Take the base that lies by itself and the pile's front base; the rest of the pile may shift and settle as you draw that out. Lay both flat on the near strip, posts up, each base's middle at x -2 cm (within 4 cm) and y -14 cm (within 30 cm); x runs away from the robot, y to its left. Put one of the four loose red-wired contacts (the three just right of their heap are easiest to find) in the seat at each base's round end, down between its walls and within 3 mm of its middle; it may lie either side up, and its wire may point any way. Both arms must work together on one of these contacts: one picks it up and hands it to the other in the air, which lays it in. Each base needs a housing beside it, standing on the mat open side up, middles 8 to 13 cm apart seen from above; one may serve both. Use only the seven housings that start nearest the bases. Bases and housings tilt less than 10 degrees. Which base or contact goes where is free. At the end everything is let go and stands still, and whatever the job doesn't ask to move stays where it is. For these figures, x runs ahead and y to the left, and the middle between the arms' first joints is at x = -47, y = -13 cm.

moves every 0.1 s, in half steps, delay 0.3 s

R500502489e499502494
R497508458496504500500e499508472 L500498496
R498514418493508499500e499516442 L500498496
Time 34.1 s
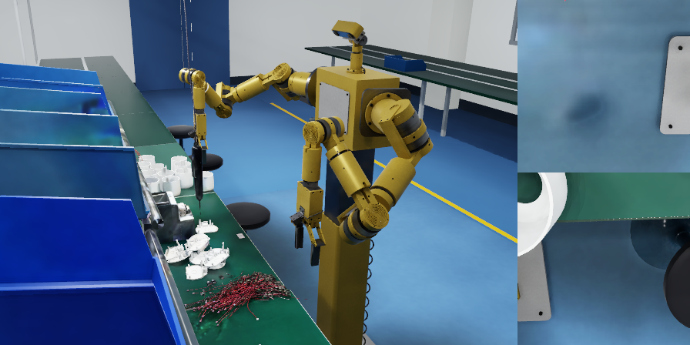C520 R435692797499600501469499595092e459641840 L534692578498600500465499594092e573645553

R502518382491508499500e500518413
R507518349489506500500e505514389
R516512328492506501500e510506370
R527502313493504505500e519496355
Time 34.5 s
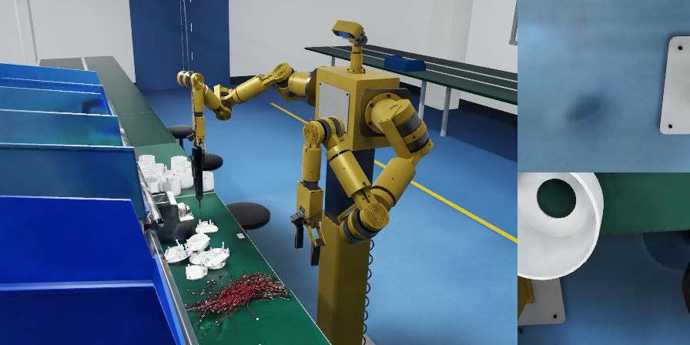C520 R434695783499600498474502597092e459642829 L534692578498600500465499594092e573645553

R535490302493500509500e531484348
R544478303495498515500e542472348
R551466313497496519500e553460354
R553454328497494523500e560452366
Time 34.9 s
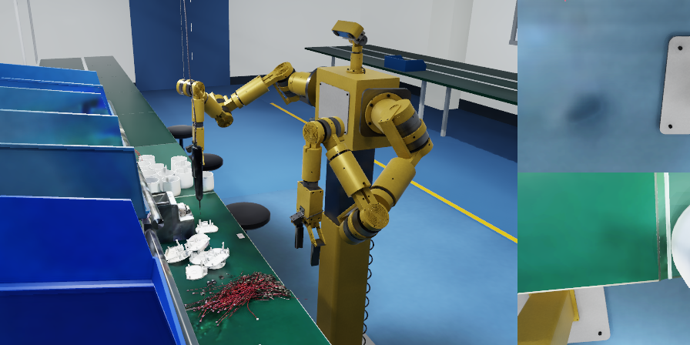C520 R437697747495600495479504598092e463641803 L534692578498600500465499594092e573645553

R553446343496494526500e567450382
R551442365497492528500e566450400
R545446392495492524500e560456422
R535454420495494519500e548466445
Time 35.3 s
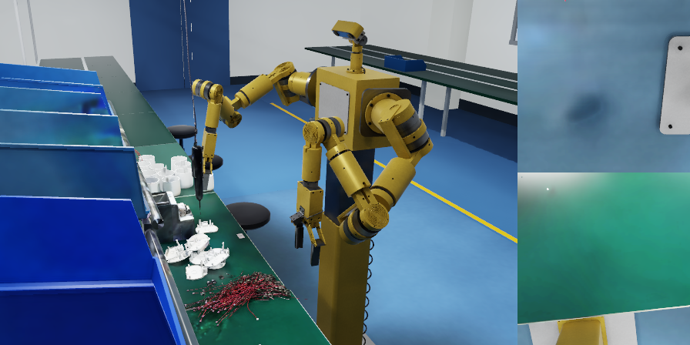C520 R445689713477597494478501597092e473633776 L534692578498600500465499594092e573645553

R525472450497496512500e532478467
R514488477e513490486
R504498494
hold
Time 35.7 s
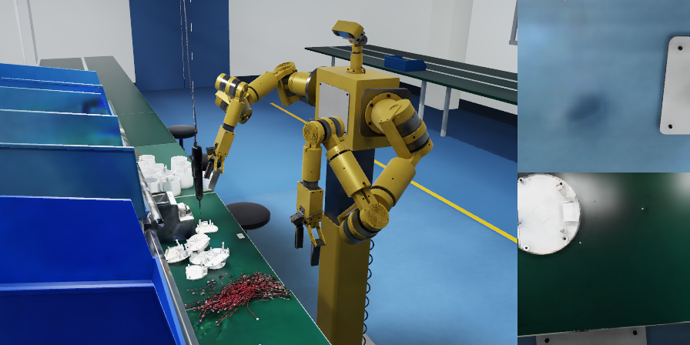C520 R452680696463593491473499596092e483626763 L534692578498600500465499594092e573645553

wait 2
R503500497
R499504494501502497500e503496497
R493516488501500493500e504492494
R486532482501500491500e506494493
R482550479503500488500e509490490
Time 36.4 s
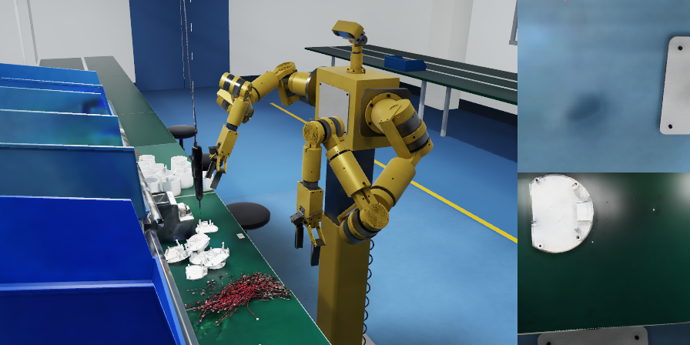C520 R452681695463593491474499597092e484625762 L534692578498600500465499594092e573645553

R487564479505498485500e512486486
R494570485504496483500e510486487
R501574491504496483500e510486487
R508568499505496485500e512486486
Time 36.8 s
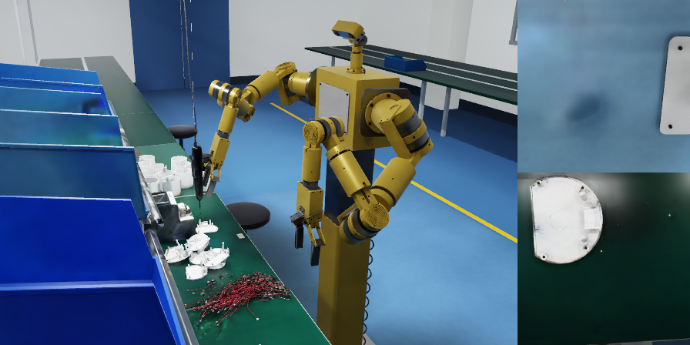C520 R448690690471596492473500596092e485623760 L534692578498600500465499594092e573645553

R513554501504496490500e511488489
R511534500504498494500e508490492
R506512499e505494496
R507500497
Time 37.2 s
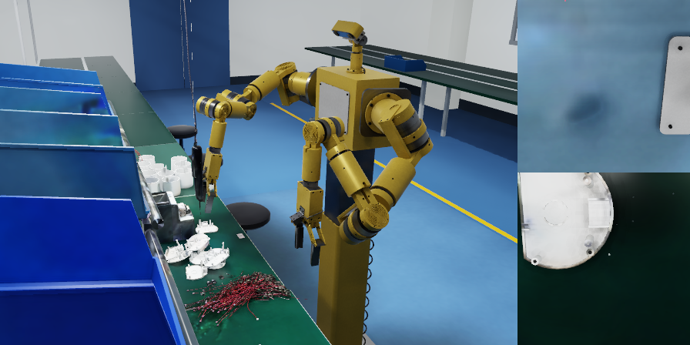C520 R448705690481598494470500595092e487621758 L534692578498600500465499594092e573645553

hold
hold
hold
R500510500497498499494
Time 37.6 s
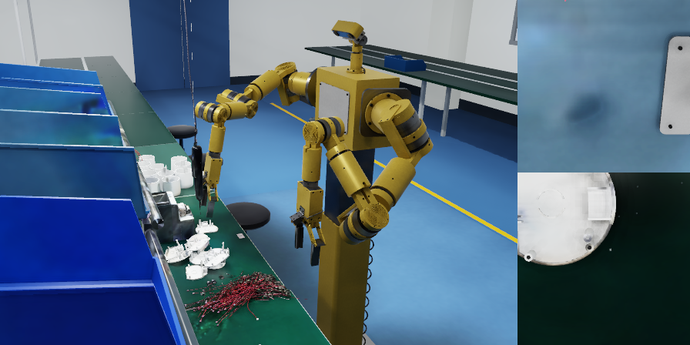C520 R449706690483598495470499595092e488620757 L534692578498600500465499594092e573645553

R498520501499498498494
R498520505500500500489
R501514502500500500489e499506503
R497520499500500500489
R498516501500500500489
R499514498500500500489
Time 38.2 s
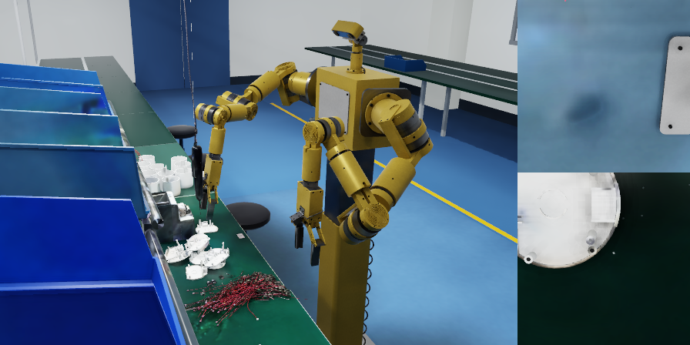C520 R449709689483598494468500595079e488622758 L534692578498600500465499594092e573645553

R499514498500500500489
R500512500502500499489
R500512500502500499489
R504508498500500500489
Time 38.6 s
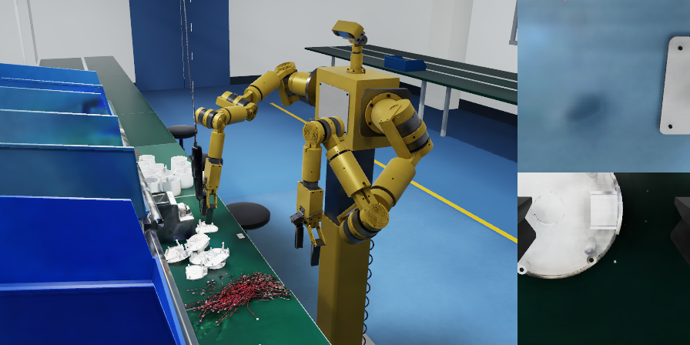C520 R449713689483598494469500595062e488622758 L534692578498600500465499594092e573645553

R501506497498500501489
R498506501500500500489
R498506501500500500489e501490497
R502500499500500500489
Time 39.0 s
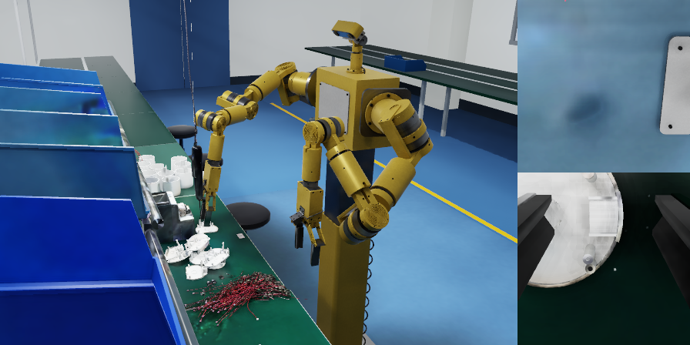C520 R449714688482598494468500595046e488621757 L534692578498600500465499594092e573645553

R494498502501500502489
R498500501500500500489
R500500500500500500489
R502500499500500500489
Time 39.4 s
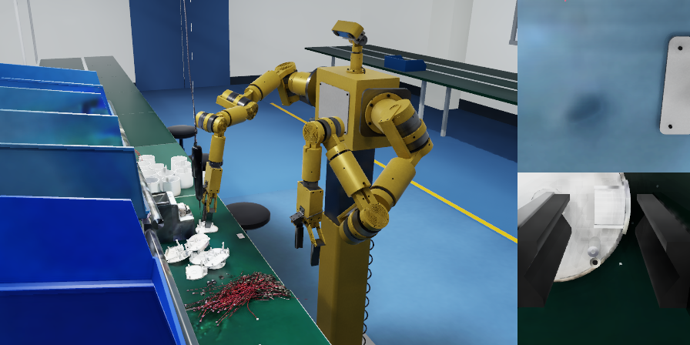C520 R449715689483598494468500595029e488621757 L534692578498600500465499594092e573645553

R500500500500500500490
R500500500500500500491
R500500500500500500494
R500500500500500500494
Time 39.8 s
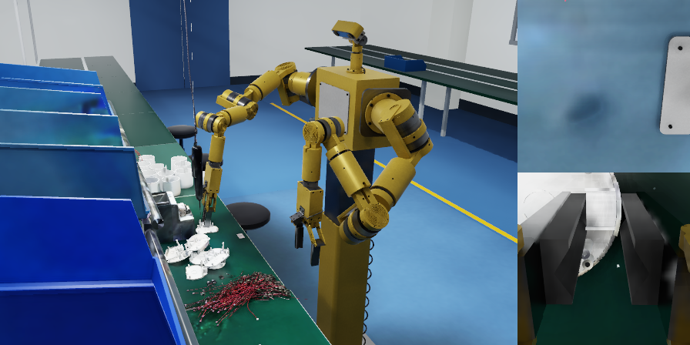C520 R449715689483598494468500595017e488621757 L534692578498600500465499594092e573645553

R496488502500500500504
R494476502
R494478501
R496490500
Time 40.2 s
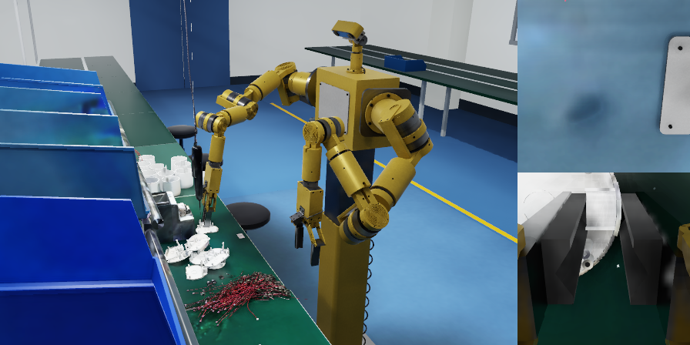C520 R449715689483598494468500595017e488621757 L534692578498600500465499594092e573645553

hold
hold
hold
Re500500500
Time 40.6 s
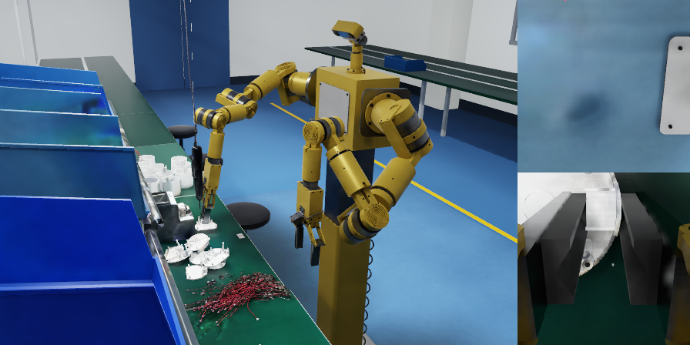C520 R448712689483598494468500595017e487620758 L534692578498600500465499594092e573645553

R497498503500504500500e495508504
R496496510497506499500e490520513
R497494514497508497500e482536523
R489500526497510499500e483542527
R500500530497510499500e480550535
R501502543498508501500e480556539
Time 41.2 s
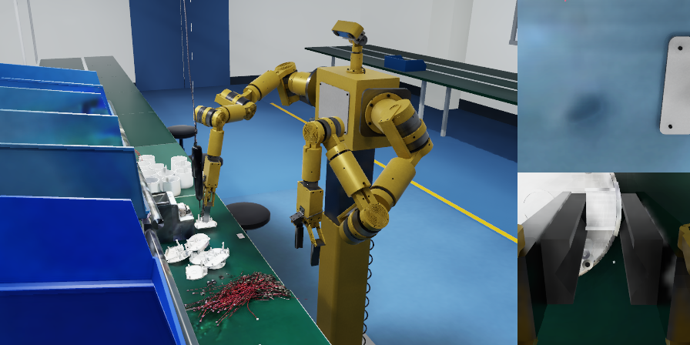C520 R447710691483598494471501596017e485624760 L534692578498600500465499594092e573645553

R508502549498508501500e481560543
R514508559500508500500e485558546
R520510563502506499500e487554547
R522512567e489550546
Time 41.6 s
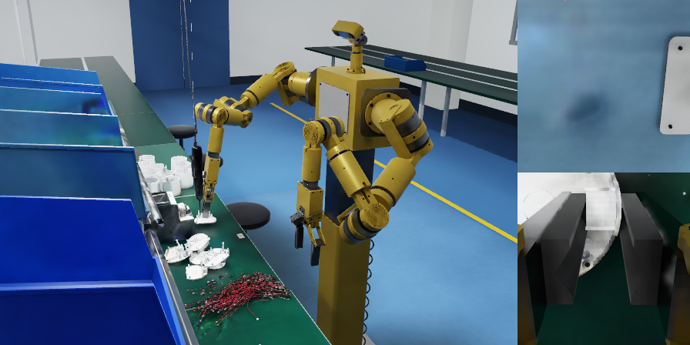C520 R448709698483598493478504598017e482634767 L534692578498600500465499594092e573645553

R526510565503502501500e493548544
R526512565505502502500e496540541
R523510555e498534536
R518508542e497526529
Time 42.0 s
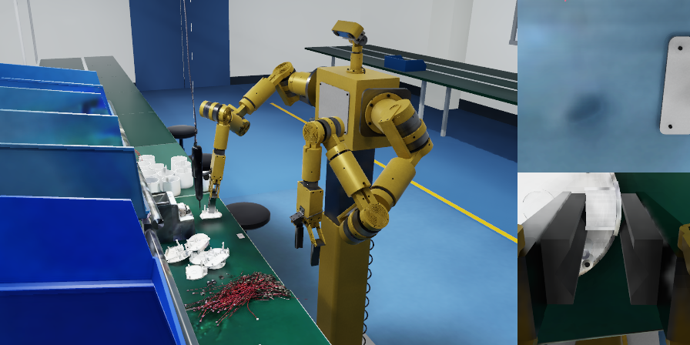C520 R454710712483598495482502598017e479645777 L534692578498600500465499594092e573645553

R511508526503502501500e499514518
R502504510e500504504
hold
hold
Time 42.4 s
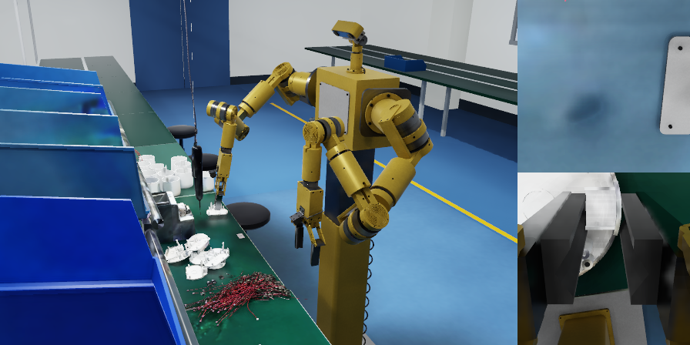C520 R458712721482598497482500598017e479650782 L534692578498600500465499594092e573645553

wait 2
R500512500
R497522499498500501500
R498516501498500501519
R500506504500500500519
R501502502500500500514
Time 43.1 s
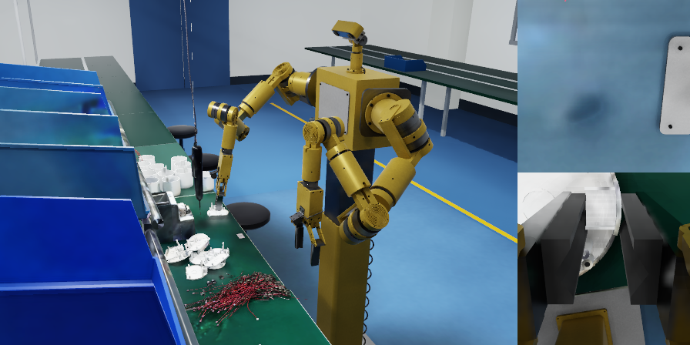C520 R458714721482598496482500598017e479651783 L534692578498600500465499594092e573645553

hold
hold
hold
hold
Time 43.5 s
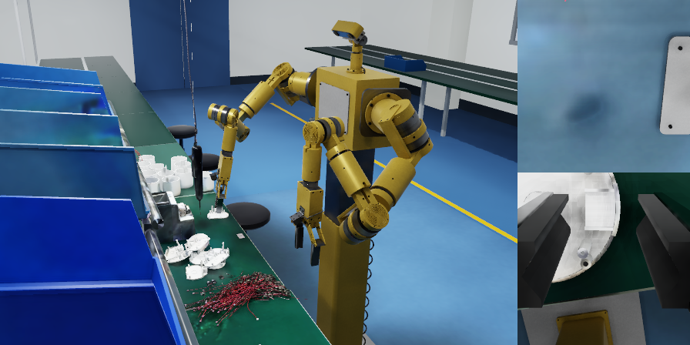C520 R458715721482598496482500598034e479652784 L534692578498600500465499594092e573645553

R500488500
R500476500
R500472496
R500470496
R500470496
R500470496
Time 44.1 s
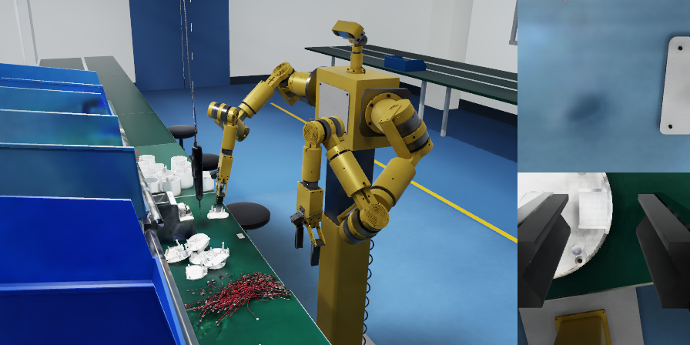C520 R458712722482598497483499599034e478651783 L534692578498600500465499594092e573645553

R500470496
R500482496
R500480496500500500531
R500474500500500500531
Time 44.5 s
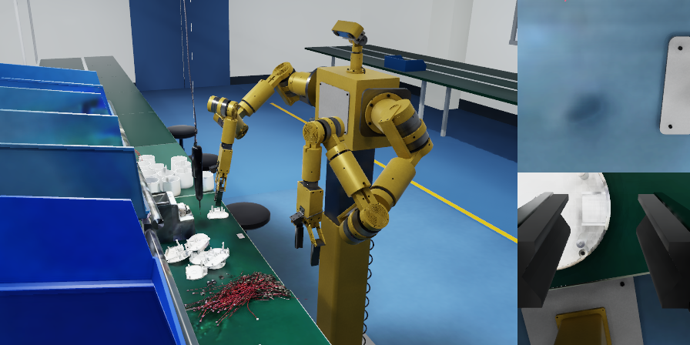C520 R458706722482598497483499599034e477648781 L534692578498600500465499594092e573645553

R499470498500498500520
R499470498
R498470496
R498470496
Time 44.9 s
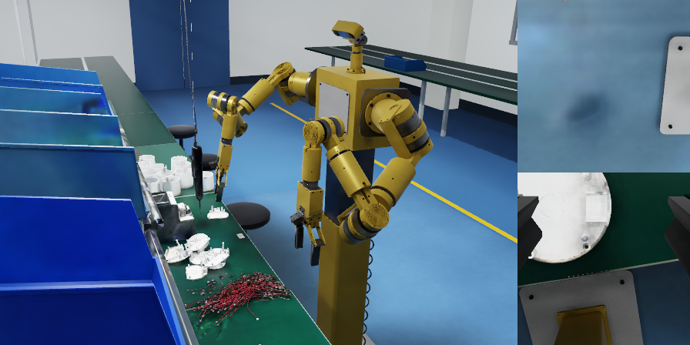C520 R458701722482598497483499599064e476645780 L534692578498600500465499594092e573645553

R501470497
R501478497
R499490498e491488504
Re492494506
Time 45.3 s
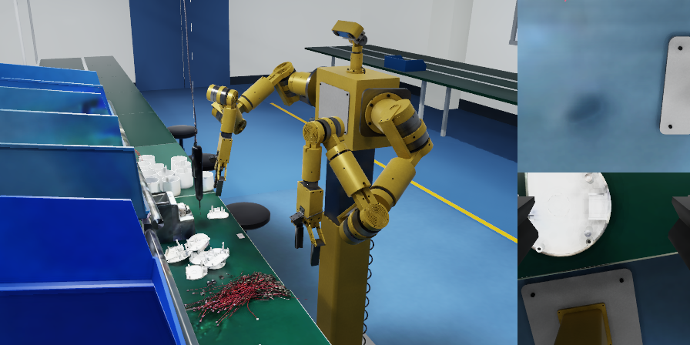C520 R458695721482598498483499598064e475641778 L534692578498600500465499594092e573645553

hold
hold
hold
L485504515502500499500e490502507
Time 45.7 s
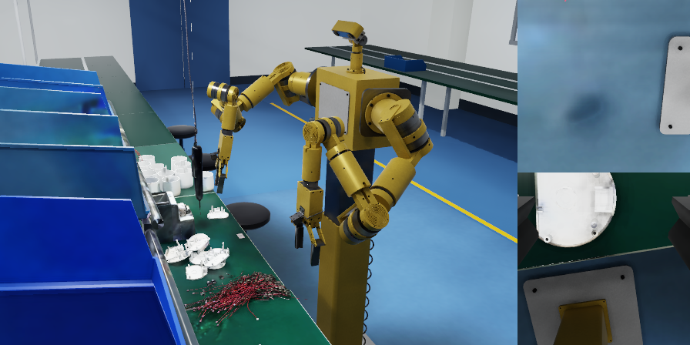C520 R459694721482598497481500598064e475639778 L534692578498600500465499594092e572645554

L443514555507502501500e460504528
L392526603510506504500e427504557
L353532641509510505500e398498587
L333530660504514509500e386486609
L328524667497516514500e388474626
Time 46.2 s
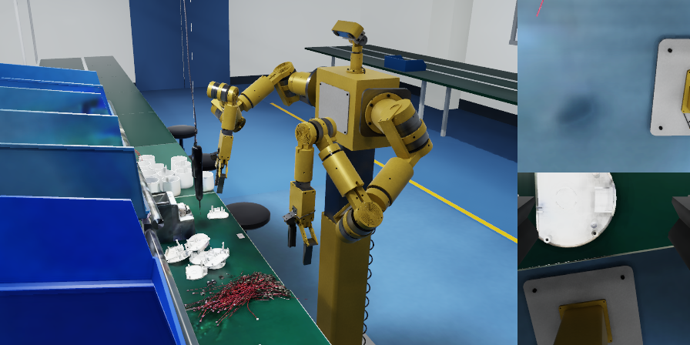C520 R459694721482598497482500598064e475639778 L522695588497600504465495594092e564645561

L335514655488516518500e401464631
L355502634483516522500e421460625
L385492603483514520500e445464601
L434490565488510514500e469476565
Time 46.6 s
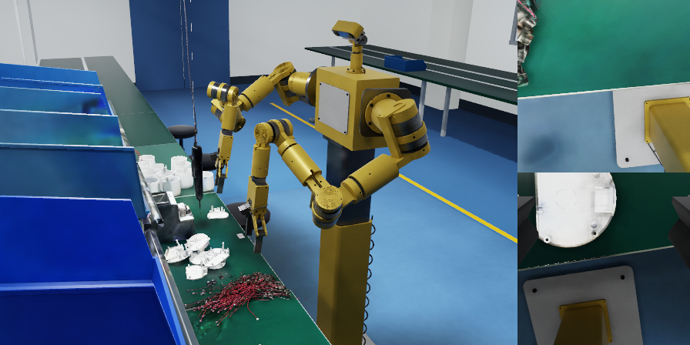C520 R459694721482598497482500598064e475639778 L485701620487599503475494597092e545642582

L477492527496506506500e489492526
L496498506
hold
hold
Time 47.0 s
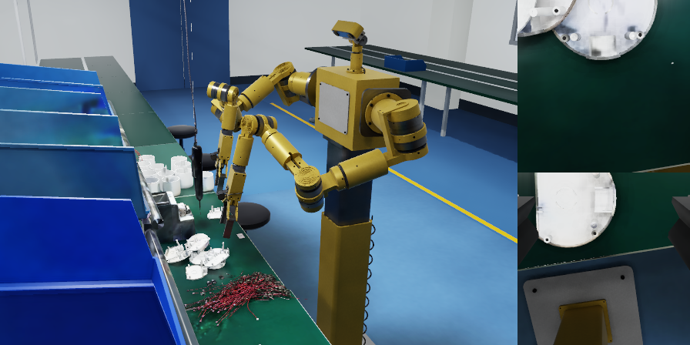C520 R459694721482598497482500598064e475639778 L469699636477597496483500599092e535636598

hold
L504510500503496486494
L506520499505494472494
L503518497506492469489
L503516501507492471489
L500506500502494484489
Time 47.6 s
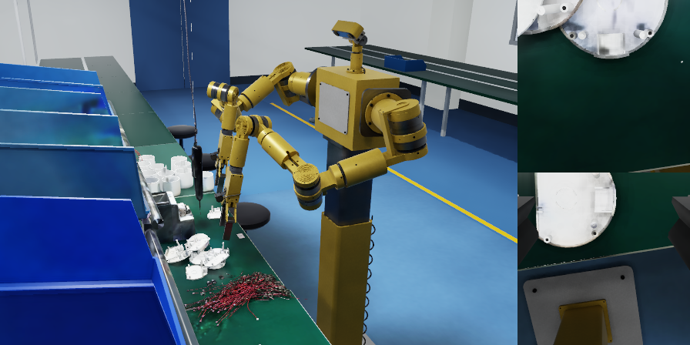C520 R459694721482598497482500598064e475639778 L470702634488599497481500598087e534633601

L499496503499498498489
L499498503500500500489
L500500500502500499489
L500500500500500500489
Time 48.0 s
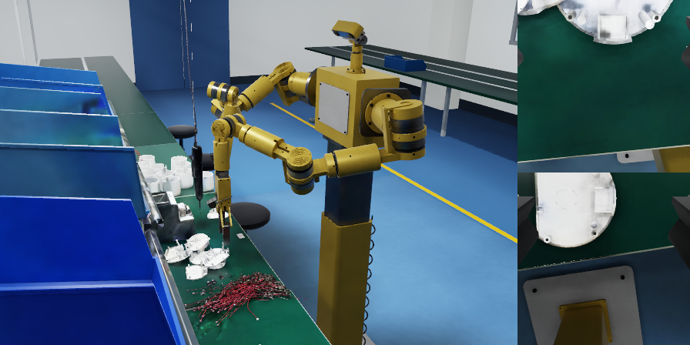C520 R459694721482598497482500598064e475639778 L471704635500600500478500598071e530626608

L500500500500500500489
L501500502500500500493
hold
hold
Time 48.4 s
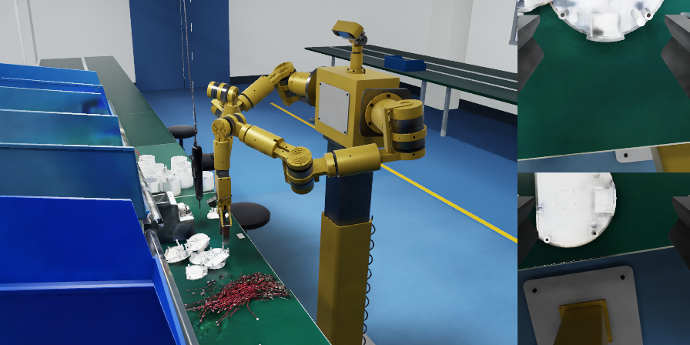C520 R459694721482598497482500598064e475639778 L471704635501600500478500597053e530626609

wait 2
L499512498
L501524497
L503528497
L503530497
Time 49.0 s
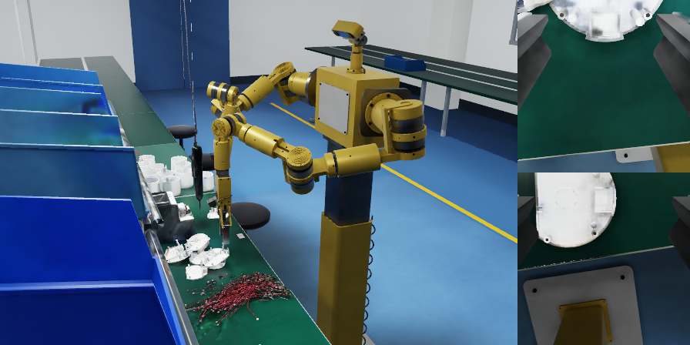C520 R459694721482598497482500598064e475639778 L471705636500600500478500597051e530626609

L503524497
L502524499
L501528502
L502518504
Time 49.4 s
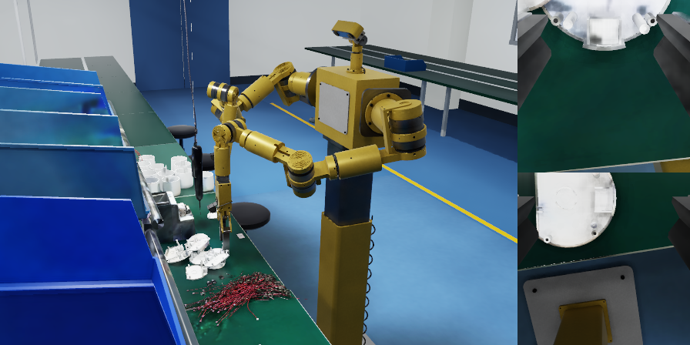C520 R459694721482598497482500598064e475639778 L471710635501600500478500597051e531629609

L503504501500500500494
L500500500500500500494
L500502500500500500489
L500500500500500500489
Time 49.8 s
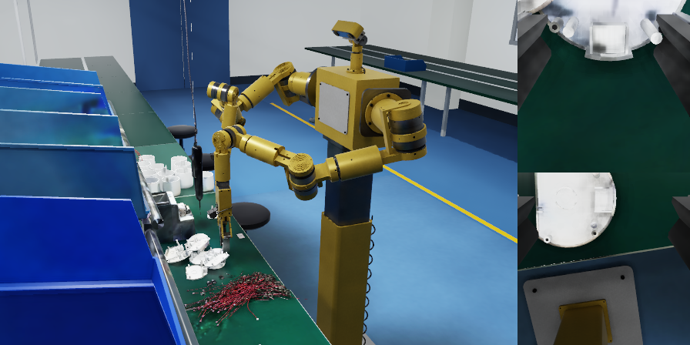C520 R459694721482598497482500598064e475639778 L471714635500600500478500597049e532631609

L500500500500500500489
L500500500500500500489
L500500500500500500494
L500500500500500500494
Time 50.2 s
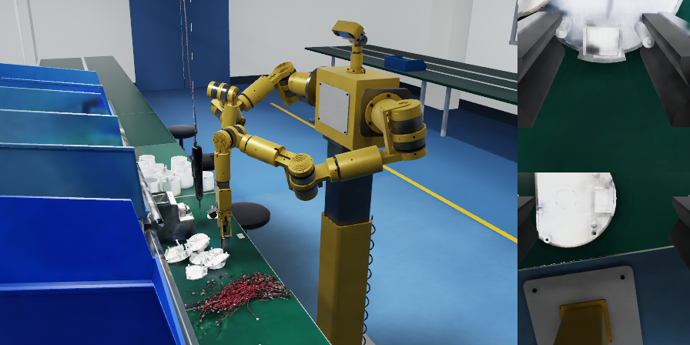C520 R459694721482598497482500598064e475639778 L471714635501600500477500597037e532631609

L511500506500500500494
L523498512500500500504
L524500511
L523500512
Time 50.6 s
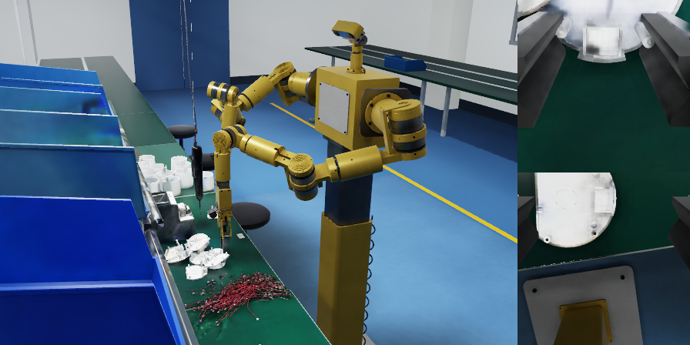C520 R459694721482598497482500598064e475639778 L472714636500600500478500597037e532632608

L523500512
L517500508
L514500507
L515500509
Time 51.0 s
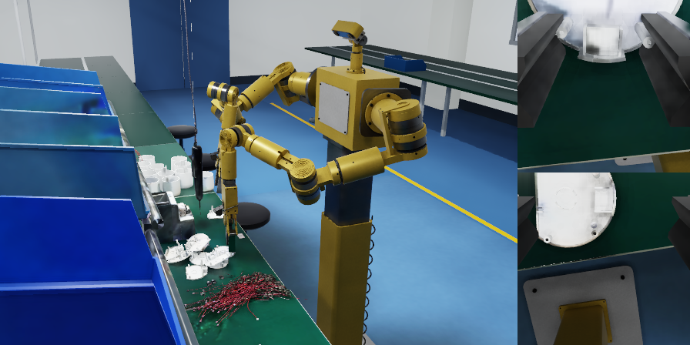C520 R459694721482598497482500598064e475639778 L477713639500600500478500598037e533635606

L515500509
L514500507
L514500507
L511500506
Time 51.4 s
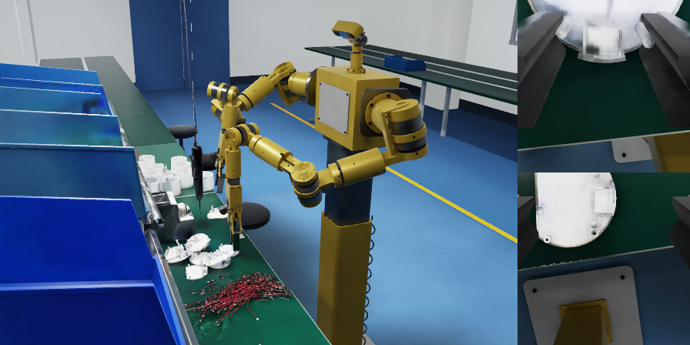C520 R459694721482598497482500598064e475639778 L480713641500600500478500598037e534637606

L509500507
L509500505
L509500505
L509500505
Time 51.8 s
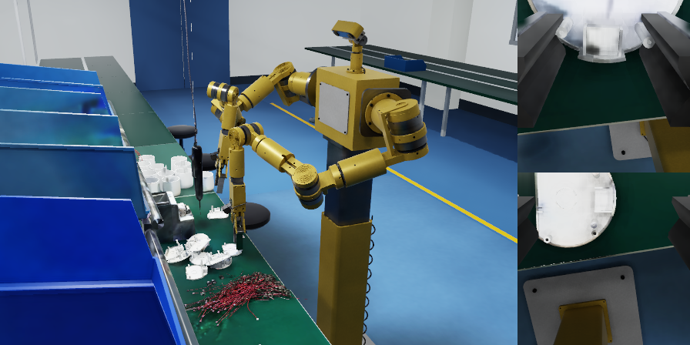C520 R459694721482598497482500598064e475639778 L482713642500600500478500598037e535638605

L506500504
L503500503
L503490503
L502478506
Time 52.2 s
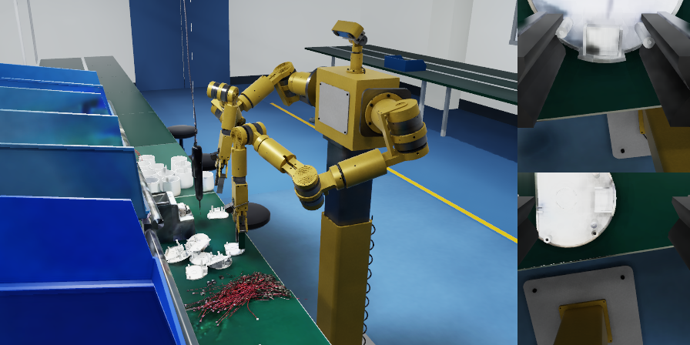C520 R459694721482598497482500598064e475639778 L484713643500600500478500598037e535639605

L500482504
L497492503
hold
hold
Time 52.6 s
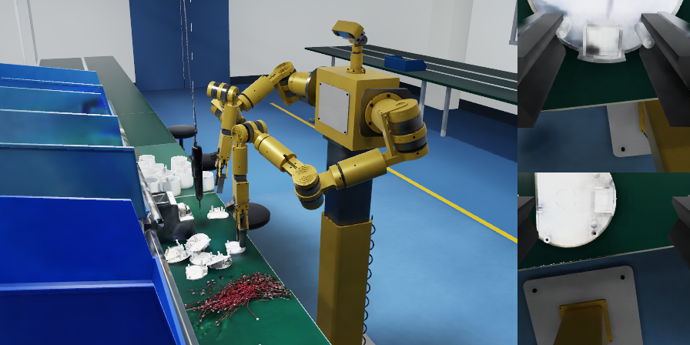C520 R459694721482598497482500598064e475639778 L484710643500600500477500597037e535638605

hold
L500500504500504500500e499498503
L497500514500516500500e496494510
L494500527501530497500e492488523
L490502539501540497500e490482533
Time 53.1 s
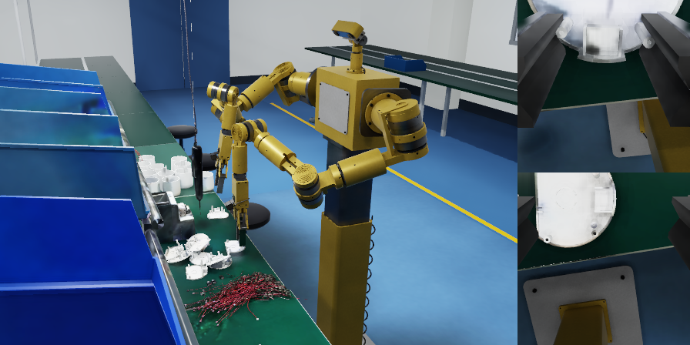C520 R459694721482598497482500598064e475639778 L484710643500600500478500598037e534637606

L487500547500546500500e490480537
L486500545501550502500e490480539
L486498543501548502500e492482538
L490498537498540501500e493480535
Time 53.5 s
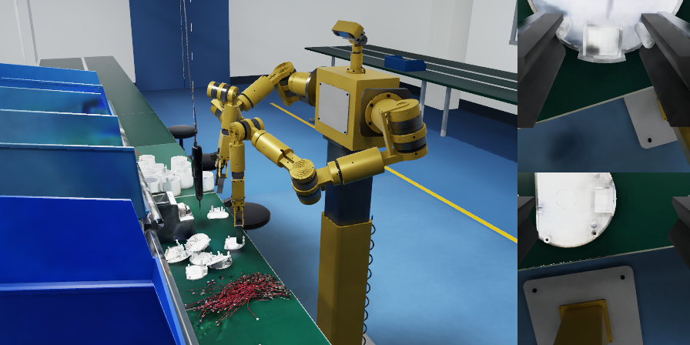C520 R459694721482598497482500598064e475639778 L483711650502600500508500600037e533634611

L492498532498530501500e495482530
L493498518500518500500e497490519
L497498508500506500500e499498507
hold
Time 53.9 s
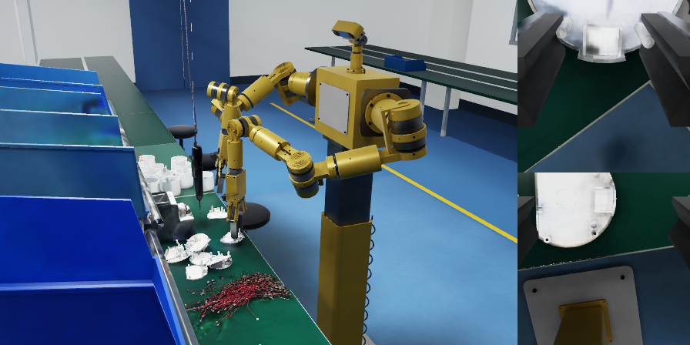C520 R459694721482598497482500598064e475639778 L480711658501600500539500592037e531631617

hold
hold
hold
L501512497
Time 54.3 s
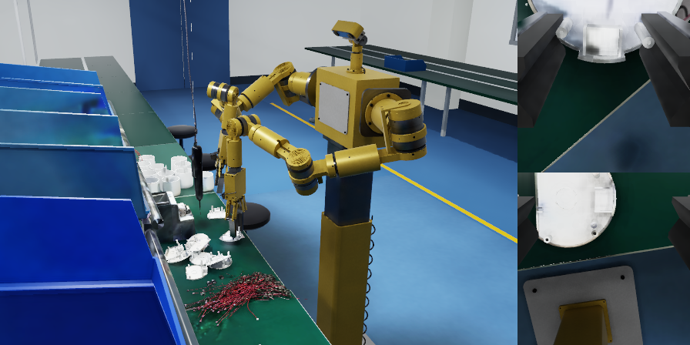C520 R459694721482598497482500598064e475639778 L480710659501600500542500591037e531630619

L500522496
L502522495
L503512497500500500514
L502504499500500500511
L500500500500500500507
hold
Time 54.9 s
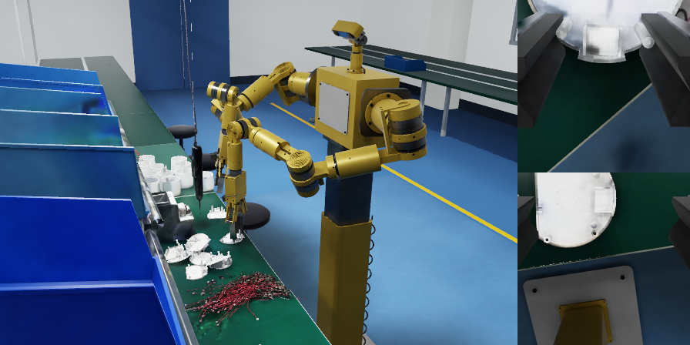C520 R459694721482598497482500598064e475639778 L480713660501600500542499591039e532632619

hold
hold
L500488500500500500540
L501476502500500500540
L499472503500500500532
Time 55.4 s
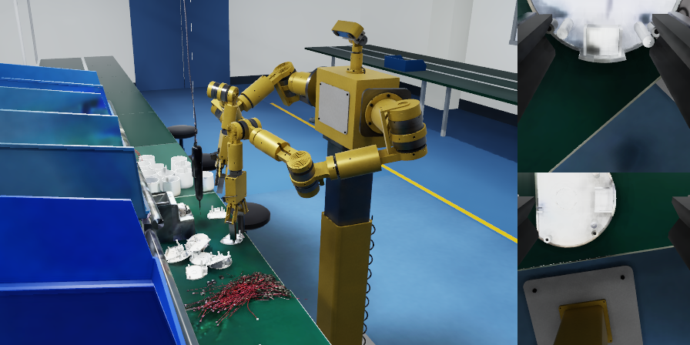C520 R459694721482598497482500598064e475639778 L480714660501600500542499591047e532632619

L497472503500500500514
L497470503e492472492
L499470503e492472491
L496468495
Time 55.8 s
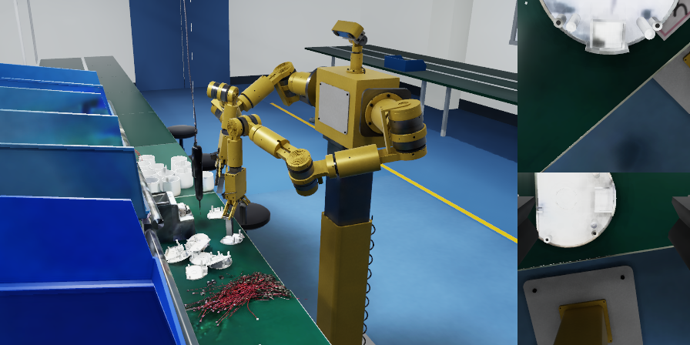C520 R459694721482598497482500598064e475639778 L480709659501600500542500591090e531629619

L497482499
L498494501
hold
hold
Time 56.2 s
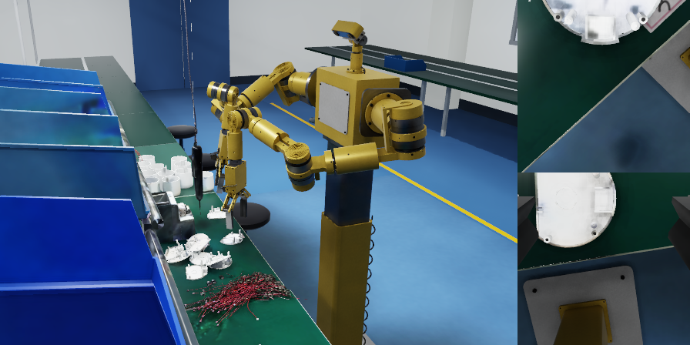C520 R459694721482598497482500598064e475639778 L480704660501600500542500591090e530625619

hold
L498500496e500500496
L494500485501506502500e501502487
L488500472503514501500e500502474
L486500458503518501500e502502464
L481498445503520503500e502504454
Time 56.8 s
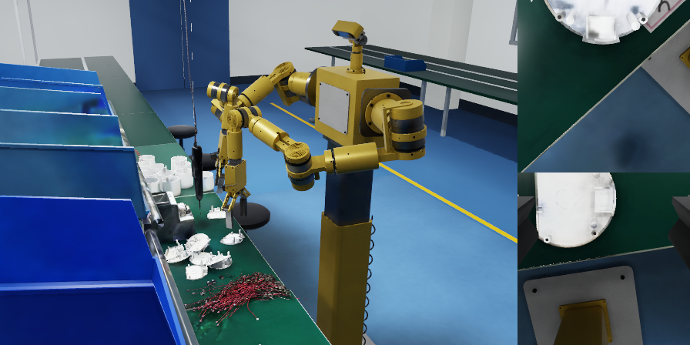C520 R459694721482598497482500598064e475639778 L480703659500600500544500590090e530625617

L480498437503524503500e505504446
L479498426504526505500e508504438
L481498419504528505500e512506432
L483496414502530506500e514504431
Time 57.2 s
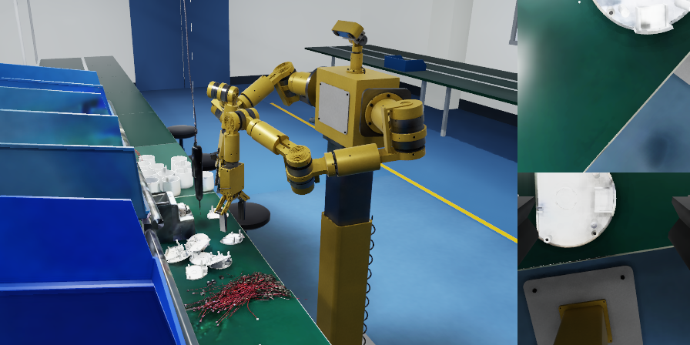C520 R459694721482598497482500598064e475639778 L476703649499600502560499580090e530625608

L484494411503530507500e518502429
L486494410501530508500e520502430
L488494411499528509500e523502436
L493492418499526509500e524502440
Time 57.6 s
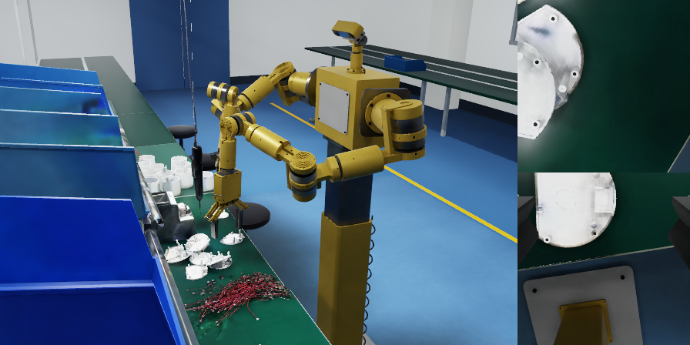C520 R459694721482598497482500598064e475639778 L472702632495600506578500563090e533626595

L496492424501524506500e525500446
L497492432501522506500e522498456
L498494444498516505500e519500464
L500496459497512503500e515498474
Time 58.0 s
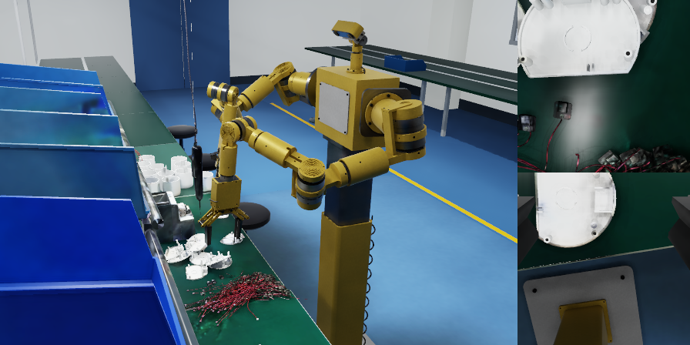C520 R459694721482598497482500598064e475639778 L470700616491599508590505543090e537626583

L501496476499506503500e510500483
L501498491e505502491
hold
hold
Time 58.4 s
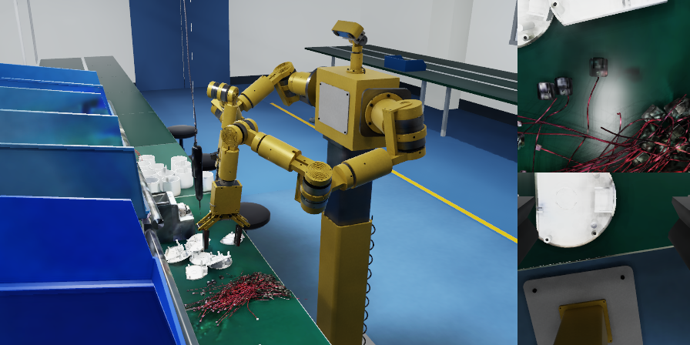C520 R459694721482598497482500598064e474639778 L470699607488599508594508534090e540626577

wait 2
R496504510499498498500e494504511
R485510541502488495500e477510538
R467514581504476490500e457512573
R456516616505468487500e446514603
R450512643508462488500e444510628
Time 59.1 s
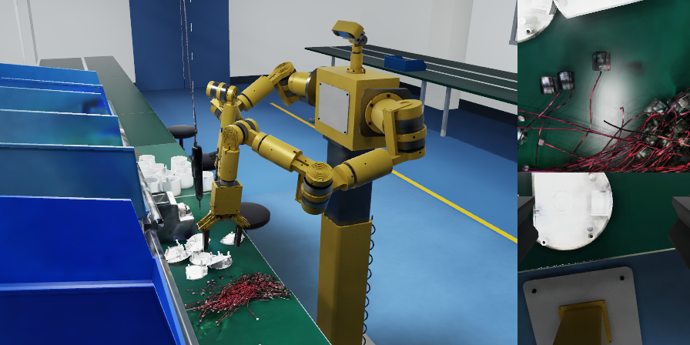C520 R457694724484599496477500597064e471640783 L470699607488599508594508534090e541626576

R454504657506458489500e450500639
R461496660505460491500e461494643
R470490650507464495500e472488629
R479488620506472498500e484484600
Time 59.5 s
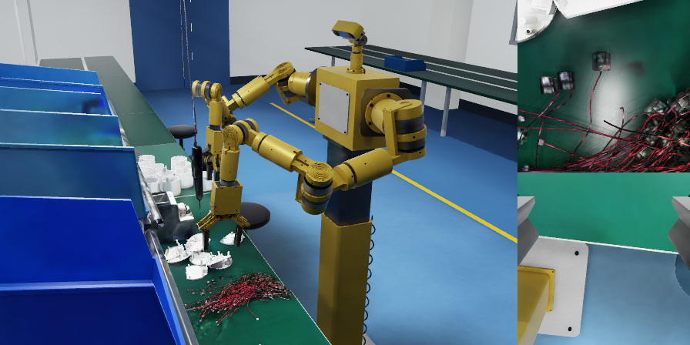C520 R450696750496600497447501585064e462641804 L470699607488599508594508534090e541626576

R487492573504486498500e492490564
R494498531e498496525
R499500507
hold
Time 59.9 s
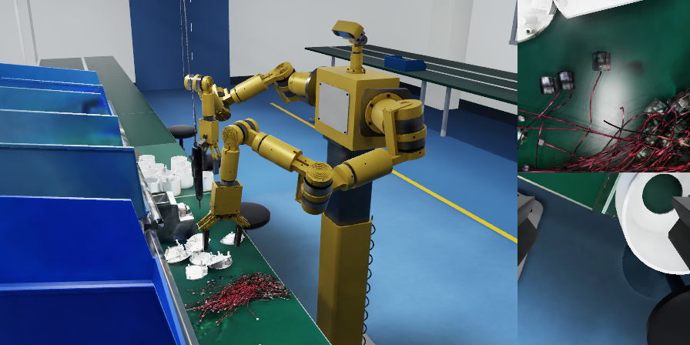C520 R446694775500600500430500571064e458640825 L470699607488599508594508534090e541626576

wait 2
R500512500500500500494
R499524498500498500494
R500528500500498500489
R500528500500500500489e500498522
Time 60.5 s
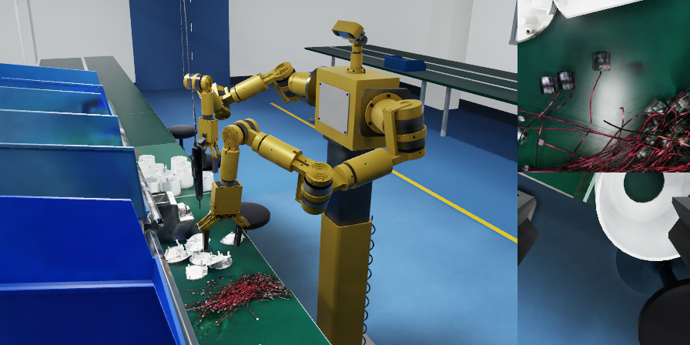C520 R446695775500600500430500571063e458640828 L470699607488599508594508534090e541626576

R500530500500500500489e500496522
R498528505502500499489
R500528500502502499489
R502524499500500500493
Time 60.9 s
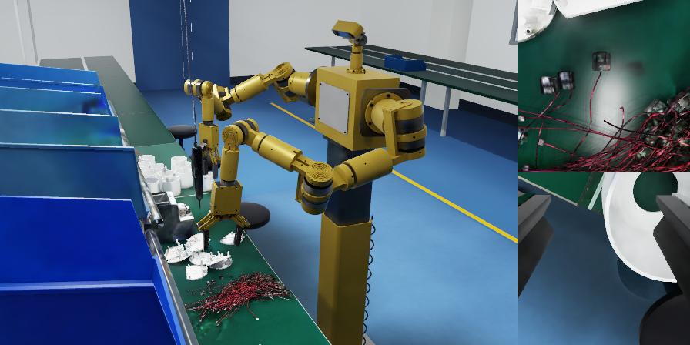C520 R446701774499600499429500570047e458641830 L470699607488599508594508534090e541626576

R503512501500500500489
R501504502500500500489
R500500500500500500489
R500500500500500500489
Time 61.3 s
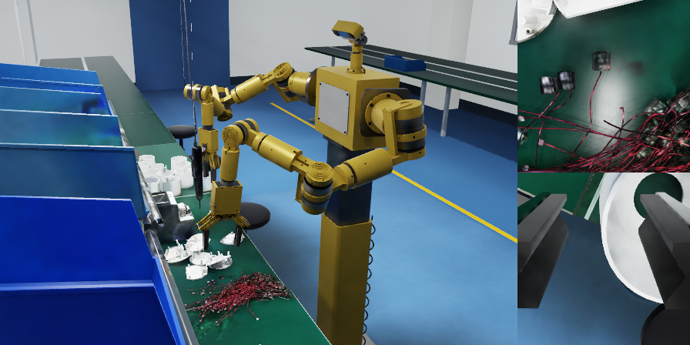C520 R446705774500600499429501571033e459642831 L470699607488599508594508534090e541626576

R500500500500500500489
R500500500500500500490
R500500500500500500493
R500500500500500500494
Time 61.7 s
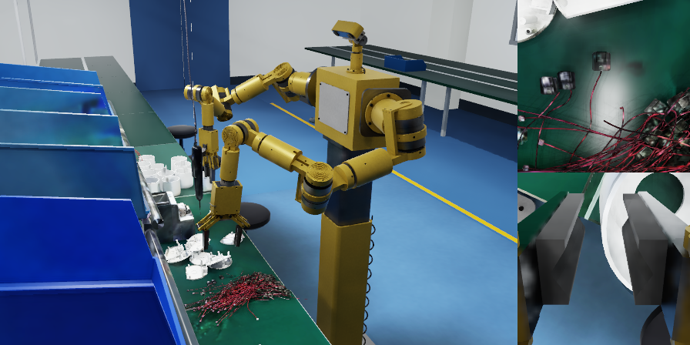C520 R446705774500600499429500571014e459643831 L470699607488599508594508534090e541626576

R500500500500500500495
hold
hold
hold
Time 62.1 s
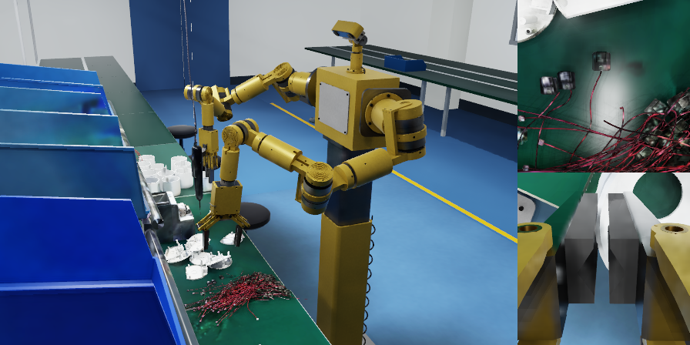C520 R446705774500600499429500571004e459642831 L470699607488599508594508534090e541626576

R499488498500500500504
R499476498
R500472496
R500470496e488472498
R498474496e487470501
R496472500
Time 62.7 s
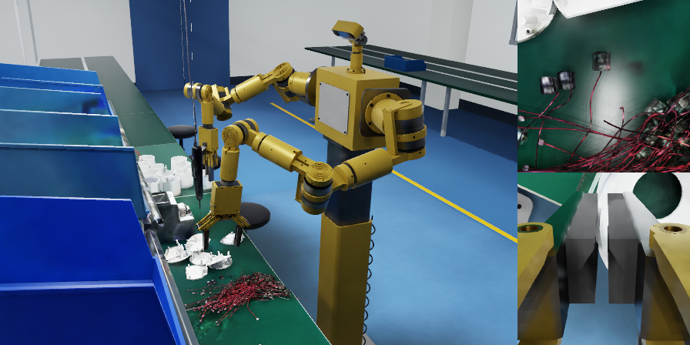C520 R446702775500600500429500571004e458640831 L470699607488599508594508534090e541626576

R498472501
R497470499
R499470498
R498478496e491474504
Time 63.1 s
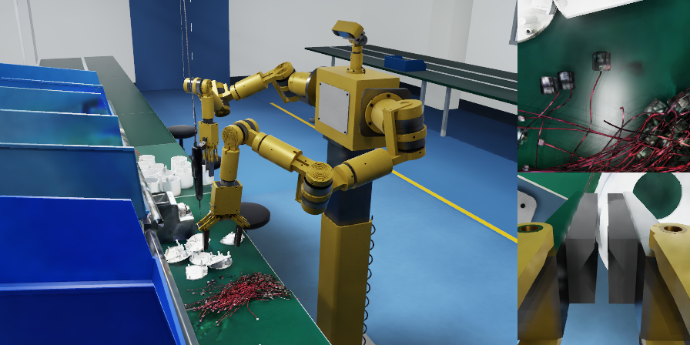C520 R446696774500600500429500570004e456636830 L470699607488599508594508534090e541626576

R498492496e494480507
R496496502
hold
hold
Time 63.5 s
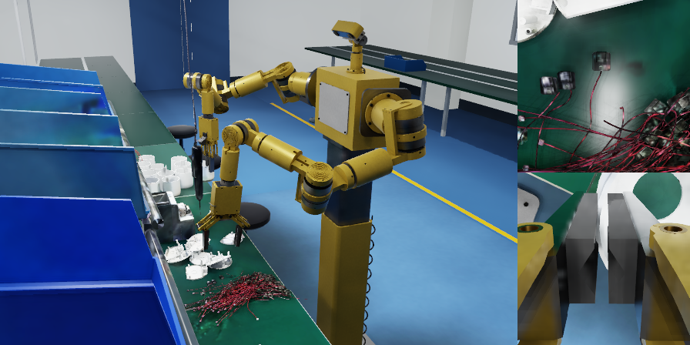C520 R446692774500600499429500570004e455633829 L470699607488599508594508534090e541626576

hold
R499500492499498498500e500500496
R497498468497494497500e500500478
R499498435492490497500e499500457
R501496404490484496500e501500436
R504492381488478497500e503496416
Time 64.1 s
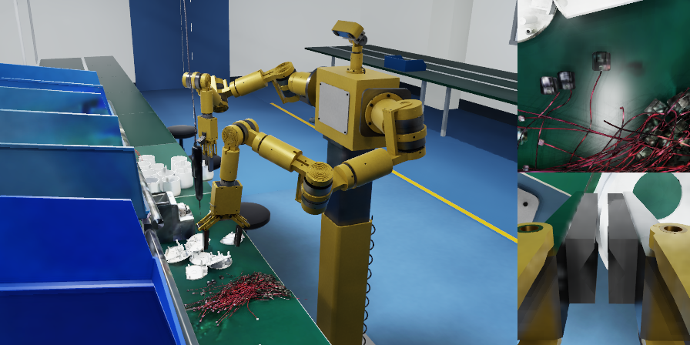C520 R446692772501600499428502569004e455632827 L470699607488599508594508534090e541626576

R509490363487474495500e510490400
R518490353488468497500e518484388
R531488348490464498500e525476381
R544490349493462499500e536468376
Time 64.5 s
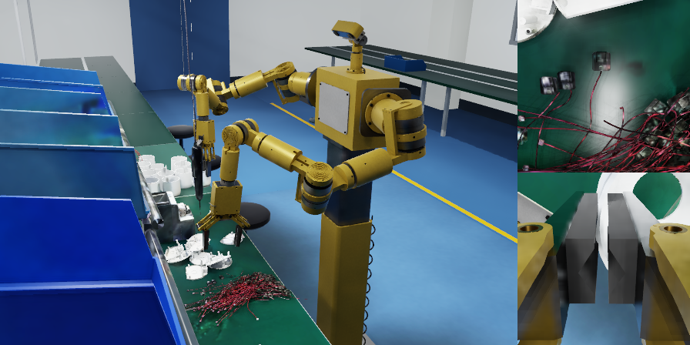C520 R445691748505599491418509557004e456630811 L470699607488599508594508534090e541626576

R554492357496460500500e546462378
R564494370499456503500e557458382
R573496384502454506500e564454390
R578498402503454507500e571452400
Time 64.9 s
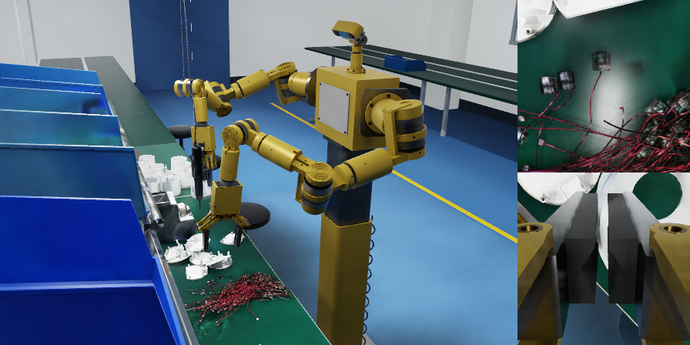C520 R452690718508599487406512531004e463625788 L470699607488599508594508534090e541626576

R576502422506458508500e572456413
R570504440508460509500e573456426
R564504456508464509500e567460439
R552502469508470508500e557468454
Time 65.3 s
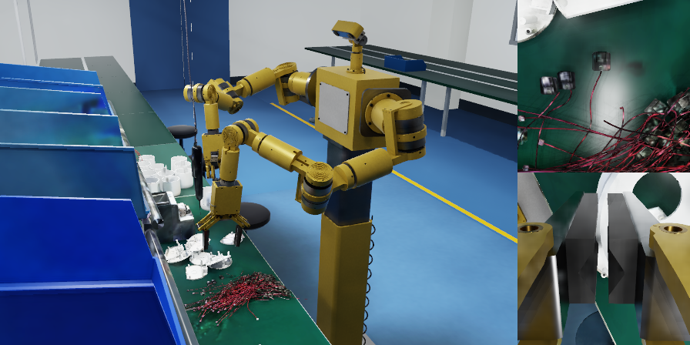C520 R465691698506600493400506499004e476616767 L470699607488599508594508534090e541626576

R537502480507478506500e545476468
R525500487503488503500e525486483
R513500495e507496495
hold
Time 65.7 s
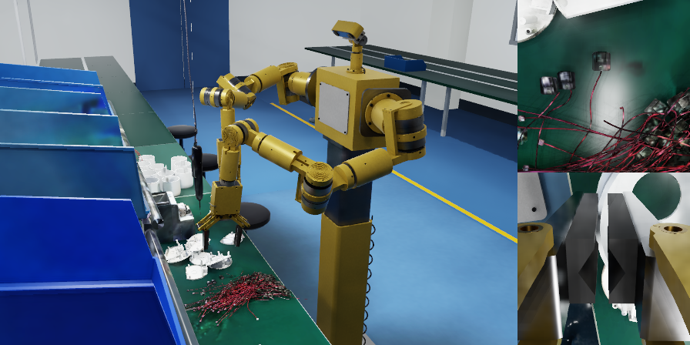C520 R475692691501600500403501477004e487610757 L470699607488599508594508534090e541626576

hold
hold
hold
R500512500 L500500500500500500494
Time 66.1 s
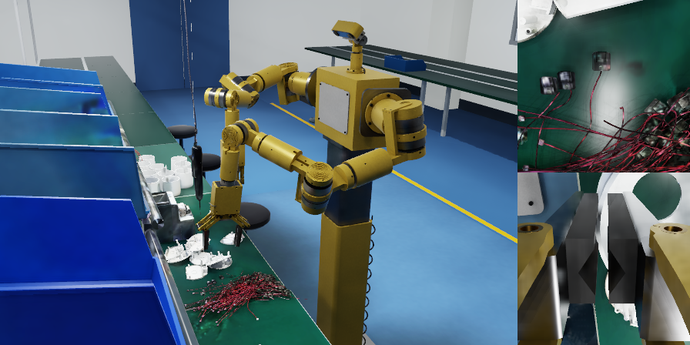C520 R476692691500600500403500475004e489609755 L470699607488599508594508534090e541626576

R500524500 L501500497500500500494
R501528502 L501500497500500500489
R502528504 L501500497500500500489
R500526504 L501500497500500500489
R499526503 L501500497500500500489
R501528502 L501500497500500500489
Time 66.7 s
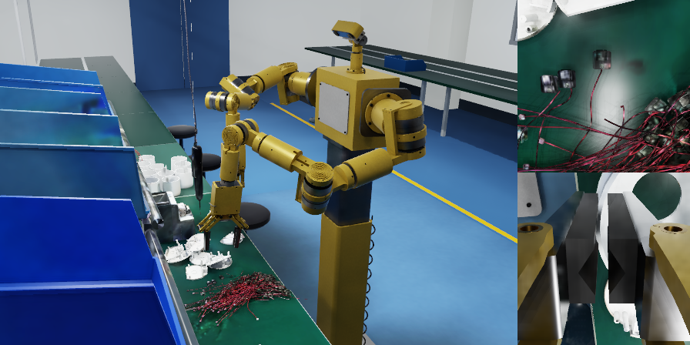C520 R476697690500600500403500474004e489611755 L470699606488599508594508534077e541626576

R501530502 L500500496500500500489
R501530502 L498500496500500500489
R503520501 L499500498500500500489
R501510502500500500524 L501500497500500500489
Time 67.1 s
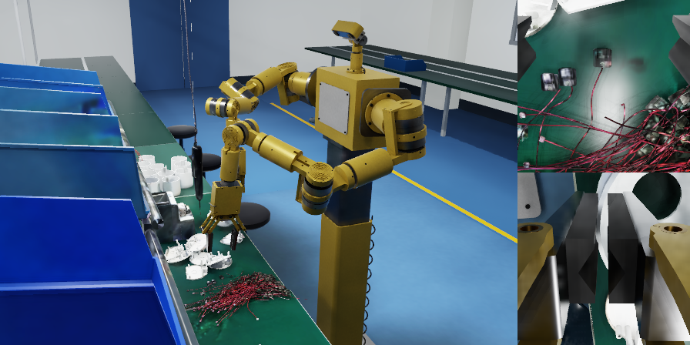C520 R476702690500600499403500474004e489615756 L470699606488599508594508534060e541626576

R501502502500500500524 L502500495500500500489
R502490499500500500517 L500500496500500500489
R502480499 L500500496500500500489
R502478499 L501500497500500500489
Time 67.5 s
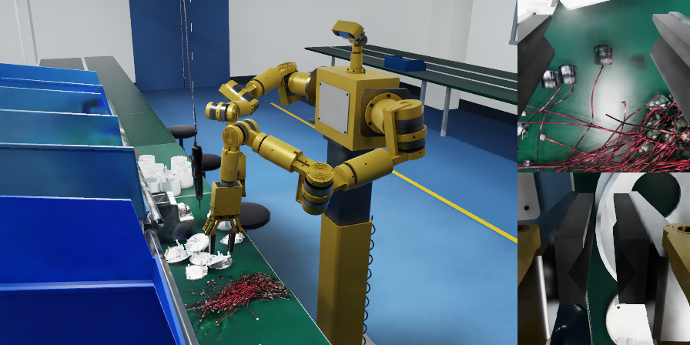C520 R476705690500600499403500474025e489616756 L470699605488599508594508534043e541626575

R501480497 L501500497500500500489
R501482497 L499500498500500500493
R501482497 L499500498
R501484497
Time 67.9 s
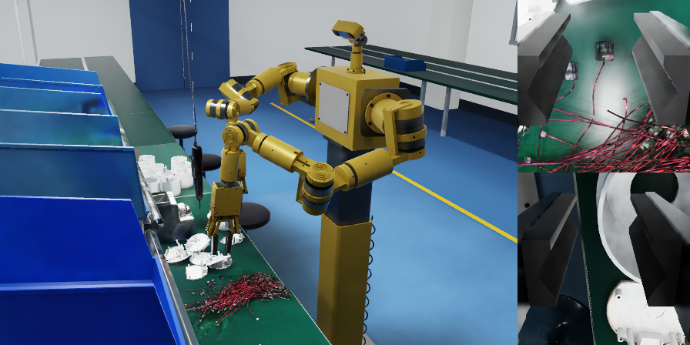C520 R476701691500600500403500474027e489615756 L470699604488599508594508534026e541626575

R501490497
R502492499 L501500497
R502490499
R500490500
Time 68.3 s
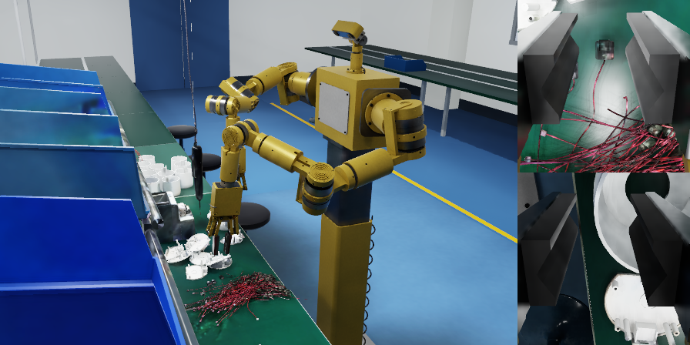C520 R476698690500600500403500475027e489613756 L470699604488599508594508534023e541626575

R500490500
R500490500
R500492500
R499492498
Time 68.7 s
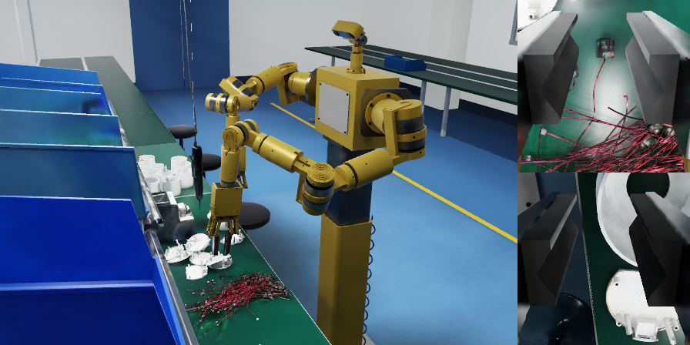C520 R476697691500600500403500474027e489612756 L470699604488599508594508534023e541626575

R500494500 L499500498
R500494500
R500496500
R502494499
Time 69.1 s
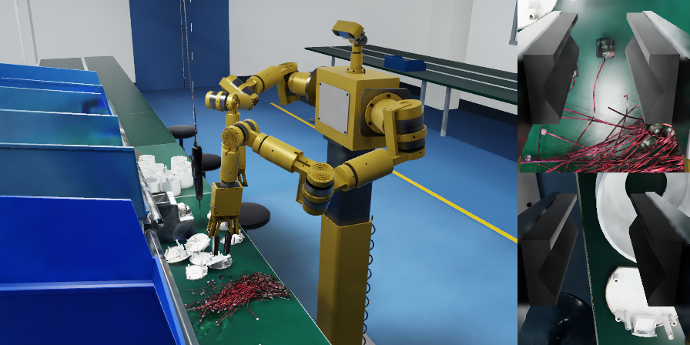C520 R476695691500600500403500474027e489611756 L470699604488599508594508534023e541626575

R500494500
R500496500 L502500499
R500496500
R500494500
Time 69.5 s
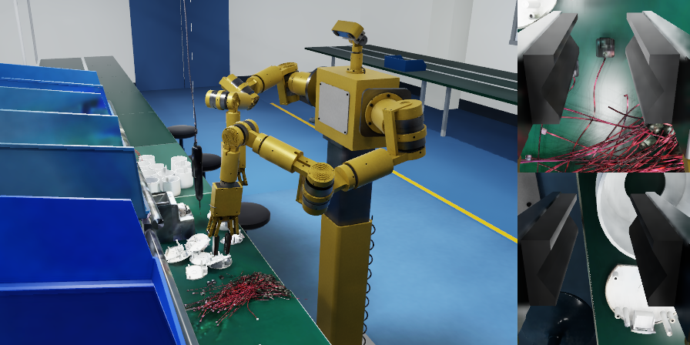C520 R476694691500600500403500474027e489610756 L470699604488599508594508534023e542626575

R499494498
R499496498
R502494499 L499500498
R500496500
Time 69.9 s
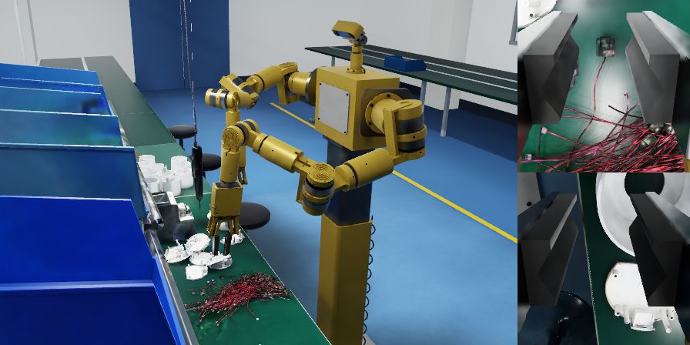C520 R476693691500600500403500475027e489610756 L470699604488599508594509534023e542626575

hold
hold
hold
hold
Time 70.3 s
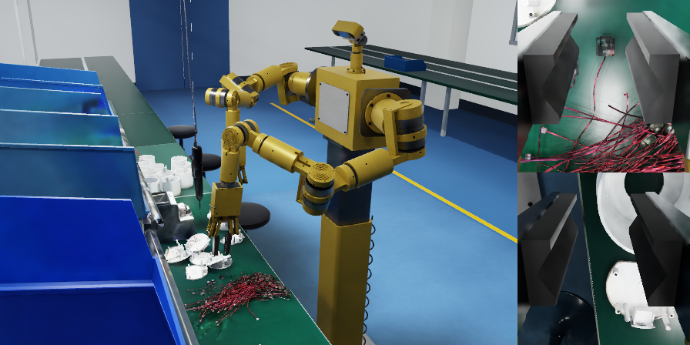C520 R476692690500600500403500475027e489609755 L470699604488599508594508534023e542626575

R504504490497500499500e502502499
R513516460488498497500e504512498
R525528422478496494500e504528498
R533534395468498492500e510538498
R550532372462500488500e511548500
R545526366459502489500e517552499
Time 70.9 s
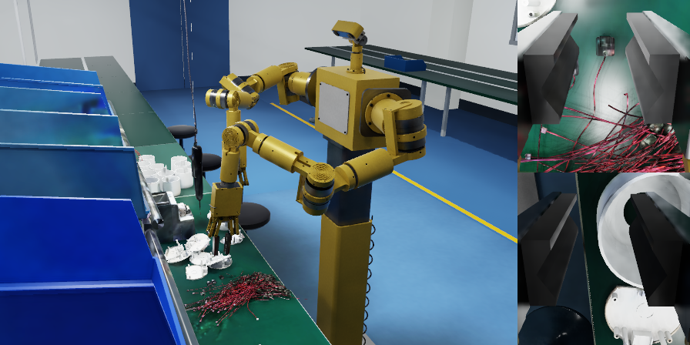C520 R478694681502599490404499473027e490612755 L470699604488599508594508534023e542626575

R548512362458504488500e516556502
R542502374460506487500e518552501
R537492388461510486500e516552506
R523490412467510490500e512546508
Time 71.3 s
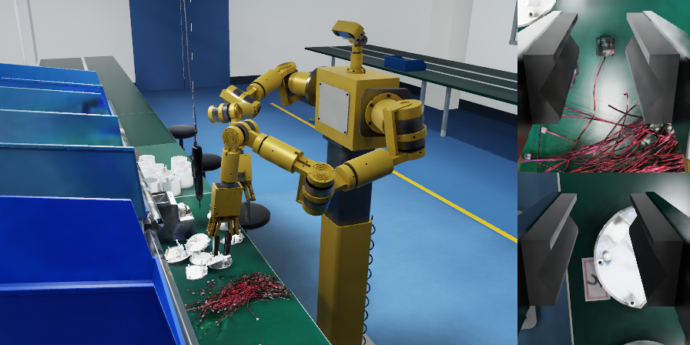C520 R487698651508591459403497475027e492621755 L470699604488599508594508534023e542626575

R515490437477508492500e511534506
R507494466487506495500e508520503
R506498489495502498500e502512504
hold
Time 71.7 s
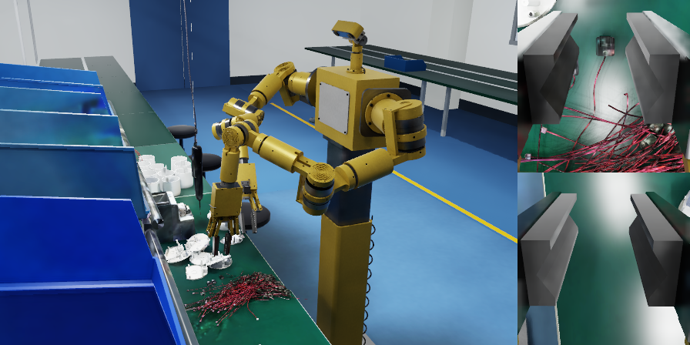C520 R492695630511577437402499482027e495629756 L470699604488599508594508534023e542626575

hold
hold
hold
L501512497499500498500e496502506
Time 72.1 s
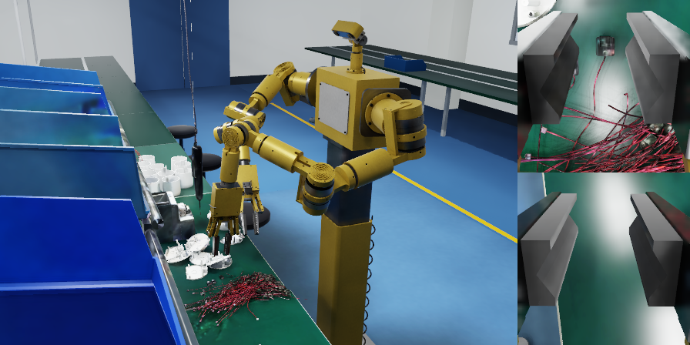C520 R493695629511575435402499482027e496631756 L470699604488599508594508534023e541626576

L502538488494500492500e488502523
L506564478487500484500e476502545
L510574472483500481500e471504556
L510562472487500484500e476504551
L508538479492500491500e486502534
L504516494e495502515
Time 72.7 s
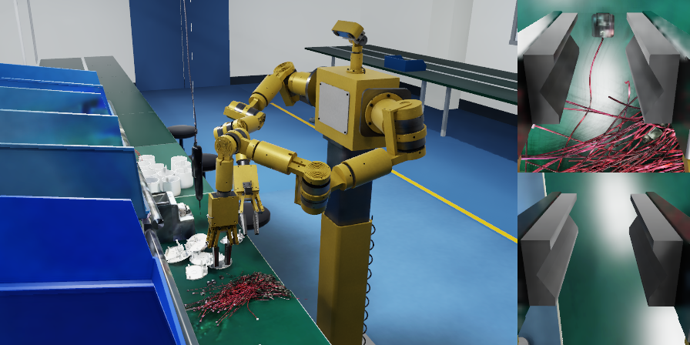C520 R493695629511575435402499482027e496631756 L472710598498600500594502534023e539627580

L502504499
hold
hold
hold
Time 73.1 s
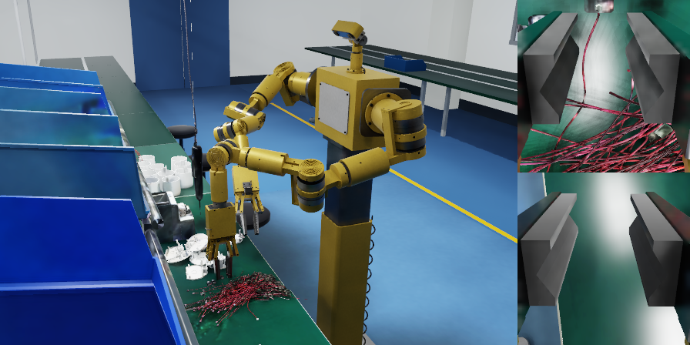C520 R493695629511575435402499482027e496631756 L473715595502600497594499534023e536627586

L499502503
L500504504
L500504504
hold
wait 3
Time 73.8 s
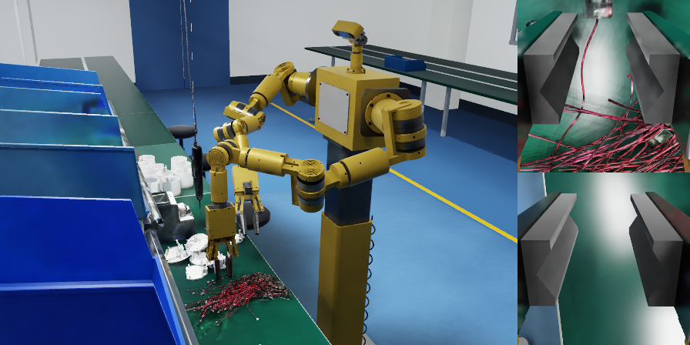C520 R493695629511575435402499482027e496631756 L473716596502600497594499534023e536627586

hold
L501504497
L502508495
L501508497
L500506500
L500506500
L500506500
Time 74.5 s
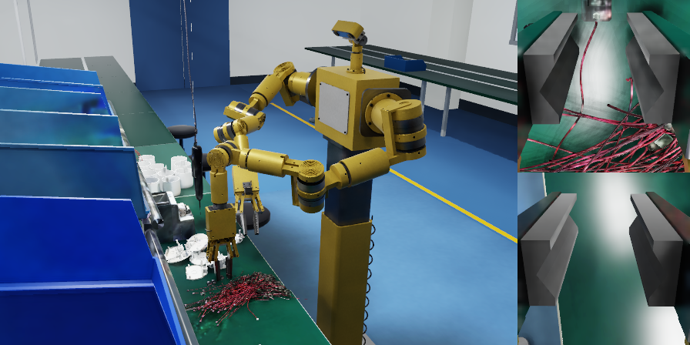C520 R493695629511575435402499482027e496631756 L473717596502600497594499534023e536628586

L500506500
L502506499
L502502499
L500500500
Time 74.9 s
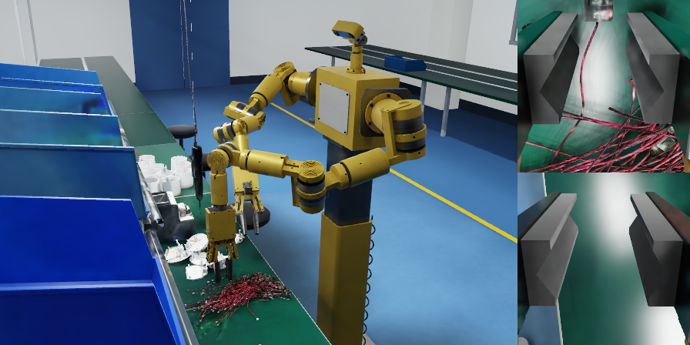C520 R493695629511575435402499482027e496631756 L473718596502600497594499533023e537628586

L500500500500498500494
L500500500500498500494
L500502500499500498491
L501500497499500498494
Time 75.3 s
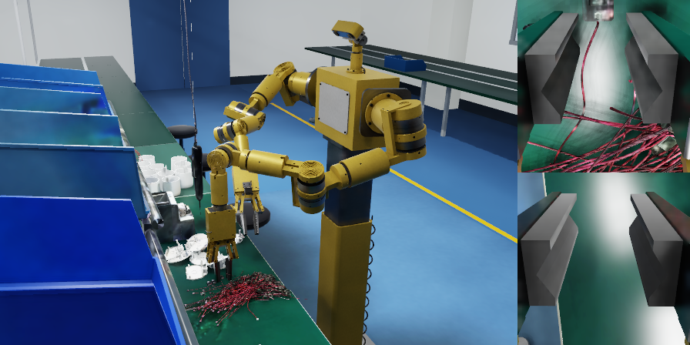C520 R493695629511575435402499482027e496631756 L472718596502600497594500534021e536628586

hold
L503498501
hold
hold
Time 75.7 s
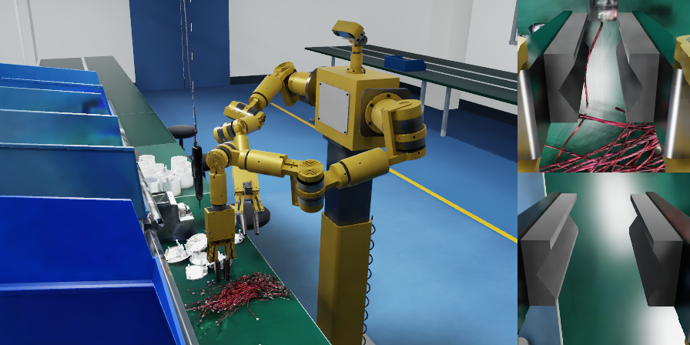C520 R493695629511575435402499482027e496631756 L472718596502600497594499534014e536628587

L500486500
L500474500
L498470501
L498472501
L497472499
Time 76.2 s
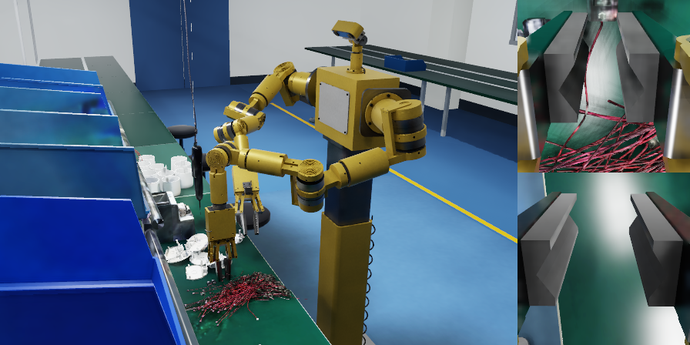C520 R493695629511575435402499482027e496631756 L473715596503600496594499534014e536627587

L497476499
L498476501
L498472501
L498470501
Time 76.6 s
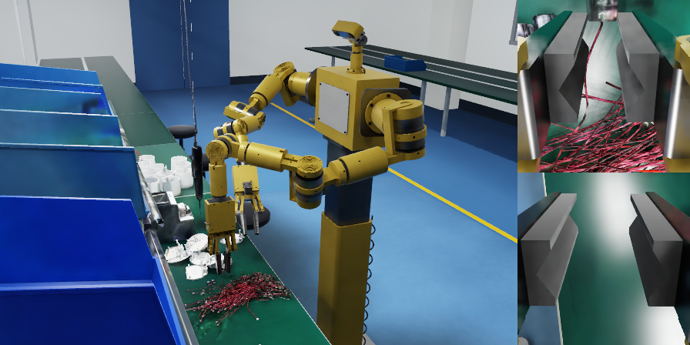C520 R493695629511575435402499482027e496631756 L473710596503600496594499534014e535624587

L498470501
L498470501
L498476501
L498488501
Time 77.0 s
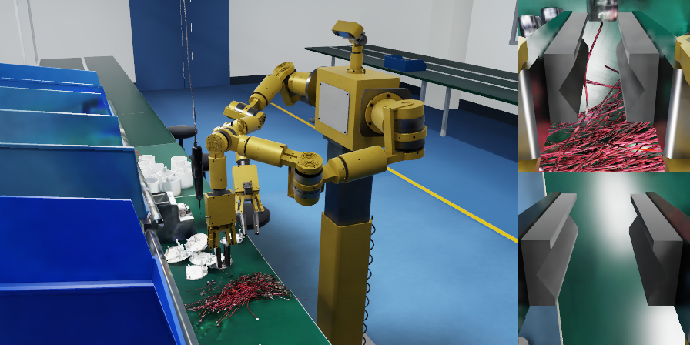C520 R493695629511575435402499482027e496631756 L473704596503600496594499534014e535622586

L498496501
hold
hold
hold
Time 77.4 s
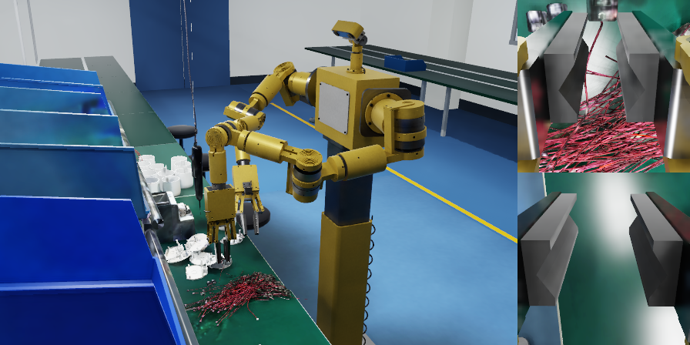C520 R493695629511575435402499482027e496631756 L473701596503600496594499534014e534620586

L503498507e502504495
L514498527500504500500e504510494
L529498548499510498500e506516493
L542498563499512498500e508520492
L552496567499514498500e509524492
L560496566497516499500e509524492
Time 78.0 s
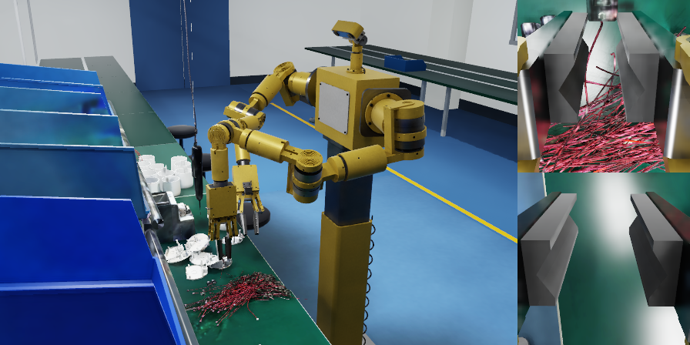C520 R493695629511575435402499482027e496631756 L476700602503600496595499531014e535621586

L561494557496514502500e510524493
L557494543496514502500e510522493
L546496531498510501500e507518495
L527498517498506501500e505512496
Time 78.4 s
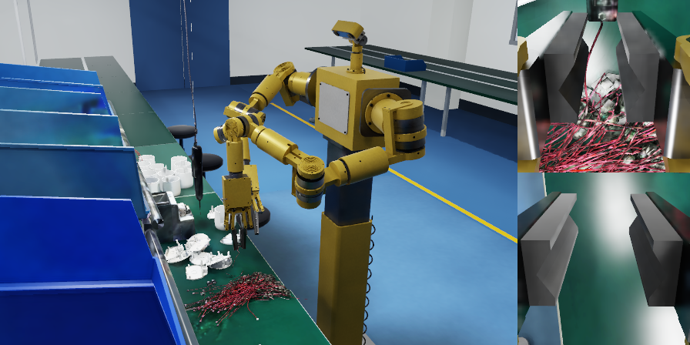C520 R493695629511575435402499482027e496631756 L488699615502600493598499522014e536625584

L509500507e503504497
hold
hold
hold
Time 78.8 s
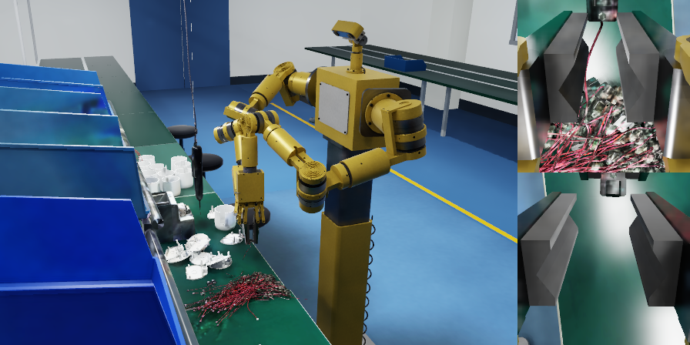C520 R493695629511575435402499482027e496631756 L494698620502600492599500517014e537628584

hold
L501492508
L500482515
L497478519
L497476519
L498480516
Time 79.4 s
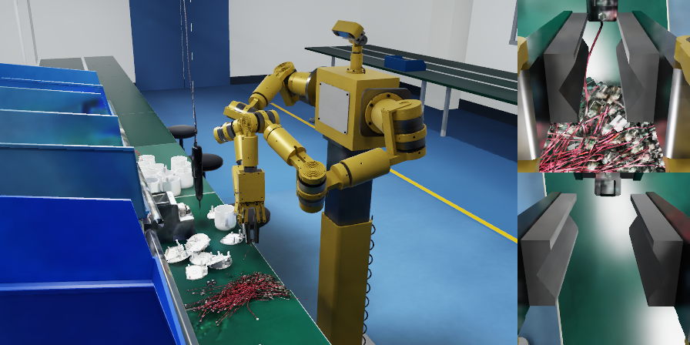C520 R493695629511575435402499482027e496631756 L495697620502600492598499518014e537627585

L499490507
hold
hold
hold
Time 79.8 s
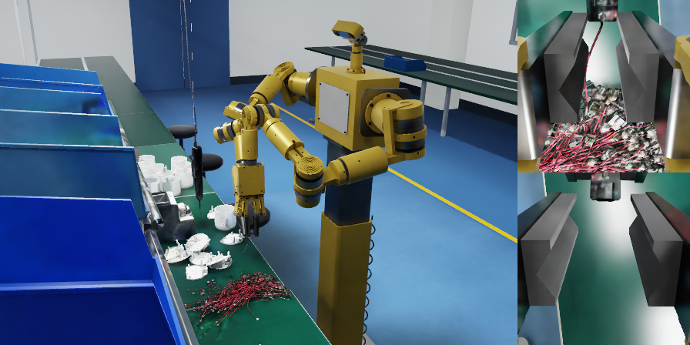C520 R493695629511575435402499482027e496631756 L494693623502600492598500517014e535625587

L500502500
L502504499
L502504499
L502504499
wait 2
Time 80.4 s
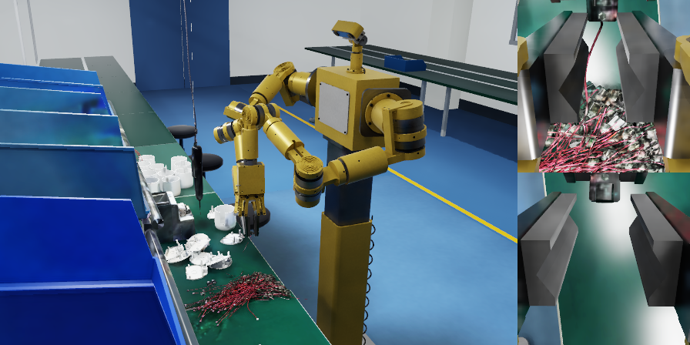C520 R493695629511575435402499482027e496631756 L495693623502600492599500517014e535625587

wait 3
R500500500500500500494
R500500500500500500494
R500500500500500500489
R500500500500500500491
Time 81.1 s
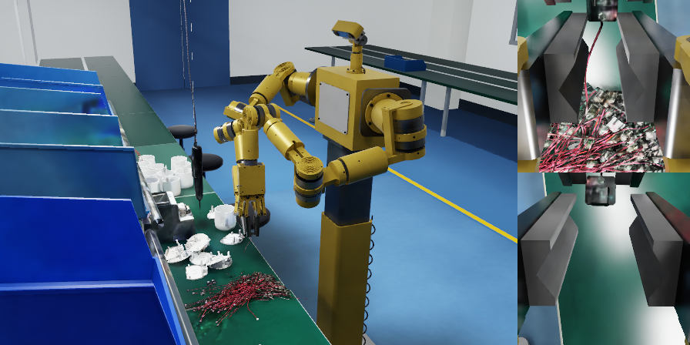C520 R493695629511575435402499482025e496631756 L495694623502600492599499517014e535625587

R500500500500500500494
hold
hold
hold
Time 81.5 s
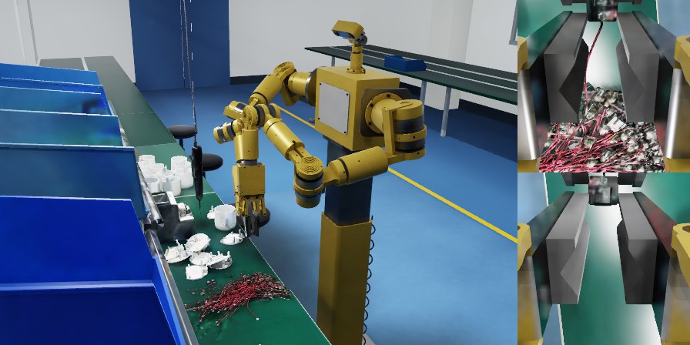C520 R493695629511575435402500482014e496631756 L495693623502600492599500517014e535625587

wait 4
L499500498501500502510
L500500500501500502510
L500500500500500500507
hold
hold
hold
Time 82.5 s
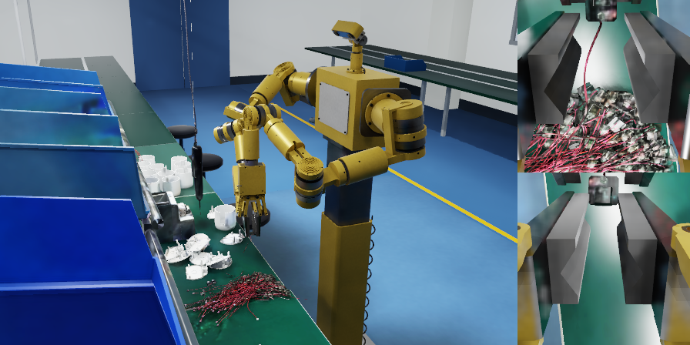C520 R493695629511575435402500482014e496631756 L495694623501600492599500517022e536626586

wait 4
R496502506e496500502
R483502527506500499500e486498508
R464506554514498503500e475492513
R448504577519498505500e461492521
R434502600522498506500e450490530
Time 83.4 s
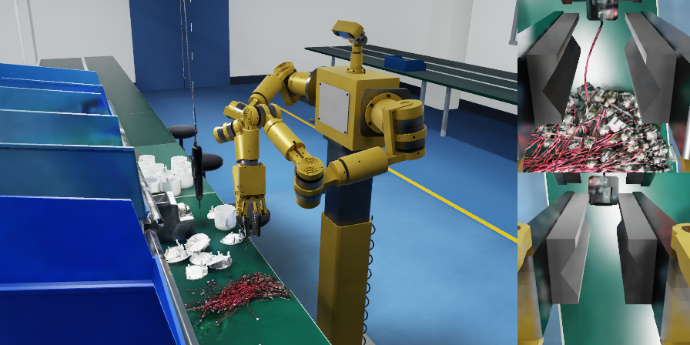C520 R493696631512577437402501481014e494631757 L495694623501600492599500517022e536626586

R426500623527498506500e442490538
R417498646532500508500e439484541
R416492660534500509500e437480546
R418488670534502509500e441478549
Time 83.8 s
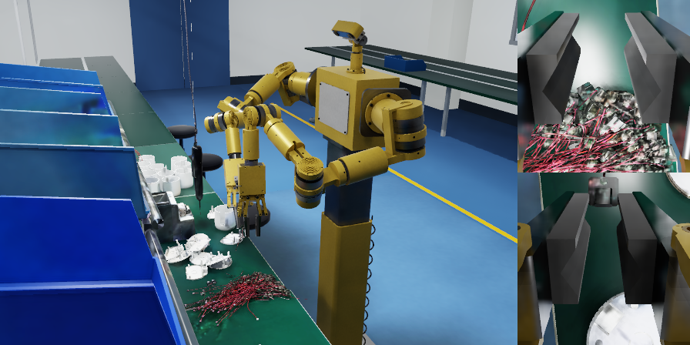C520 R481697653511587452402501479014e485629762 L495694623501600492599500517022e536626586

R424482674534504509500e444478552
R430478669534506509500e451476549
R441474653532506508500e460476543
R455474630527504506500e466480538
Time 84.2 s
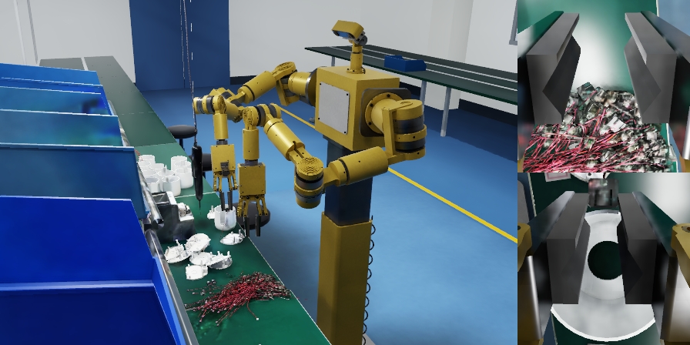C520 R467695689506597478402501480014e474626772 L495694623501600492599500517022e536626586

R466478599519504505500e476486530
R479486557510504504500e484492520
R491496519e494496507
R497500503
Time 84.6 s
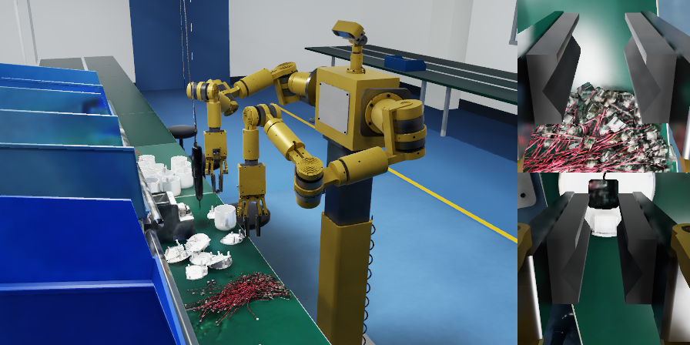C520 R458690718502600498401501483014e467622779 L495694623501600492599500517022e536626586

hold
hold
hold
R497546508e499528513
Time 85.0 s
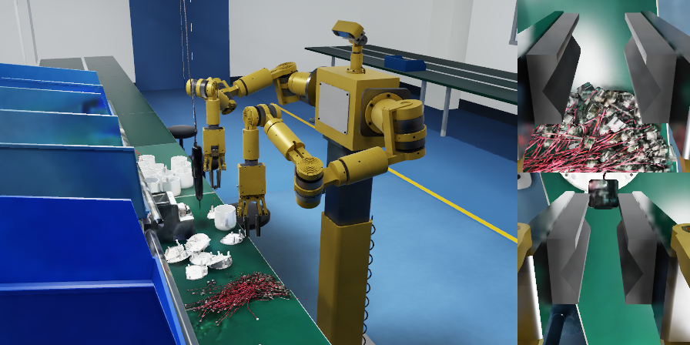C520 R457689720500600499401500484014e465625783 L495694623501600492599500517022e536626586

R499632524e503584542
R507650536e506594550
R512582528e505550526
R505522511
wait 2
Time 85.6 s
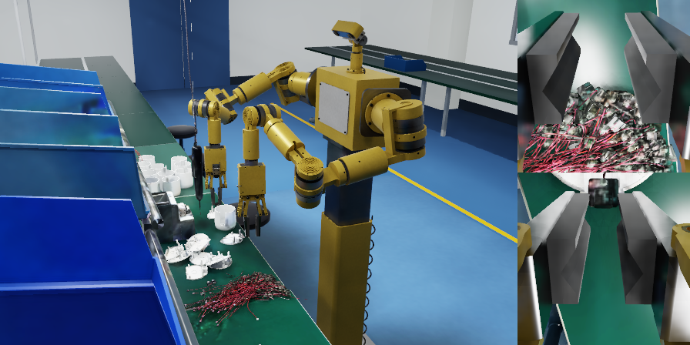C520 R458711725501600500401501484014e466634788 L495694623501600492599500517022e536626586

hold
R499500494e502498495
R499502483e505494485
R501502482e506494484
R502500490e503498492
hold
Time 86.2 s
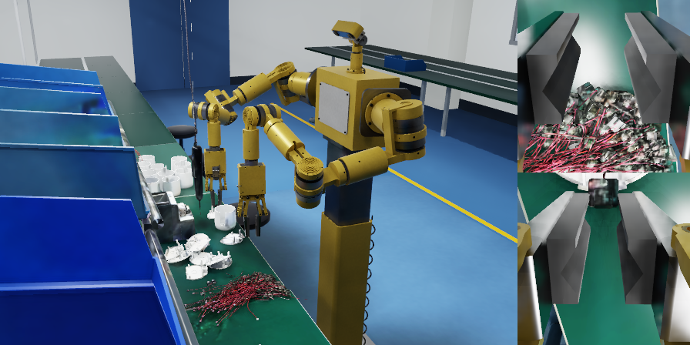C520 R457712724501600500401501485014e466635788 L495694623501600492599500517022e536626586

hold
hold
hold
R502500499
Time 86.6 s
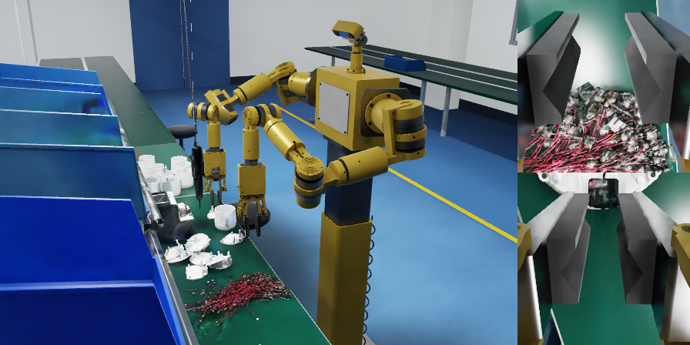C520 R457712722501600500401501485014e467635787 L495694623501600492599500517022e536626586

R504502500
R504502500
R503502501
R504502500
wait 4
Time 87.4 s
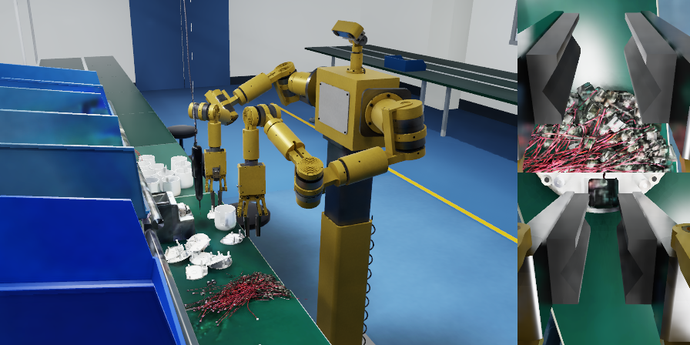C520 R457712722500600499401500485014e467635787 L495694623501600492599500517022e536626586

hold
R502500504
R500500504
R497500503
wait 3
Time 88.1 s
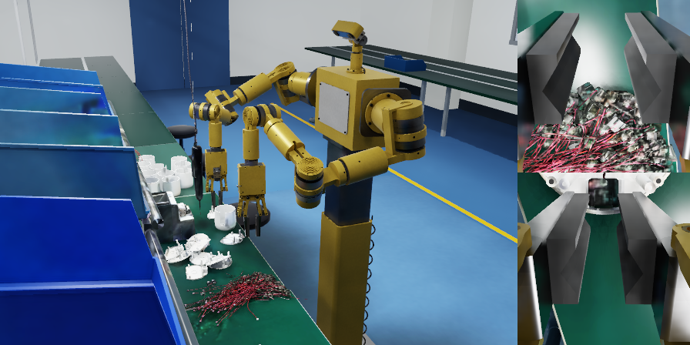C520 R458712722500600499401500484014e467635787 L495694623501600492599500517022e536626586

hold
hold
R498500501497500499500
hold
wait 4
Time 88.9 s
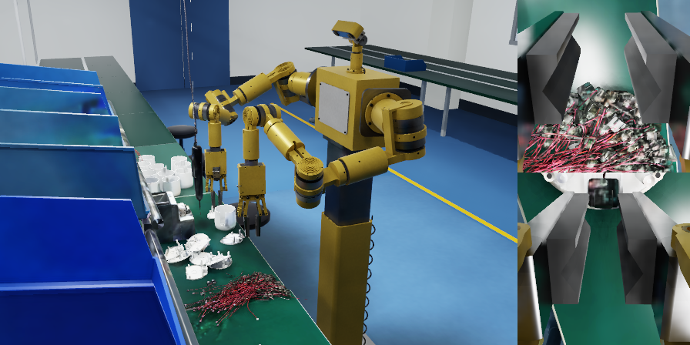C520 R457712723500600499401500485014e466635788 L495694623501600492599500517022e536626586

R499500498
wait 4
R500500500500500500510
R500500500500500500510
R500500500500500500507
hold
hold
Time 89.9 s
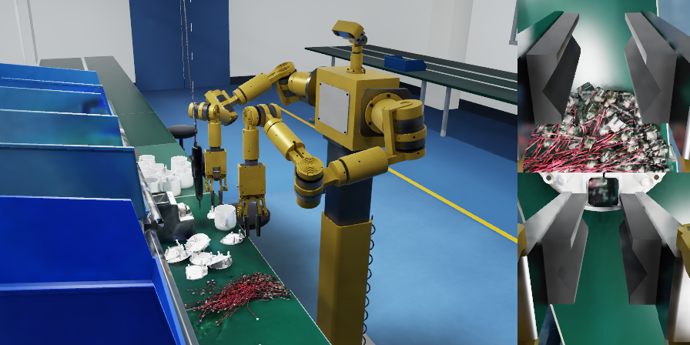C520 R457712723500600498401500484022e466635788 L495694623501600492599500517022e536626586

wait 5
R497478512e492492508
R492432547e473476533
R482400575e460466554
R476418567e468470546
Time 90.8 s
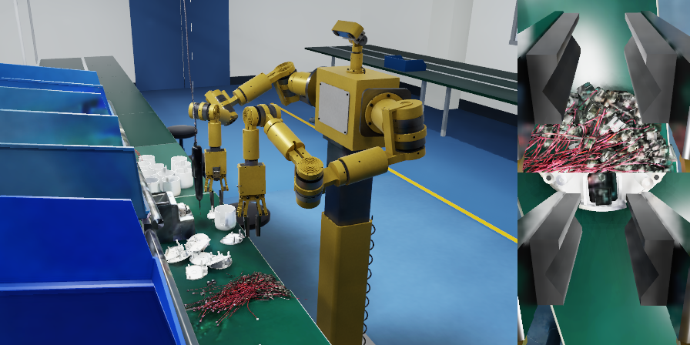C520 R458711724501600499401501484022e465634790 L495694623501600492599500517022e536626586

R485464530e485486521
R494494507
hold
hold
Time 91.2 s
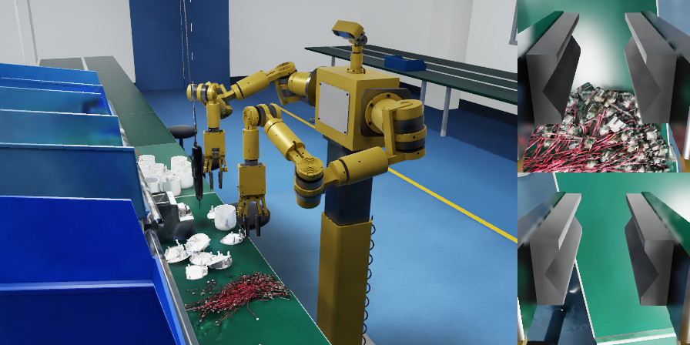C520 R455695736501600499401501484022e460630796 L495694623501600492599500517022e536626586

hold
L493504494e501500497
L471510484506496499500e502496490
L446518464512490502500e506494482
L423522437512484503500e509490475
L413526413511482506500e510488472
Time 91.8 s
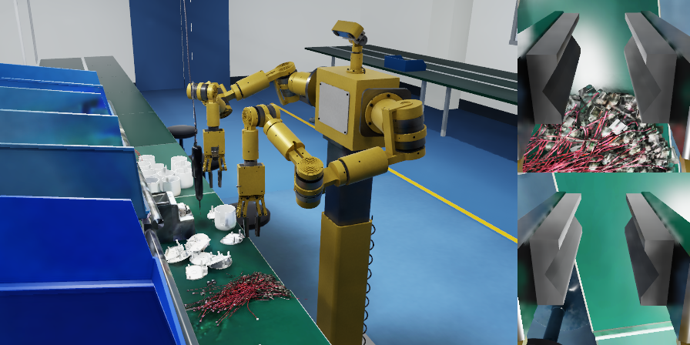C520 R455695736501600498401501484022e460630797 L493695623502600495599499517022e536625585

L414524391508482509500e512488471
L427522383507484510500e512490473
L445516397504486509500e508492479
L470510430501490506500e505496487
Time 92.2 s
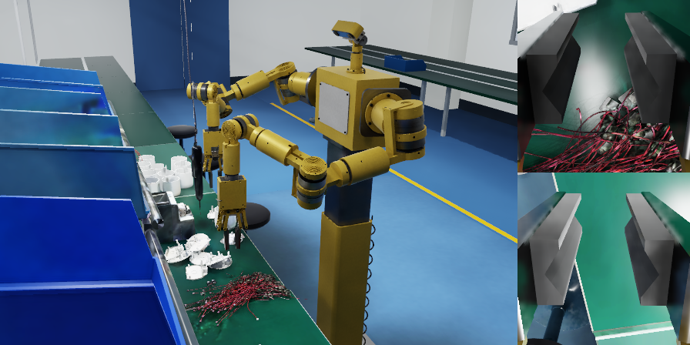C520 R455695736501600498401501484022e460630797 L474700606497600503596502527022e538624580

L490504472e502498495
L499500494
hold
hold
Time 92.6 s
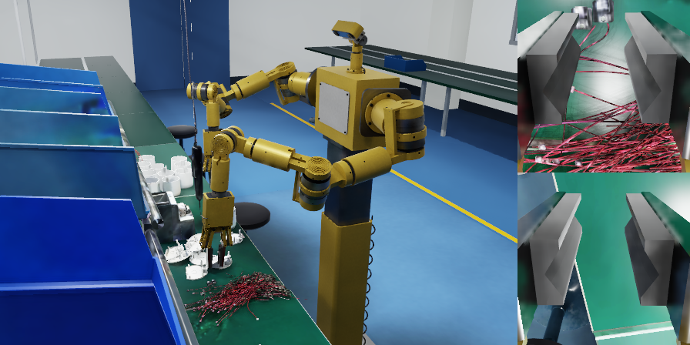C520 R455695736501600498401501484022e460630797 L467703590491600504594507534022e539622577

hold
L505528511498498494500e490506522
L518576532493498483500e474518561
L522582536492500482500e473522570
L512542523496502491500e488512538
L504510509
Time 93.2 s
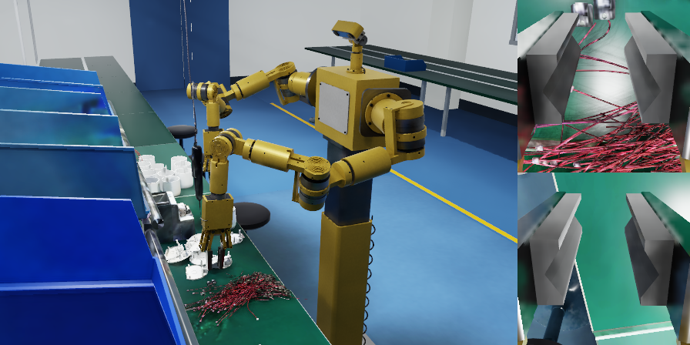C520 R455695736501600498401501484022e460630797 L468710592497600502593503536022e538623580

hold
hold
hold
L500510500
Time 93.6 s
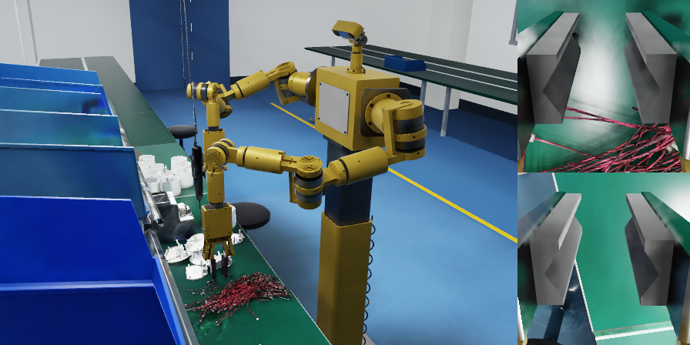C520 R455695736501600498401501484022e460630797 L469715596501600500594499534022e535625587

L500520500
L501516502
L507506506
L511504511
L500500500
L500500500
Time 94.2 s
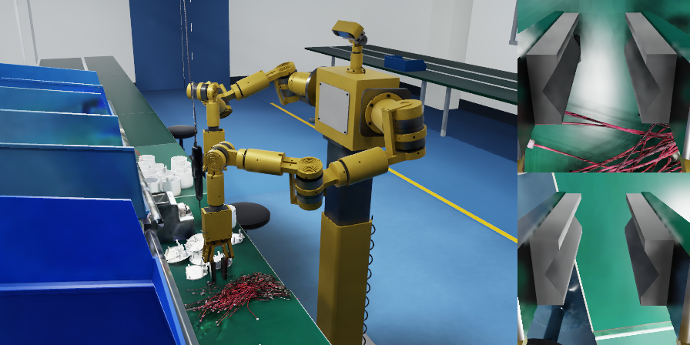C520 R455695736501600498401501484022e460630797 L469717596501600500594499535022e535626587

L494500496
L495502493
Le501500497
hold
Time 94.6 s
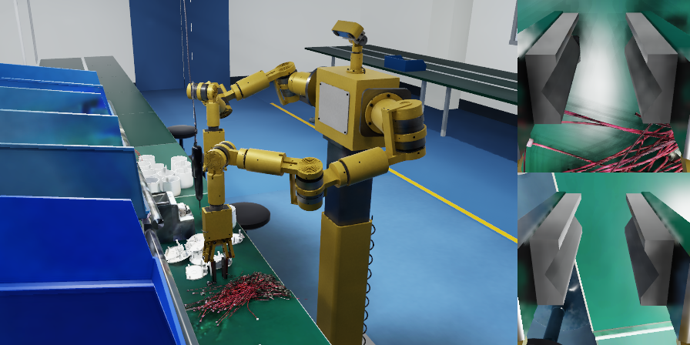C520 R455695736501600498401501484022e460630797 L469717596500600500594500534023e535626587

hold
hold
hold
hold
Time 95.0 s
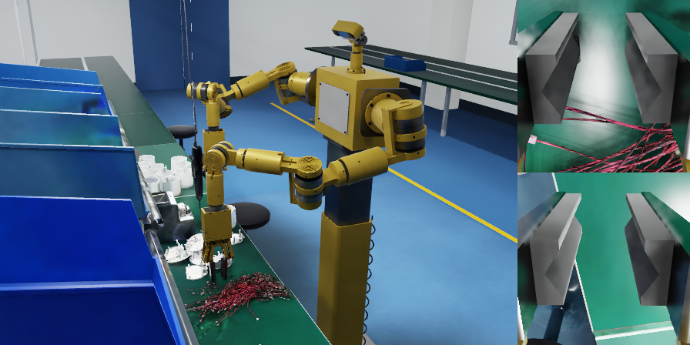C520 R455695736501600498401501484022e460630797 L469717595500600500594500535023e535626588

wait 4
L500504500
L505504507
L509502511
L510502513
L509502511
L508502509
L507502510
L506502508
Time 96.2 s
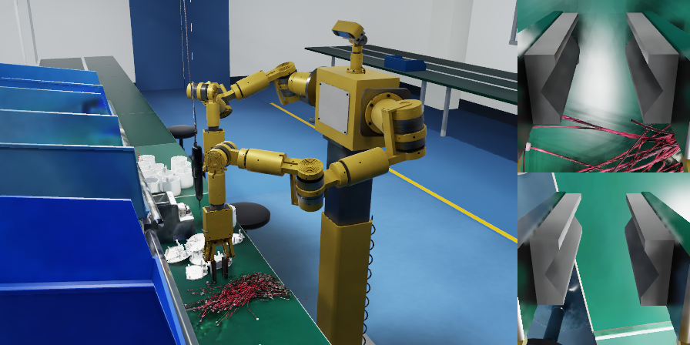C520 R455695736501600498401501484022e460630797 L470717598500600499594500534023e536627587

L505502507
L507502506
L505502507
L504502505
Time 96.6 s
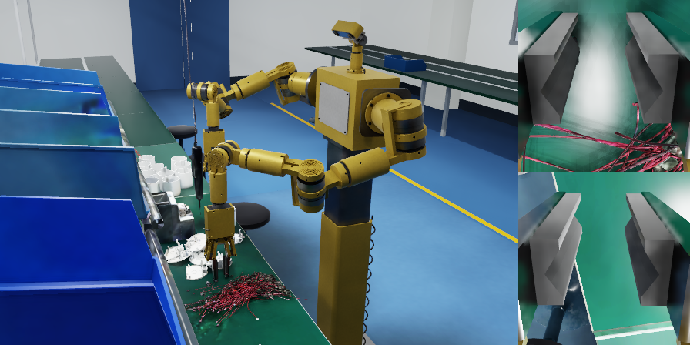C520 R455695736501600498401501484022e460630797 L471717599500600500594500534023e536628586

L504502505
L505502507
L504502505
L504502505
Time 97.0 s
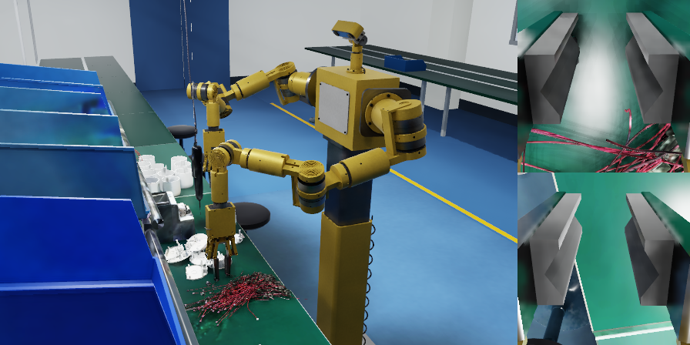C520 R455695736501600498401501484022e460630797 L471717601500600500594500534023e537628586

L504502505
L503496503
L502488499
L500490500
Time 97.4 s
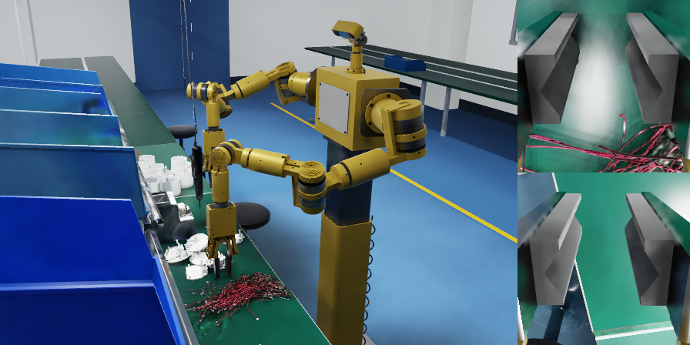C520 R455695736501600498401501484022e460630797 L472717602500600500594500534023e537628585

hold
hold
hold
L497500493e498498501
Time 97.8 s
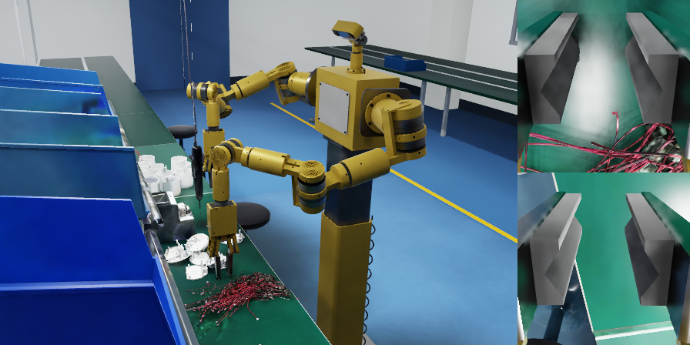C520 R455695736501600498401501484022e460630797 L473716602500600500594500534023e537628586

L489498474495500498500e491488515
L483494460492500497500e482478529
L485492469e486480523
L491494489e494490511
L497498497
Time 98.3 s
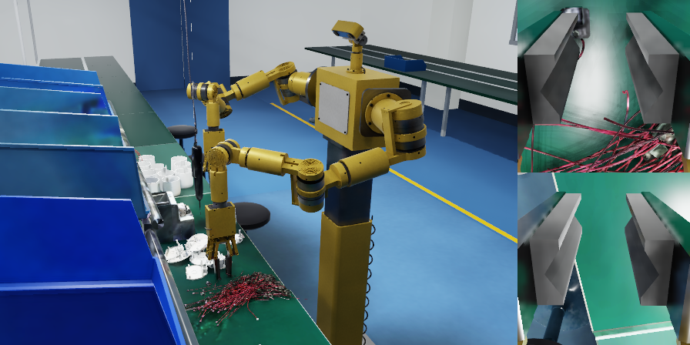C520 R455695736501600498401501484022e460630797 L471716596502600497594499534023e536626587

hold
hold
hold
L500510500
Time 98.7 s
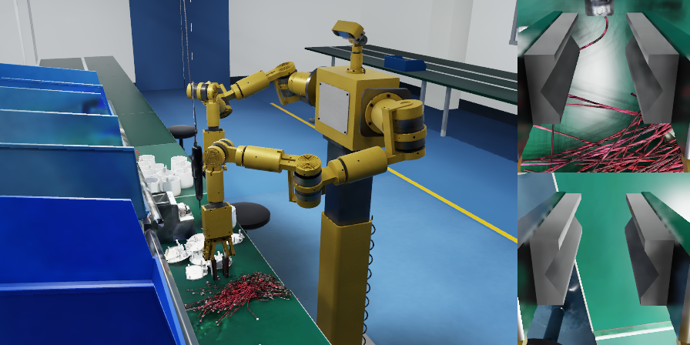C520 R455695736501600498401501484022e460630797 L470715595502600496594499535023e534625589

L500520500
L503516501
L503508501
L502506499
L502506499
L500506500
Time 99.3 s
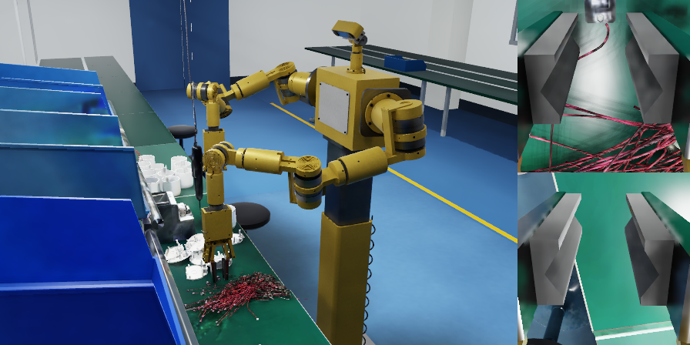C520 R455695736501600498401501484022e460630797 L470717595502600497594499535023e535626589

L500508500
L500504500
L500500500
L500502500499498498494
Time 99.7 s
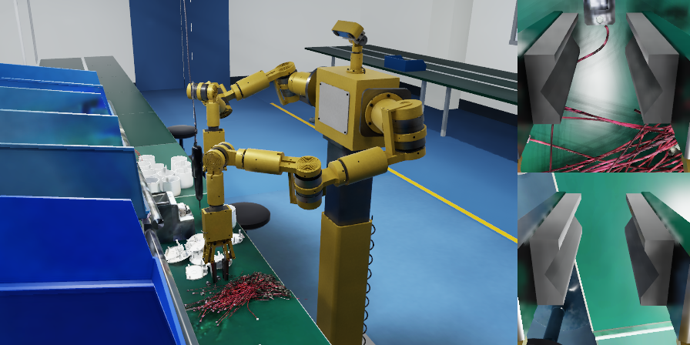C520 R455695736501600498401501484022e460630797 L470718595502600497594499534023e534626590

L502502499499498498494
L500502500500500500491
L501502497498502501494
hold
hold
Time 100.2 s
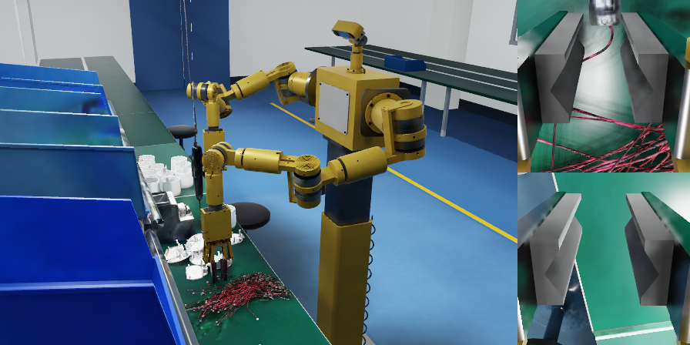C520 R455695736501600498401501484022e460630797 L469718595502600496594499535016e534626591

hold
hold
L502490499
L502478499
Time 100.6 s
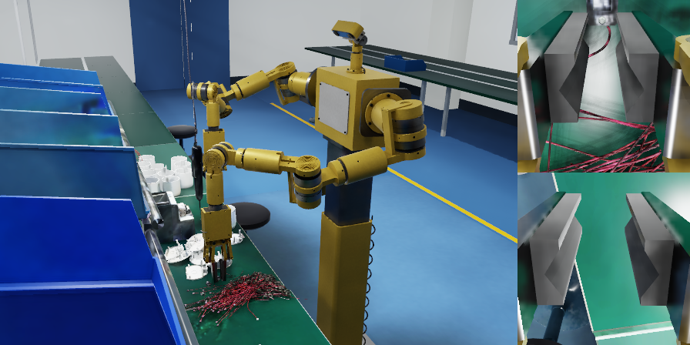C520 R455695736501600498401501484022e460630797 L469718595502600496594500534013e534625590

L500472500
L500470500
L498470501
L497478499
L497478499
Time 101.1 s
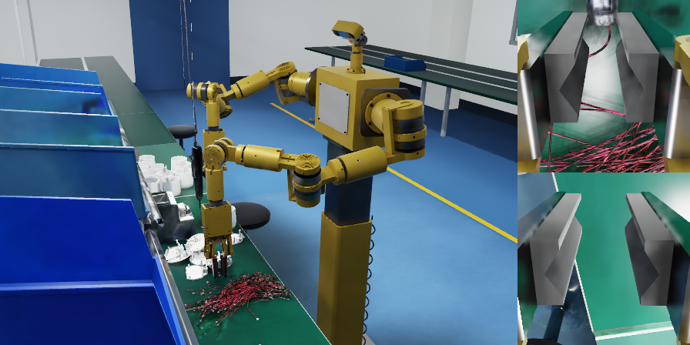C520 R455695736501600498401501484022e460630797 L470713596502600496594499534013e534624590

L500472500
L498470501
L498472501
L498472501
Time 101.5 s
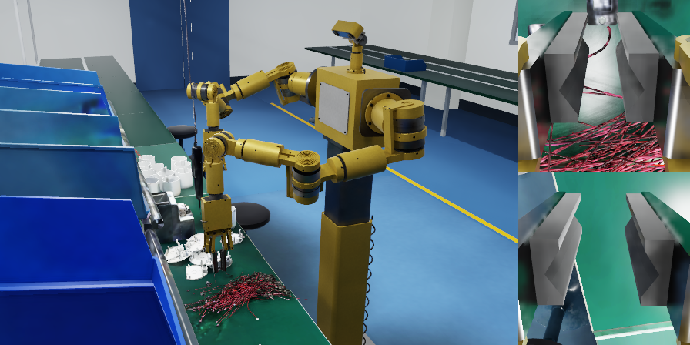C520 R455695736501600498401501484022e460630797 L470708596502600496594499534013e533621589

L498476501
L498488501
hold
hold
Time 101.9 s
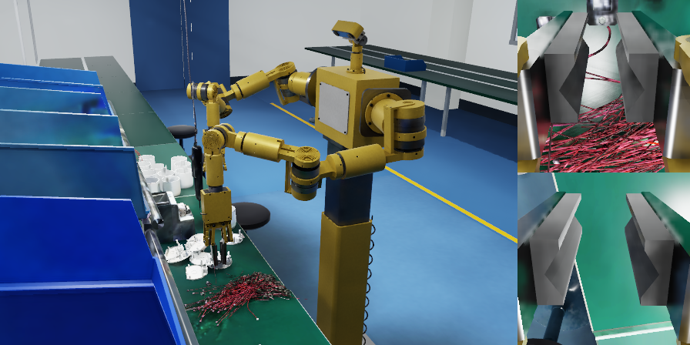C520 R455695736501600498401501484022e460630797 L470702596502600496594499534013e533619589

hold
L501500502e499500503
L499500513500494500500e497500508
L499502529500490500500e495502515
L499502539500488500500e494504518
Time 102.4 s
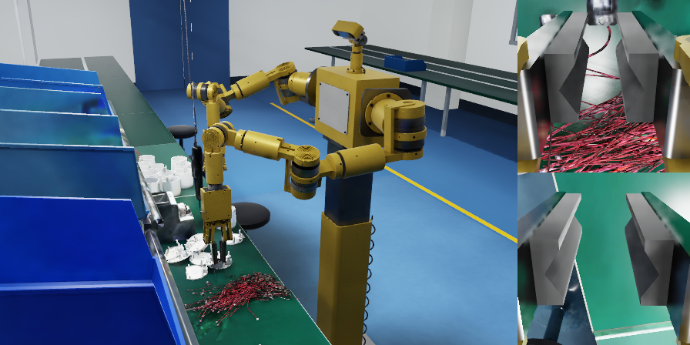C520 R455695736501600498401501484022e460630797 L470702596502600496594499534013e533618589

L501502554500486500500e494506522
L503504564500482500500e494508527
L503504573501480502500e493510529
L505502578501480502500e494510533
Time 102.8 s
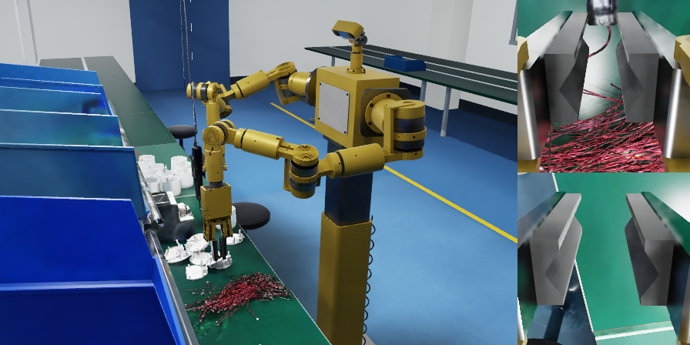C520 R455695736501600498401501484022e460630797 L470702603502600496590500544013e532618592

L509502583500478500500e492510538
L512504589501476502500e493510540
L513502592501476502500e495510539
L516502589501476502500e496510541
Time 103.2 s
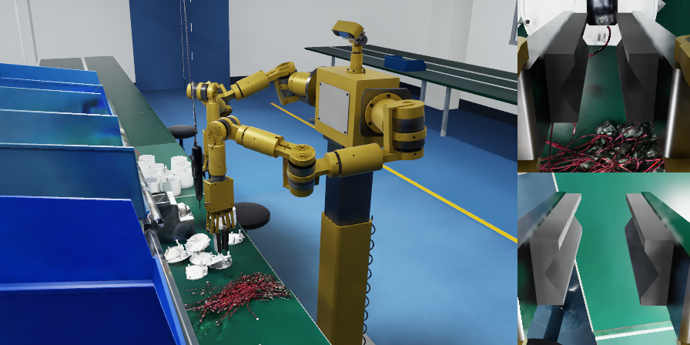C520 R455695736501600498401501484022e460630797 L471702619502600497580500560013e531620599

L518500588501476502500e498510540
L521500585503478501500e497510538
L521498580503478501500e499510538
L522498573503480501500e500508535
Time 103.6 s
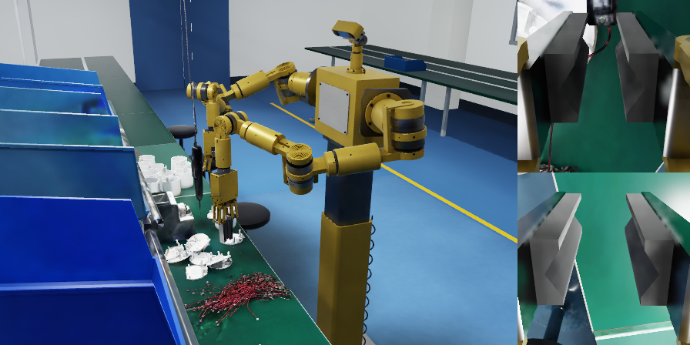C520 R455695736501600498401501484022e460630797 L474702637501600497565501576013e530622607

L522498567503482501500e500506530
L520498557503484501500e501506528
L515498546501488502500e501504523
L512498534500492500500e501502517
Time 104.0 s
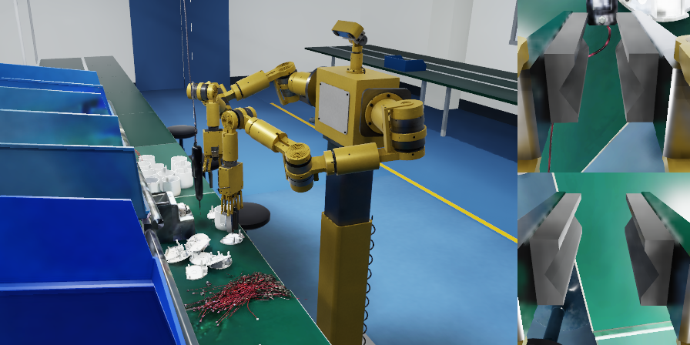C520 R455695736501600498401501484022e460630797 L478702653501600499551500586013e529624614

L508500518e500500511
L503500507e501502502
hold
hold
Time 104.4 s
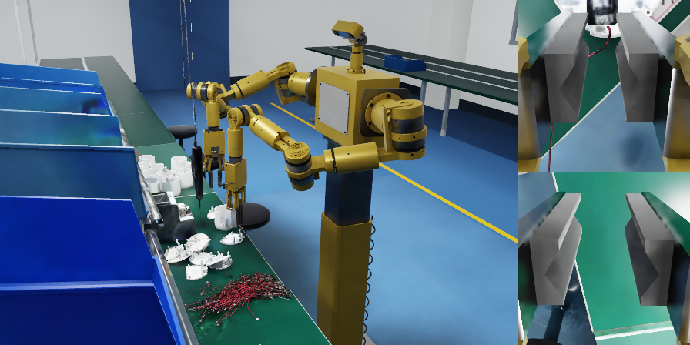C520 R455695736501600498401501484022e460630797 L481701660500600500545500589013e530625617

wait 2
L508522494e505520487
L527564482e517556464
L535572481e520564461
L523540488e512534477
L507512497
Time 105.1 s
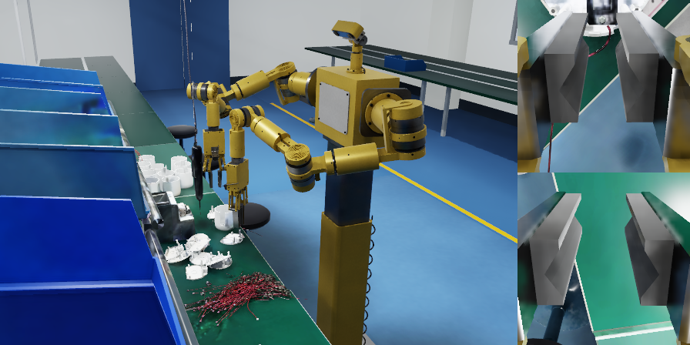C520 R455695736501600498401501484022e460630797 L483707660500600500546500589013e530628616

hold
hold
hold
L496502500e500500500
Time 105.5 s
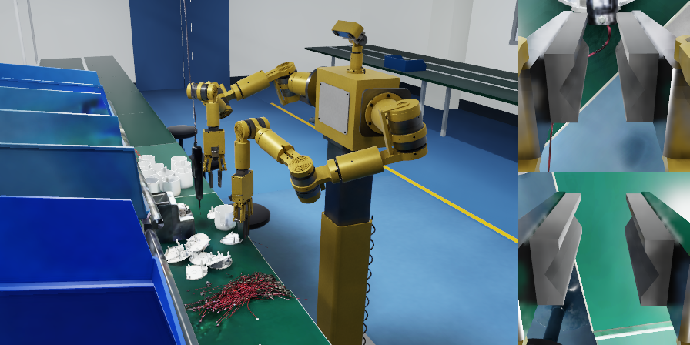C520 R455695736501600498401501484022e460630797 L486712658501600500546500589014e532633613

L488504503e498496505
L488502503e499496507
L494500501e499498503
hold
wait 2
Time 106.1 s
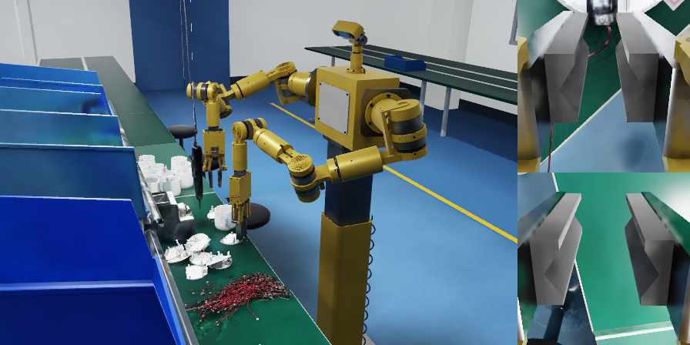C520 R455695736501600498401501484022e460630797 L484713657501600500545500589014e532633614

hold
L501500502
L502500504
L500498504
L501500506
L502500504
hold
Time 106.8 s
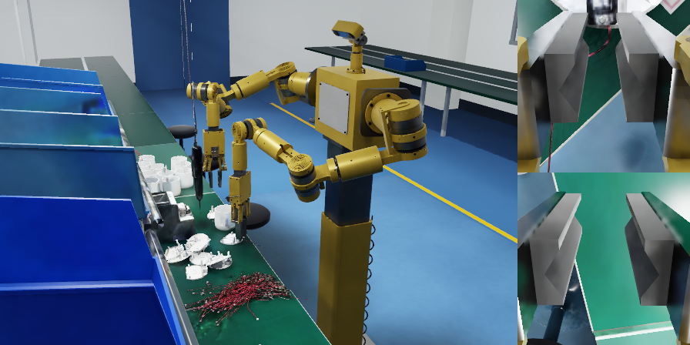C520 R455695736501600498401501484022e460630797 L484713658501600500545500589014e532633614

hold
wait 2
L500500500503500501510
L500500500503500501510
L501500502500500500507
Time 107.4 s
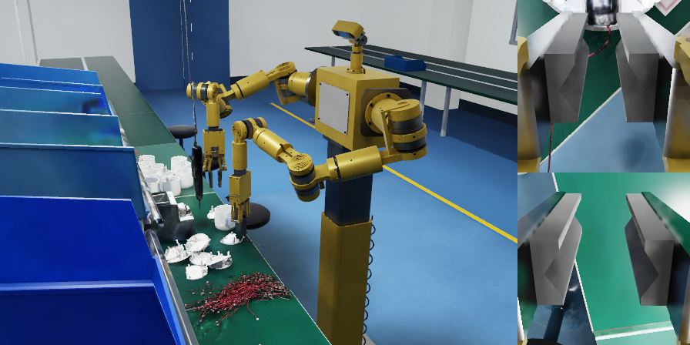C520 R455695736501600498401501484022e460630797 L484712658501600500545500589014e532633614

hold
hold
hold
hold
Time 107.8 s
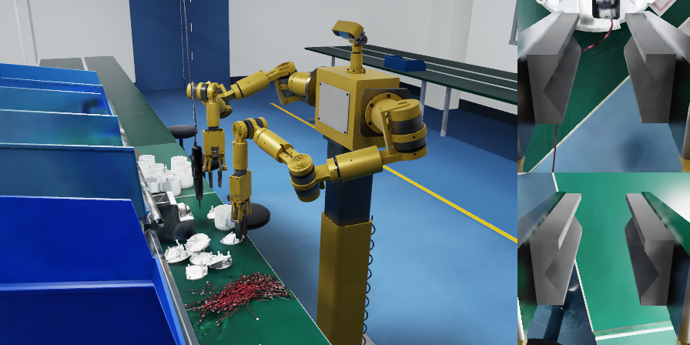C520 R455695736501600498401501484022e460630797 L484712659500600500545500589022e532633614

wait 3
L498496496
L495492493500502500500
L496496495500502500494
L499498498498500501494
L500500500500500500489
L500500500500500500491
L500500500500500500493
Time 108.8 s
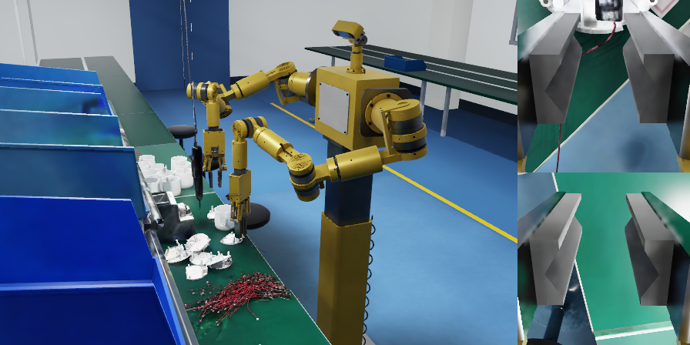C520 R455695736501600498401501484022e460630797 L484712659500600500546500589017e532632614

L500500500500500500495
hold
hold
hold
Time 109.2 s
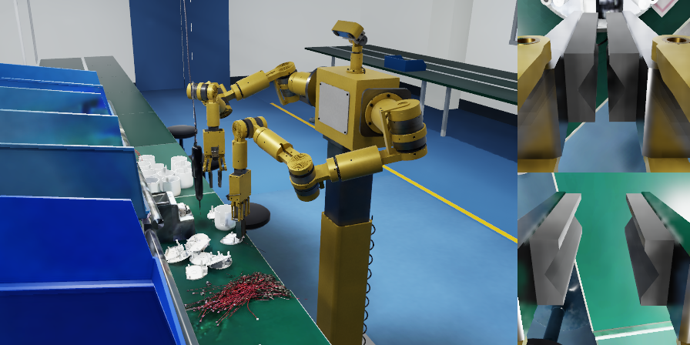C520 R455695736501600498401501484022e460630797 L484712659500600500546500589000e532632614

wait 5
L497500503
L493500505
L494500507
L494500507
L495500504
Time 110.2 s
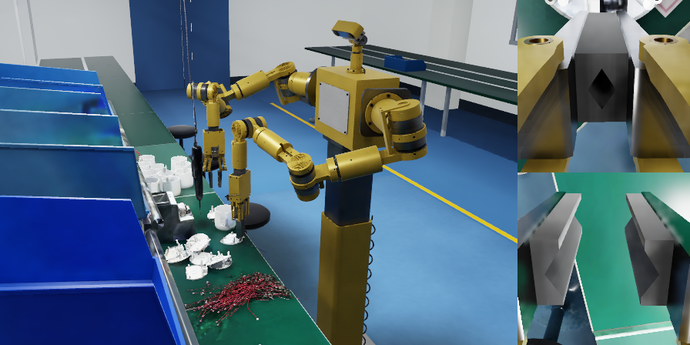C520 R455695736501600498401501484022e460630797 L483712658500600500545500589000e532632614

L495500504
L495500504
L497500503
L497500503
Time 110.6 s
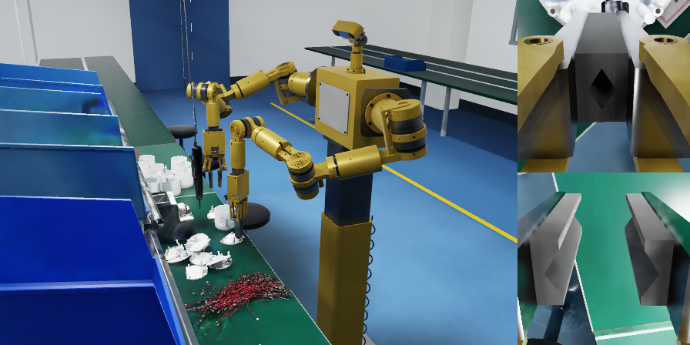C520 R455695736501600498401501484022e460630797 L482712659500600500545500589000e531631616

L497500503e496486500
L498500505e496484500
L493498499
L494498502
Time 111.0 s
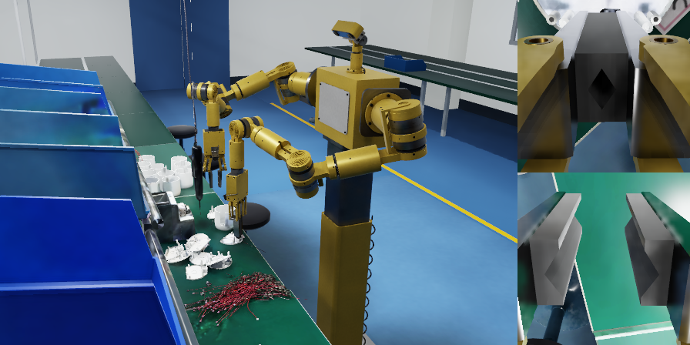C520 R455695736501600498401501484022e460630797 L482712661501600500546499589000e531630617

L497500503
L497500503
L497500503
L497500503
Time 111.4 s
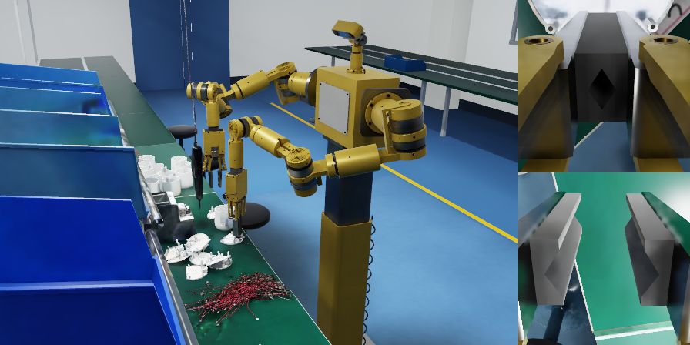C520 R455695736501600498401501484022e460630797 L480712660500600500545500589000e531628617

hold
hold
hold
hold
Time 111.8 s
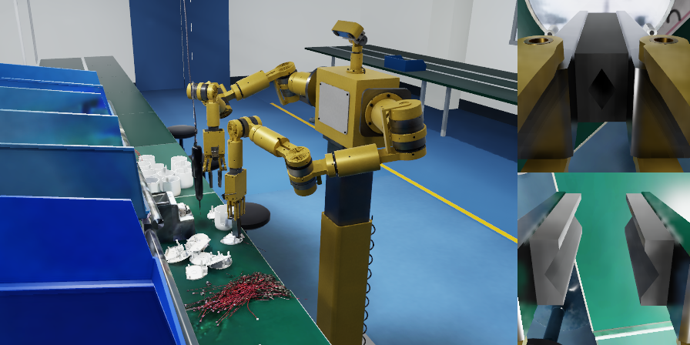C520 R455695736501600498401501484022e460630797 L480712661500600500545500589000e531628618

L500504500
L501506502
L502506499
L502506499
L499506498
L499504498
L501504497
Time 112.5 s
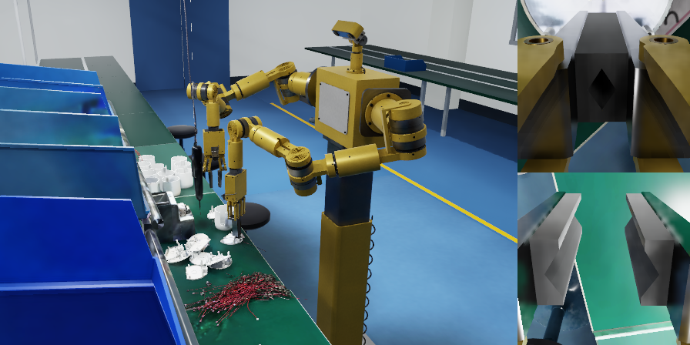C520 R455695736501600498401501484022e460630797 L480713662500600500545500589000e531628618

L500504496
L500502496e497490493
L500500496e497488493
L499500492
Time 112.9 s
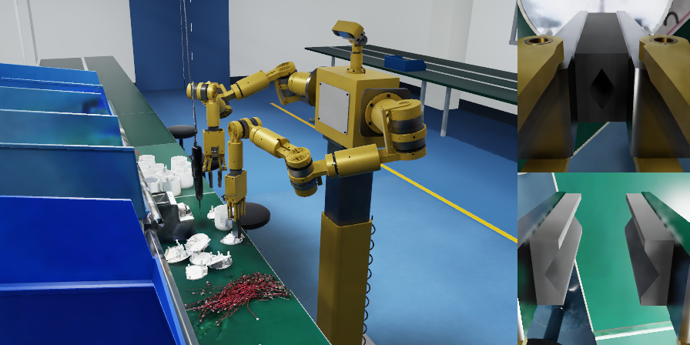C520 R455695736501600498401501484022e460630797 L480713662500600500546500589000e531628618

L498502494
hold
L501500497
L500500496
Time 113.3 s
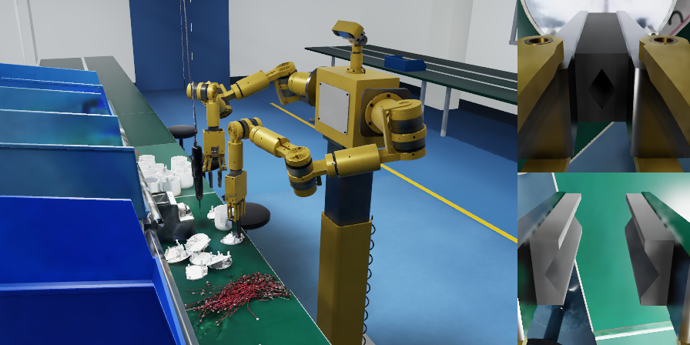C520 R455695736501600498401501484022e460630797 L480713661500600500546500589000e530628617

L500502496
L500502496
L500502496
hold
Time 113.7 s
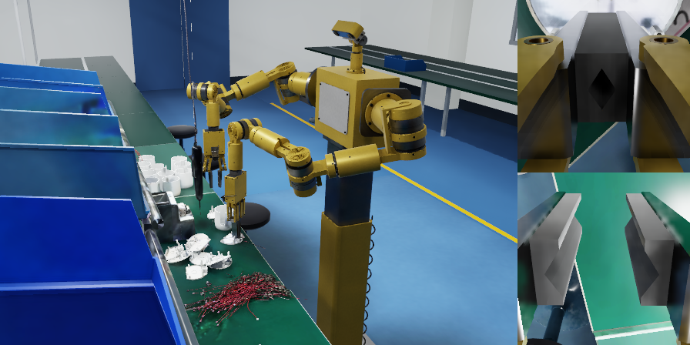C520 R455695736501600498401501484022e460630797 L480713660500600500546500589000e530628616

hold
hold
hold
hold
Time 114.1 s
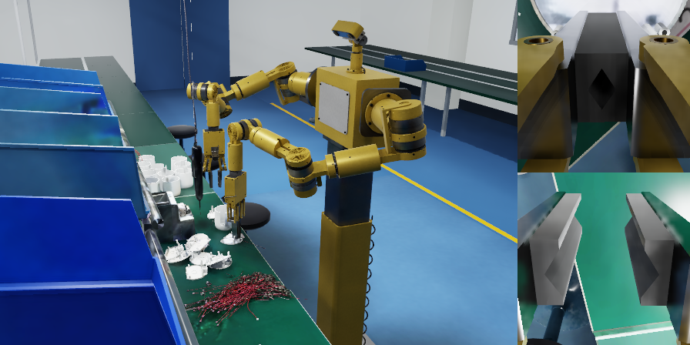C520 R455695736501600498401501484022e460630797 L480714660500600500546500589000e530628616

L502492499
L503484501
L500476504
L501472506
L499472509
L499474509
L502484504500502500526
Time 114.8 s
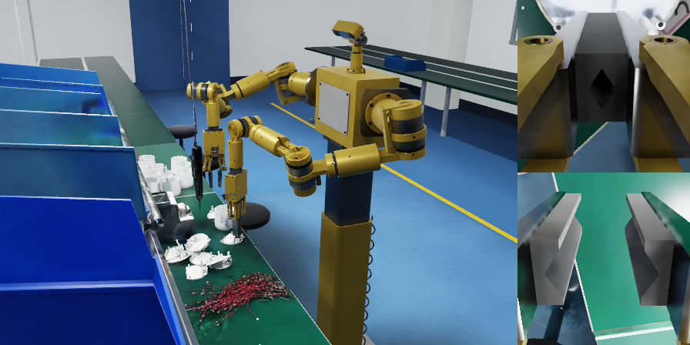C520 R455695736501600498401501484022e460630797 L480710659500600500546500589000e530626616

L502496499500502500526
L503500497500500500520
L503500497
L502500495
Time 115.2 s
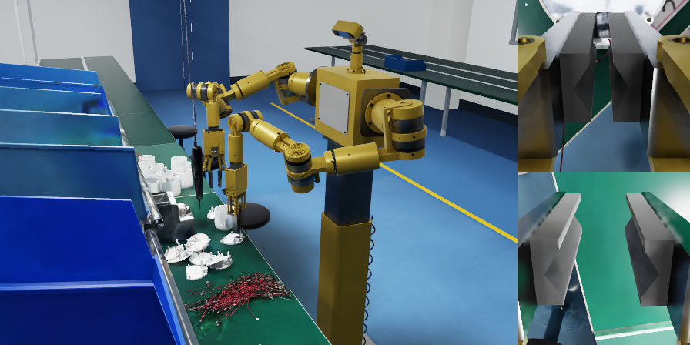C520 R455695736501600498401501484022e460630797 L481707660500600500546500589022e530624616

L502500495e498492490
L503500497e498490490
L499498494
L502500495
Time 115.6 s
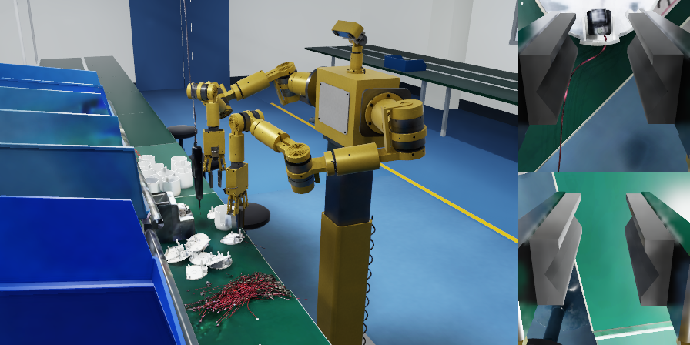C520 R455695736501600498401501484022e460630797 L482707661501600500547499588025e530624615

L502500495
hold
hold
hold
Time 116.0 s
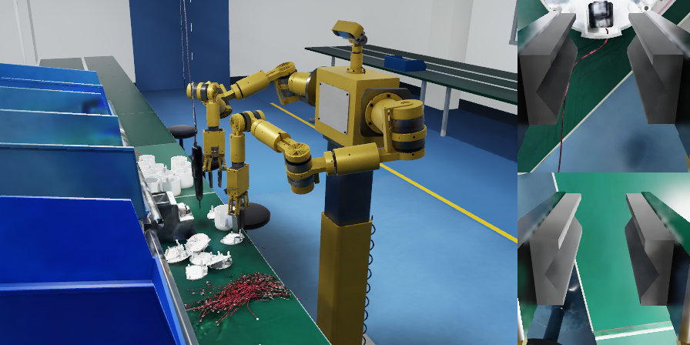C520 R455695736501600498401501484022e460630797 L482706660500600500547500588025e529624614

hold
L490502507500500500494
L480504515500500500494
L478502514500500500489
L481500517500500500489
L482502514500500500491
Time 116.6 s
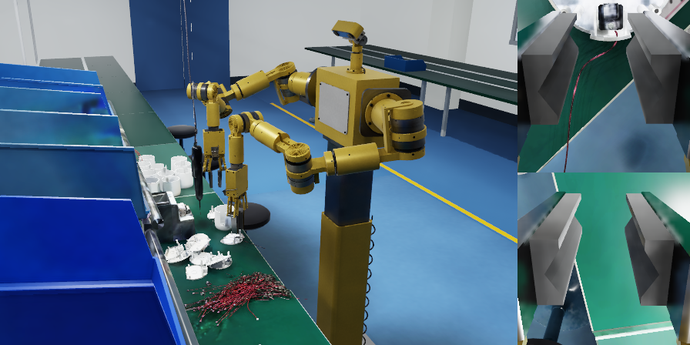C520 R455695736501600498401501484022e460630797 L480707660501600500546500589020e529623615

L484502513500500500494
L492500508500500500495
L497498503
hold
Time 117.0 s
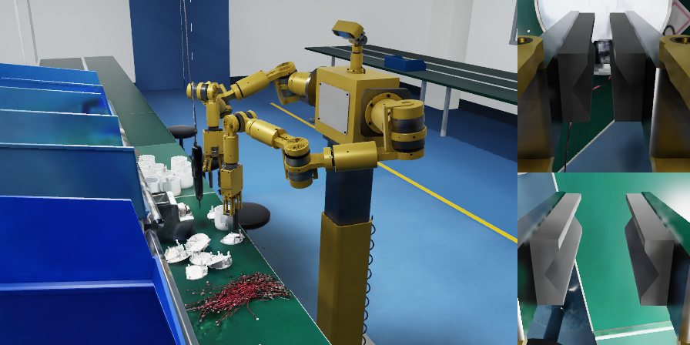C520 R455695736501600498401501484022e460630797 L476708662501600500546499589003e529621621

L499506498
L500512496
L500514496
L500514496
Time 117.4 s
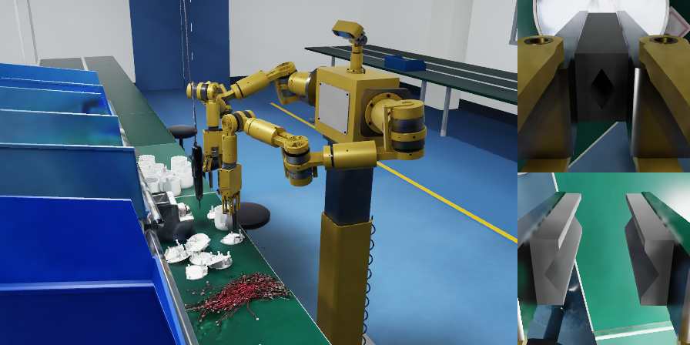C520 R455695736501600498401501484022e460630797 L476708663501600500546499589000e529621623

L500512496e499494492
L499510498e499494492
L497508493
L498506496
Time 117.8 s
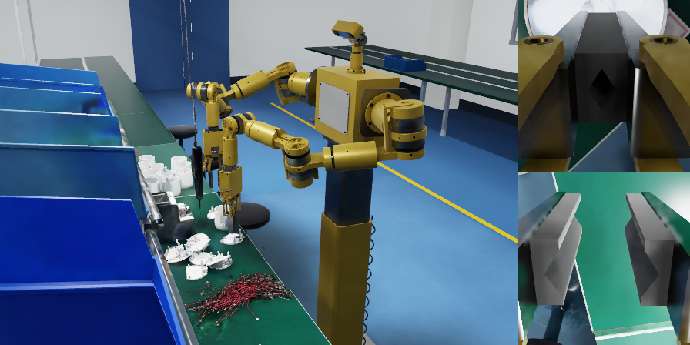C520 R455695736501600498401501484022e460630797 L476711664501600501547499588000e529622623

L499504498
L501506502
L501506502
L501506502
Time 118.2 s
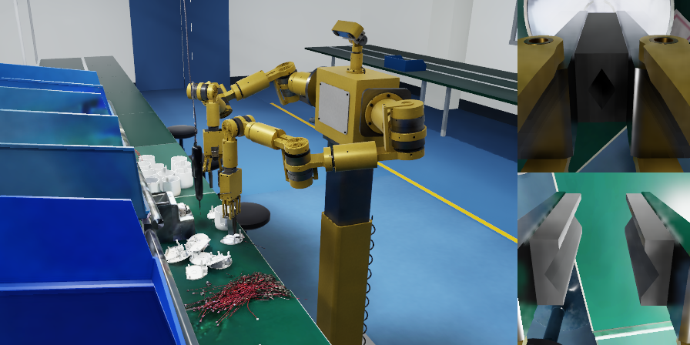C520 R455695736501600498401501484022e460630797 L476712663501600501547499588000e529621622

L501506502
L501506502
L500506500
L500504500e498492494
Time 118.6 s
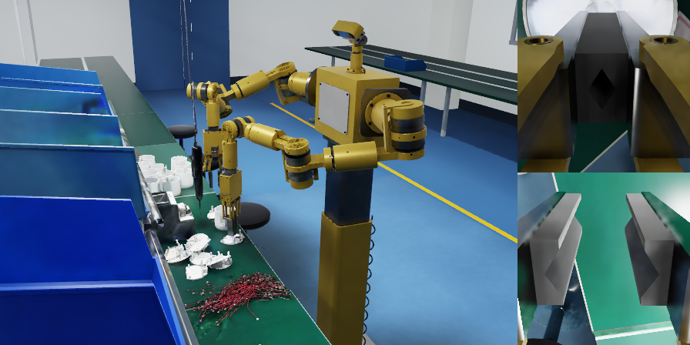C520 R455695736501600498401501484022e460630797 L476713663501600501547499588000e529622622

L501504502e498490494
L497502497
L499504498
L500504500
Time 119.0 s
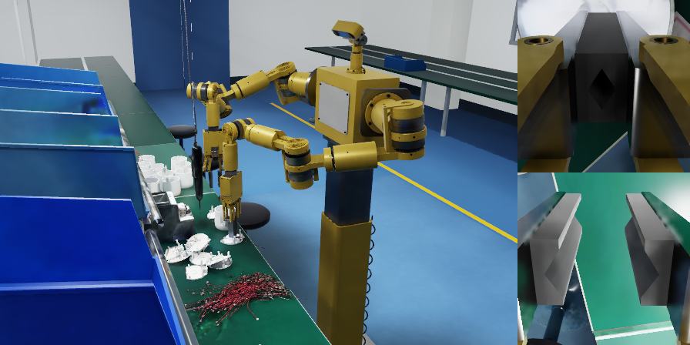C520 R455695736501600498401501484022e460630797 L476715664501600500547499588000e529622622

L500504500
L501504502
L501504502
hold
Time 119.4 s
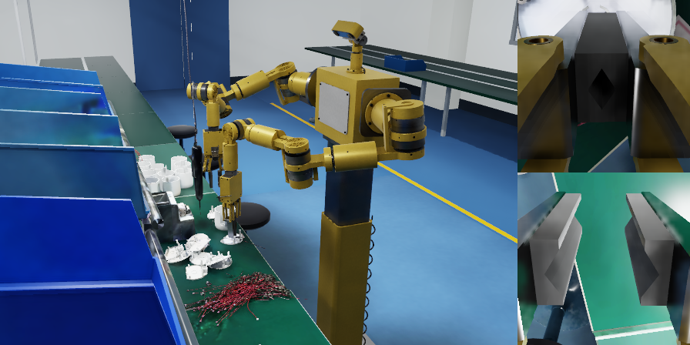C520 R455695736501600498401501484022e460630797 L476715664501600500547499588000e529621622

hold
hold
hold
L499500498
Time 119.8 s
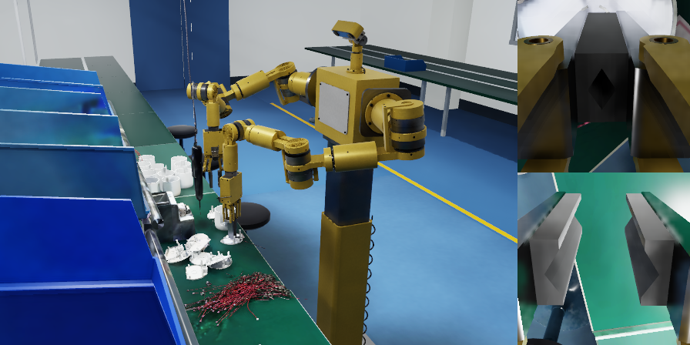C520 R455695736501600498401501484022e460630797 L476716664501600500547499588000e529622622

L500500496
L500500496
L500500496
L500500496
L501500493
L502500495
L500500496
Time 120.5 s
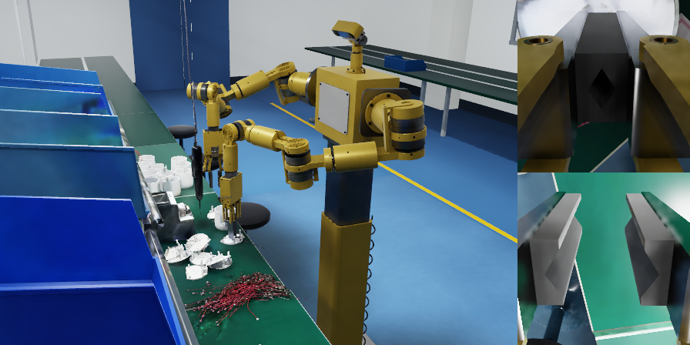C520 R455695736501600498401501484022e460630797 L476716663501600501547499588000e529622621

L500500496
L499500494
L500500496
hold
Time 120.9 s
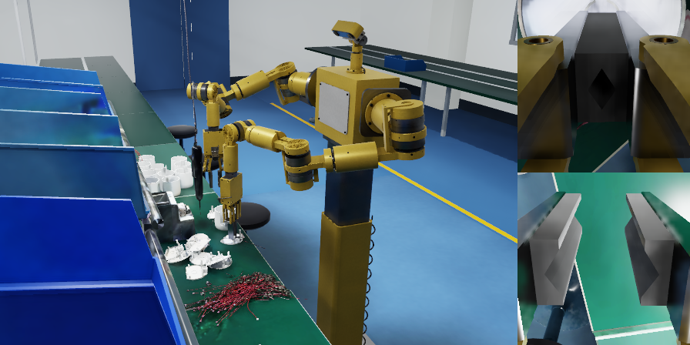C520 R455695736501600498401501484022e460630797 L476716662500600501547499588000e529622620

Le499492492
Le498492494
L496498495
hold
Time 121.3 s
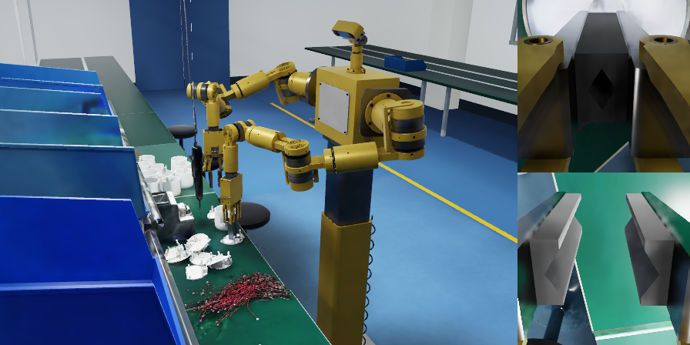C520 R455695736501600498401501484022e460630797 L477716662501600501547499588000e529622620

hold
hold
L504502500
L508502499
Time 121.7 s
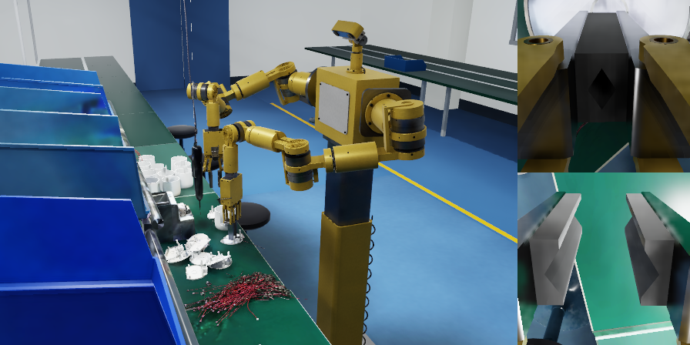C520 R455695736501600498401501484022e460630797 L476716661501600500547499588000e529621619

L508502499
L506502499
L499496507
L494492511
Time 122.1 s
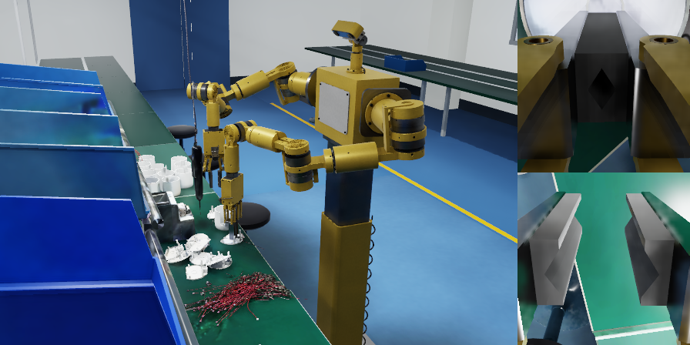C520 R455695736501600498401501484022e460630797 L477716662500600501547499588000e529621618

L495482509
L498474505
L499472503
L498470501
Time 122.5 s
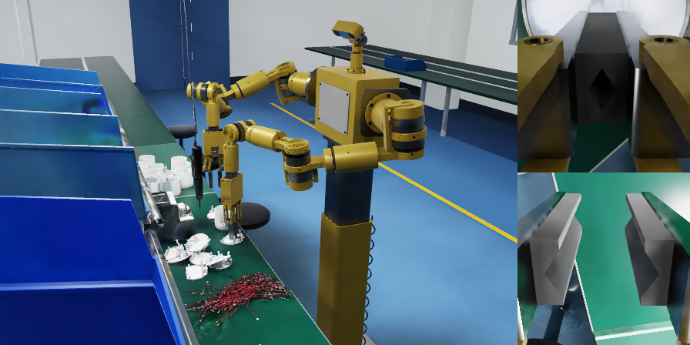C520 R455695736501600498401501484022e460630797 L477715662501600500546500589000e529620619

L498470501
L498478501
L503490497500498500523
L507498495500498500523
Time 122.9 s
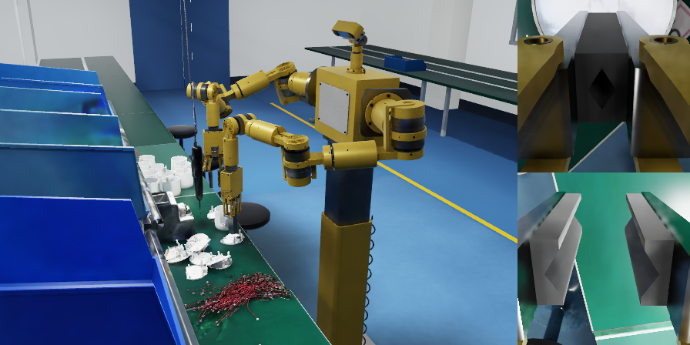C520 R455695736501600498401501484022e460630797 L477708662501600500547500588000e528617619

L508500494500500500518
L508500494
L507500495
L505502496e500494485
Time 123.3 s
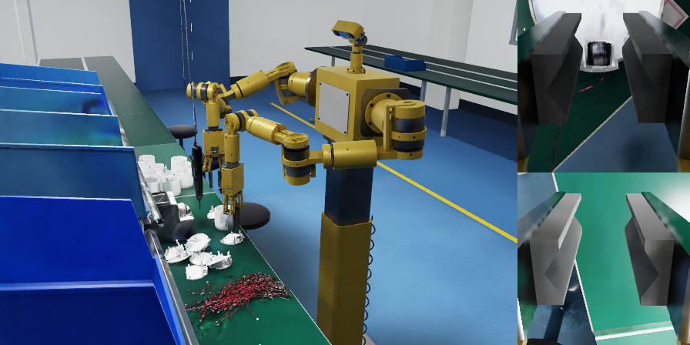C520 R455695736501600498401501484022e460630797 L478707662501600500547499588022e528616618

L505502496e500492485
L503498492
L504500494
L503500497
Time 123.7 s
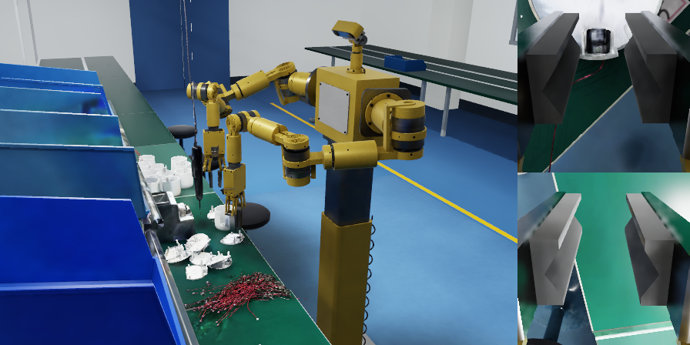C520 R455695736501600498401501484022e460630797 L480707661501600500547500588022e528616615

L504500498
L503500497
L505502496
L506502498
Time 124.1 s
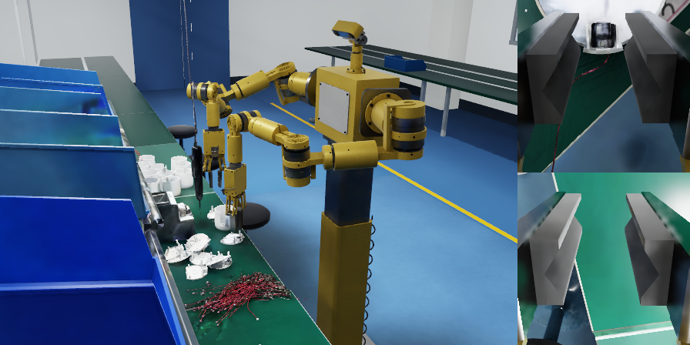C520 R455695736501600498401501484022e460630797 L480707661501600500547500588022e528616614

L503500497
L503500497
L505500496
L506500498
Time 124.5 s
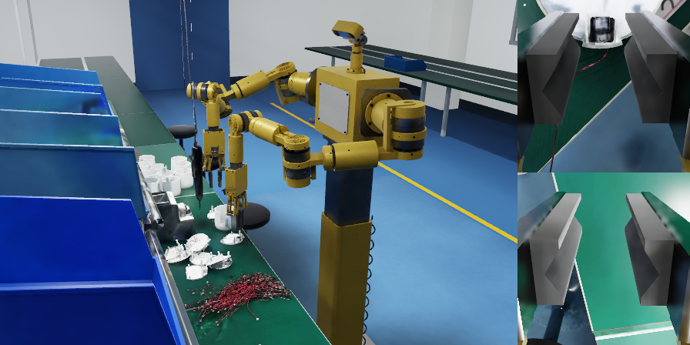C520 R455695736501600498401501484022e460630797 L481707660501600500547499588022e528616612

hold
hold
hold
hold
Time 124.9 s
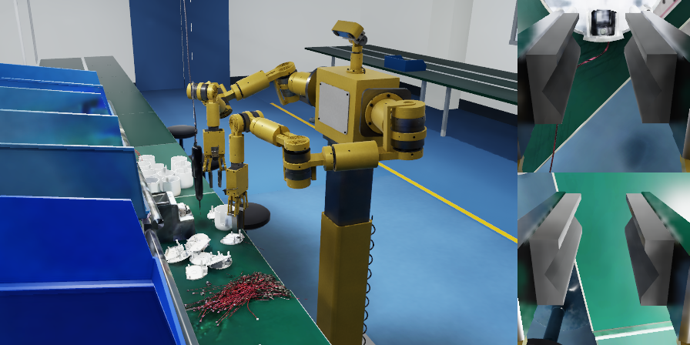C520 R455695736501600498401501484022e460630797 L482707660500600500547499588022e528616611

hold
L509494496e501500487
L530478489e502496464
L550460479502502499500e506490443
L557450469e510486431
L551454465501500502500e510488437
L532468473e508492457
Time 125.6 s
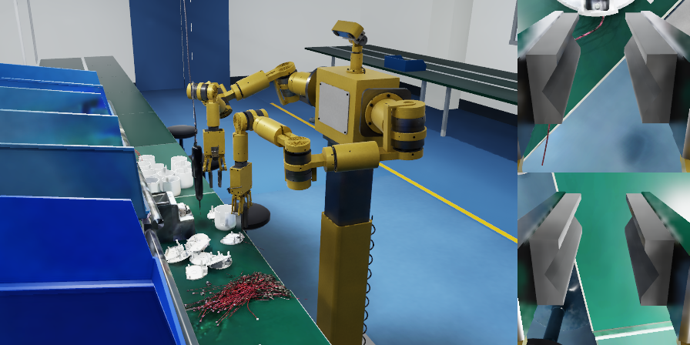C520 R455695736501600498401501484022e460630797 L488703657501600500547499588022e529616605

L510486487e503496481
L500496496
L500500500
hold
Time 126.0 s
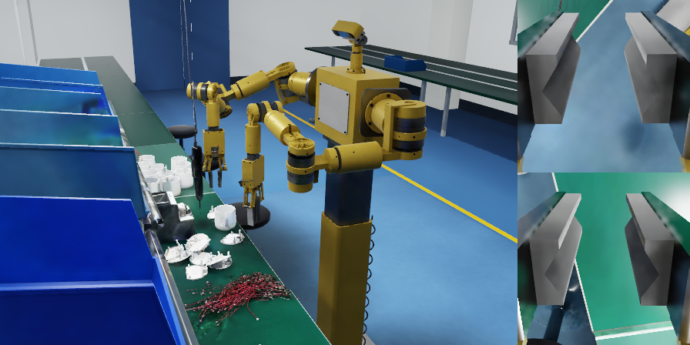C520 R455695736501600498401501484022e460630797 L495696652500600501547499588022e530614596

hold
hold
hold
hold
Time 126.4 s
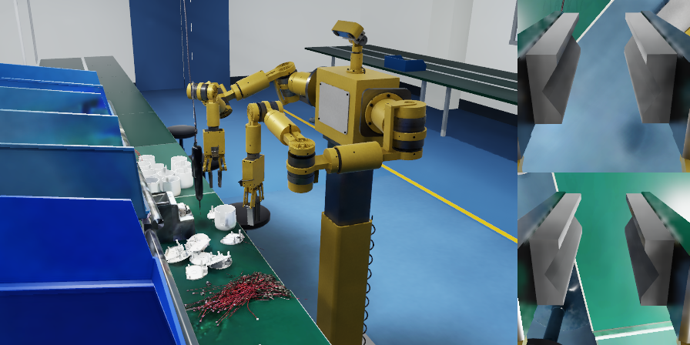C520 R455695736501600498401501484022e460630797 L495696652500600501547499588022e530614596

hold
hold
hold
hold
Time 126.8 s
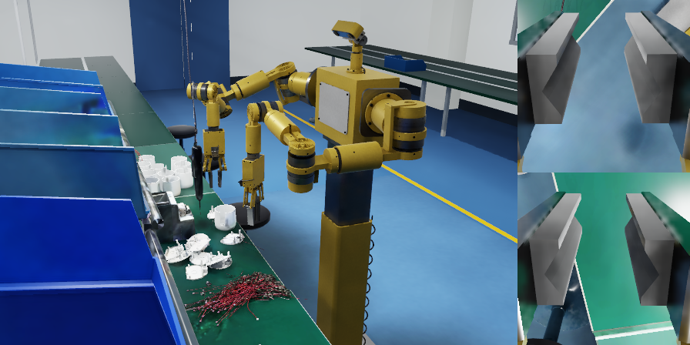C520 R455695736501600498401501484022e460630797 L495696652500600501547499588022e530614596

hold
hold
hold
hold
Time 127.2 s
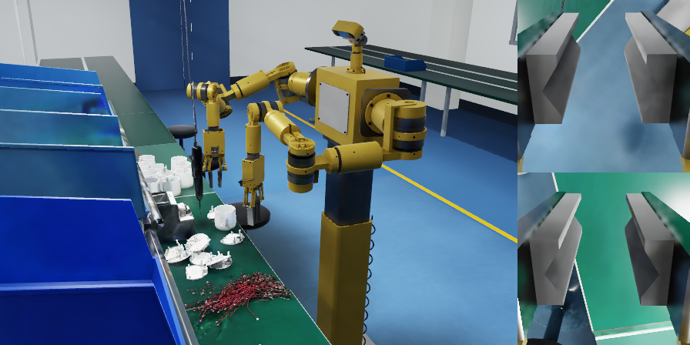C520 R455695736501600498401501484022e460630797 L495696652500600501547499588022e530614596

done
